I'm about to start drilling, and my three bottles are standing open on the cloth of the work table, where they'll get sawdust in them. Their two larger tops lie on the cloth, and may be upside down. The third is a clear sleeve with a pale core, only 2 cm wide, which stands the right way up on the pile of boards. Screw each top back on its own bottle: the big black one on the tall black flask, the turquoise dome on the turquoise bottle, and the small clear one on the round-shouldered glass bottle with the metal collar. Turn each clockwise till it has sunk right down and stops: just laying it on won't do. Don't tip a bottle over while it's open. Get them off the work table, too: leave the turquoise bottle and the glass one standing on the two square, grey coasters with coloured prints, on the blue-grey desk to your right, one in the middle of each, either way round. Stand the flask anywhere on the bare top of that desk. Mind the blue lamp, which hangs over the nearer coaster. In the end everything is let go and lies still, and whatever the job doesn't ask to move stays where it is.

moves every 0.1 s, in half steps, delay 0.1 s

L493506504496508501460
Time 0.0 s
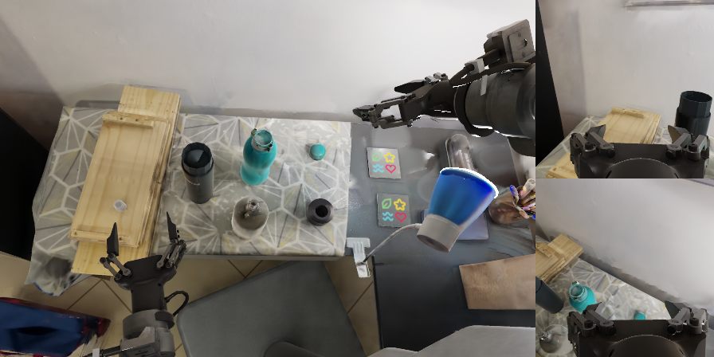C569 R552622337469582549585500553090e662577294 L457661295477527593597497525090e496637140

L485510508494514500460
L460520516484528504465
L450532524478542506484e338492532
L427534534468548520494e294474558
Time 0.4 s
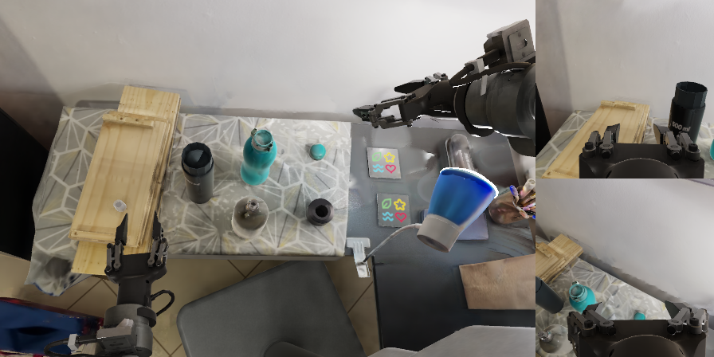C569 R552622337469582549585500553090e662577294 L454664298493535593600498508048e481636144

L423544539459550528500
L432532537459552530500
L443530528456552532500
L455522515453554529500e348396618
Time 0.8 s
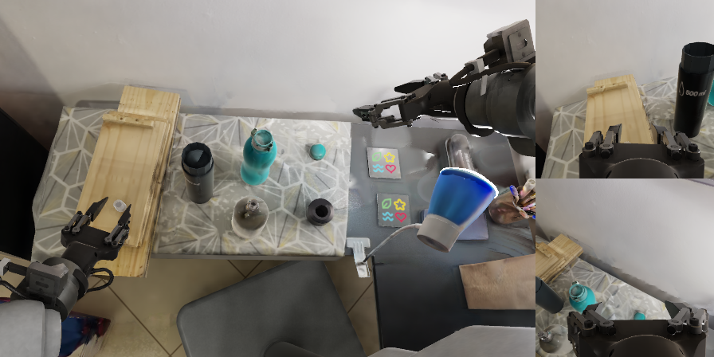C569 R552622337469582549585500553090e662577294 L443671304517560578594513469045e442627160

L464514505452554524500e383408626
L468508497454550523500
L476504496457548519500
L484500500467538514500
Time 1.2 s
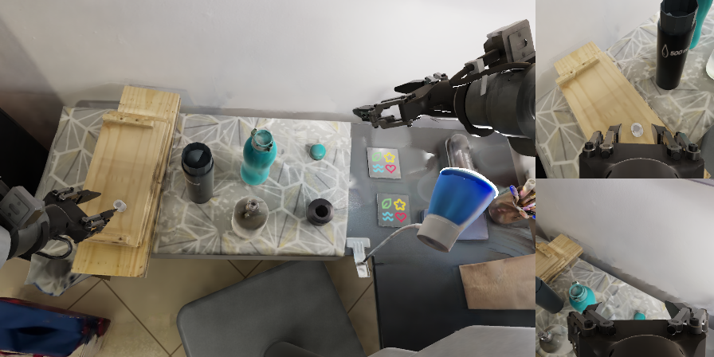C569 R552622337469582549585500553090e662577294 L437674304529585543572510431045e421612184

L487500503474528512500
L494510498479520509500
L499512504486516506500e489474547
L503522503493508502500e489476524
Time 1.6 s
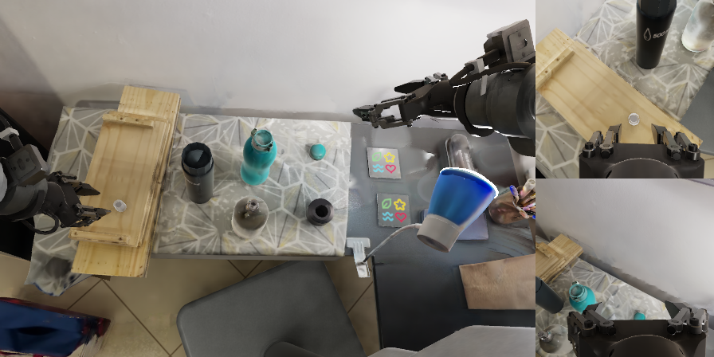C569 R552622337469582549585500553090e662577294 L436675304529593521556502417045e418609200

L501528504
L499522498
L500510500
hold
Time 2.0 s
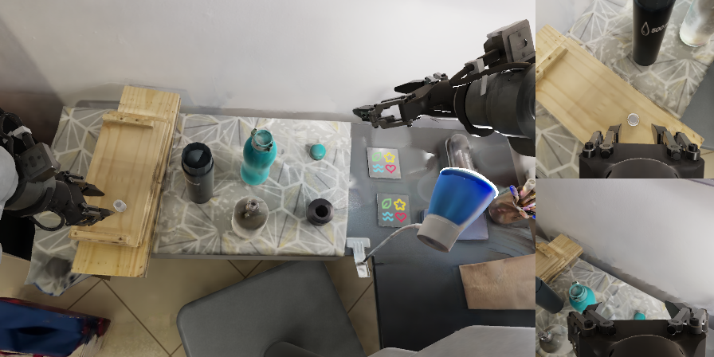C569 R552622337469582549585500553090e662577294 L436679304529594519554500416045e417607203

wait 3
L506524508
L510544515
L516554511
L512548508
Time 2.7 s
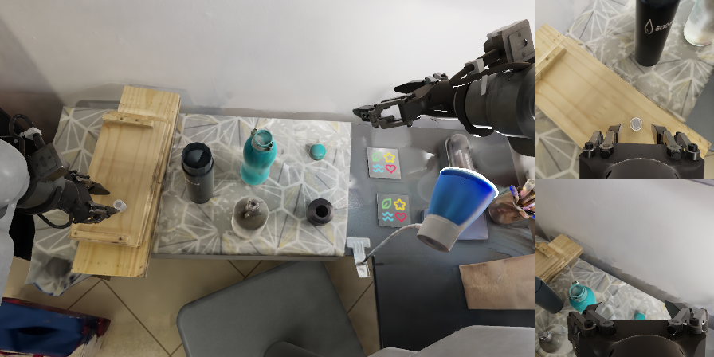C569 R552622337469582549585500553090e662577294 L438684307529594519554501416045e418609205

L507536504e499498510
L507526504e497492510
L498512499
hold
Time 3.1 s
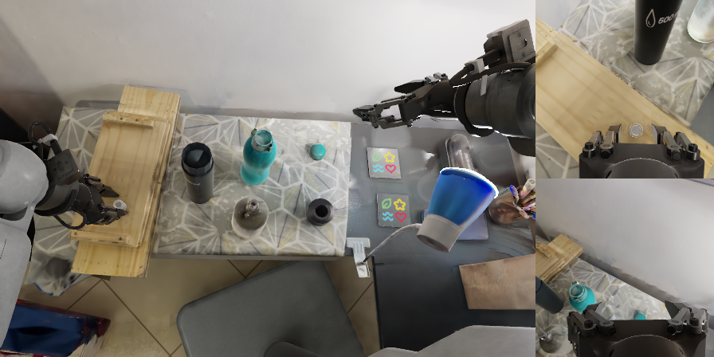C569 R552622337469582549585500553090e662577294 L440691308529594519554500416045e419610207

hold
hold
L500498500500500500460
L500498500500500500460
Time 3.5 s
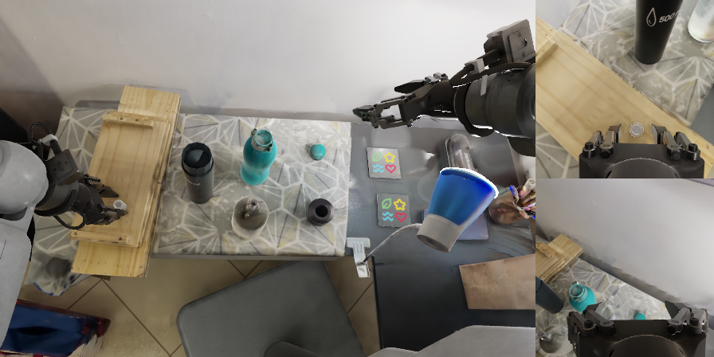C569 R552622337469582549585500553090e662577294 L440691308529594519554500416039e419610207

L500498500500500500468
L500500500500500500482
L500500500500500500482
L500500500500500500482
L500474500
L500450500
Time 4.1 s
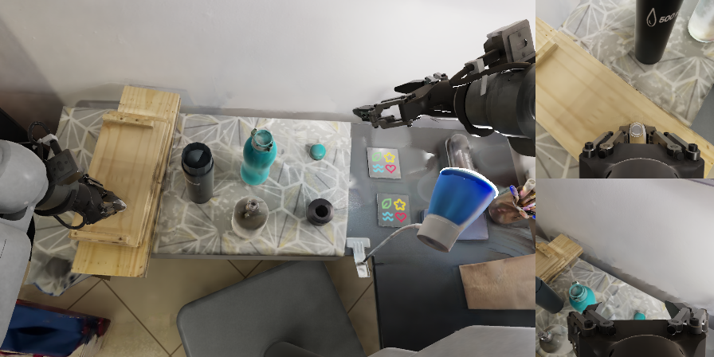C569 R552622337469582549585500553090e662577294 L440690308529594519554500416020e418610207

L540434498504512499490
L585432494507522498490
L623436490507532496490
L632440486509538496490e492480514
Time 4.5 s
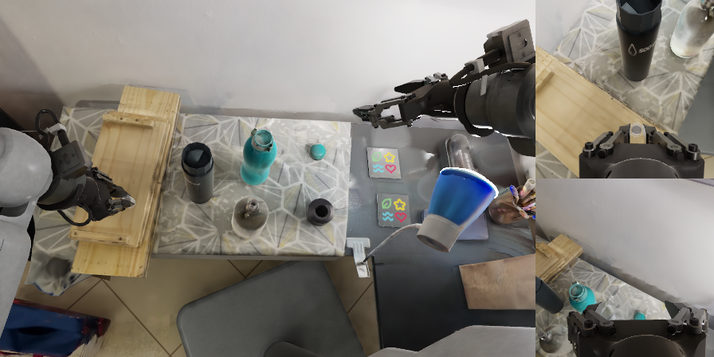C569 R552622337469582549585500553090e662577294 L450678307532593518546502411020e417607206

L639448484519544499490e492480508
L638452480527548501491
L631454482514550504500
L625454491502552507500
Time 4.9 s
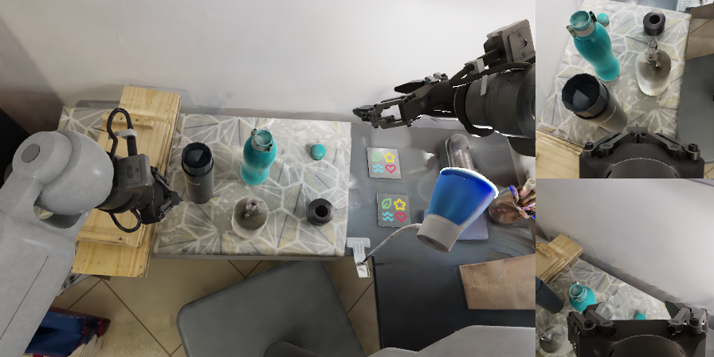C569 R552622337469582549585500553090e662577294 L476668304537591518518513402000e416604208

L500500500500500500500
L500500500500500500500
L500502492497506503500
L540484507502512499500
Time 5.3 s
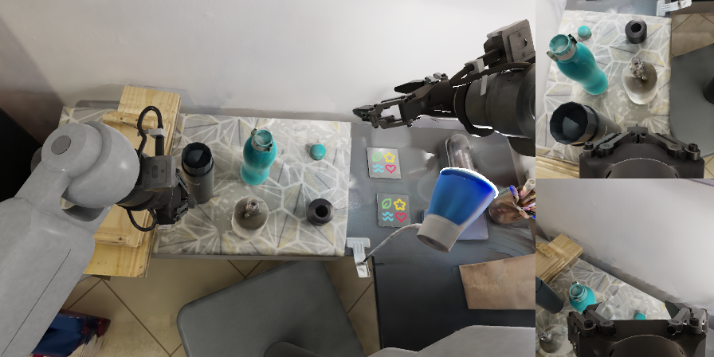C569 R552622337469582549585500553090e662577294 L484666303538592514506513401000e417604212

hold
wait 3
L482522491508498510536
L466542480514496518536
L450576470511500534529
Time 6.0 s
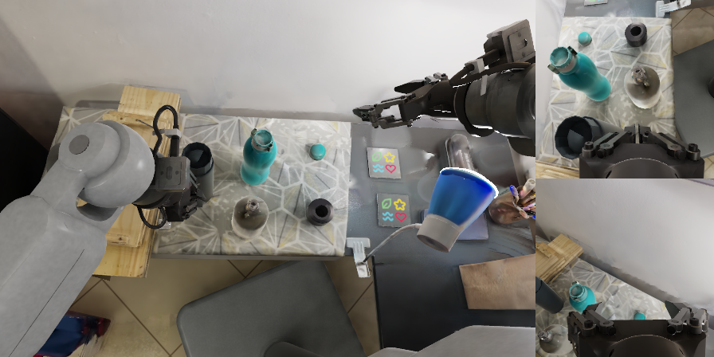C569 R552622337469582549585500553090e662577294 L483667303533593518504517402017e417605214

L438598475508504546510
L441596482499504549500
L442586486493498550500
L455570498493498540500
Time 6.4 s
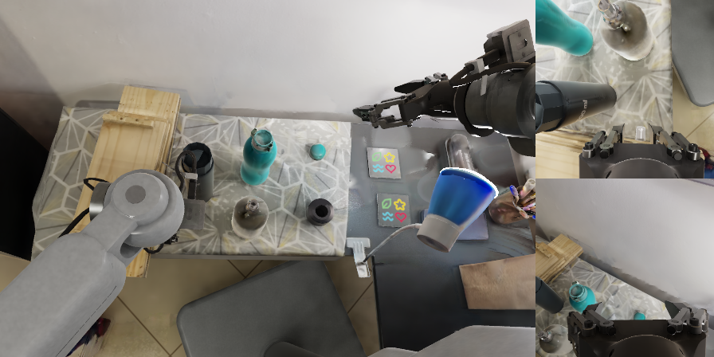C569 R552622337469582549585500553090e662577294 L469685299501598521498521402036e417605212

L459564497494498529500
L475550501496498515500
L489540503
L496522505
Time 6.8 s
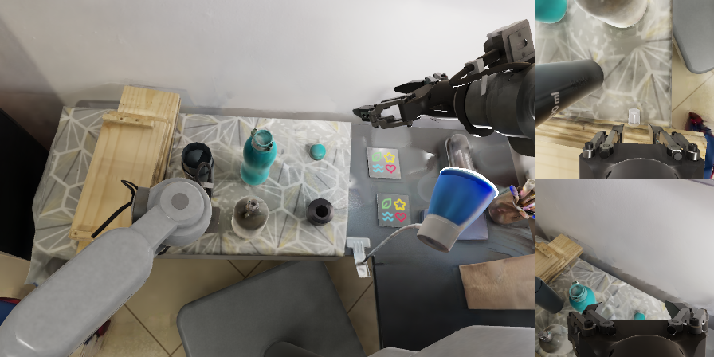C569 R552622337469582549585500553090e662577294 L462696299483597518496518402036e420608219

L500510500
L504502501
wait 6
L496522505
L493544511500498500500
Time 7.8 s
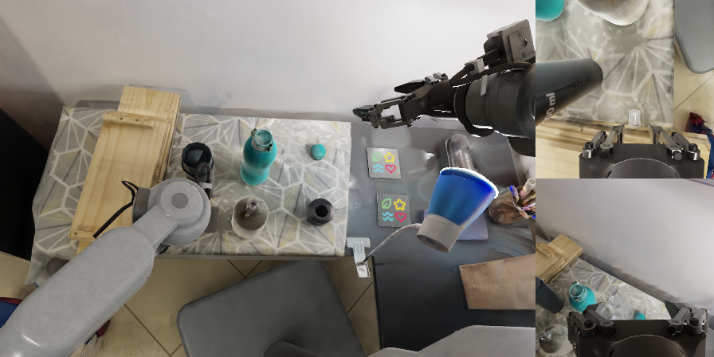C569 R552622337469582549585500553090e662577294 L461699300483597518495518402036e421609220

L490554506
L490550506
L493536502
L494526500e513528491
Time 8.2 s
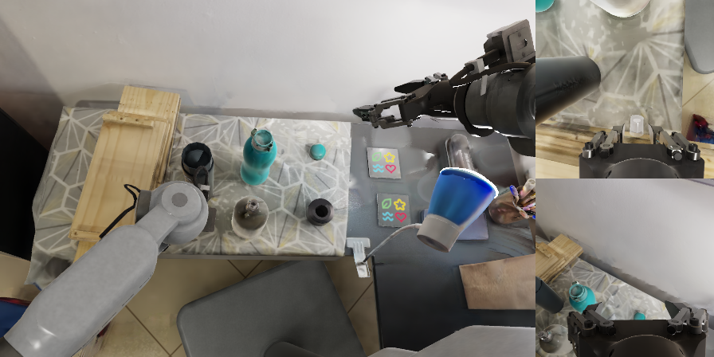C569 R552622337469582549585500553090e662577294 L460708302483597518496518402036e423613220

L496514499e511522491
L501506498
hold
hold
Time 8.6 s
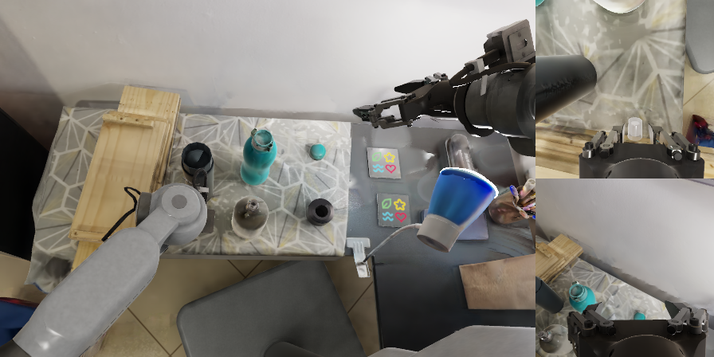C569 R552622337469582549585500553090e662577294 L460711302483597518496517402036e425616219

hold
hold
L498498499500498500464
L498498499500498500464
L500500500500500500476
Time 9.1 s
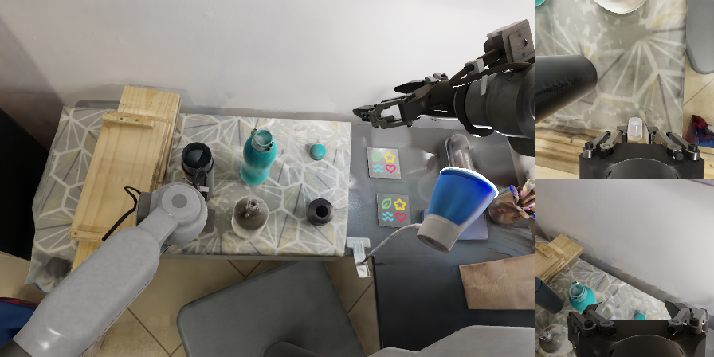C569 R552622337469582549585500553090e662577294 L460711302483597518497517402023e425616219

L500500500500500500481
L500500500500500500481
L500500500500500500481
L503476497
L508454492
L521430493504498486490
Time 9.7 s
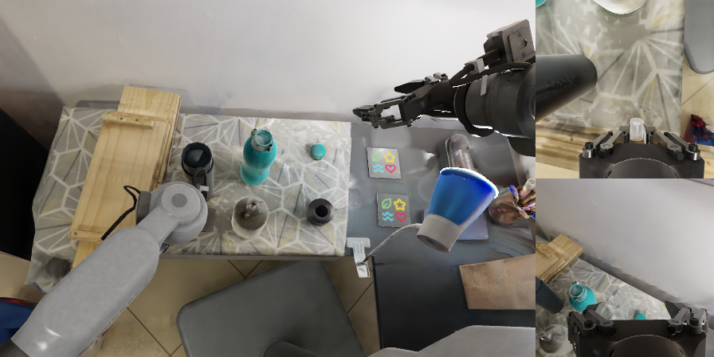C569 R552622337469582549585500553090e662577294 L460708301483597517497517401020e424615218

L531418494506496471490
L530432504511490451490
L536454512515488438490e489506410
L531466508512484435490e498512410
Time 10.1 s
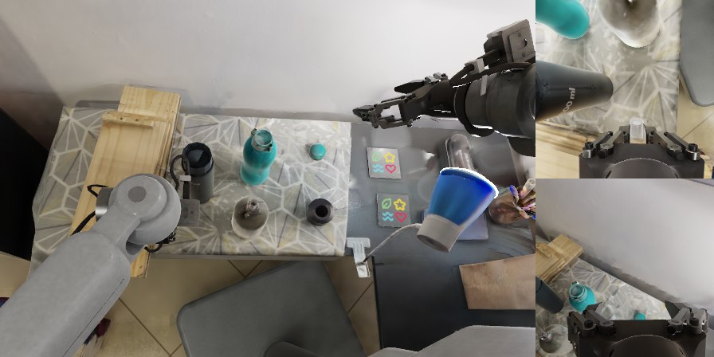C569 R552622337469582549585500553090e662577294 L467694301509597522506521402020e420611209

L532466511512482433490
L544456512514480435490
L552450506513478437490
L576430504514478435490
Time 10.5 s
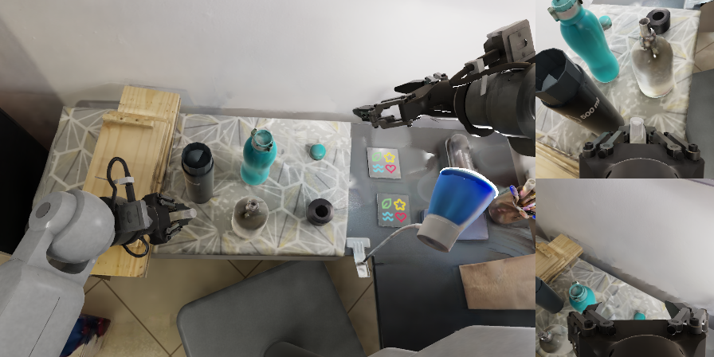C569 R552622337469582549585500553090e662577294 L478685304551579534529522407020e420613194

L585422500513476437490
L589420501514478442490
L585424498513482445490
L571436499511486451490e529532460
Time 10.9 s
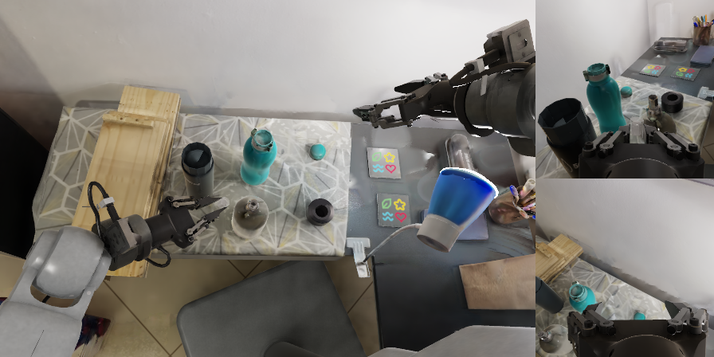C569 R552622337469582549585500553090e662577294 L495669305572546551552512415020e423616183

L563444498510488457490e534538468
L549464501508490465490
L539478500505492472490
L520506501502494486490
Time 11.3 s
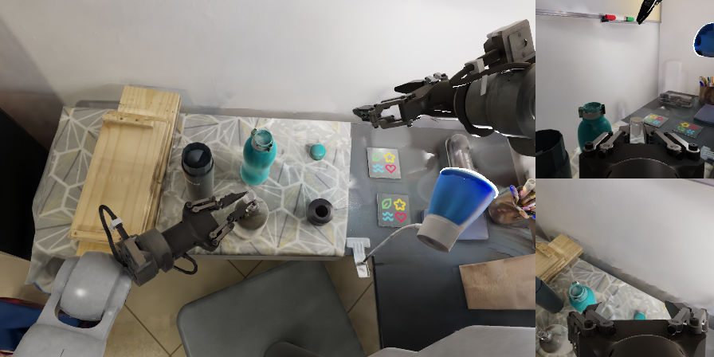C569 R552622337469582549585500553090e662577294 L507658305578521559560502420020e428622177

L504526499
L498522499
L501512498
hold
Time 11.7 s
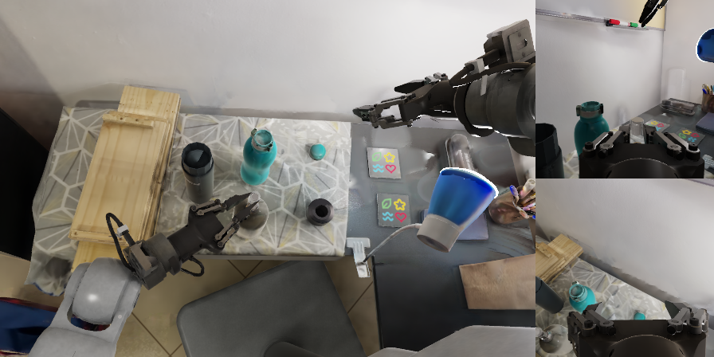C569 R552622337469582549585500553090e662577294 L508661306577518561562500421020e430624177

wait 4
L500504500496500499490
L500510500490500499490
L500512500492500500490
L500510500
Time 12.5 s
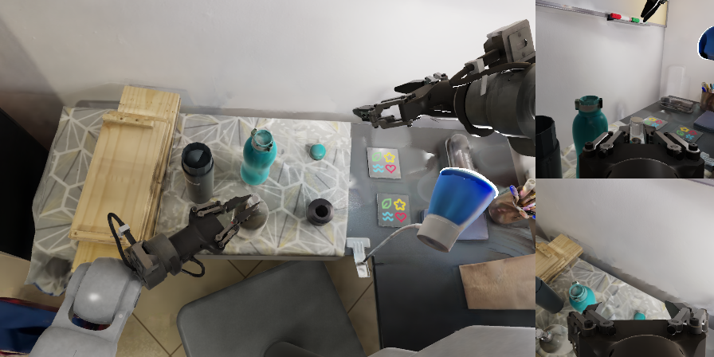C569 R552622337469582549585500553090e662577294 L508663305577520560562496422020e430624177

L500512500
L500512500
L500514500
L498512499
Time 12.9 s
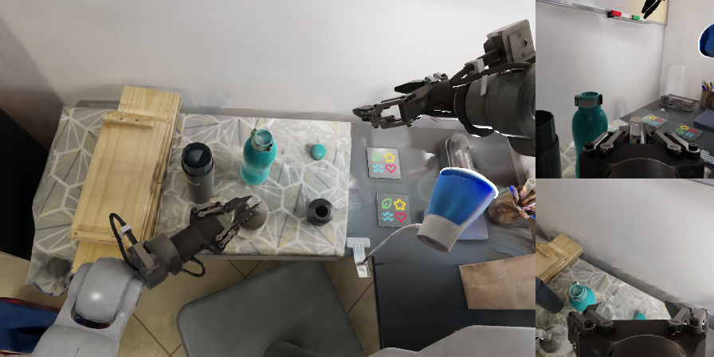C569 R552622337469582549585500553090e662577294 L508665305577520560562496422020e431625177

L498514499
L498514499
L500512500
L498508499
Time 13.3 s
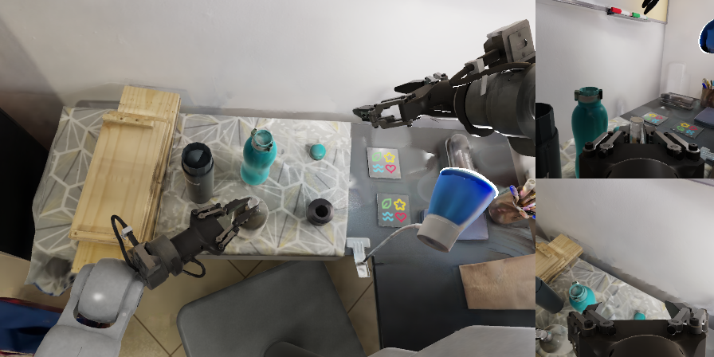C569 R552622337469582549585500553090e662577294 L508667305577520560562496422020e431626178

L498508499
L498506499
L498504499
hold
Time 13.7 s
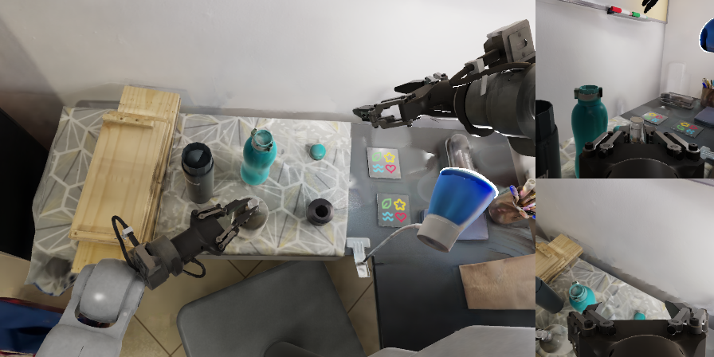C569 R552622337469582549585500553090e662577294 L508668305577520560562496422020e432626178

hold
L498502499500500500540
L498502499500500500540
L486496490500500500540
L475492479500500500540
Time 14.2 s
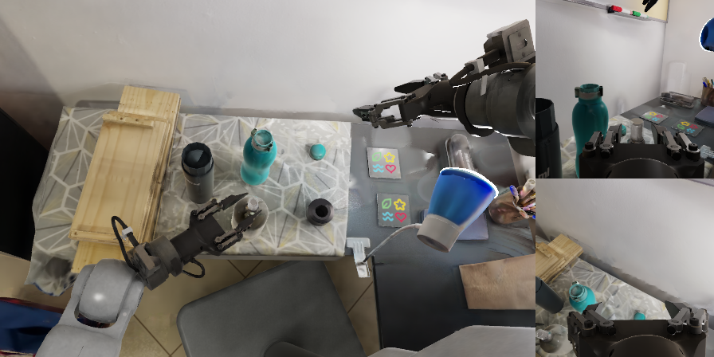C569 R552622337469582549585500553090e662577294 L508669305577520560562496422051e431625177

L453502460496496505532
L442514447491490512520
L451544445483484524507
L467564447476480533500
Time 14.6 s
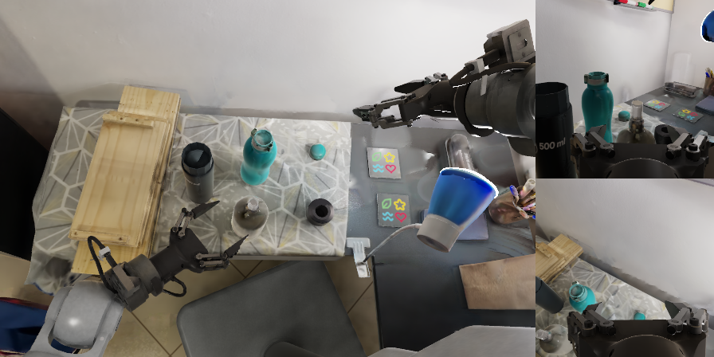C569 R552622337469582549585500553090e662577294 L497672297572529563567496426089e427617170

L495554465483484524500
L511540484489492516500
L521526506496496507500
L524514519
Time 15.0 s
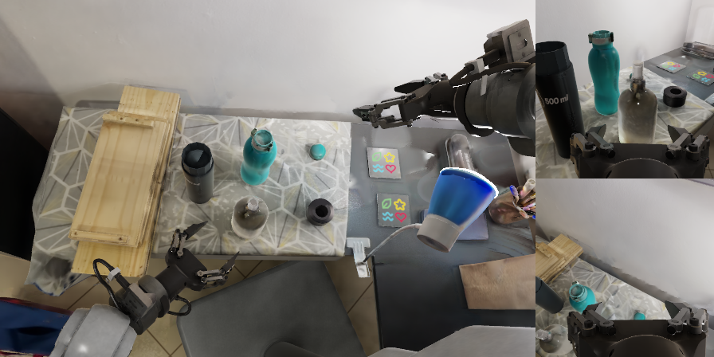C569 R552622337469582549585500553090e662577294 L495684292559547565574500433089e426611166

L516504517
L502500507
hold
hold
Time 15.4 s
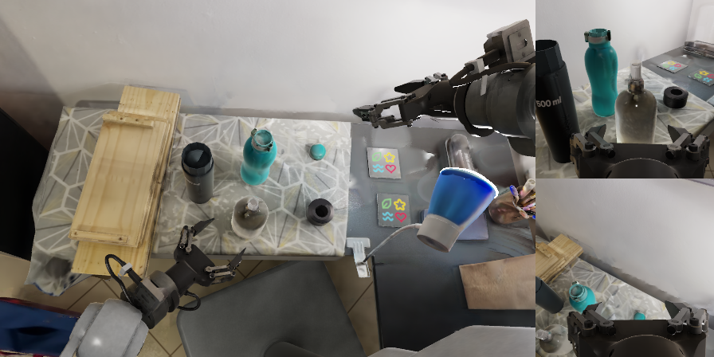C569 R552622337469582549585500553090e662577294 L497685294559547566574500433089e428616168

hold
L514510518
L530520535
L545528548
L544534551
L538530544
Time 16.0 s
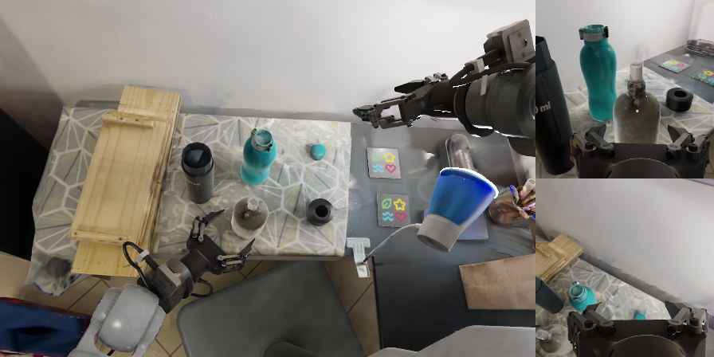C569 R552622337469582549585500553090e662577294 L504689301559547566574501433089e432624172

L530526535
L520518526
L516512519
L506508510
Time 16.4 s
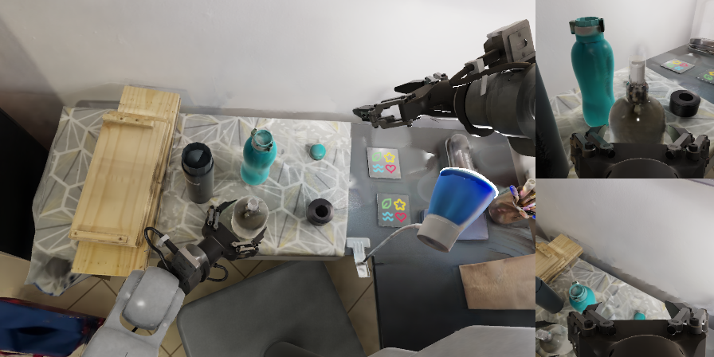C569 R552622337469582549585500553090e662577294 L509694307559547566574500433089e436631178

L503504503
hold
hold
hold
R500500500500500500460 L502498501500500500460
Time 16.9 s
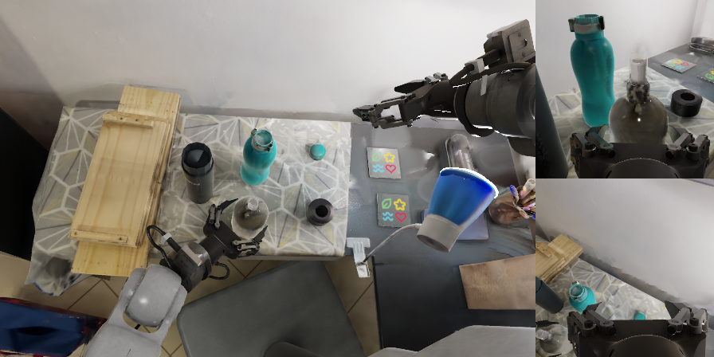C569 R552622337469582549585500553090e662577294 L510694308559547566575500433089e437632179

R500500500500500500460 L502498501500500500460
R500500500500500500464 L502498501500500500460
R500500500500500500483 L499498502500500500460
R500500500500500500494 L499498502500500500460
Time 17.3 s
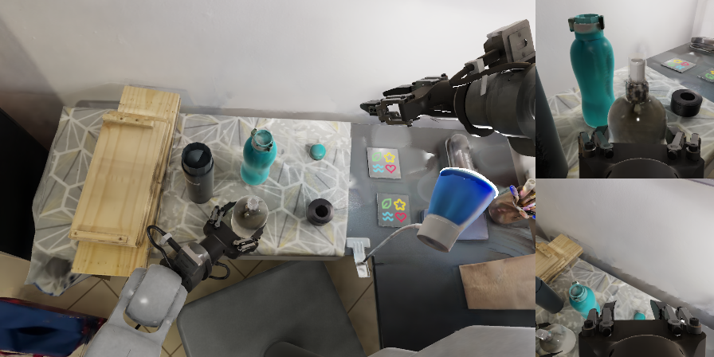C569 R552622337469582549585500553048e662577294 L510694308559547566575500433075e437632179

L500498500500500500460
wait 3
R479510492507488498500 L508486502
R459520485514478495500 L516474502
R431538465519462493500 L535476508
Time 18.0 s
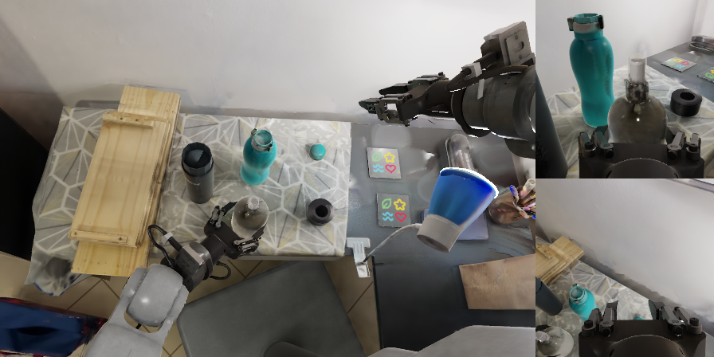C569 R549622337468580551582497557045e661577295 L510694307558549565575500434075e437633180

R410548457524452490500 L552480514
R400558448524446488500e452516547 L549492511
R395562444524444488500e446488554 L533498509
R406556449526444486500 L512506508
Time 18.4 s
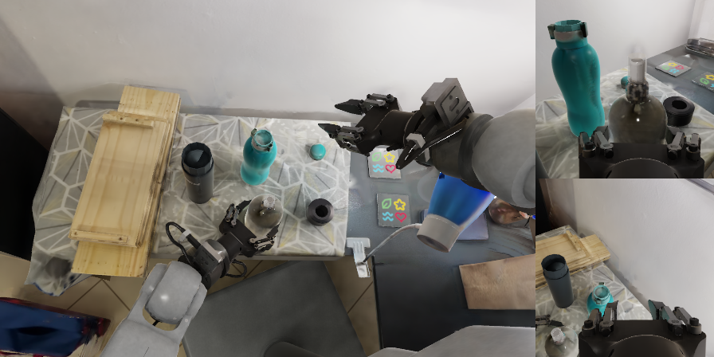C569 R531630331455572553559480578045e654580302 L518693308558549565574500433075e440635181

R413550454527444485500 L504510507
R426550459526440482500e452434541 L500502506
R435546464528434481500
R457540474527434478500
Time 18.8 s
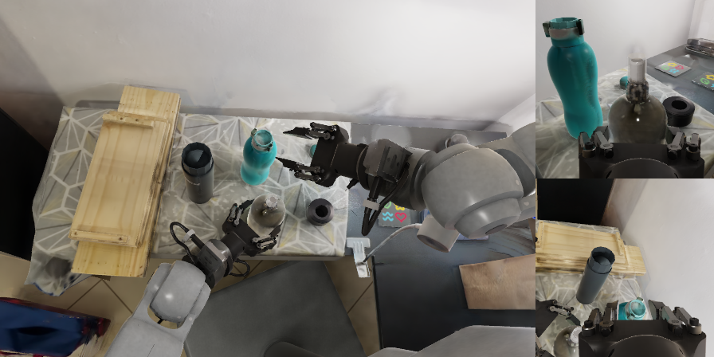C569 R514640321441568543519459589045e645572310 L519694309559548565574500433075e441636182

R471540476523436475500e474428512
R490532485523436475500e476412504
R501524488524434473500
R516520496522436473500
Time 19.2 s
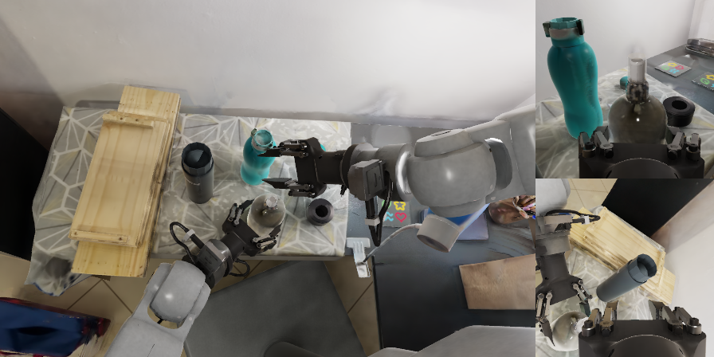C569 R508648314435573523469447579045e640558312 L519694309559548565574500433075e441636182

R521516498522436473500
R527514501522436473500e466422495
R525512501522436473500e455424498
R522510504522436473500
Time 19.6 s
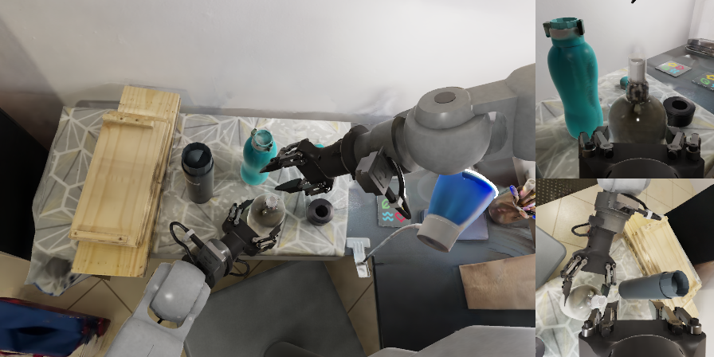C569 R512652310443582504428448545045e635544311 L519694309559548566575500433075e441636182

R518508501521434475500
R514506502521434475500
R510506501521434475500
R506504502521432477500
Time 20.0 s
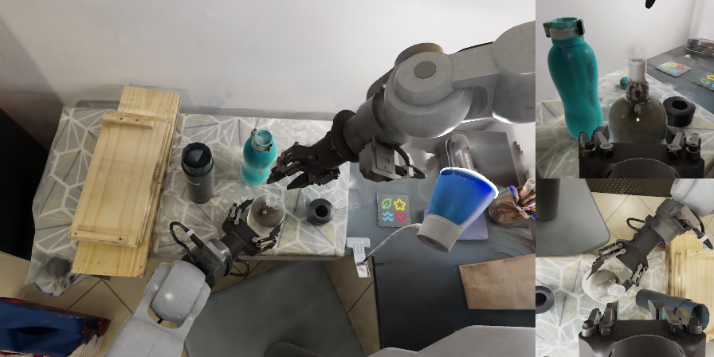C569 R516654308460591492408460498045e624534312 L519694309559548566575500433075e441636182

R502500501518432478500
R499498502518432478500
R495496503520432479500
R494498500520434481500
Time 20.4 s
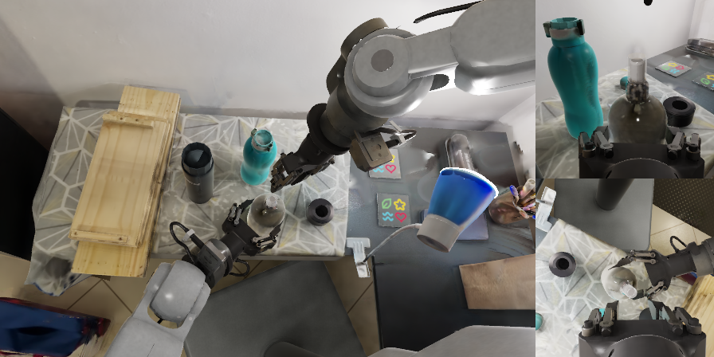C569 R518654308480597489417478450045e609528313 L519694309559548566575500433075e441636182

R494498498517438482500
R495502496514446485500
R493502496512452487500
R495508495509464490500e454490494
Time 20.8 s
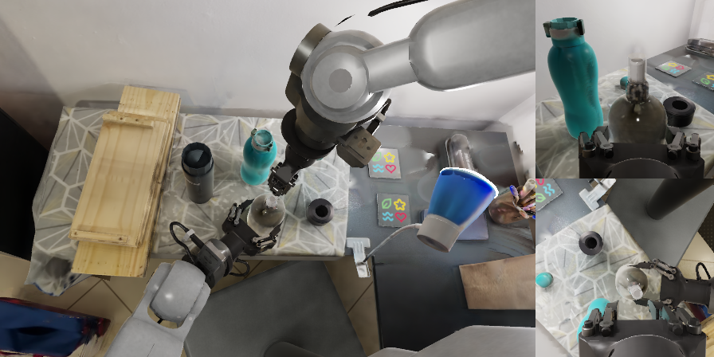C569 R518654308495600496443494418045e597525313 L519694309559548566575500433075e441636182

R495512496506472493500e458490493
R502522499504486495500
R499528502
R502522501
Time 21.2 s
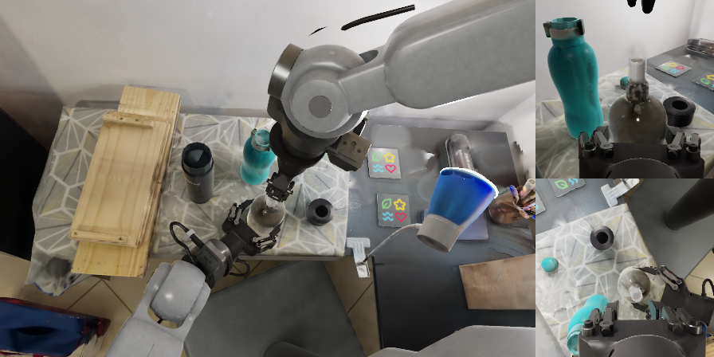C569 R517657307500600500457500410045e591524312 L519694309559548566575500433075e441636182

R502510499
hold
hold
R495524496
R490544491
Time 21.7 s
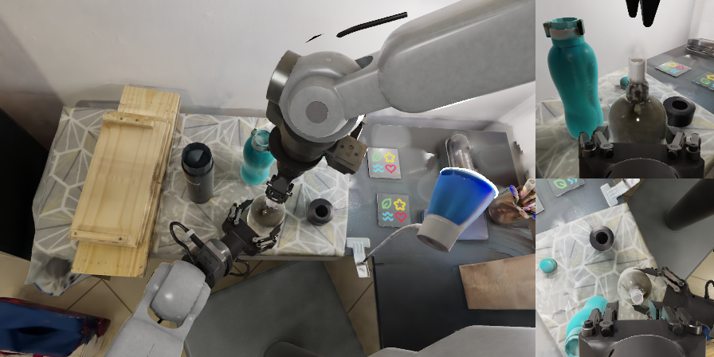C569 R517659307500600500457500410045e589526313 L519694309559548566575500433075e441636182

R495552488
R498550491
R499538496
R501528496e481508501
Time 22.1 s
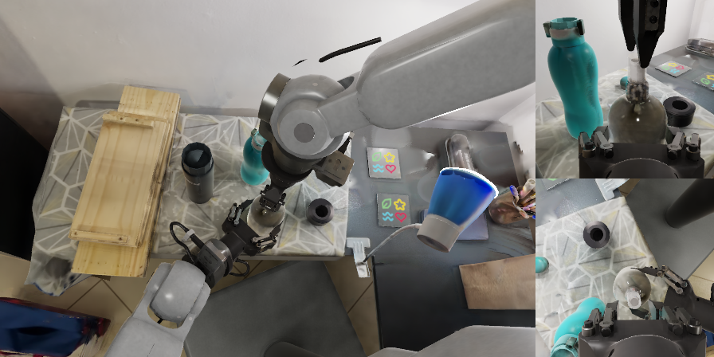C569 R516668306500600500457500410045e585531316 L519694309559548566575500433075e441636182

R500514500e486500498
R501506502
hold
hold
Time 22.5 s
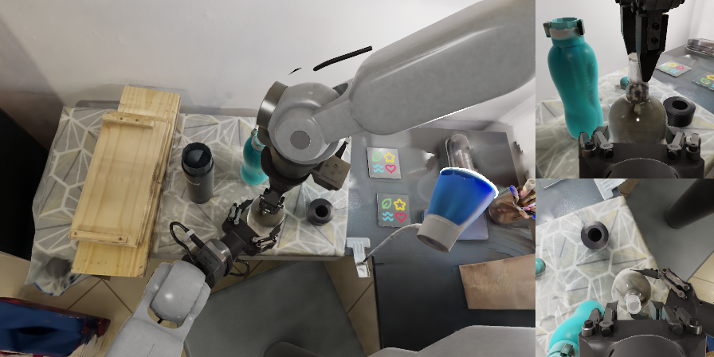C569 R516671305500600499457500410045e583532316 L519694309559548566575500433075e441636182

hold
hold
R500500500500500500460
R500502500500500500460
R500502500500500500467
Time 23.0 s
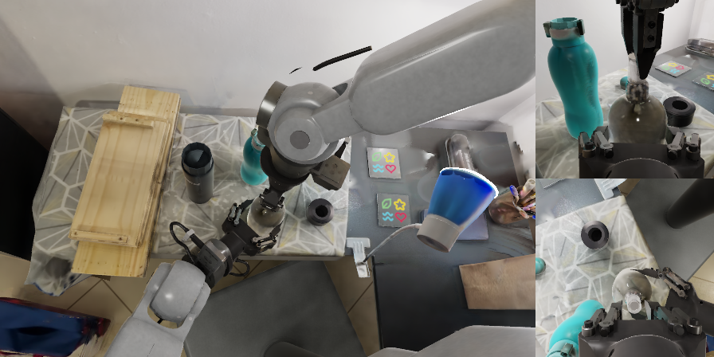C569 R516671306500600500457500410027e583532316 L519694309559548566575500433075e441636182

R500502500500500500482
R500502500500500500482
R500502500500500500482
R500508500500504500490
R500510500500508500490
R502510499500518500490
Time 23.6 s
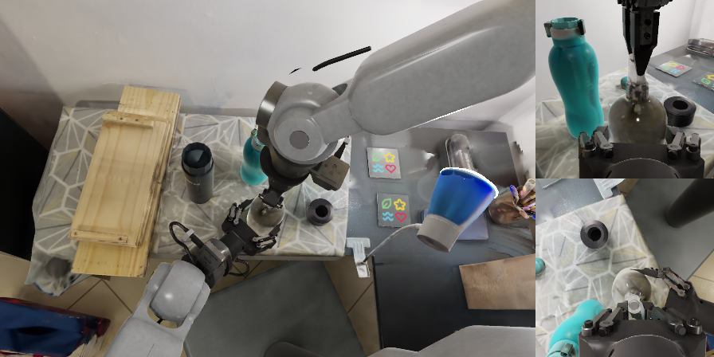C569 R516671306500600500456500410019e583532316 L519694309558548566575500433075e441636182

R502508499500526500490
R504502499500544500490
R504500499500560500490 L503500497
R504498499501564498490e514512508 L503500497
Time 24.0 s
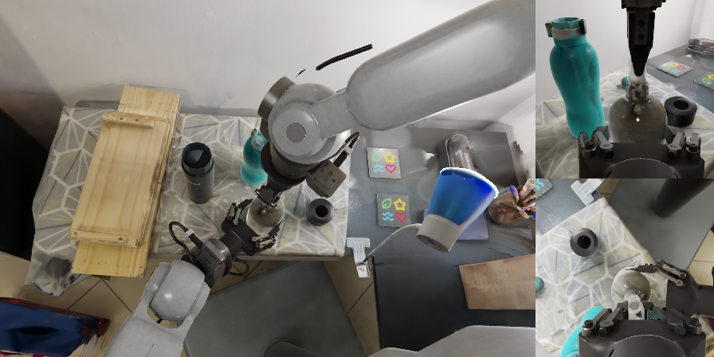C569 R515671306499600500434499425019e582531316 L519694310558548566575500434075e441636182

R504498499501562498490e519522514 L503500497
R502502499498564499490
R502506499498564499490
R502506501500564500490
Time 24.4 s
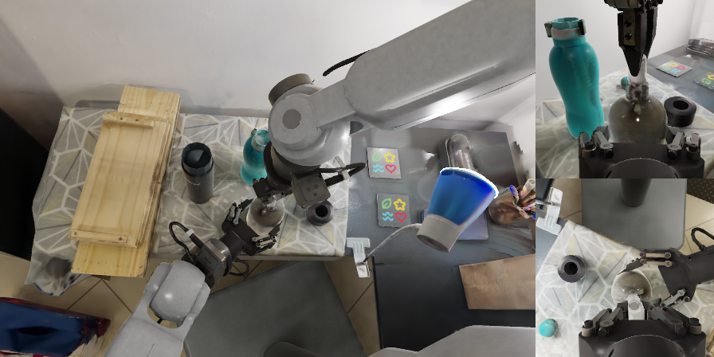C569 R515671306500600500407500464019e584534317 L519694309558548566575500434075e441636182

R502506501500564500490e519528515
R502506501500564500490e521532516
R502506499498564501490
R502506501500564500490
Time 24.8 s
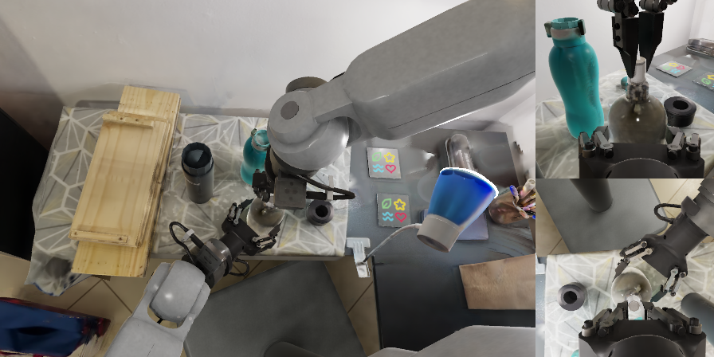C569 R515672306500600500401500510019e586538319 L519694309558548566575500434075e441636182

R504506501500566500490
R502504499500564500490
R504502499498564501490e509508505
R504502499498538501490e502496499
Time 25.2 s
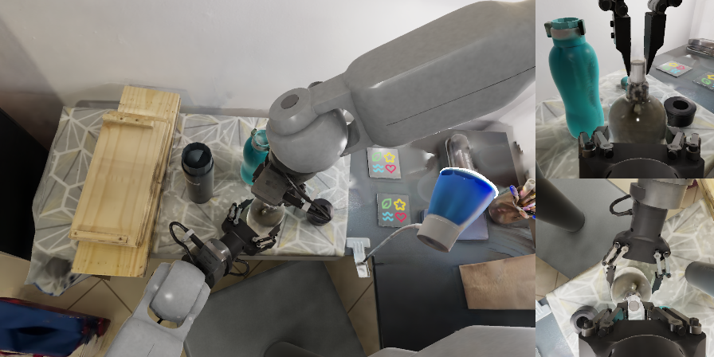C569 R515672306499600500416499555019e589543321 L519694309558548566575500434075e441636182

R506500502500510500490
R504502501
R504504501
R500500500
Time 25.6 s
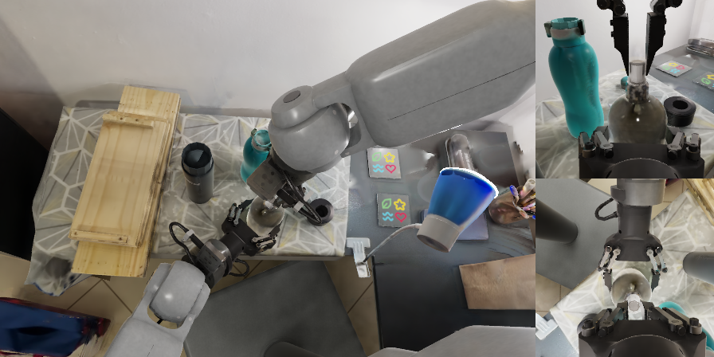C569 R515672306499600500422499563019e589542321 L519694309558548566575500433075e441636182

hold
R500498500
R500496500
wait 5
R500498500499494502525
R500498500499488502525
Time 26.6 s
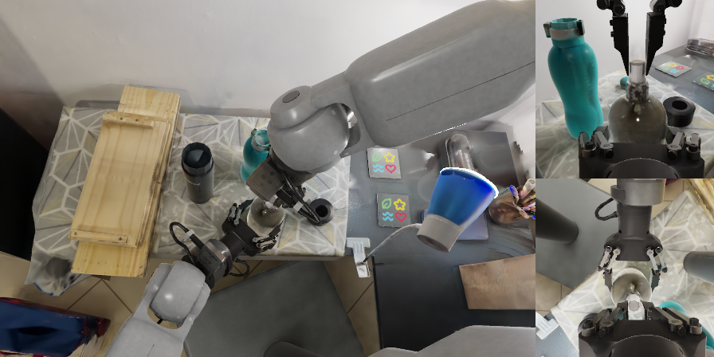C569 R515671306499600500422499563020e588541321 L519694309559548566575500433075e441636182

R502500501500448500522e469450477
R504502501501412498507e462442473
R509498511505398497500
R506500508504396499500
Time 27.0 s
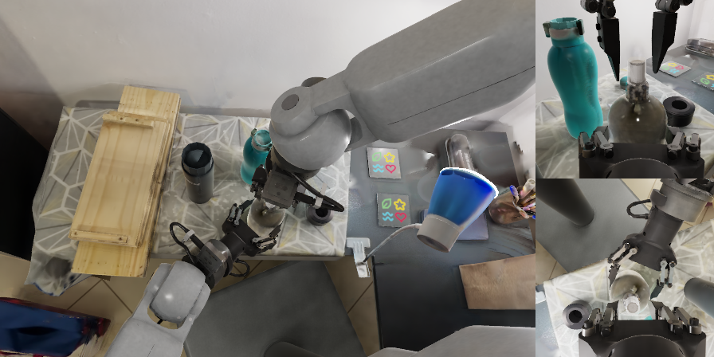C569 R515671305498600499403499522043e585535318 L519694309559548566574500433075e441636182

R507500504502396499500
R506500502502396499500
R503500503502396501500e510512509
R503500503500396500500e519524515
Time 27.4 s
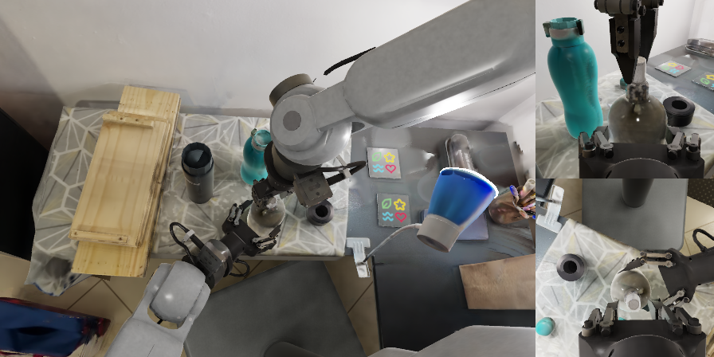C569 R516671306499600500415499447043e582531315 L519694309559548566575500433075e441636182

R499504496498420499500
R499504498500442500500
R499502496498464499500
R501502496498480499500
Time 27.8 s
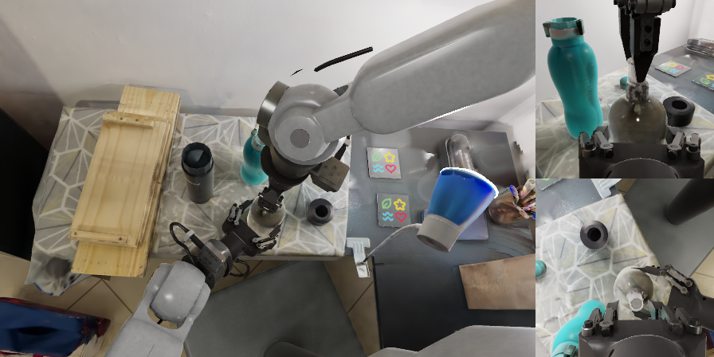C569 R516671306500600500455500410043e584534317 L519694309559548566575500433075e441636182

R501502498499492502500
R502502494
R502504494e497496497
R502504494e492496498
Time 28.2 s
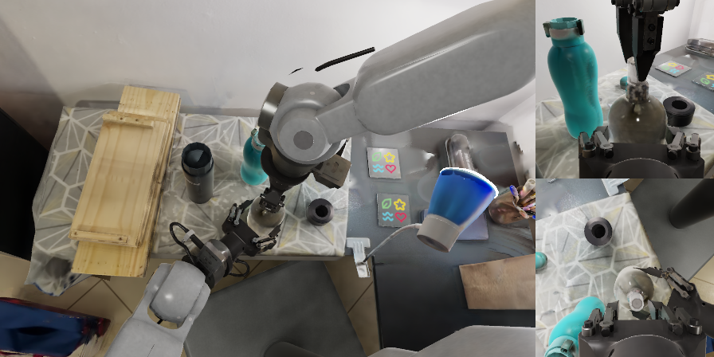C569 R516671306499600500461500408043e585535318 L519694309559548566575500433075e441636182

hold
hold
hold
R501500498498500499460
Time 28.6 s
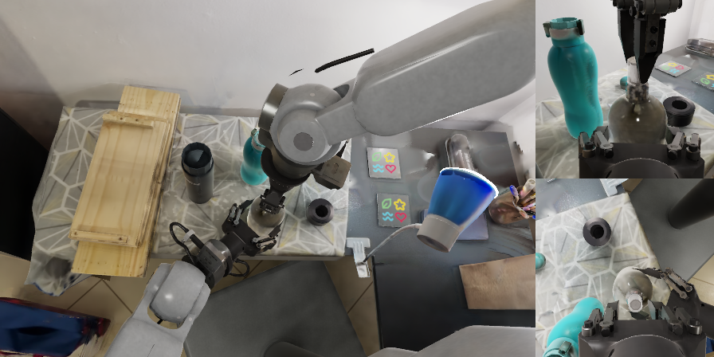C569 R516671306499600500461500408043e585534318 L519694309559548566575500433075e441636182

R501504498498500499460
R500504500500500500468
R501502502501500498481
R501502502501500498481
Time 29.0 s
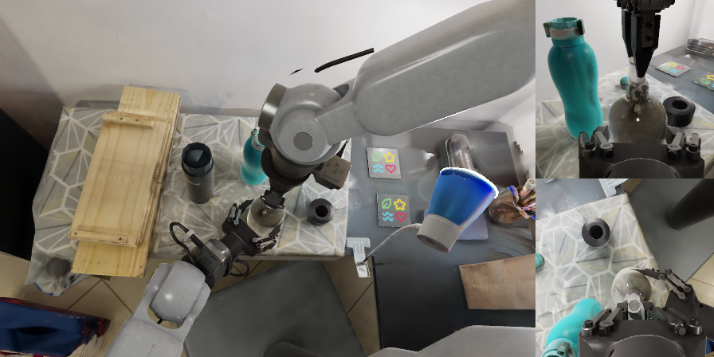C569 R516671305499600499461499408020e585534318 L519694309559548566575500433075e441636182

R501502502500500500481
R501506502500510500490
R501506502500520500490
R502504501500534500490
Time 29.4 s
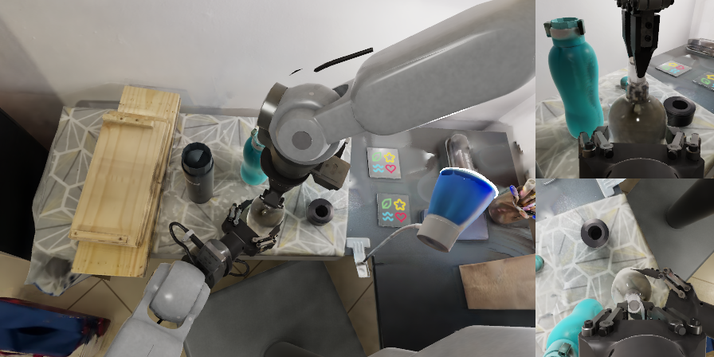C569 R516671305499600499457499410020e584534317 L519694309558548566575500433075e441636182

R502502501500546500490
R504502501501548498490
R500500500500500500490
R500500500500500500490
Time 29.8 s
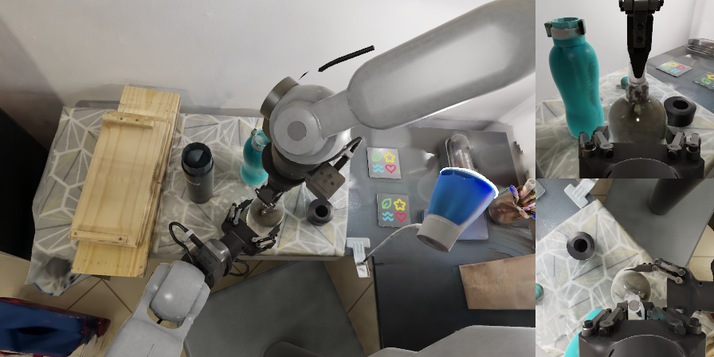C569 R515671306499600499436499424020e583533316 L519694309558548566575500434075e441636182

R500500500500512500490
R500500500500508500490
hold
hold
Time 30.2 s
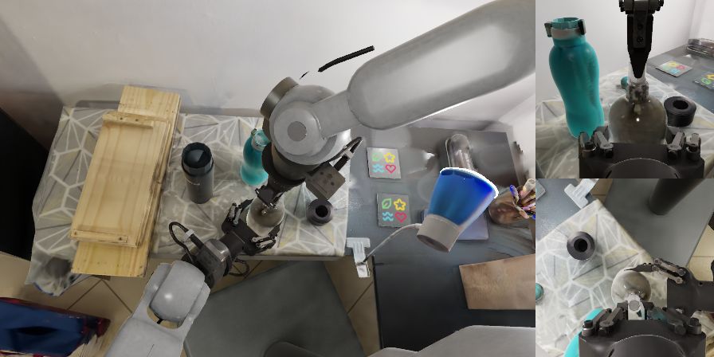C569 R515671306499600499434499425020e583532316 L519694309558548566575500434075e441636182

R500502500498502499527
R500502500496504499527
R500506500488520492523
R501512496479534486508e493538517
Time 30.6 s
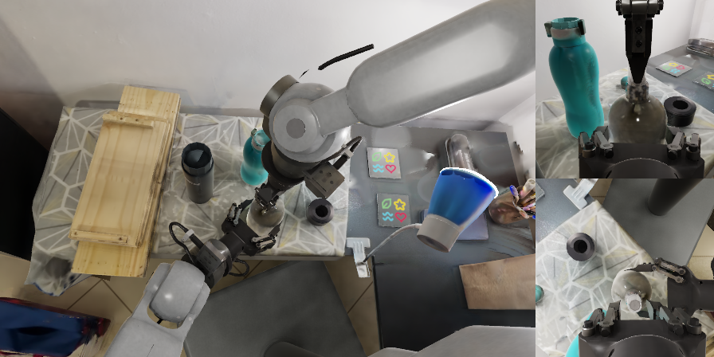C569 R516671305500600497431498428042e583533317 L519694309558548566575500433075e441636182

R499516504477542485500e494552521
R494518498473544486500
R496516501473544484500
R497518503475544485500e497558520
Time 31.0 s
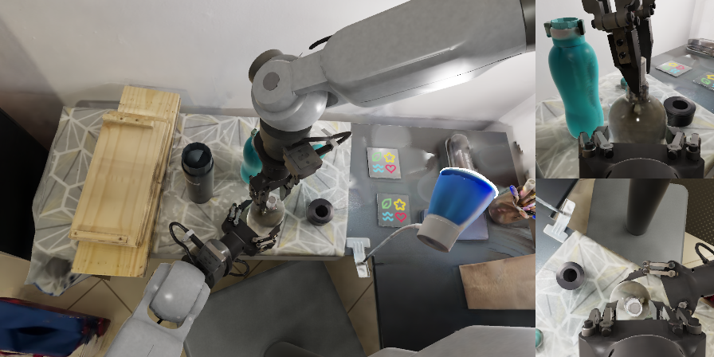C569 R516674304507597478413496452046e581541320 L519694309558548566575500433075e441636182

R497516503478536488500e511562522
R496514501482530491500
R496510501487522494500
R496506501491516495500e515538512
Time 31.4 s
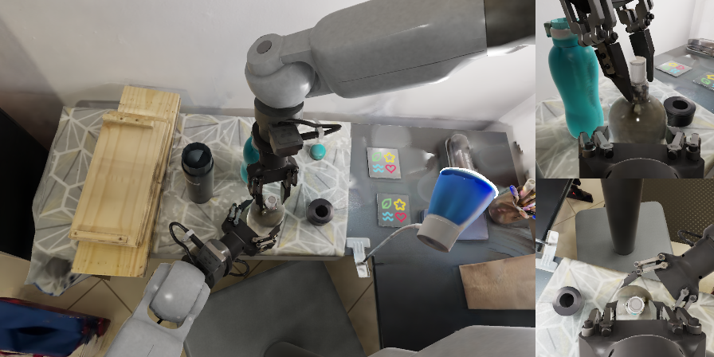C569 R516676305509593464404499473046e581550322 L519694309558548566575500433075e441636182

R500504500494508498500e516532511
R495502496496504501500
hold
R496498501
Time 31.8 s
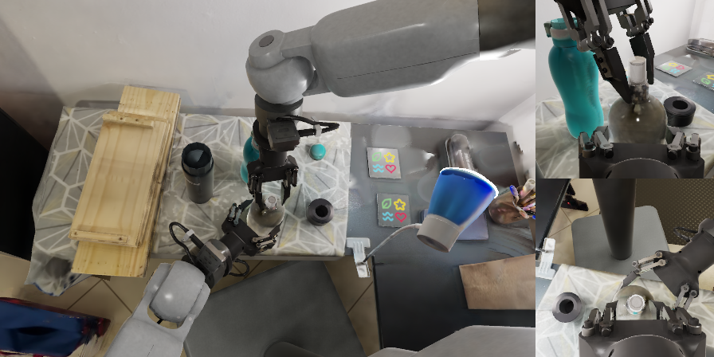C569 R516677305509591461402500478046e583554324 L519694309558548566575500433075e441636182

hold
hold
hold
hold
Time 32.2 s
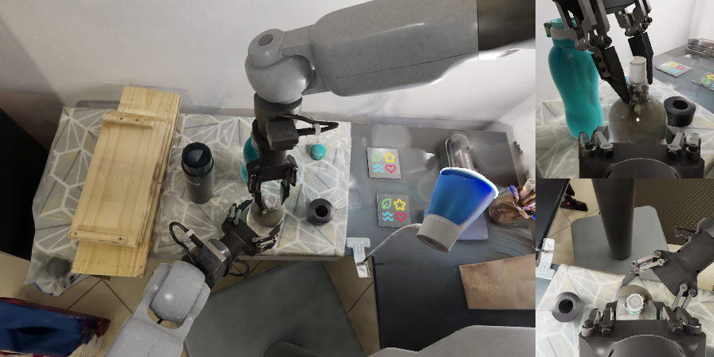C569 R516677305509591460402500479046e582554324 L519694309558548566575500433075e441636182

hold
R500500500499500502460 L500500500500500500516
R501500498500500500460 L500500500500500500516
R502500501500500500465 L500500500500500500514
R502500501500500500474 L496506501498500499505
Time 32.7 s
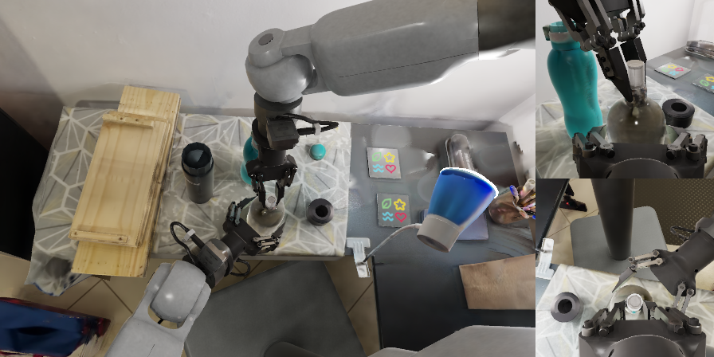C569 R515677305509591460402500479027e583554324 L520694309559547566574500433087e441636182

R502500501500500500474 L496506501
R501500498500500500474 L496506501
L498504499
R500482500 L491498494
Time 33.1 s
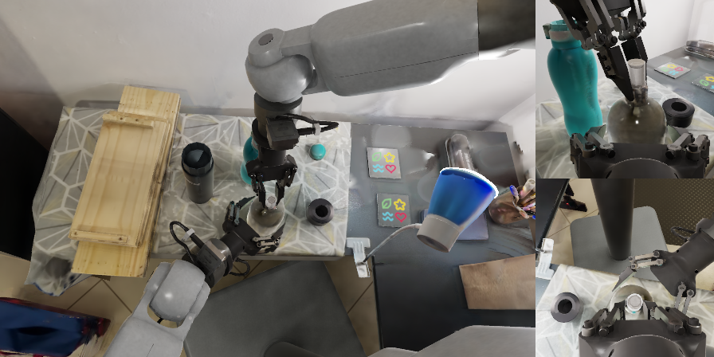C569 R515677305509591460402500479027e583553324 L519694309559547565574500433089e440636182

R500462500 L485492488
R526436518499512502490 L471478469
R554420538501522502490e601456494 L461468454
R585420552502530501490e630454488 L455466452
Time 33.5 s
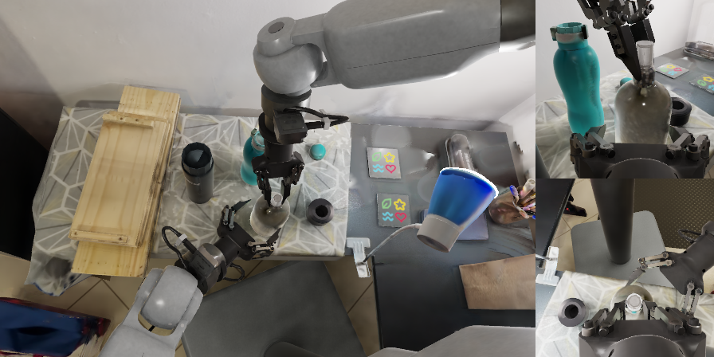C569 R520670305508591459402500483026e589549323 L515691305559547565574499433090e438633178

R592422552501532502490 L462466456
R598428545501528502490 L475472464
R607432542501522502490 L479480471
R612452531501518504490 L487484480
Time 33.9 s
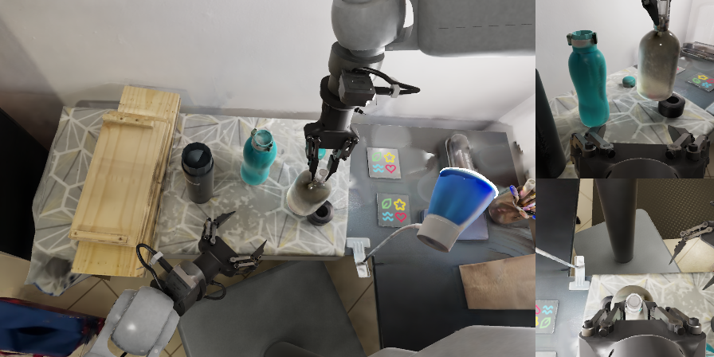C569 R539657314501591459400501501026e614542319 L508686298559547566575500433090e432623171

R615470525501516504490 L488488484
R610514522501520502490e599504455 L496492491
R598550521501526502490e583518461 L499496496
R583564514499526502490
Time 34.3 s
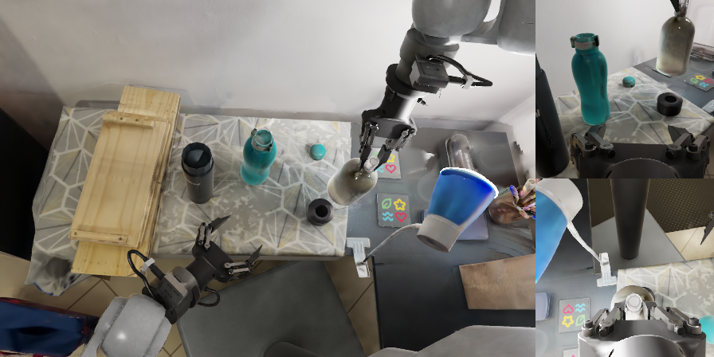C569 R562656319495591460401500513026e635542310 L506684295559547566574500433090e430620169

R570566511499524502490
R549558509499520502490
R542550505498518501490
R519526505499512502490
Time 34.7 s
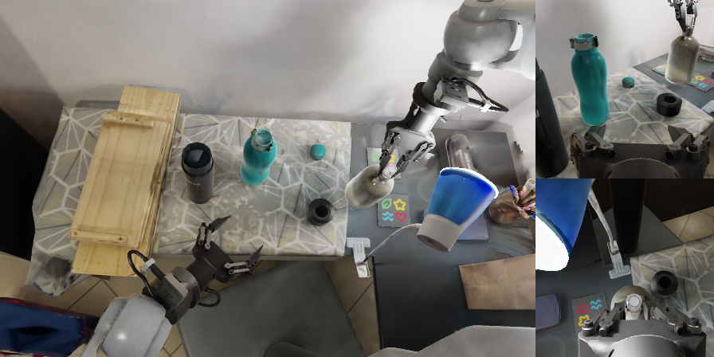C569 R575668321489591461404500527026e645548306 L506684295559547565574500433090e430620169

R507508504
R496496505
R495496503
R495496503
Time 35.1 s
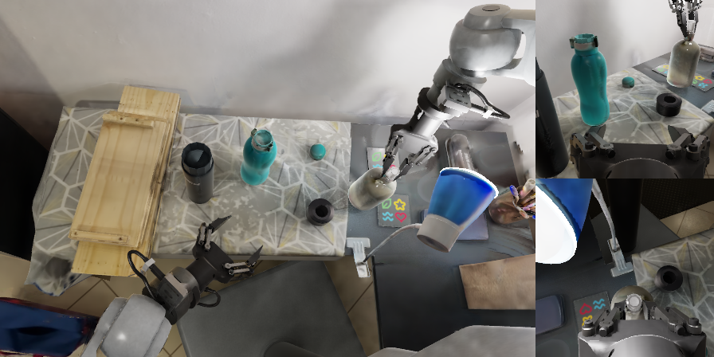C569 R577671321488591461405500530026e648550305 L506684295559547565574500433090e430620169

R495496505
R496496505
R497496503
R497498503
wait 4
R522504494 L517508505500504500493
R545506485500498500490 L535516509499508502493
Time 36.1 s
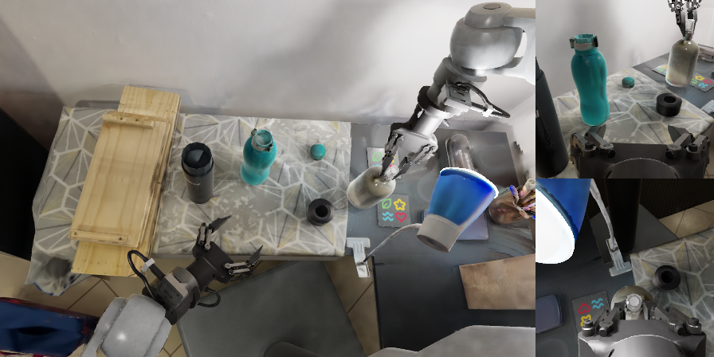C569 R577670322487591462405499531026e649550304 L506684295559547565574500433089e430621170

R566510479 L564530517499514502495
R568510477 L581538524497518503500
R568510477 L594542528492520506500
R566508477 L595542530491520510500
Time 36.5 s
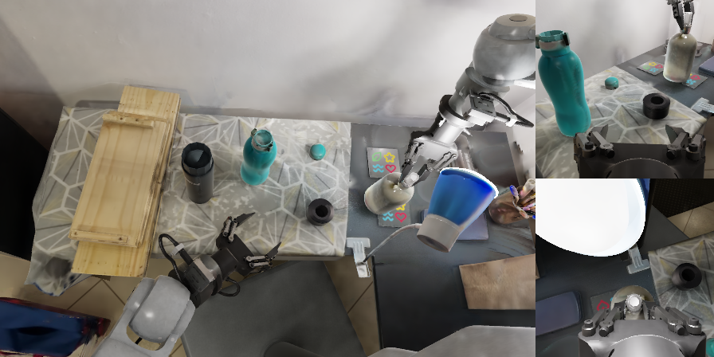C569 R590672318488592461404500529026e657554297 L520690299565550558567500425083e435630178

R551510481 L590536527494518509500
R535514487 L581534522494518507500
R515516492e506502493 L561532521494512507500
R505520495e492490508 L548528521496508505500
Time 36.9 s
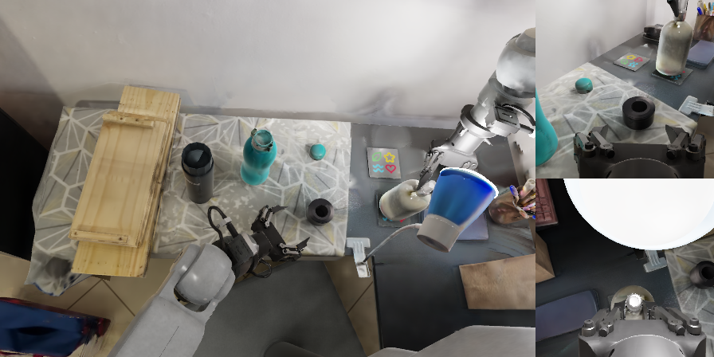C569 R599675315487591461405499530026e665559289 L537696303568556547557500418083e442639193

R502512499 L533526515
R506506502 L525524513
R506506500 L512516508
R506506500 L505506504
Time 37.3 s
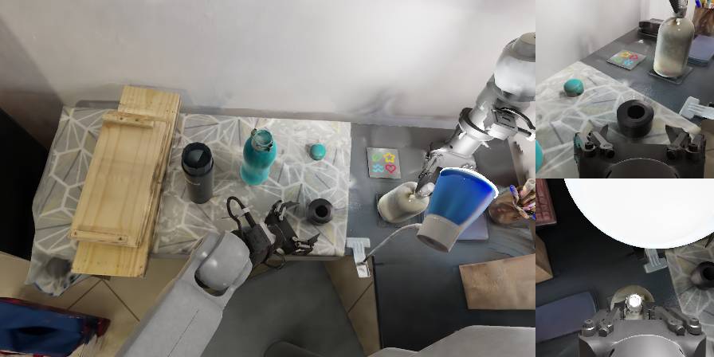C569 R598676315487591461405499530026e664558290 L543700306569557545555500416083e447643199

R506504500 L499504502
R506504500
R504504499
R504504499
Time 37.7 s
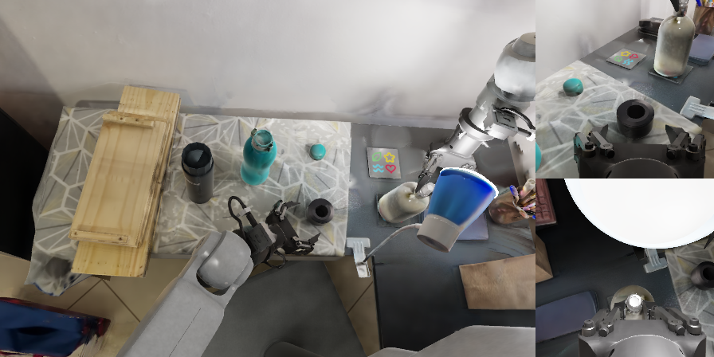C569 R598676315487591461405499530026e664558290 L544701307568558545555500416083e448643200

R506504500
R506504500
R504504499 L515514512
R504504499 L531526523
R506504500 L537532523
R506504500 L532532521
R504504499 L522526516
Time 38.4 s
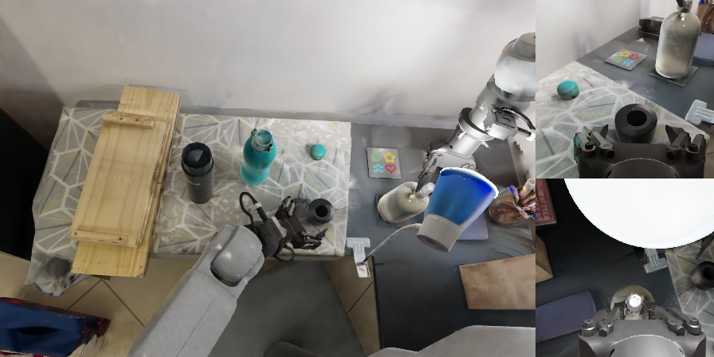C569 R598676315487591461405499530026e664558290 L550705311569557545554500416083e452646204

R504504499 L516518511
R506504500 L505510505
R506504500 L501504502
R504504499
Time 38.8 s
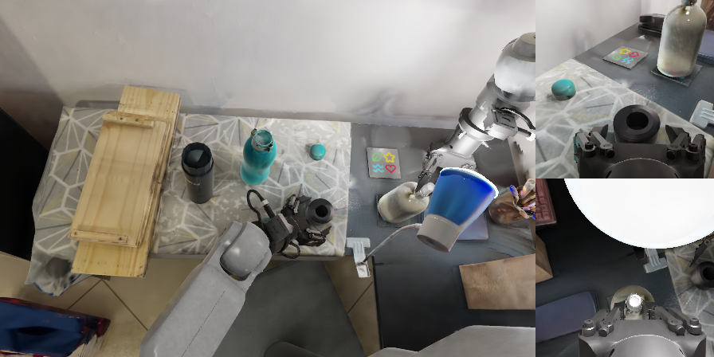C569 R598676315487591461405499530026e664558290 L552708313568558545555500416083e455647206

R504504499
R506504500
R506504500
R504504499
R504504499
R506504500499500498521 L500500500500500500460
R506504500499500498521 L500500500500500500460
R507504498499500498518 L500500500500500500460
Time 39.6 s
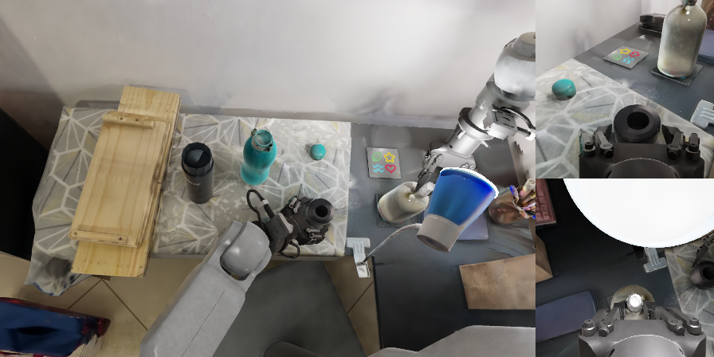C569 R598676315487591461405499530034e664558290 L552708313568558545555500416068e455647207

R503502497501500498506 L500500500500500500460
R501502496 L500500500500500500460
L500500500500500500460
hold
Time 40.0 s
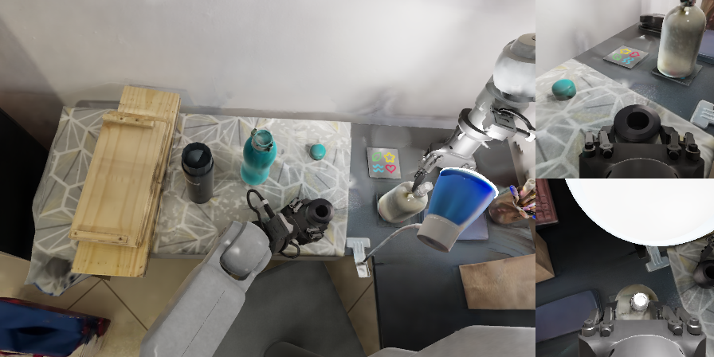C569 R599677315488591461405500530046e664558290 L552708313568558545555500416063e455647207

L500476500
L500452500
R501492504 L488410497502494478490
R502484507 L477386494504490455490
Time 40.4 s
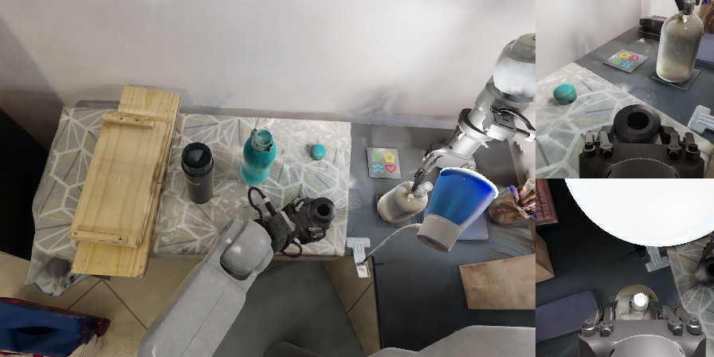C569 R599676315488591461405500530046e664558290 L553702313570556545555498417063e454647205

R504454522 L458384486504484441490
R509426534 L456380486503482435490
R482404551505510514500 L452380485502482432490
R454394556506518524500e516484473 L453376489502484432490
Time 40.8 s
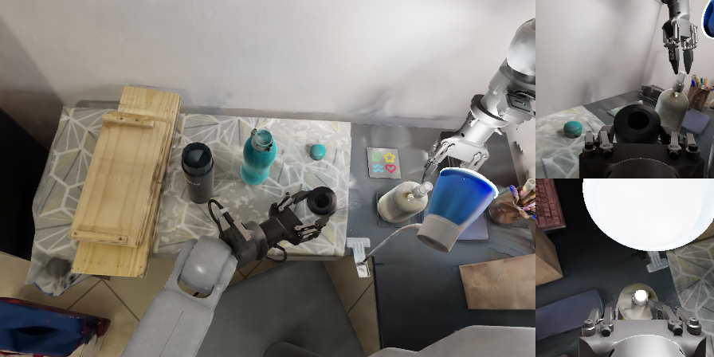C569 R600666318487591460405500531046e666558287 L546677311581521554558475422063e452645191

R412408551507528541500e525514463 L451376491502486432490
R387426544509536550500 L450374493501486430490e544512444
R372432521501536556500 L450374495501486430490e557518449
R367426507494530559500 L449370496501486430490
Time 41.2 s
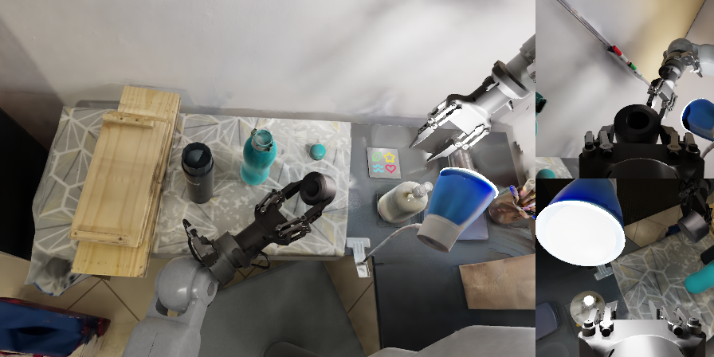C569 R582649327454584470417473549046e671563280 L536650309575479562546448428063e457647179

R374418497489524557500 L448376500503486435490
R384414485481518555500e504518493 L452382499504488439490
R394410469476514549500 L460400502502490447490
R406414458472512542500 L462410502502490453490
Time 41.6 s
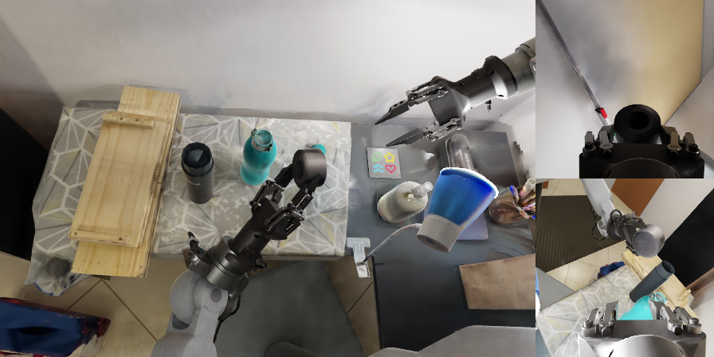C569 R554629325418551473446449567046e674573276 L525623310549446568522432430063e470650173

R414414450470512535500 L468426502504492462490e559512489
R424418446469512529500 L475438499503494468490e550510493
R431428450474510526500 L480452499502494476490
R435436455479508523500 L484464500502496484490
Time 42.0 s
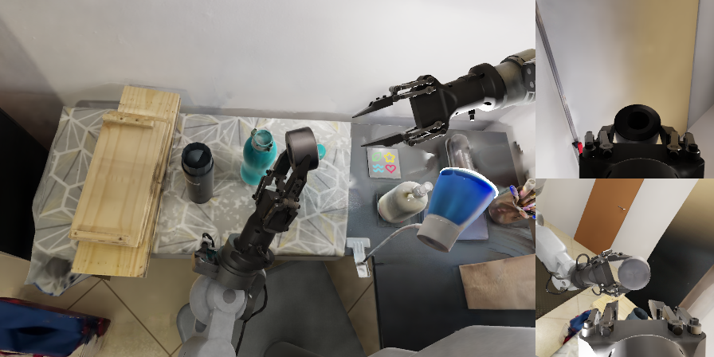C569 R539613317408528473463453580046e674574275 L521612310533436569510429430063e479652172

R456470469489504511500 L490480499500498492490
R474496481 L496492499
R480506490
R480508490 Le481498503
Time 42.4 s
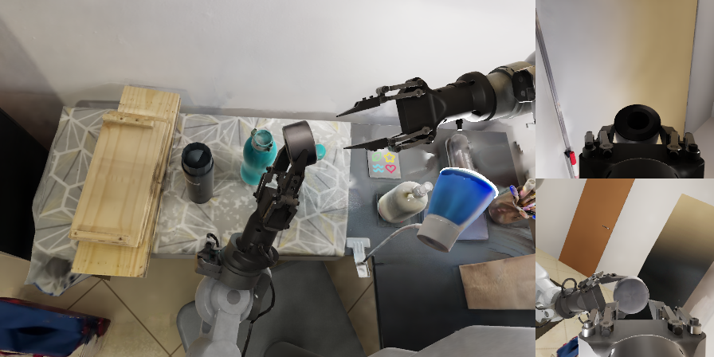C569 R531607313405518475469456584046e674573276 L519609310529434570507429430063e481653171

R488508491 Le481498503
R496506493
R499504498
hold
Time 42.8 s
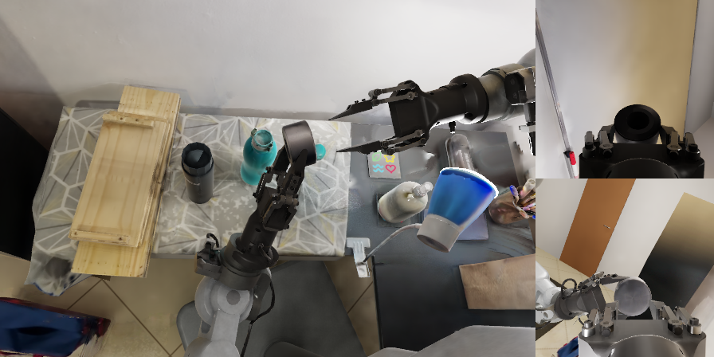C569 R529608312405519474469456584046e672568278 L519609310529434570507429430063e479652171

hold
hold
hold
hold
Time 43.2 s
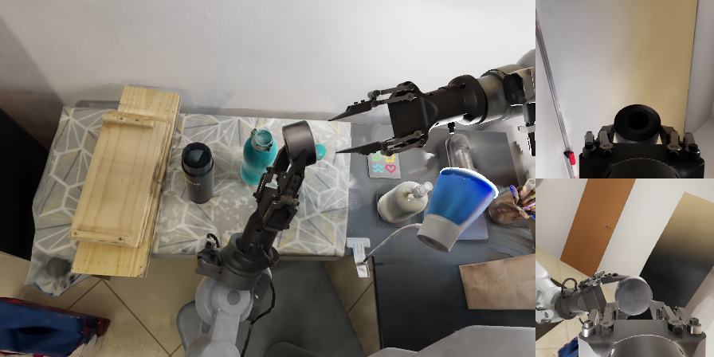C569 R529608311405519474468456584046e672568279 L519609310529434570507429430063e479652171

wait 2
R500500500500500500536
R500500500500500500536
R477504494499500502526
R451508489499500502508
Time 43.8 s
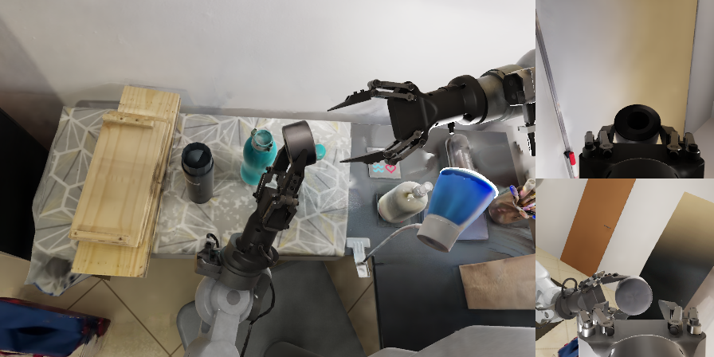C569 R528607312405518475469456584077e671566280 L519609310529434570507429430063e479652172

R446520477
R451520474499496496500e461466552
R464514480e475492532
R473510484
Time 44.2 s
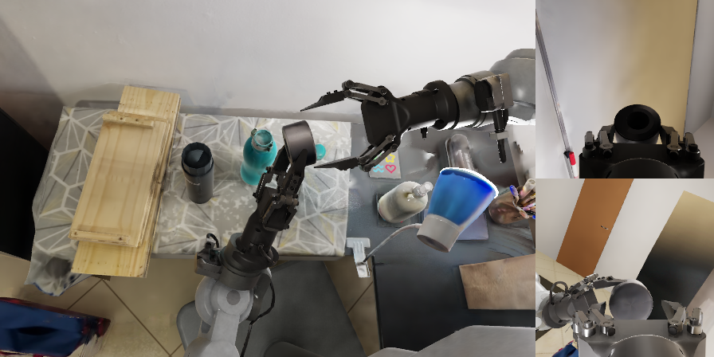C569 R518609310405517475470456584081e665556289 L519609310529434570507429430063e479652172

R486506492
R496504493
hold
hold
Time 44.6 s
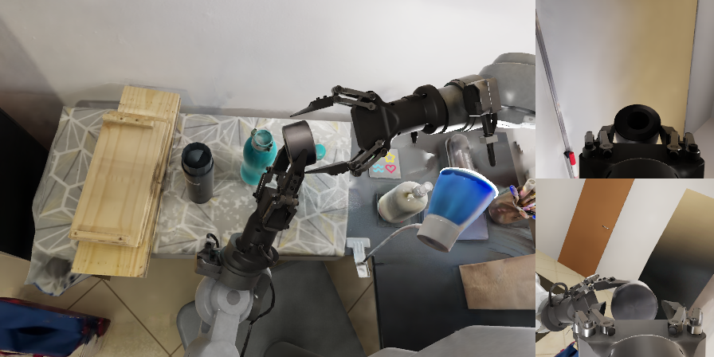C569 R516610308405518474469456585081e662556292 L519609310529434570507429430063e479652172

hold
R500500500500498500460
R500500500500500500460
R499500502500500500460
R500500500500500500460
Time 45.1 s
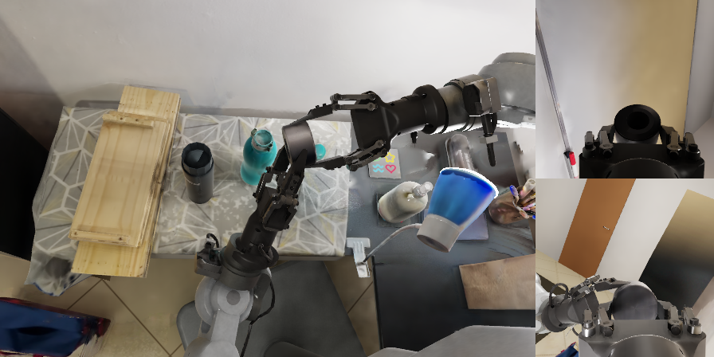C569 R516610308405518474469456584062e662555292 L519609310529434570507429430063e479652172

R500500500500500500460
R500500500500500500460
hold
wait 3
L500500500501500498528
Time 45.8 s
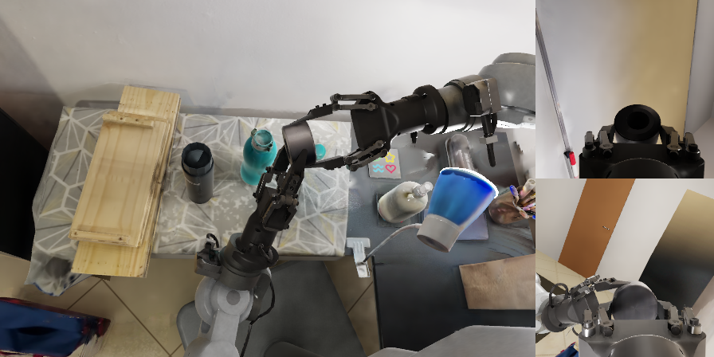C569 R516610308405518474469456584062e662556292 L519609310529434570507429430063e479652171

L500500500500500500528
L496506493500500500524
L494514486500500500508
L481540464499500502500
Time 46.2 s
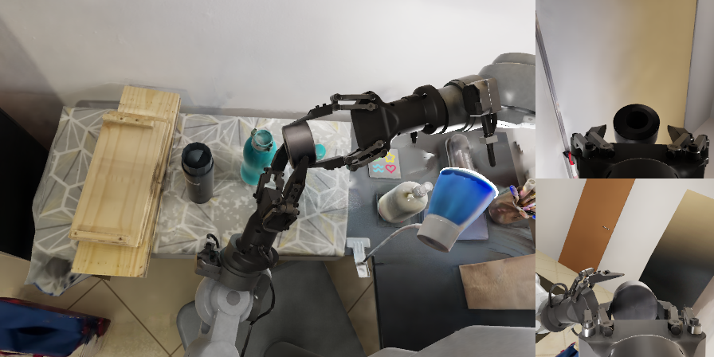C569 R516610308405518474469456584062e662556292 L519609309529434569506429430089e478652170

L469564446498500506500
L452580464492500537500
L440578486490502566500
L423568500493502579500
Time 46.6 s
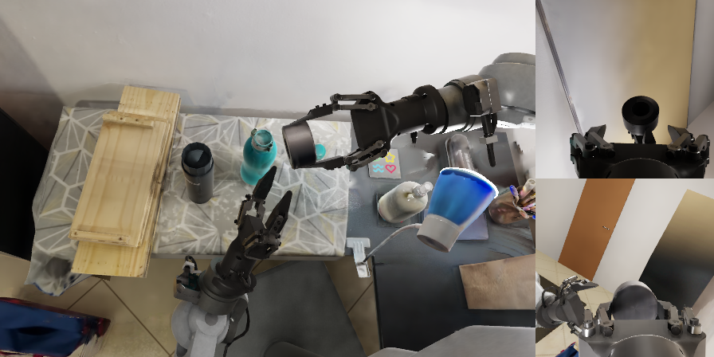C569 R516610308405518474469456584062e662556292 L513621301541442570518429431089e468646164

L426562505494504577500
L420572505492504576500
L414582504492502576500
L405596507492502576500
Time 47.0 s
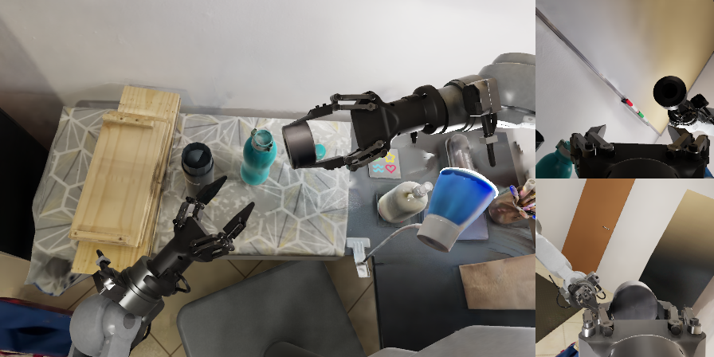C569 R516610308405518474469456584062e662556292 L498637301566476571552446434089e445632163

L400600508490502576500
L400592516491502572500
L407584520492504568500e461466529
L423572525492504560500e473482532
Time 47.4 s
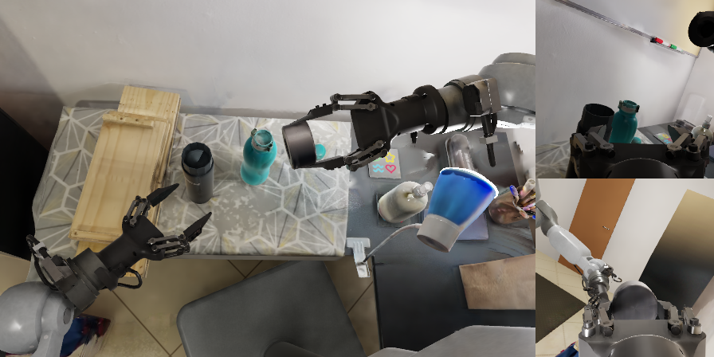C569 R516610308405518474469456584062e662556292 L479656303570519569572476434089e431620166

L433562525492504554500
L457550528494502538500
L477542531495500526500
L503532526497500512500
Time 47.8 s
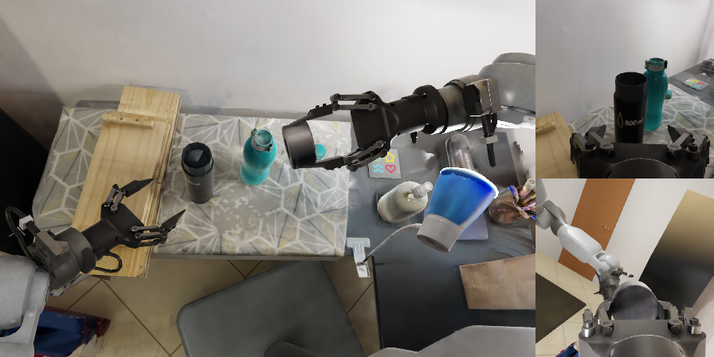C569 R516610308405518474469456584062e662556292 L468669309560545566575498433089e427618173

L516520525
L509512513
L501506504
L496502501
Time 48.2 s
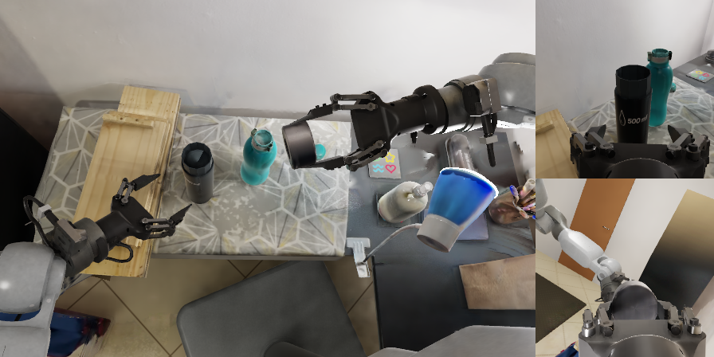C569 R516610308405518474469456584062e662556292 L470672312559547566574500433089e428621176

L496502501
L496502501
L496502501
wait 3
L514510518
L527522536
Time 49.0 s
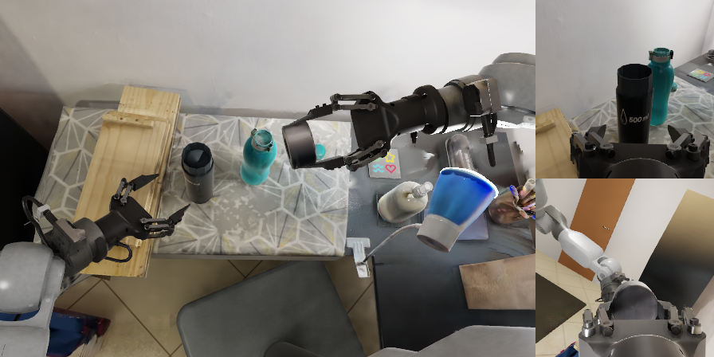C569 R516610308405518474469456584062e662556292 L469673313559547566575500433089e429622178

L545530548
L544534551
L540530544
L532526536
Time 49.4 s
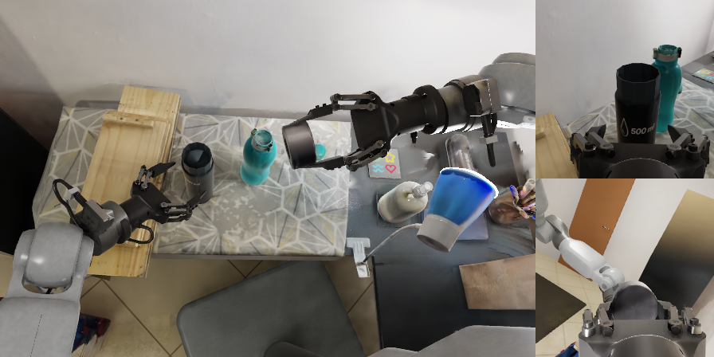C569 R516610308405518474469456584062e662556292 L477678322559547566575500433089e432629185

L520518524
L516512517
L508508508
L506504502
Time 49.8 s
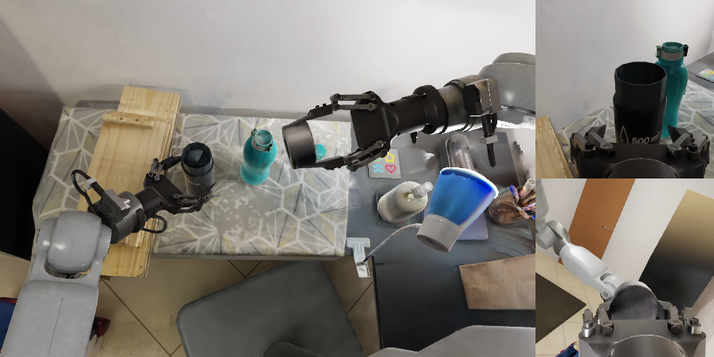C569 R516610308405518474469456584062e662556292 L481681327559547566575500433089e435633190

hold
hold
hold
L500502500500500500460
L500502500500500500460
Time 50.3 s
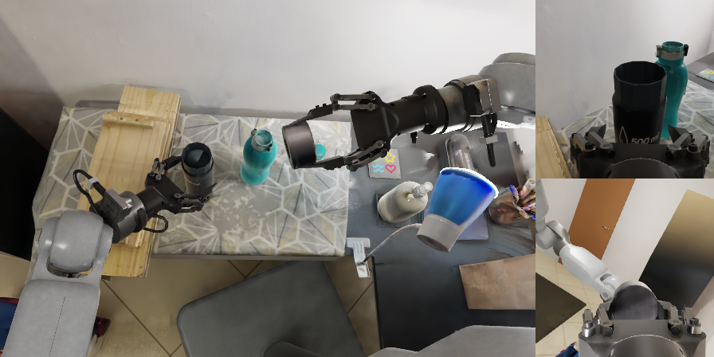C569 R516610308405518474469456584062e662556292 L481682327559547566575500433084e435633191

L500500500500500500460
L502500501500500500460
L502500501500502500460
L500500500500502500460
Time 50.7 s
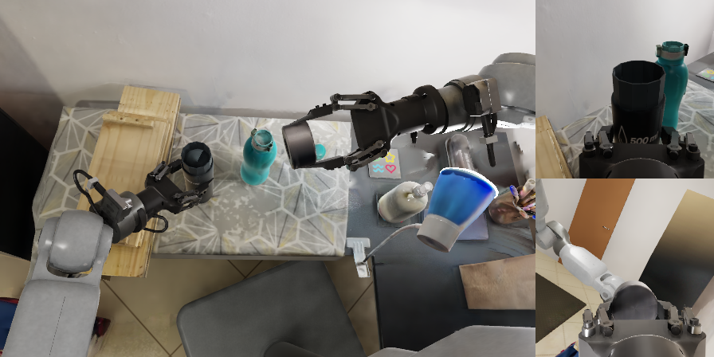C569 R516610308405518474469456584062e662555292 L481682327559547566575500433064e435633191

R495514503510494494490 L514486494
R493530504519488491490 L526470488500498500490
R485550508536478483490 L561470475502496501490
R480568511546470477490e442476553 L583472471504494499490
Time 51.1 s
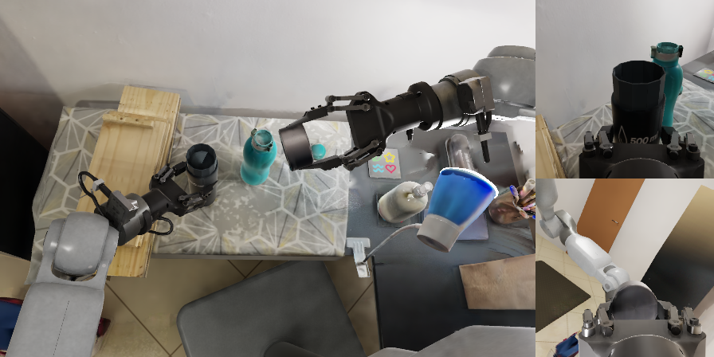C569 R515615309408525470462450577062e658553295 L484680325557548566576500435064e436633189

R480572513552464475490e435478555 L602480461502494499490
R484574512555464474490 L602482461502490499490
R491570510555462474490 L606480469503488497490
R497562510555460474490 L607484473503488497490
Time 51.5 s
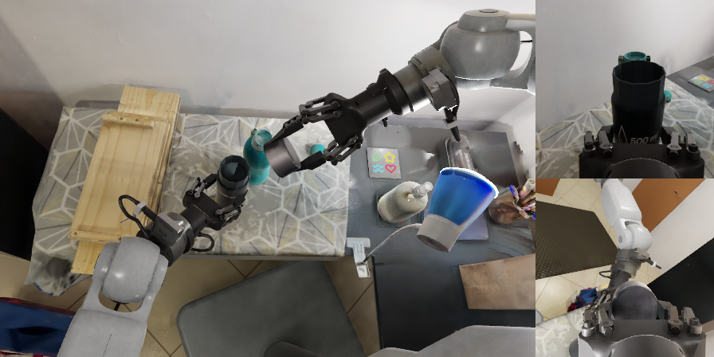C569 R513629311423553465436436542062e647547304 L501679319551549571581500442064e442637181

R507558512555458474490e445474526 L608486490503488497490
R511552511555458474490e449476521 L608490500502488499490
R513542514551456472490 L599492510502490499490
R516538509547452471490 L590496512501490496490
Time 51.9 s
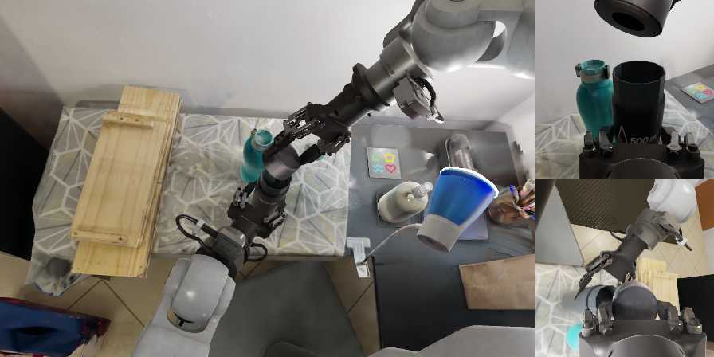C569 R516642314446579472418443496062e635540310 L521679317543548576587501450064e454645179

R517524513543448470490 L565502514501492496490
R522516516540448467490 L549508509501496498490e524514517
R523506523537446464490 L521516506e501502513
R523500523533444463490 L509514505
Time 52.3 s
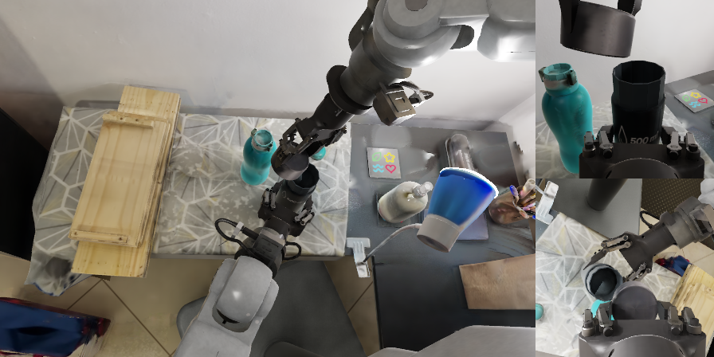C569 R521647317474595483418470452062e620532312 L533681319540548578589500455064e463650182

R515498521526456472490 L501506504
R508498515520468481490
R506500508512480487490
R503498505506488491490 Le484494506
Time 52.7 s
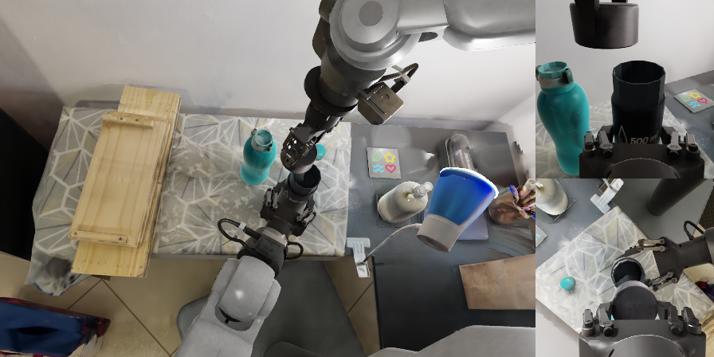C569 R525648321495600495431493428062e607525312 L533682319540547578589500455064e462650183

R505500505506490493490 Le481494507
R511502513508490492490e459462476
R507514506505494495490
R503526503
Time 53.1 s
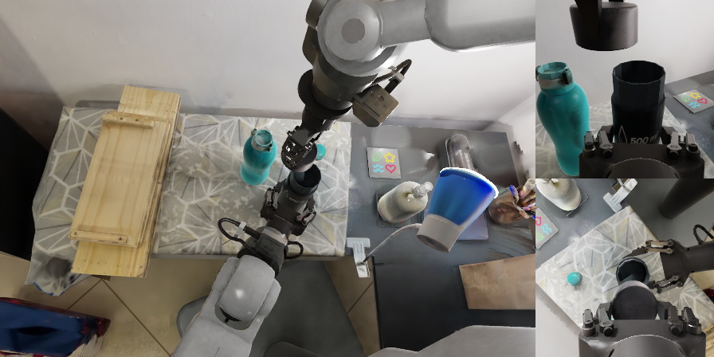C569 R525648322499600499436499423062e599518308 L533682319540547578589500454064e461650184

R502520499
R504510495 Le486494505
Le486494505
hold
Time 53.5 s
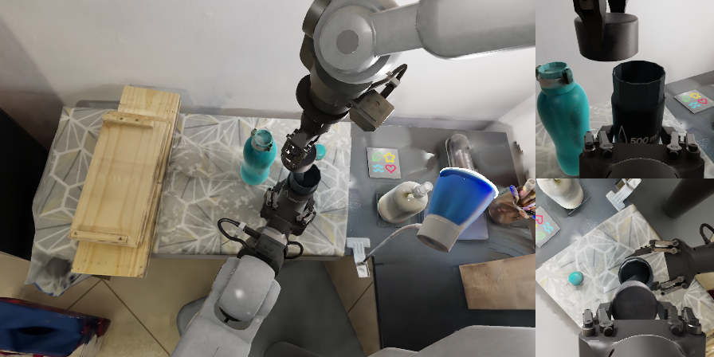C569 R526651322500600500437500423062e597519309 L533682319540547578589500454064e460649184

hold
hold
R509504488
R518508478
R526508472
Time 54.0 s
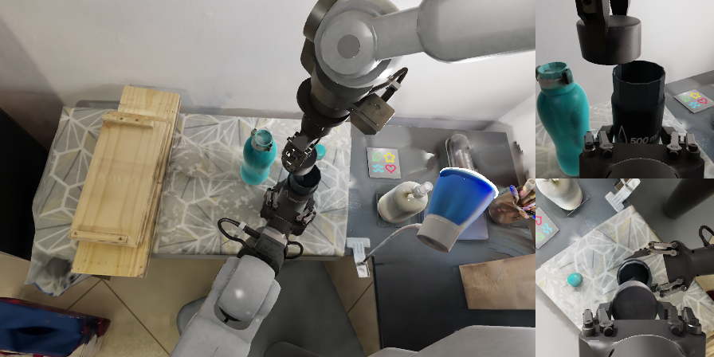C569 R527652320500600500437500423062e598518308 L533682319540547578589500454064e459649185

R526506474e508482486
R520516481e497486489
R515524490
R508528494
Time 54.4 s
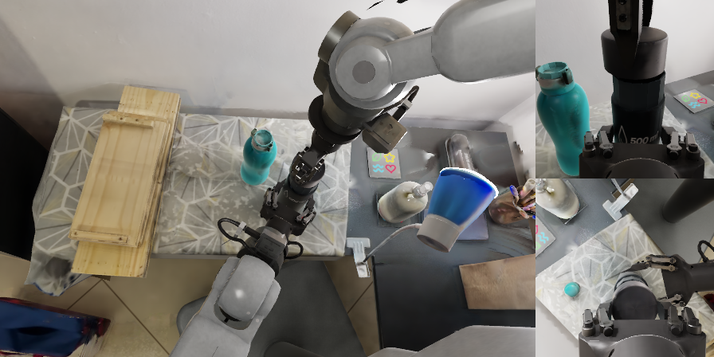C569 R531654316500600500437500423062e599517307 L533682319540547578589500454064e459649185

R502530499
R502524499
R501520498e481500501
R501518498e480498499
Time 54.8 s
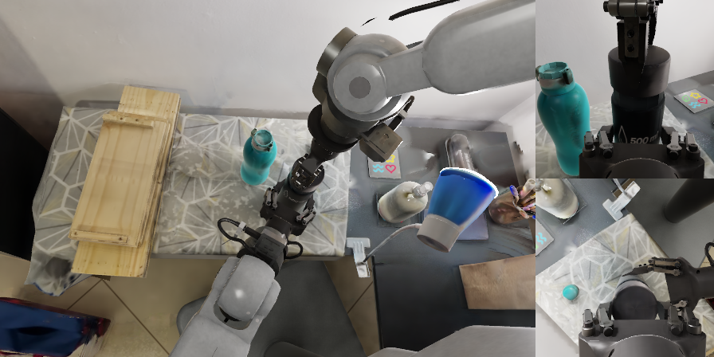C569 R531659315500600500437500423062e597519309 L533682320540547578589500455064e459649185

R502516501
R500510500
R501504498
hold
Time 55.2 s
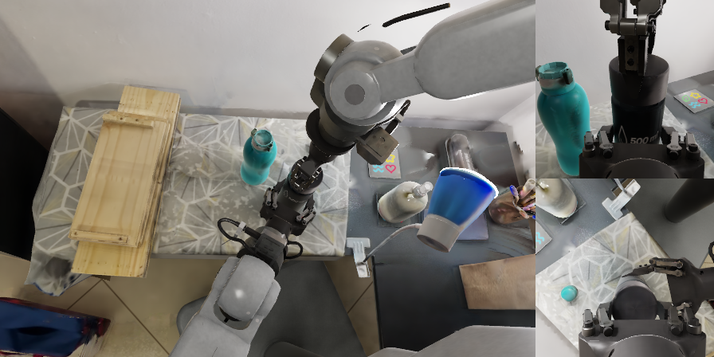C569 R531662315500600500437500423062e595519309 L533682320540547578589500455064e459649185

hold
R500502500498504499490
R500502500498508499490
R500506500500518500490
R500506500500528500490
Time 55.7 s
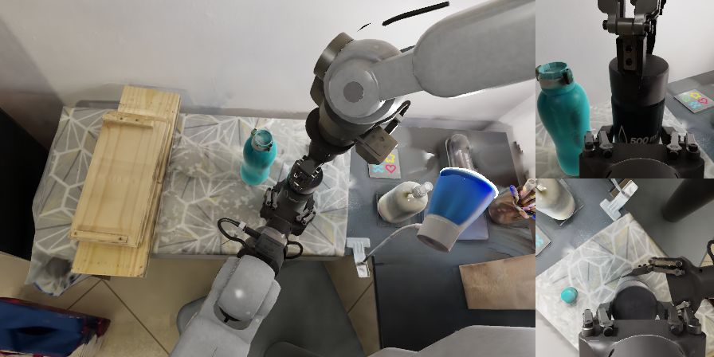C569 R531662315500600499433500425062e594519309 L533682320540547578589500455064e459649185

R502504501500544500490
R502502501500556500490
R502502499500560500490
R502500499501560498490e507506504
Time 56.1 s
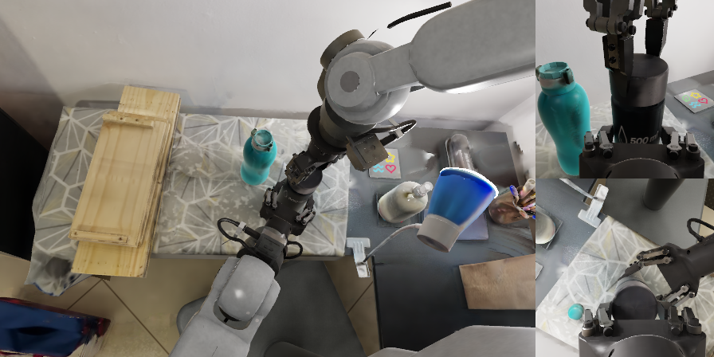C569 R531662315499600500412499452062e593517307 L533682320540547578589500455064e459649185

R504500501501560498490e514512510
R502504499500560500490
R502506501500562500490
R502506501498560499490
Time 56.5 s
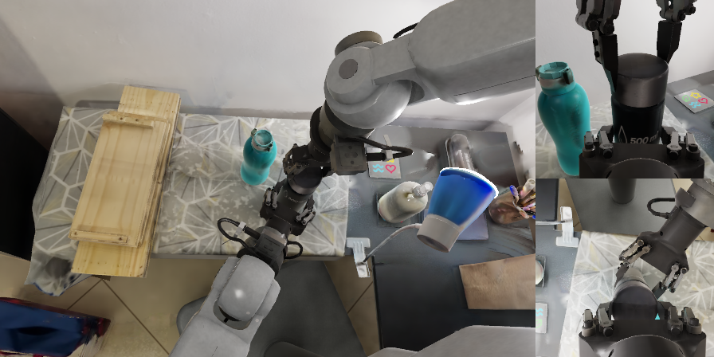C569 R531662315500600500400500495062e594518308 L533682320540547578589500455064e459649185

R504506499498560499490
R504506501500562500490
R504508501500560500490
R504508499500560500490
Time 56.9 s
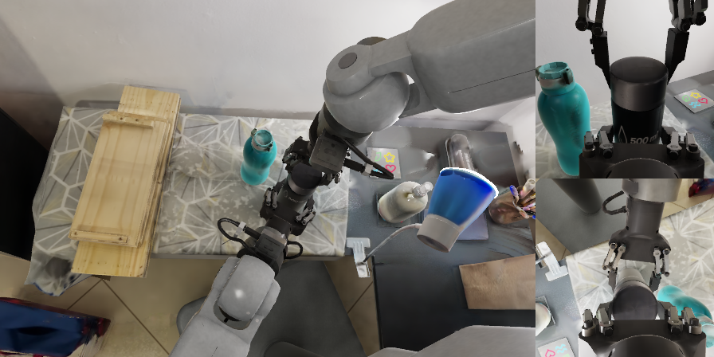C569 R531663316499600500408499538062e595520310 L533682320540547578589500455064e459649185

R504506499498562499490
R504510499498562499490
R504510499498536499490
R504510499498510499490e494500500
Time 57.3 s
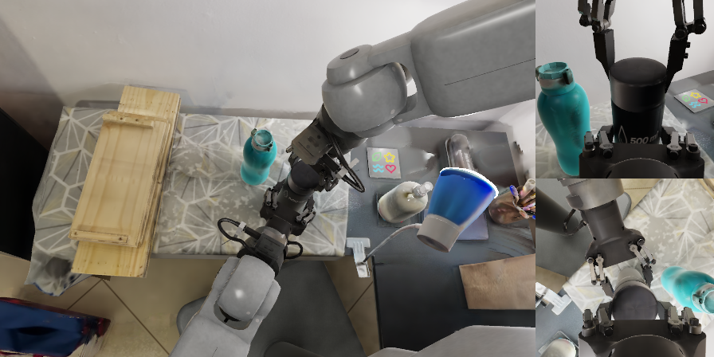C569 R531663316499600501431499572062e597523312 L533682320540547578589500454064e459649185

R504508499e488494497
R506504500
R500500500
hold
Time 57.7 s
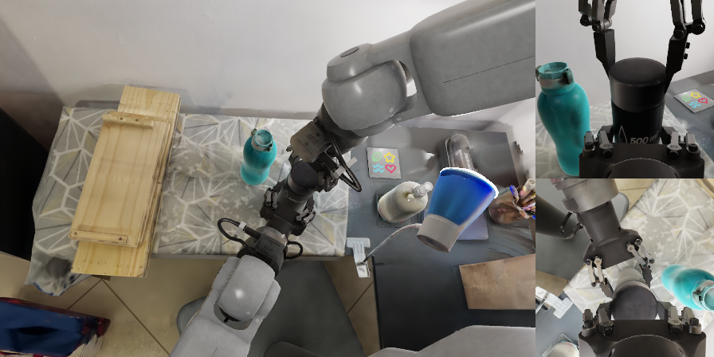C569 R530663316499600500433499574062e596523311 L533682320540547578589500454064e459649185

R500498500
R502496501
hold
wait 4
R500500500500494500521
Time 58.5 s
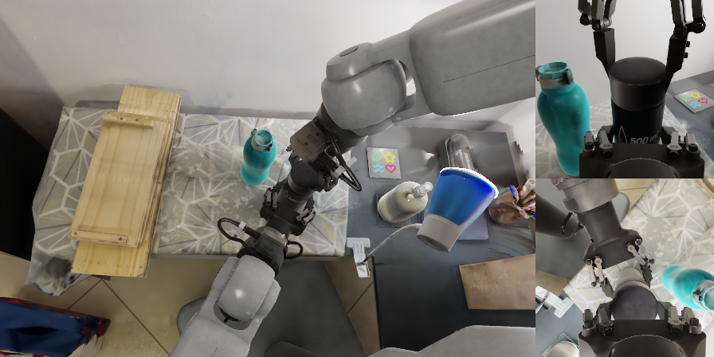C569 R530663316499600500432500574062e596522311 L533682320540547578589500454064e459649185

R500500500500490500521
R500500500500452500518
R500500500502416501506e476474481
R503498503502402501500e480476482
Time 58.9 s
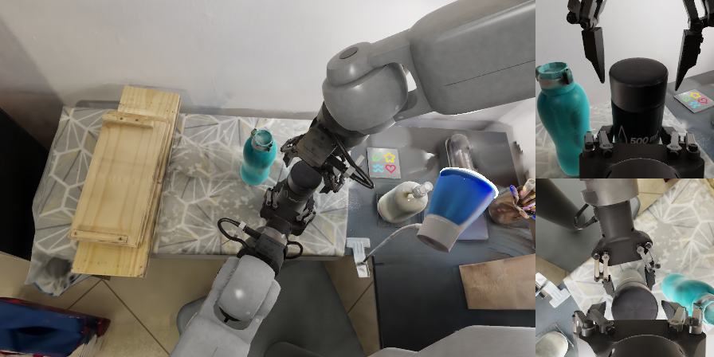C569 R530663315499600499416499555081e595521310 L533682319540547578589500454064e459649185

R506498502502398499500
R503500503502398499500
R499500502502398501500
R499500502500398500500e514514510
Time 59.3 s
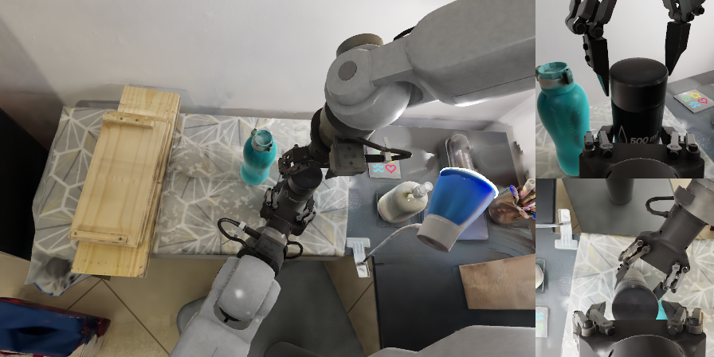C569 R531663315499600500402499482081e593518308 L533682319540547578589500454064e459649185

R499500502500400500500e524522517
R493500496499422502500
R495502495498444501500
R496502493498466501500
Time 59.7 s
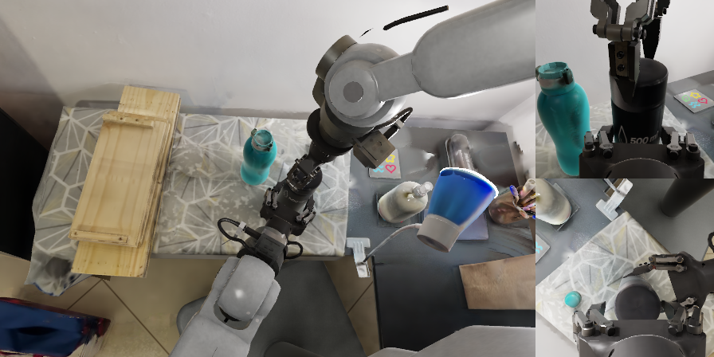C569 R532663316500600501432501426081e595520310 L533682319540547578589500454064e459649185

R495502495498482501500
R495500495498492501500e491494495
R497500497e489492495
R499500502
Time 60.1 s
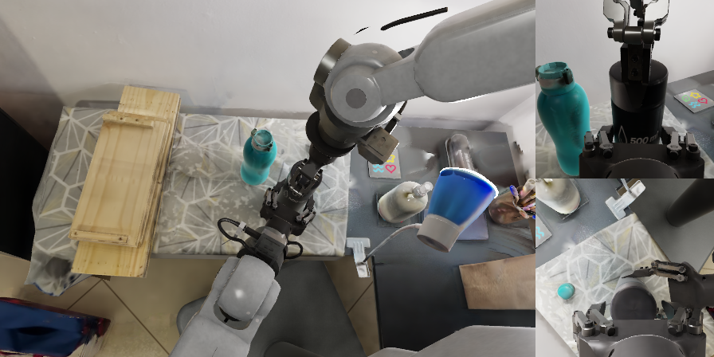C569 R532663315500600499442499419081e596521311 L533682319540547578589500454064e459649185

hold
hold
hold
R498500499500498500460
R498504499500500500460
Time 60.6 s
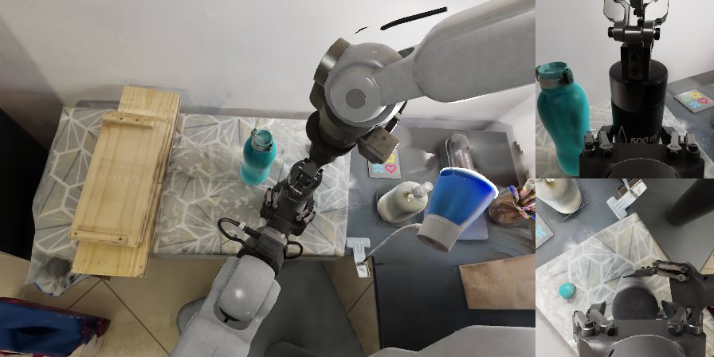C569 R532663315500600500442499419077e596521310 L533682319540547578589500454064e459649185

R498504499500500500460
R501504498500500500460
R501504498500500500460
R501504498500500500460
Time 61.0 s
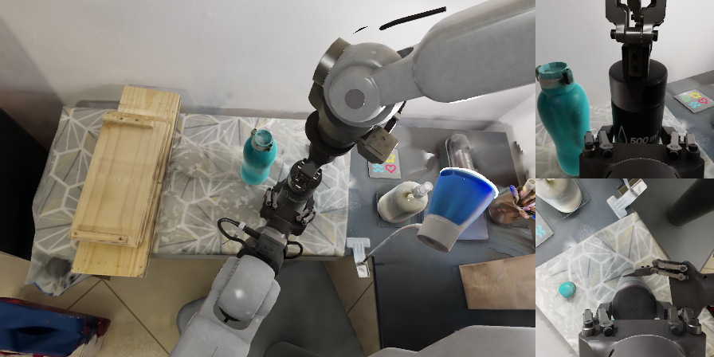C569 R531663315500600500442500418062e595521310 L533682319540547578589500454064e459649185

R501506498500510500490
R501506498500520500490
R500504500500538500490e484488491
R502506501500550500490
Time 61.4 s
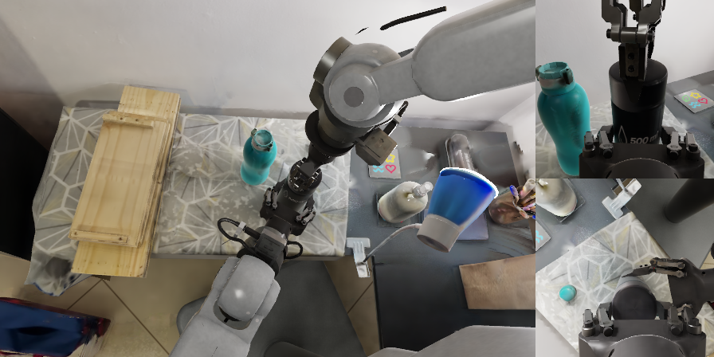C569 R531663315499600500434499425062e595520310 L533682320540547578589500455064e459649185

R502506501500550500490
R502502499500550500490
R502506499500576500490
R504506499501560498490e505508505
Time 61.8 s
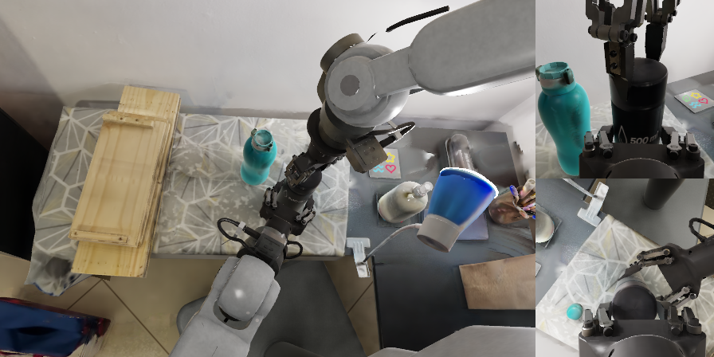C569 R531663315499600500412499452062e593518308 L533682320540547579589500455064e459649185

R504504501500550500490e514514510
R502502499498550501490
R504506499498550499490
R504506499498552499490
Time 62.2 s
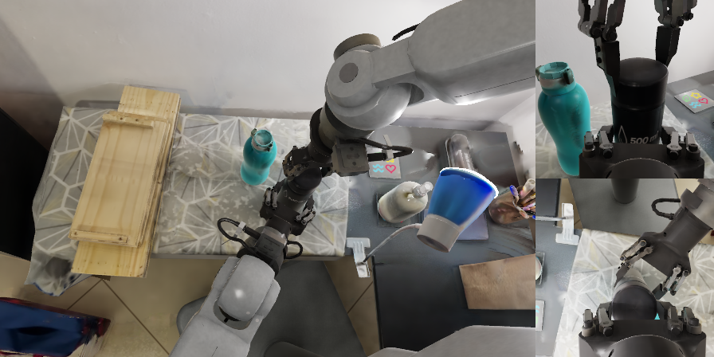C569 R531663315499600500401499489062e594519309 L533682320540547579589500455064e459649185

R500500500500500500490
R500500500500500500490
R500500500500512500490
R500500500500508500490
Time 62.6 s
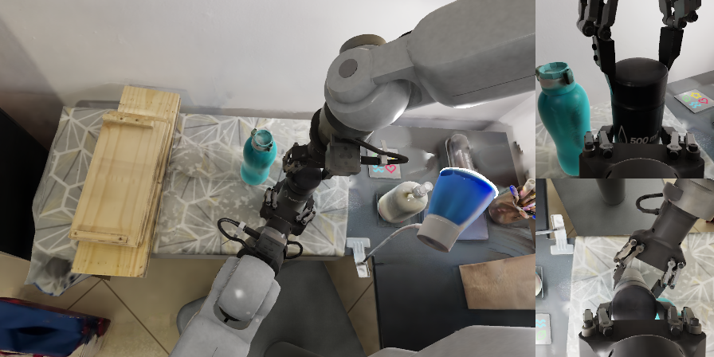C569 R531663315499600500400499502062e594519309 L533682320540547579589500455064e459649185

hold
hold
L501500498500500500527
L501500498500500500527
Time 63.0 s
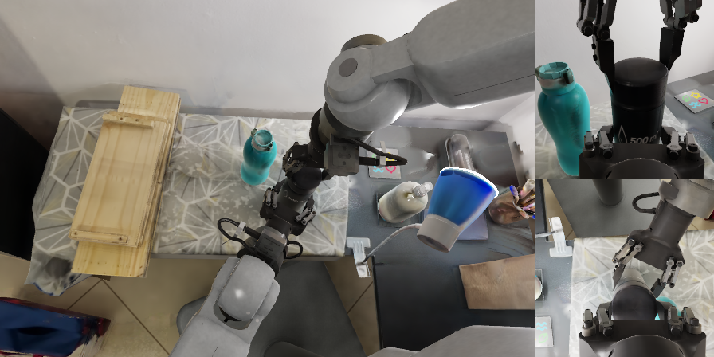C569 R531663316499600500400499504062e594519309 L533682320540547579589500455065e459649185

L496494491500500500524
L489486489502498501508
R506476502 L480470468e464476474
R511452505e540482484 L471458453e449464459
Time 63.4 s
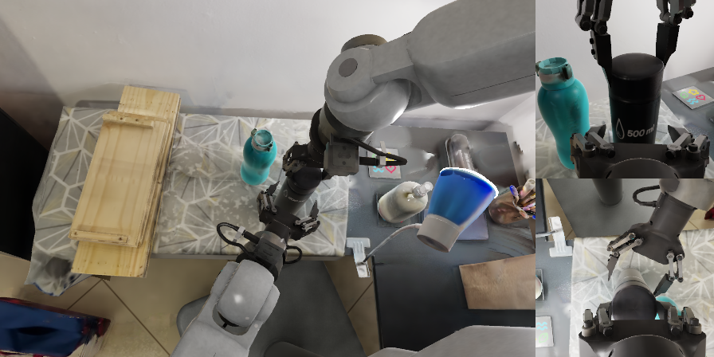C569 R531663315499600500400499504062e596519309 L532682316540548578589500455089e457647182

R548450528501502502490e576480479 L471454448
R585464546501506502490 L476456452
R616478554500510500490 L478462465
R616482554499510502490 L485468473
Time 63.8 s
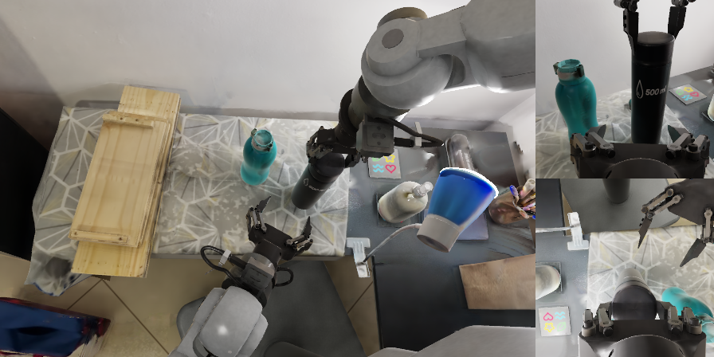C569 R543656321499600500400499505062e609516305 L527676306540549578589500455089e449640174

R616486554499510502490 L488474482e470474490
R614488554499510502490 L489480489e468474495
R614494552501510502490 L495484496
R616496554501510502490 L499488502
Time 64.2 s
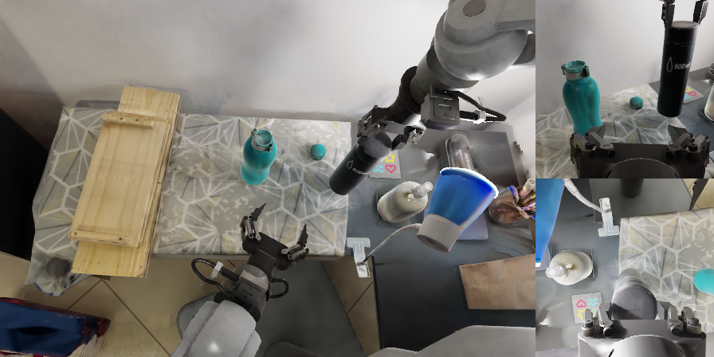C569 R566654331500600500400500509062e628518299 L524673302539548578589500455089e444636171

R617502549499510502490 L501490504
R617506551501512502490 L499490504
R617510549501518502490 L499490504e482490512
R617510549501524502490 L499490504e479488515
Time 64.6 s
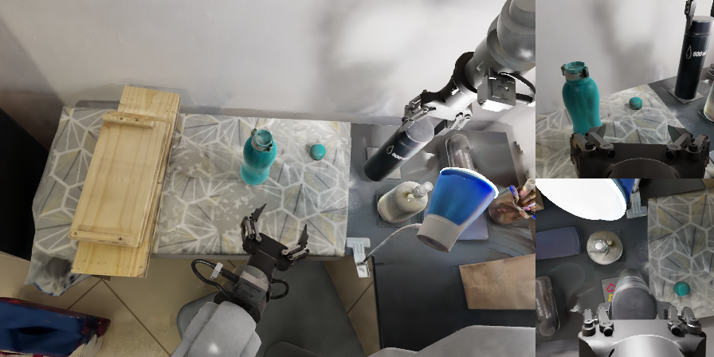C569 R590655340499600500401499515062e645523292 L524673302540548578589500455089e444635171

R613510548502534501490 L499494502
R609510548500542500490e562552471
R594510542500542500490e559560475
R578514540501540504490
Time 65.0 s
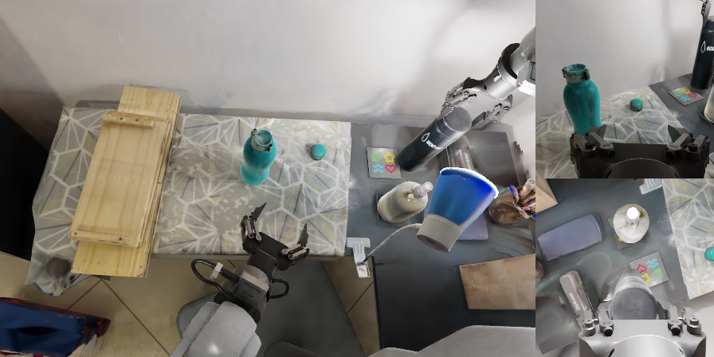C569 R612657349501600500408501538062e655530286 L524672302539548579589500455089e442634173

R549520524501526504490 Le479488515
R536526518502516501490 Le477486515
R514526508500508500490e531554494
R508524502e533562492
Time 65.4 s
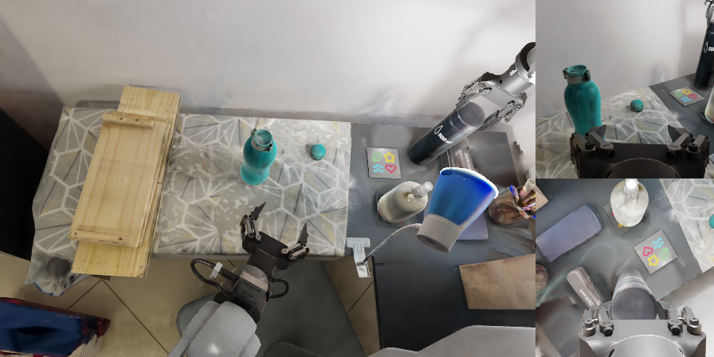C569 R622661354500600501415500553062e661537284 L524672302539547579589500455089e439633174

R492516500
R494506500
hold
hold
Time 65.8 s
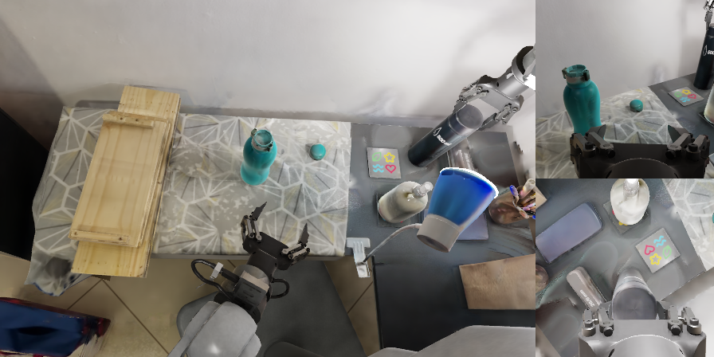C569 R622663354499600500416499554062e664544284 L524672302540547579589500455089e439633174

hold
hold
R501502498500500500521 L478498519502488501500
R501502498500500500521 L456496538502478501500
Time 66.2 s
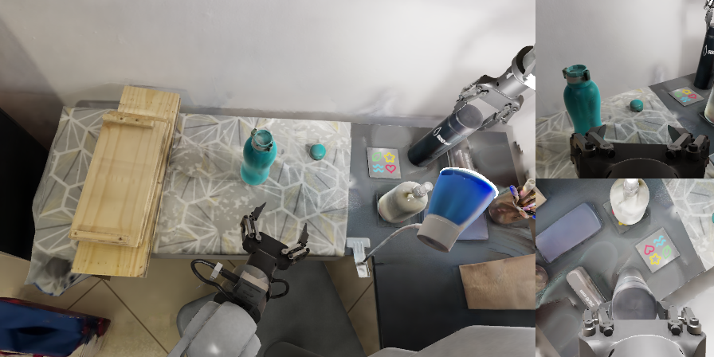C569 R622663354499600500416499554062e664544284 L523671303538547579590501456089e440633175

R501492498500500500519e518528486 L436494553501470498500
R500482500500500500506e523534484 L419494563498466499500
R485454500 L434500561498476499500e508518531
R480428497502502501500 L458506557500486500500e497510543
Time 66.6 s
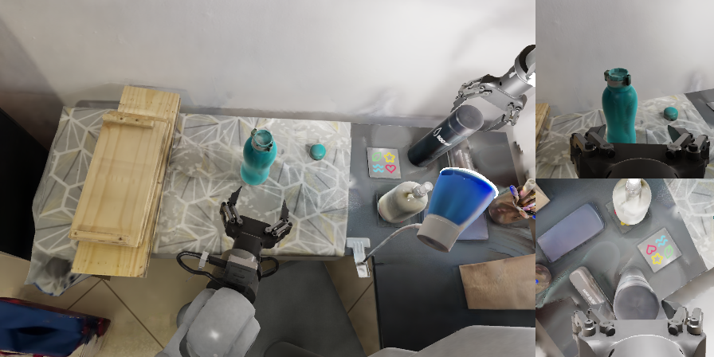C569 R623661353500600500416500554081e666547283 L511670313522547585597500475089e444637177

R435450478507512489500 L479516548499494502500
R398486458509522482500 L500520537
R372530438502516484500 L505516518
R375550447500514485500e388444598 L502508507e485492517
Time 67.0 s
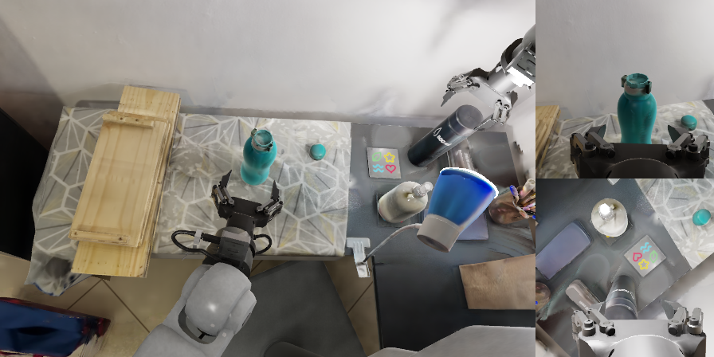C569 R608655349506600504424502565081e661541286 L507672321518547586598500479089e444639183

R383576472497508495500e390476601 L500504500e477486515
R389590495495500505500 L496504501
R399600512492500512500 L498504499
R401602523494500515500
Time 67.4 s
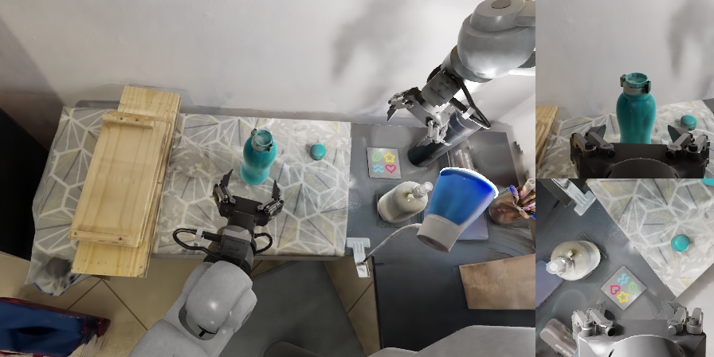C569 R584669347505600503429501570081e642538303 L508672322519547586598500479089e442638186

R401592521495502509500 Le482486514
R401584514496504505500 Le477484516
R404568509498502499500
R415558506497502495500
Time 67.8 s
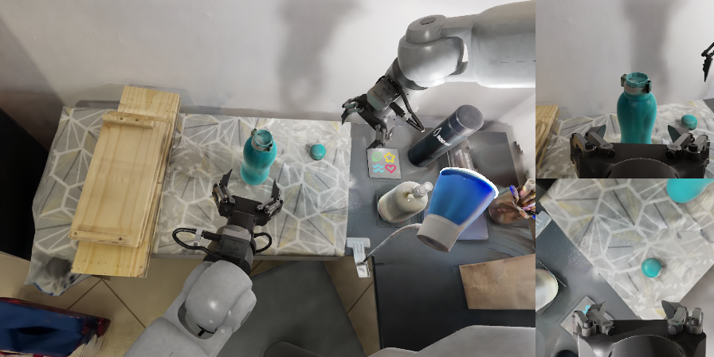C569 R564685351497600501431497573081e626547316 L507672322518547586598500479089e440636187

R429548503
R445544504499500498500 Le482484514
R473542499 Le477482516
R488538497
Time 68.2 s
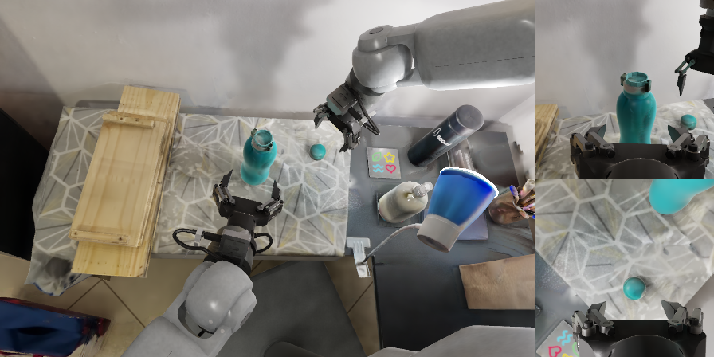C569 R552694353499600500432499574081e613554323 L508672322518547586598500479089e438636188

R499522496
R499508496
hold
hold
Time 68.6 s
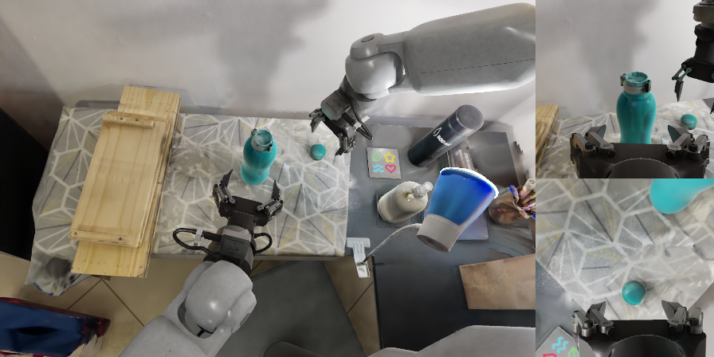C569 R552698353500600500432500574081e610556324 L508672322519547586598500479089e437635189

hold
hold
hold
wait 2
R498524499500500500480 L506512522
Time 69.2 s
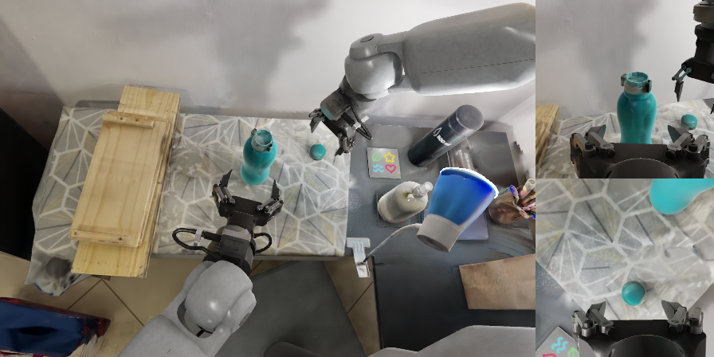C569 R552698352500600500432500573081e610557324 L507672322518547586598500479089e437635190

R496546501500500500480 L511522544
R497556497500500500486 L515530560
R497552495 L513534566
R499540496 L511532557
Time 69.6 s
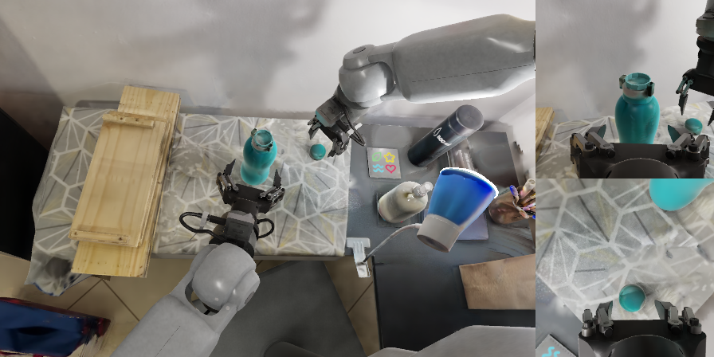C569 R551706353499600501432499574063e607561325 L509677331518547586598500479089e440638196

R501528498 L510526546
R500514500 L508520533e503500536
R500504500 L508514525e498496531
L503506513
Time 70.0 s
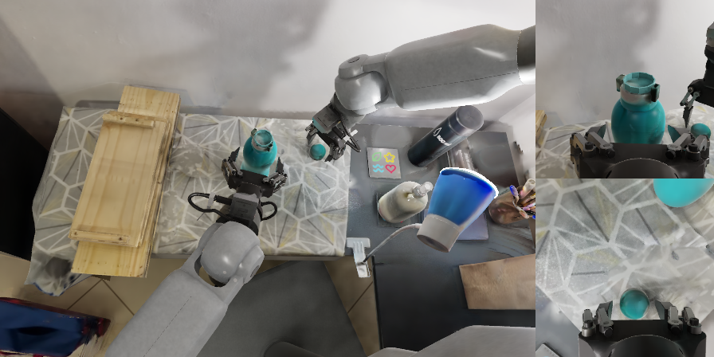C569 R551711352500600500432499574063e606565325 L511681339518547586598500479089e443640204

L503502503
hold
hold
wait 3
R499500502500500500460 L502500501500500500460
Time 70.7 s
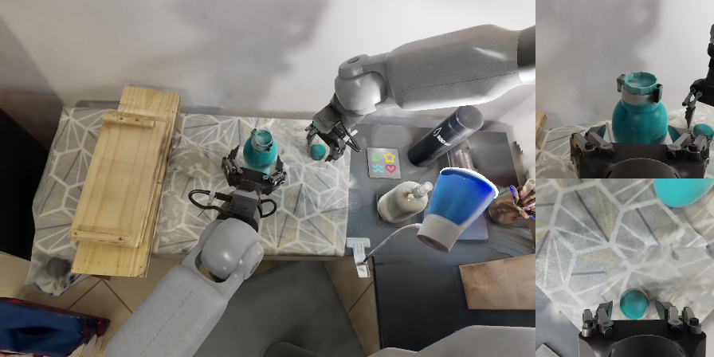C569 R551711352499600500432499574063e606565325 L511682340518548586598500479089e443640206

R499500502500500500460 L502500501500500500460
R499500502500500500460 L502500501500500500460
R500500500500500500460 L500500500500500500460
R500500500500500500460 L500500500500500500460
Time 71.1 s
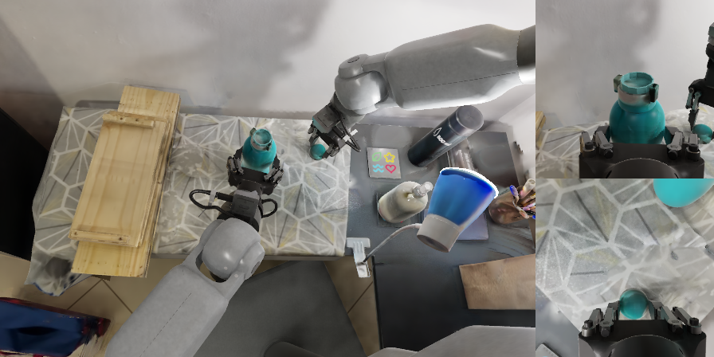C569 R551711353499600501432499574041e606565325 L511682340518547586598500479072e443640206

R500500500500500500460 L500500500500500500460
R500474500 L500488500500506500490
R500450500 L500474500500512500490
R498410491495478496490 L500476500502530501490
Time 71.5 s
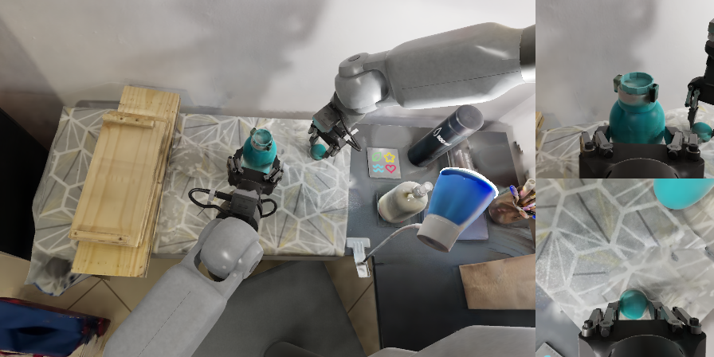C569 R550708352499600500432500573041e606562325 L512682340521548585597500476072e442638206

R499386479491454494490 L503480503504544499490
R491368481490438491490 L492488506504546501490
R485364477488430491490 L490494508501546502490
R467366491488428492490 L492492506502546501490
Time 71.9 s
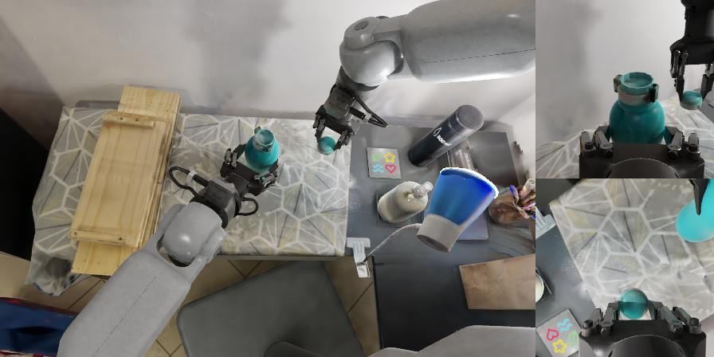C569 R550686346506599492411509545041e606549322 L514680338546548574585499448072e433629209

R452368499485430496490 L490492508502546501490
R427372515484430498490 L488496505501540502490
R410378525484432500490e416470489 L488494507502536501490
R395404519492440508490 L496498505502528499490
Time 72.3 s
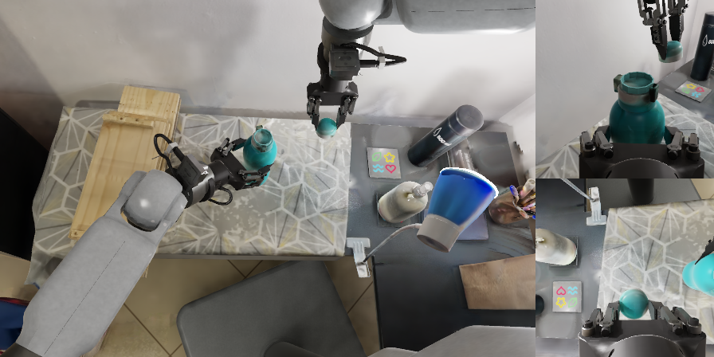C569 R541661345516597484401515493041e598538320 L514680337568548556564499423072e428622217

R392426510503446513490 L494506509502518501490
R397454491509452519490 L496512505502508501490
R396472480512458524490 L498512506
R411494468508464523490 L501504504
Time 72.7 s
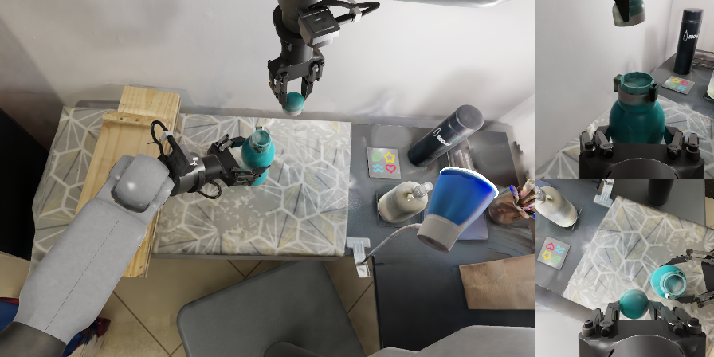C569 R520647347512599493410508457041e590539320 L513682338574548548555500416072e429620222

R420504468508468523490
R449528474502480515490
R476544481498490508490
R496548493
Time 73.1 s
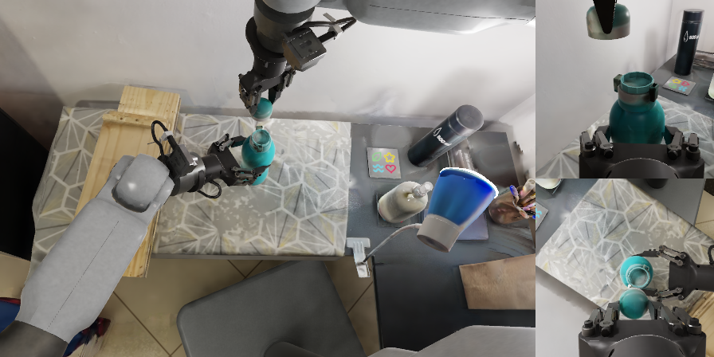C569 R507649343500600501419501441041e594553324 L513682338574547548555500416072e429621223

R502542494e490494499
R503522497e491480495
R507506504
R501496502
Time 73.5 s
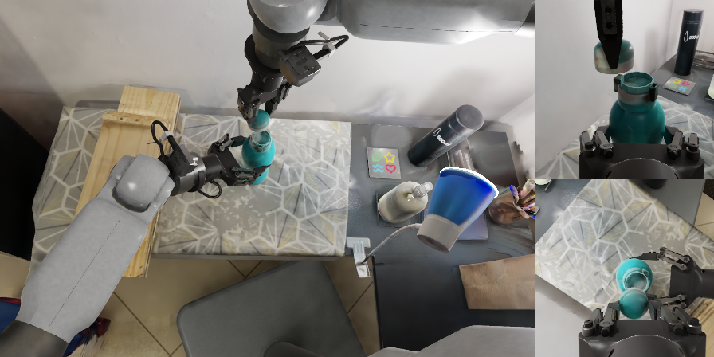C569 R507656342499600499420499440041e594554325 L513682338574547548555500416072e429621223

hold
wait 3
R506504487
R509510475
R512512470
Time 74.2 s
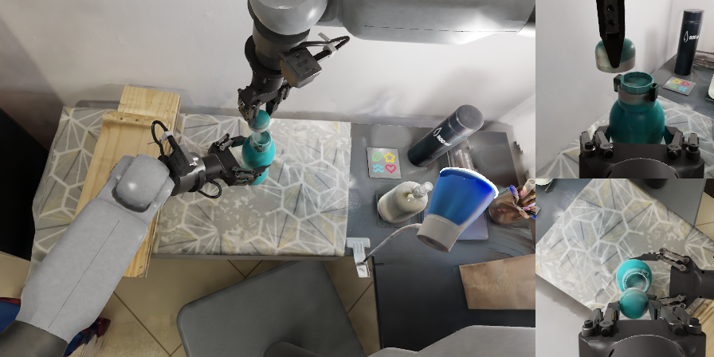C569 R507656341500600500420499440041e594554324 L513682338574547548555500416072e429621223

R514512473e507482496
R509514482e501482496
R507514496
R502514499
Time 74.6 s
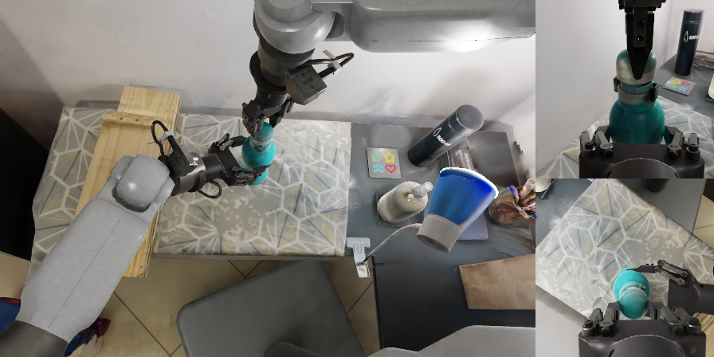C569 R509658336499600499420499440041e595552324 L513682338574547548555500416072e429621223

R501516496
R501512496
R502508501
R500504500
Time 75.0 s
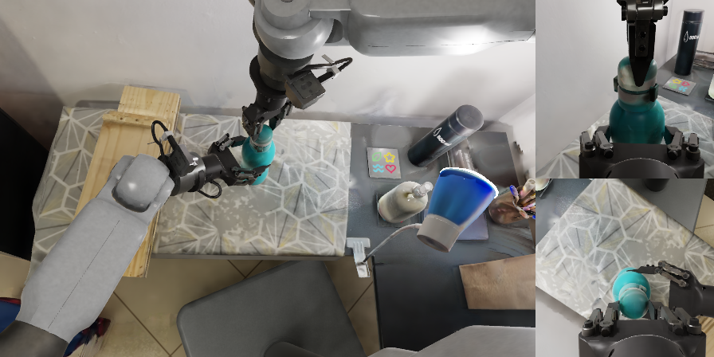C569 R509660336499600500420499440041e595553324 L513682338574547549555500416072e429621223

R502504501
R502504501
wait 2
R500502500500504500490
R500504500500508500490
R500506500500518500490
R500508500500526500490
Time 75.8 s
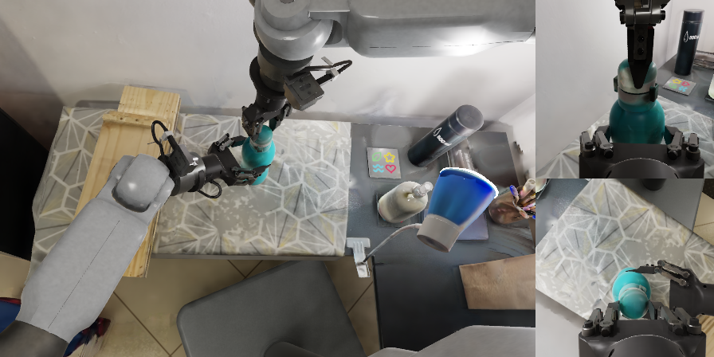C569 R509661336499600499417499444041e595553324 L513682338574547549555500416072e429621223

R500508500501540498490
R500506500501552498490e491482495
R502504501500554500490e491478495
R502504501500554500490
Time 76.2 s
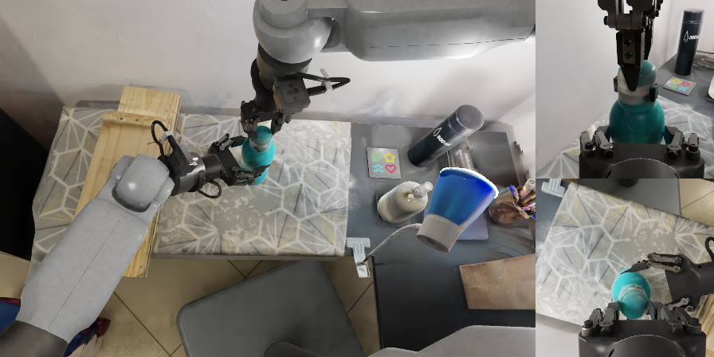C569 R509661336499600499404499473041e594552324 L513682338574547549555500416072e429621223

R502506501501554498490
R502506501501554498490
R502504501500554500490
R502504499500556500490e495486496
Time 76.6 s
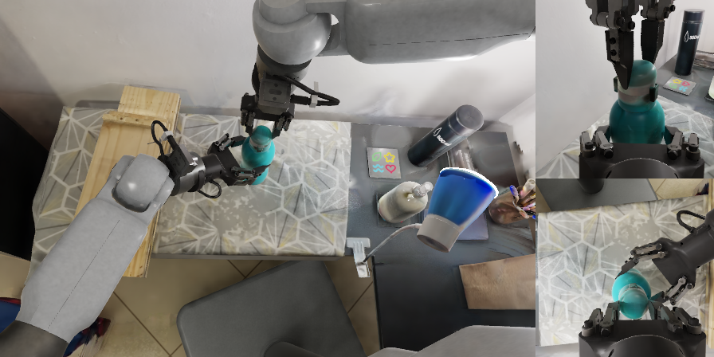C569 R509661336499600500401500512041e593550324 L513682338574547549555500416072e429621223

R502504499500556500490e493484496
R504504501501554498490
R504504501501554498490
R502506499500554500490
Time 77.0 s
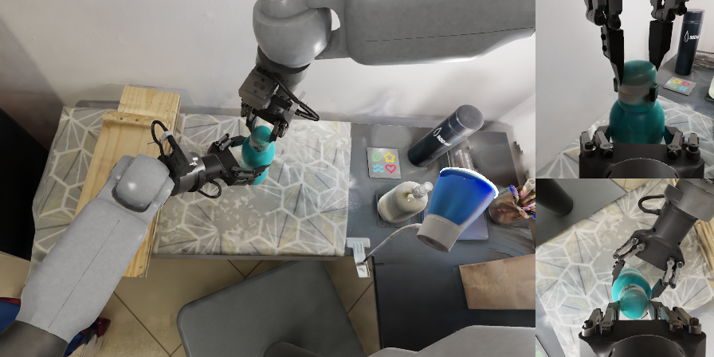C569 R509661336499600500414499551041e593549323 L513682338574547549555500416072e429621223

R502506499500530500490
R502508499500508500490e496494499
R502508499e494492498
R502506501
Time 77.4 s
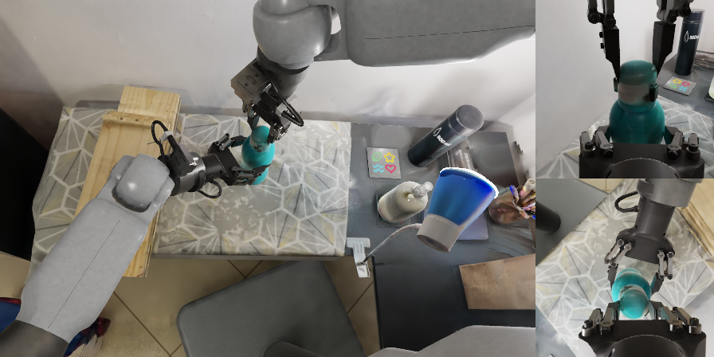C569 R509661336499600500425499566041e593549323 L513682339574547549555500416072e429621223

R500500500
hold
R500498500
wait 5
R500500500500496500522
R500500500500492500522
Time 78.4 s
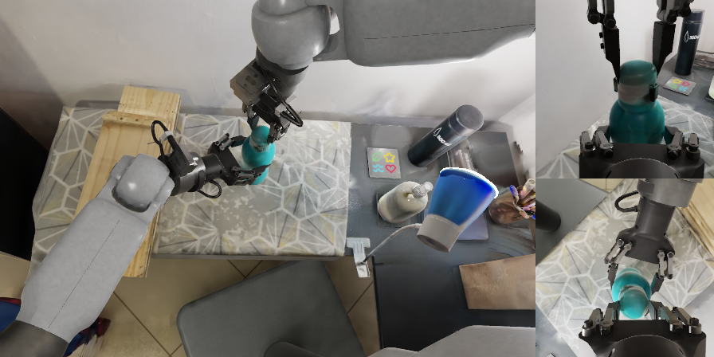C569 R509661336499600500425499566042e592548323 L513682339574547549555500416072e429621223

R500500500500456500519
R500498500500422500506
R503498503502408501500e492472492
R501498502502406501500e492474492
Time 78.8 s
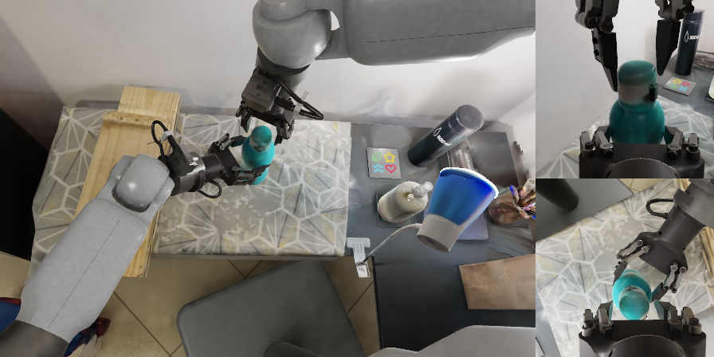C569 R509662336499600499405499532061e592547323 L513682339574547549555500416072e429621223

R503496503502404499500
R502498501500404500500
R499498502500422500500
R499498504502438501500
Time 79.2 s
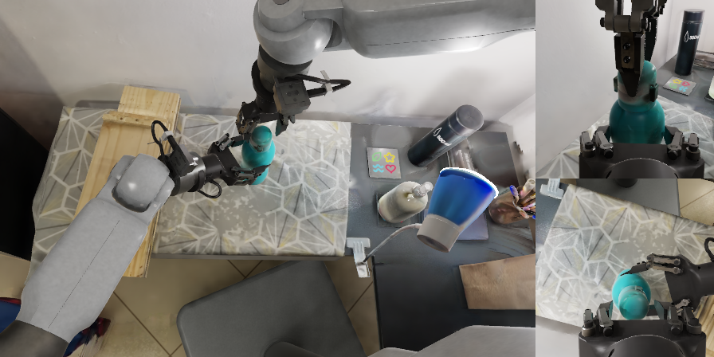C569 R509661336500600499407499463061e591544322 L513682339574547549555500416072e429621223

R498500499500460500500
R499500498500478500500
R500500500499492502500
R499500498
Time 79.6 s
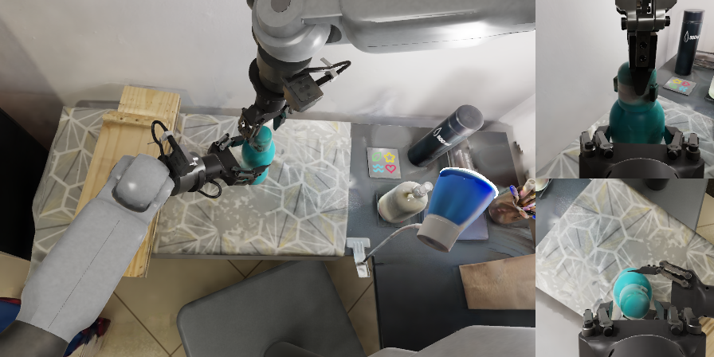C569 R509661336500600500419500441061e591544322 L513682339574547549555500416072e429621223

hold
hold
hold
hold
hold
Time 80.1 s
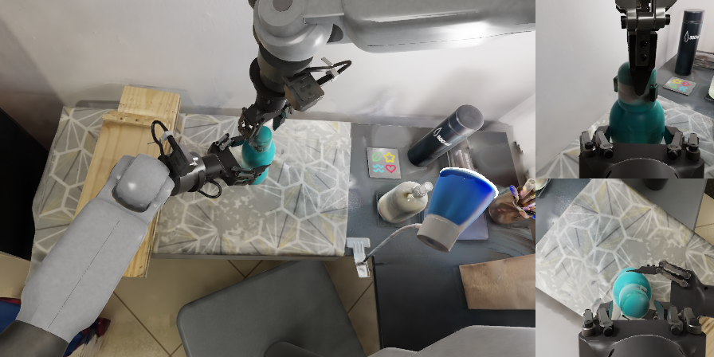C569 R509661336499600500419499441061e591545322 L513682339574547549555500416072e429621223

hold
hold
R500500500500498500460
R500504500500498500460
R500504500500500500460
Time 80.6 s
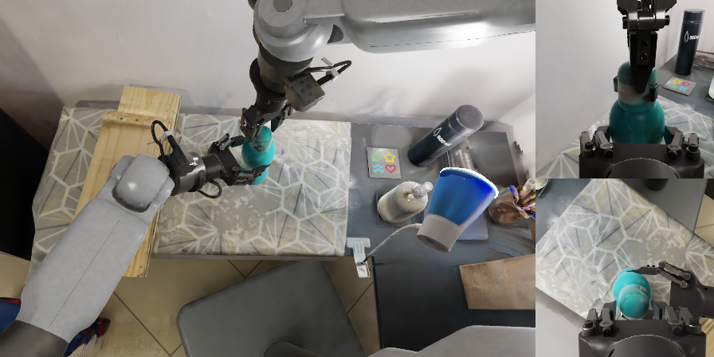C569 R509661336499600500420499440047e591545322 L513682339574547549555500416072e429621223

R500504500500500500460
R500502500500500500460
R500502500500500500460
R502506501500510500490
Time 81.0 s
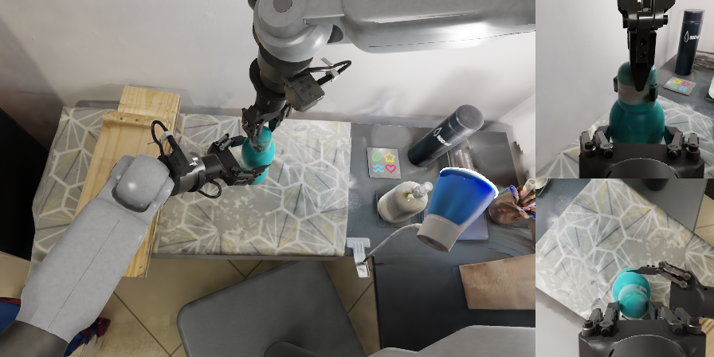C569 R509661336499600500420499440042e591545322 L513682338574547549555500416072e429621223

R502508501500520500490
R502506501501536498490
R502504501501548498490
R502502501501548498490
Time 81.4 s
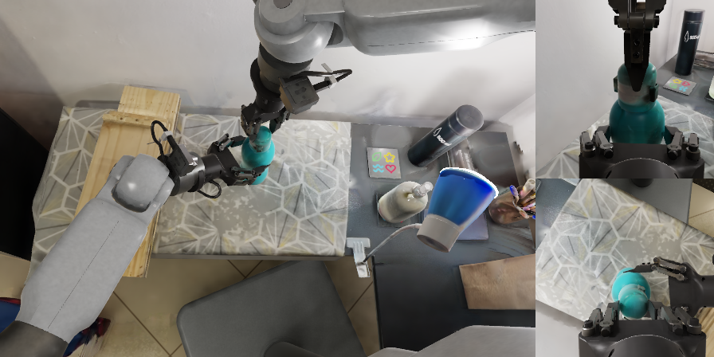C569 R509661336499600500410499457042e591544322 L513682338574547549555500417072e429621223

R500500500500500500490
R500500500500500500490
R500498500500512500490
R500498500500508500490
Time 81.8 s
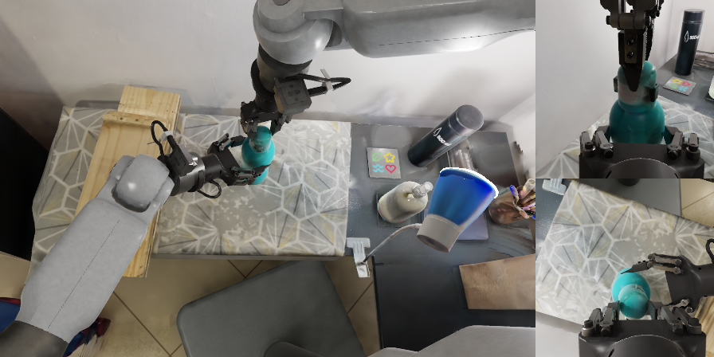C569 R509661336499600500405499468042e591544322 L513682338574547549555500416072e429621223

hold
hold
L500500500500500500519
L500500500500500500519
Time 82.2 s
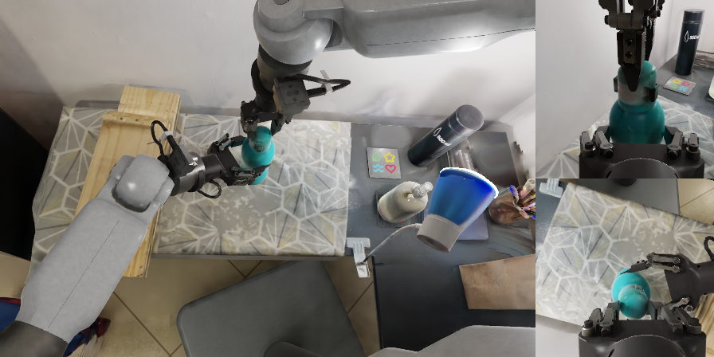C569 R509661336499600500405499469042e591544322 L513682338574547549555500416072e429621223

L493494496500500500517
L486490490500500500505
R504476501 L465478478
R508452500 L448466469
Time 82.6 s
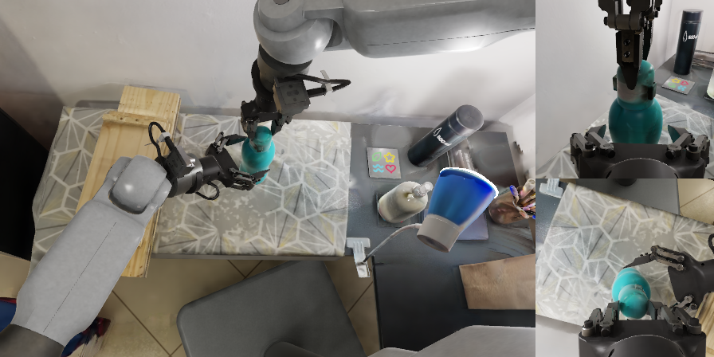C569 R509661335499600500405499470042e592543321 L511681337574547548555500416089e428620221

R549450511502512501490 L442462470
R590462520501524502490 L450462472
R622480523500530500490 L465468476
R629486523500532500490 L470474481
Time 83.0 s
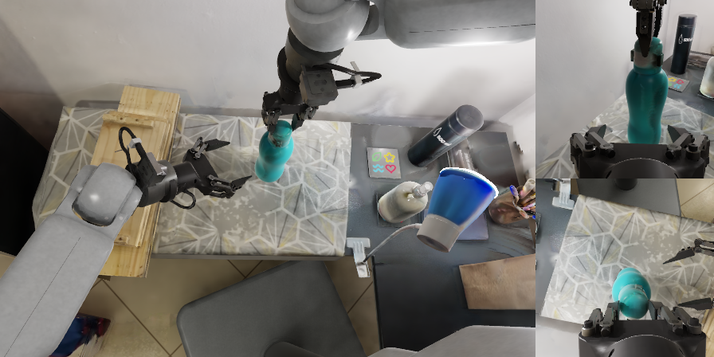C569 R521654336500600500402500479042e603539319 L501675330574548548555500416089e422615213

R625486520501530502490 L480480488
R626486518501530502490 L483486493
R626490518501530502490 L492490498
R624492515501530502490 L496494499
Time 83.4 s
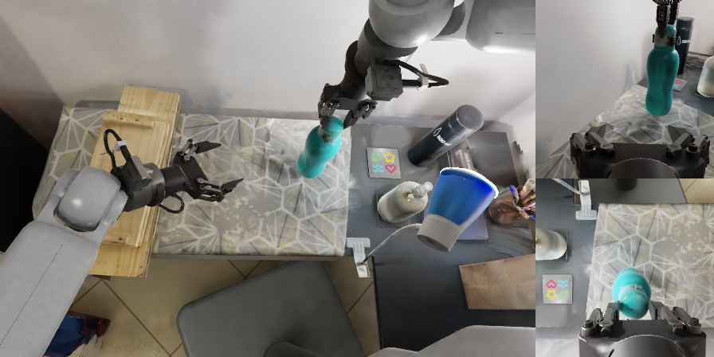C569 R546653339500600500400500499042e625539314 L497672328574547548555500416089e420612210

R610500514499532502490e592506451 L498494499
R596506512499534502490e577508455 L498494501
R575506512502530501490
R564506509501526502490
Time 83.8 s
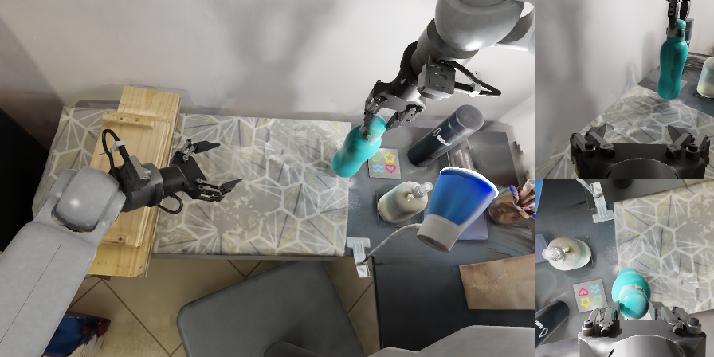C569 R567654341500600500402500521042e642541305 L497672328574547548555500416089e420612209

R534502505501514502490
R511500505500506500490e510500492
R499496504
R498496506
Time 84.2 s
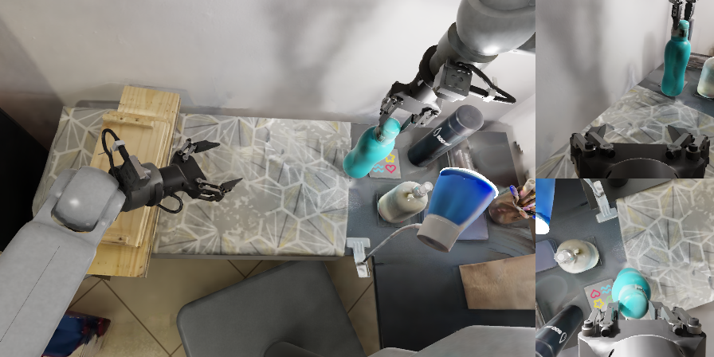C569 R573655341500600499405500530042e648543302 L497672328574547548555500416089e420612210

R500496506
R500496506
R498498506
R499498504
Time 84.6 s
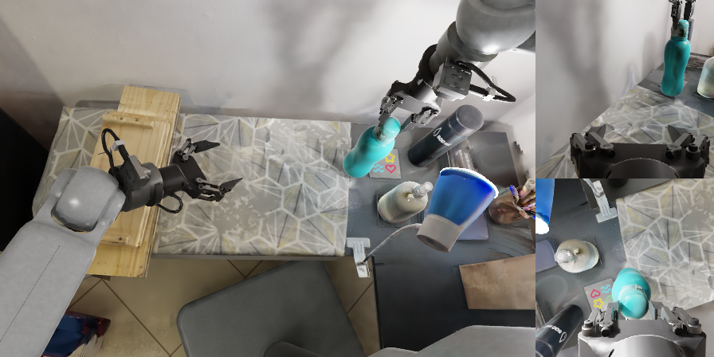C569 R573655342500600500405500530042e648543302 L497672328574547548555500416089e420612210

hold
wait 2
R521504506
R544506512
R567510514
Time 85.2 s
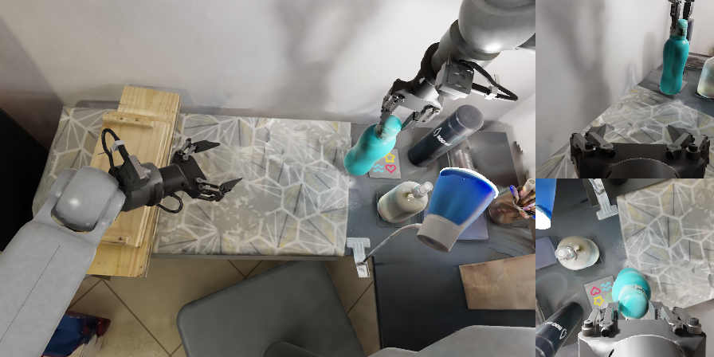C569 R575654343500600500404500529042e650544301 L497671328574547548555500416089e420612210

R573512514
R573512514
R571510513e542520462
R555512511e529510471
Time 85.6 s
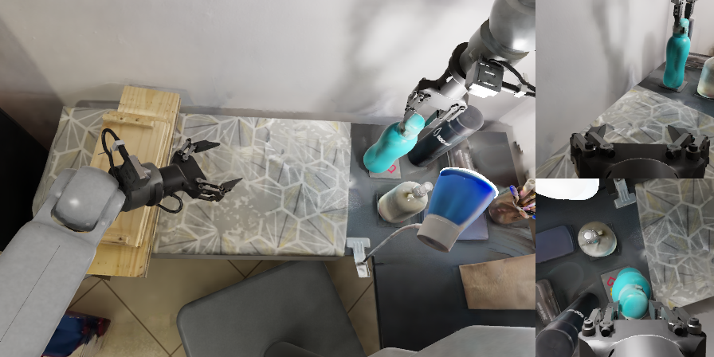C569 R589657346500600500404500529042e658549295 L497671328574547548555500416089e420612210

R541514509
R520518503
R506522500
R499516496
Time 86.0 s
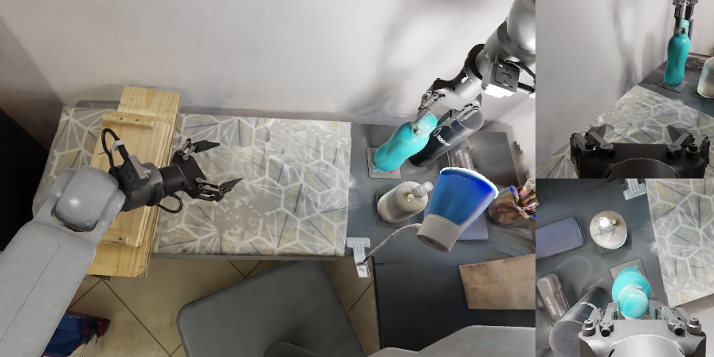C569 R596659348500600501405499530042e661551291 L497671328574547548555500416089e420612210

R504508495
R503504497
R501504496
R501504496
R501504496
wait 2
R501502498500500500521
R501500498500500500521
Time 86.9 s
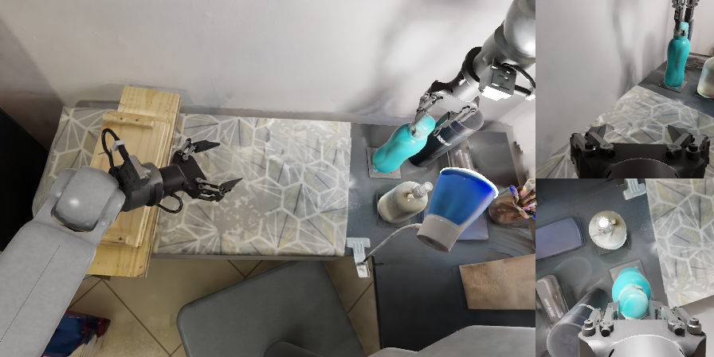C569 R596660348500600500405500530042e661551292 L497671328574547548555500416089e420612210

R501496498500500500519
R501490498499500502506
R500466500
R500446500e504476486
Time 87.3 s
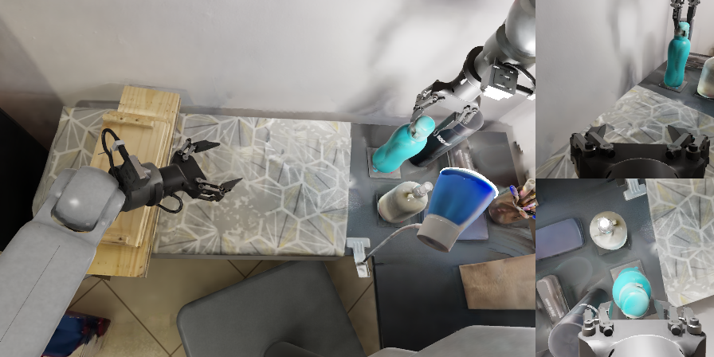C569 R596659348500600500405500530061e661551291 L497671328574547548555500416089e420612210

R495444505e499468487
R498450506
R499464504
R499474502
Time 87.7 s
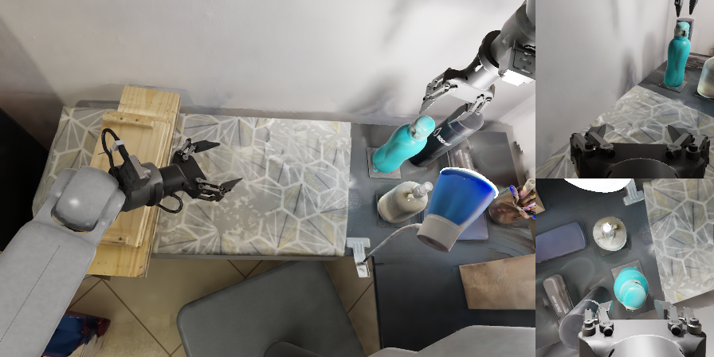C569 R596650348499600500405499530061e662547289 L497671328574547548555500416089e420612210

R499486502e493474496
R498494501e492476498
R504496501
hold
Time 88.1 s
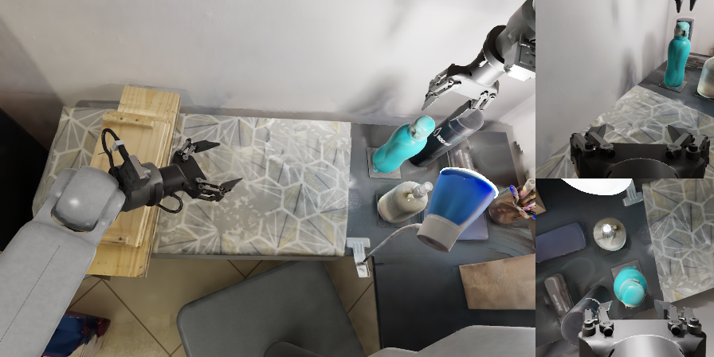C569 R596648348499600500405499530061e661544288 L497671328574547548555500416089e420612210

hold
hold
hold
hold
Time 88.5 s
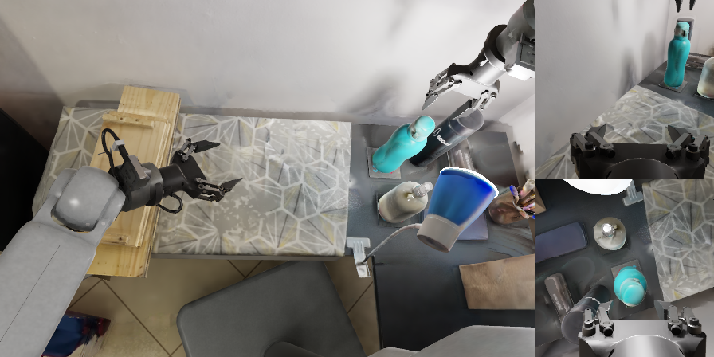C569 R596647348499600500405499530061e661544288 L497671328574547548555500416089e420612210

hold
hold
hold
hold
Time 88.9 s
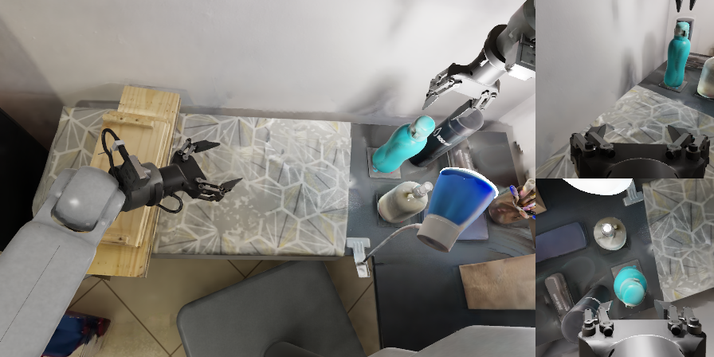C569 R596647348499600500405499530061e661544288 L497671328574547548555500416089e420612210

hold
hold
hold
hold
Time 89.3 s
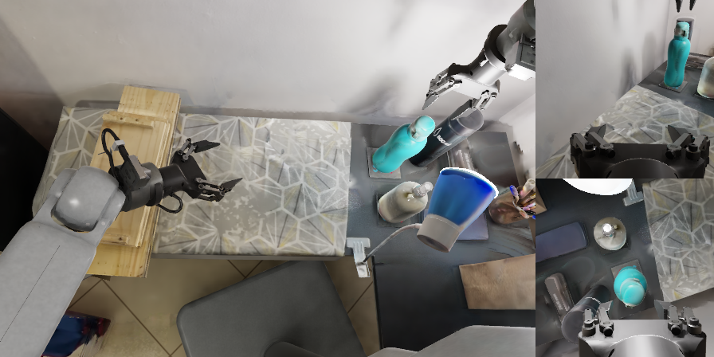C569 R596647348499600500405499530061e661544288 L497671328574547548555500416089e420612210

done
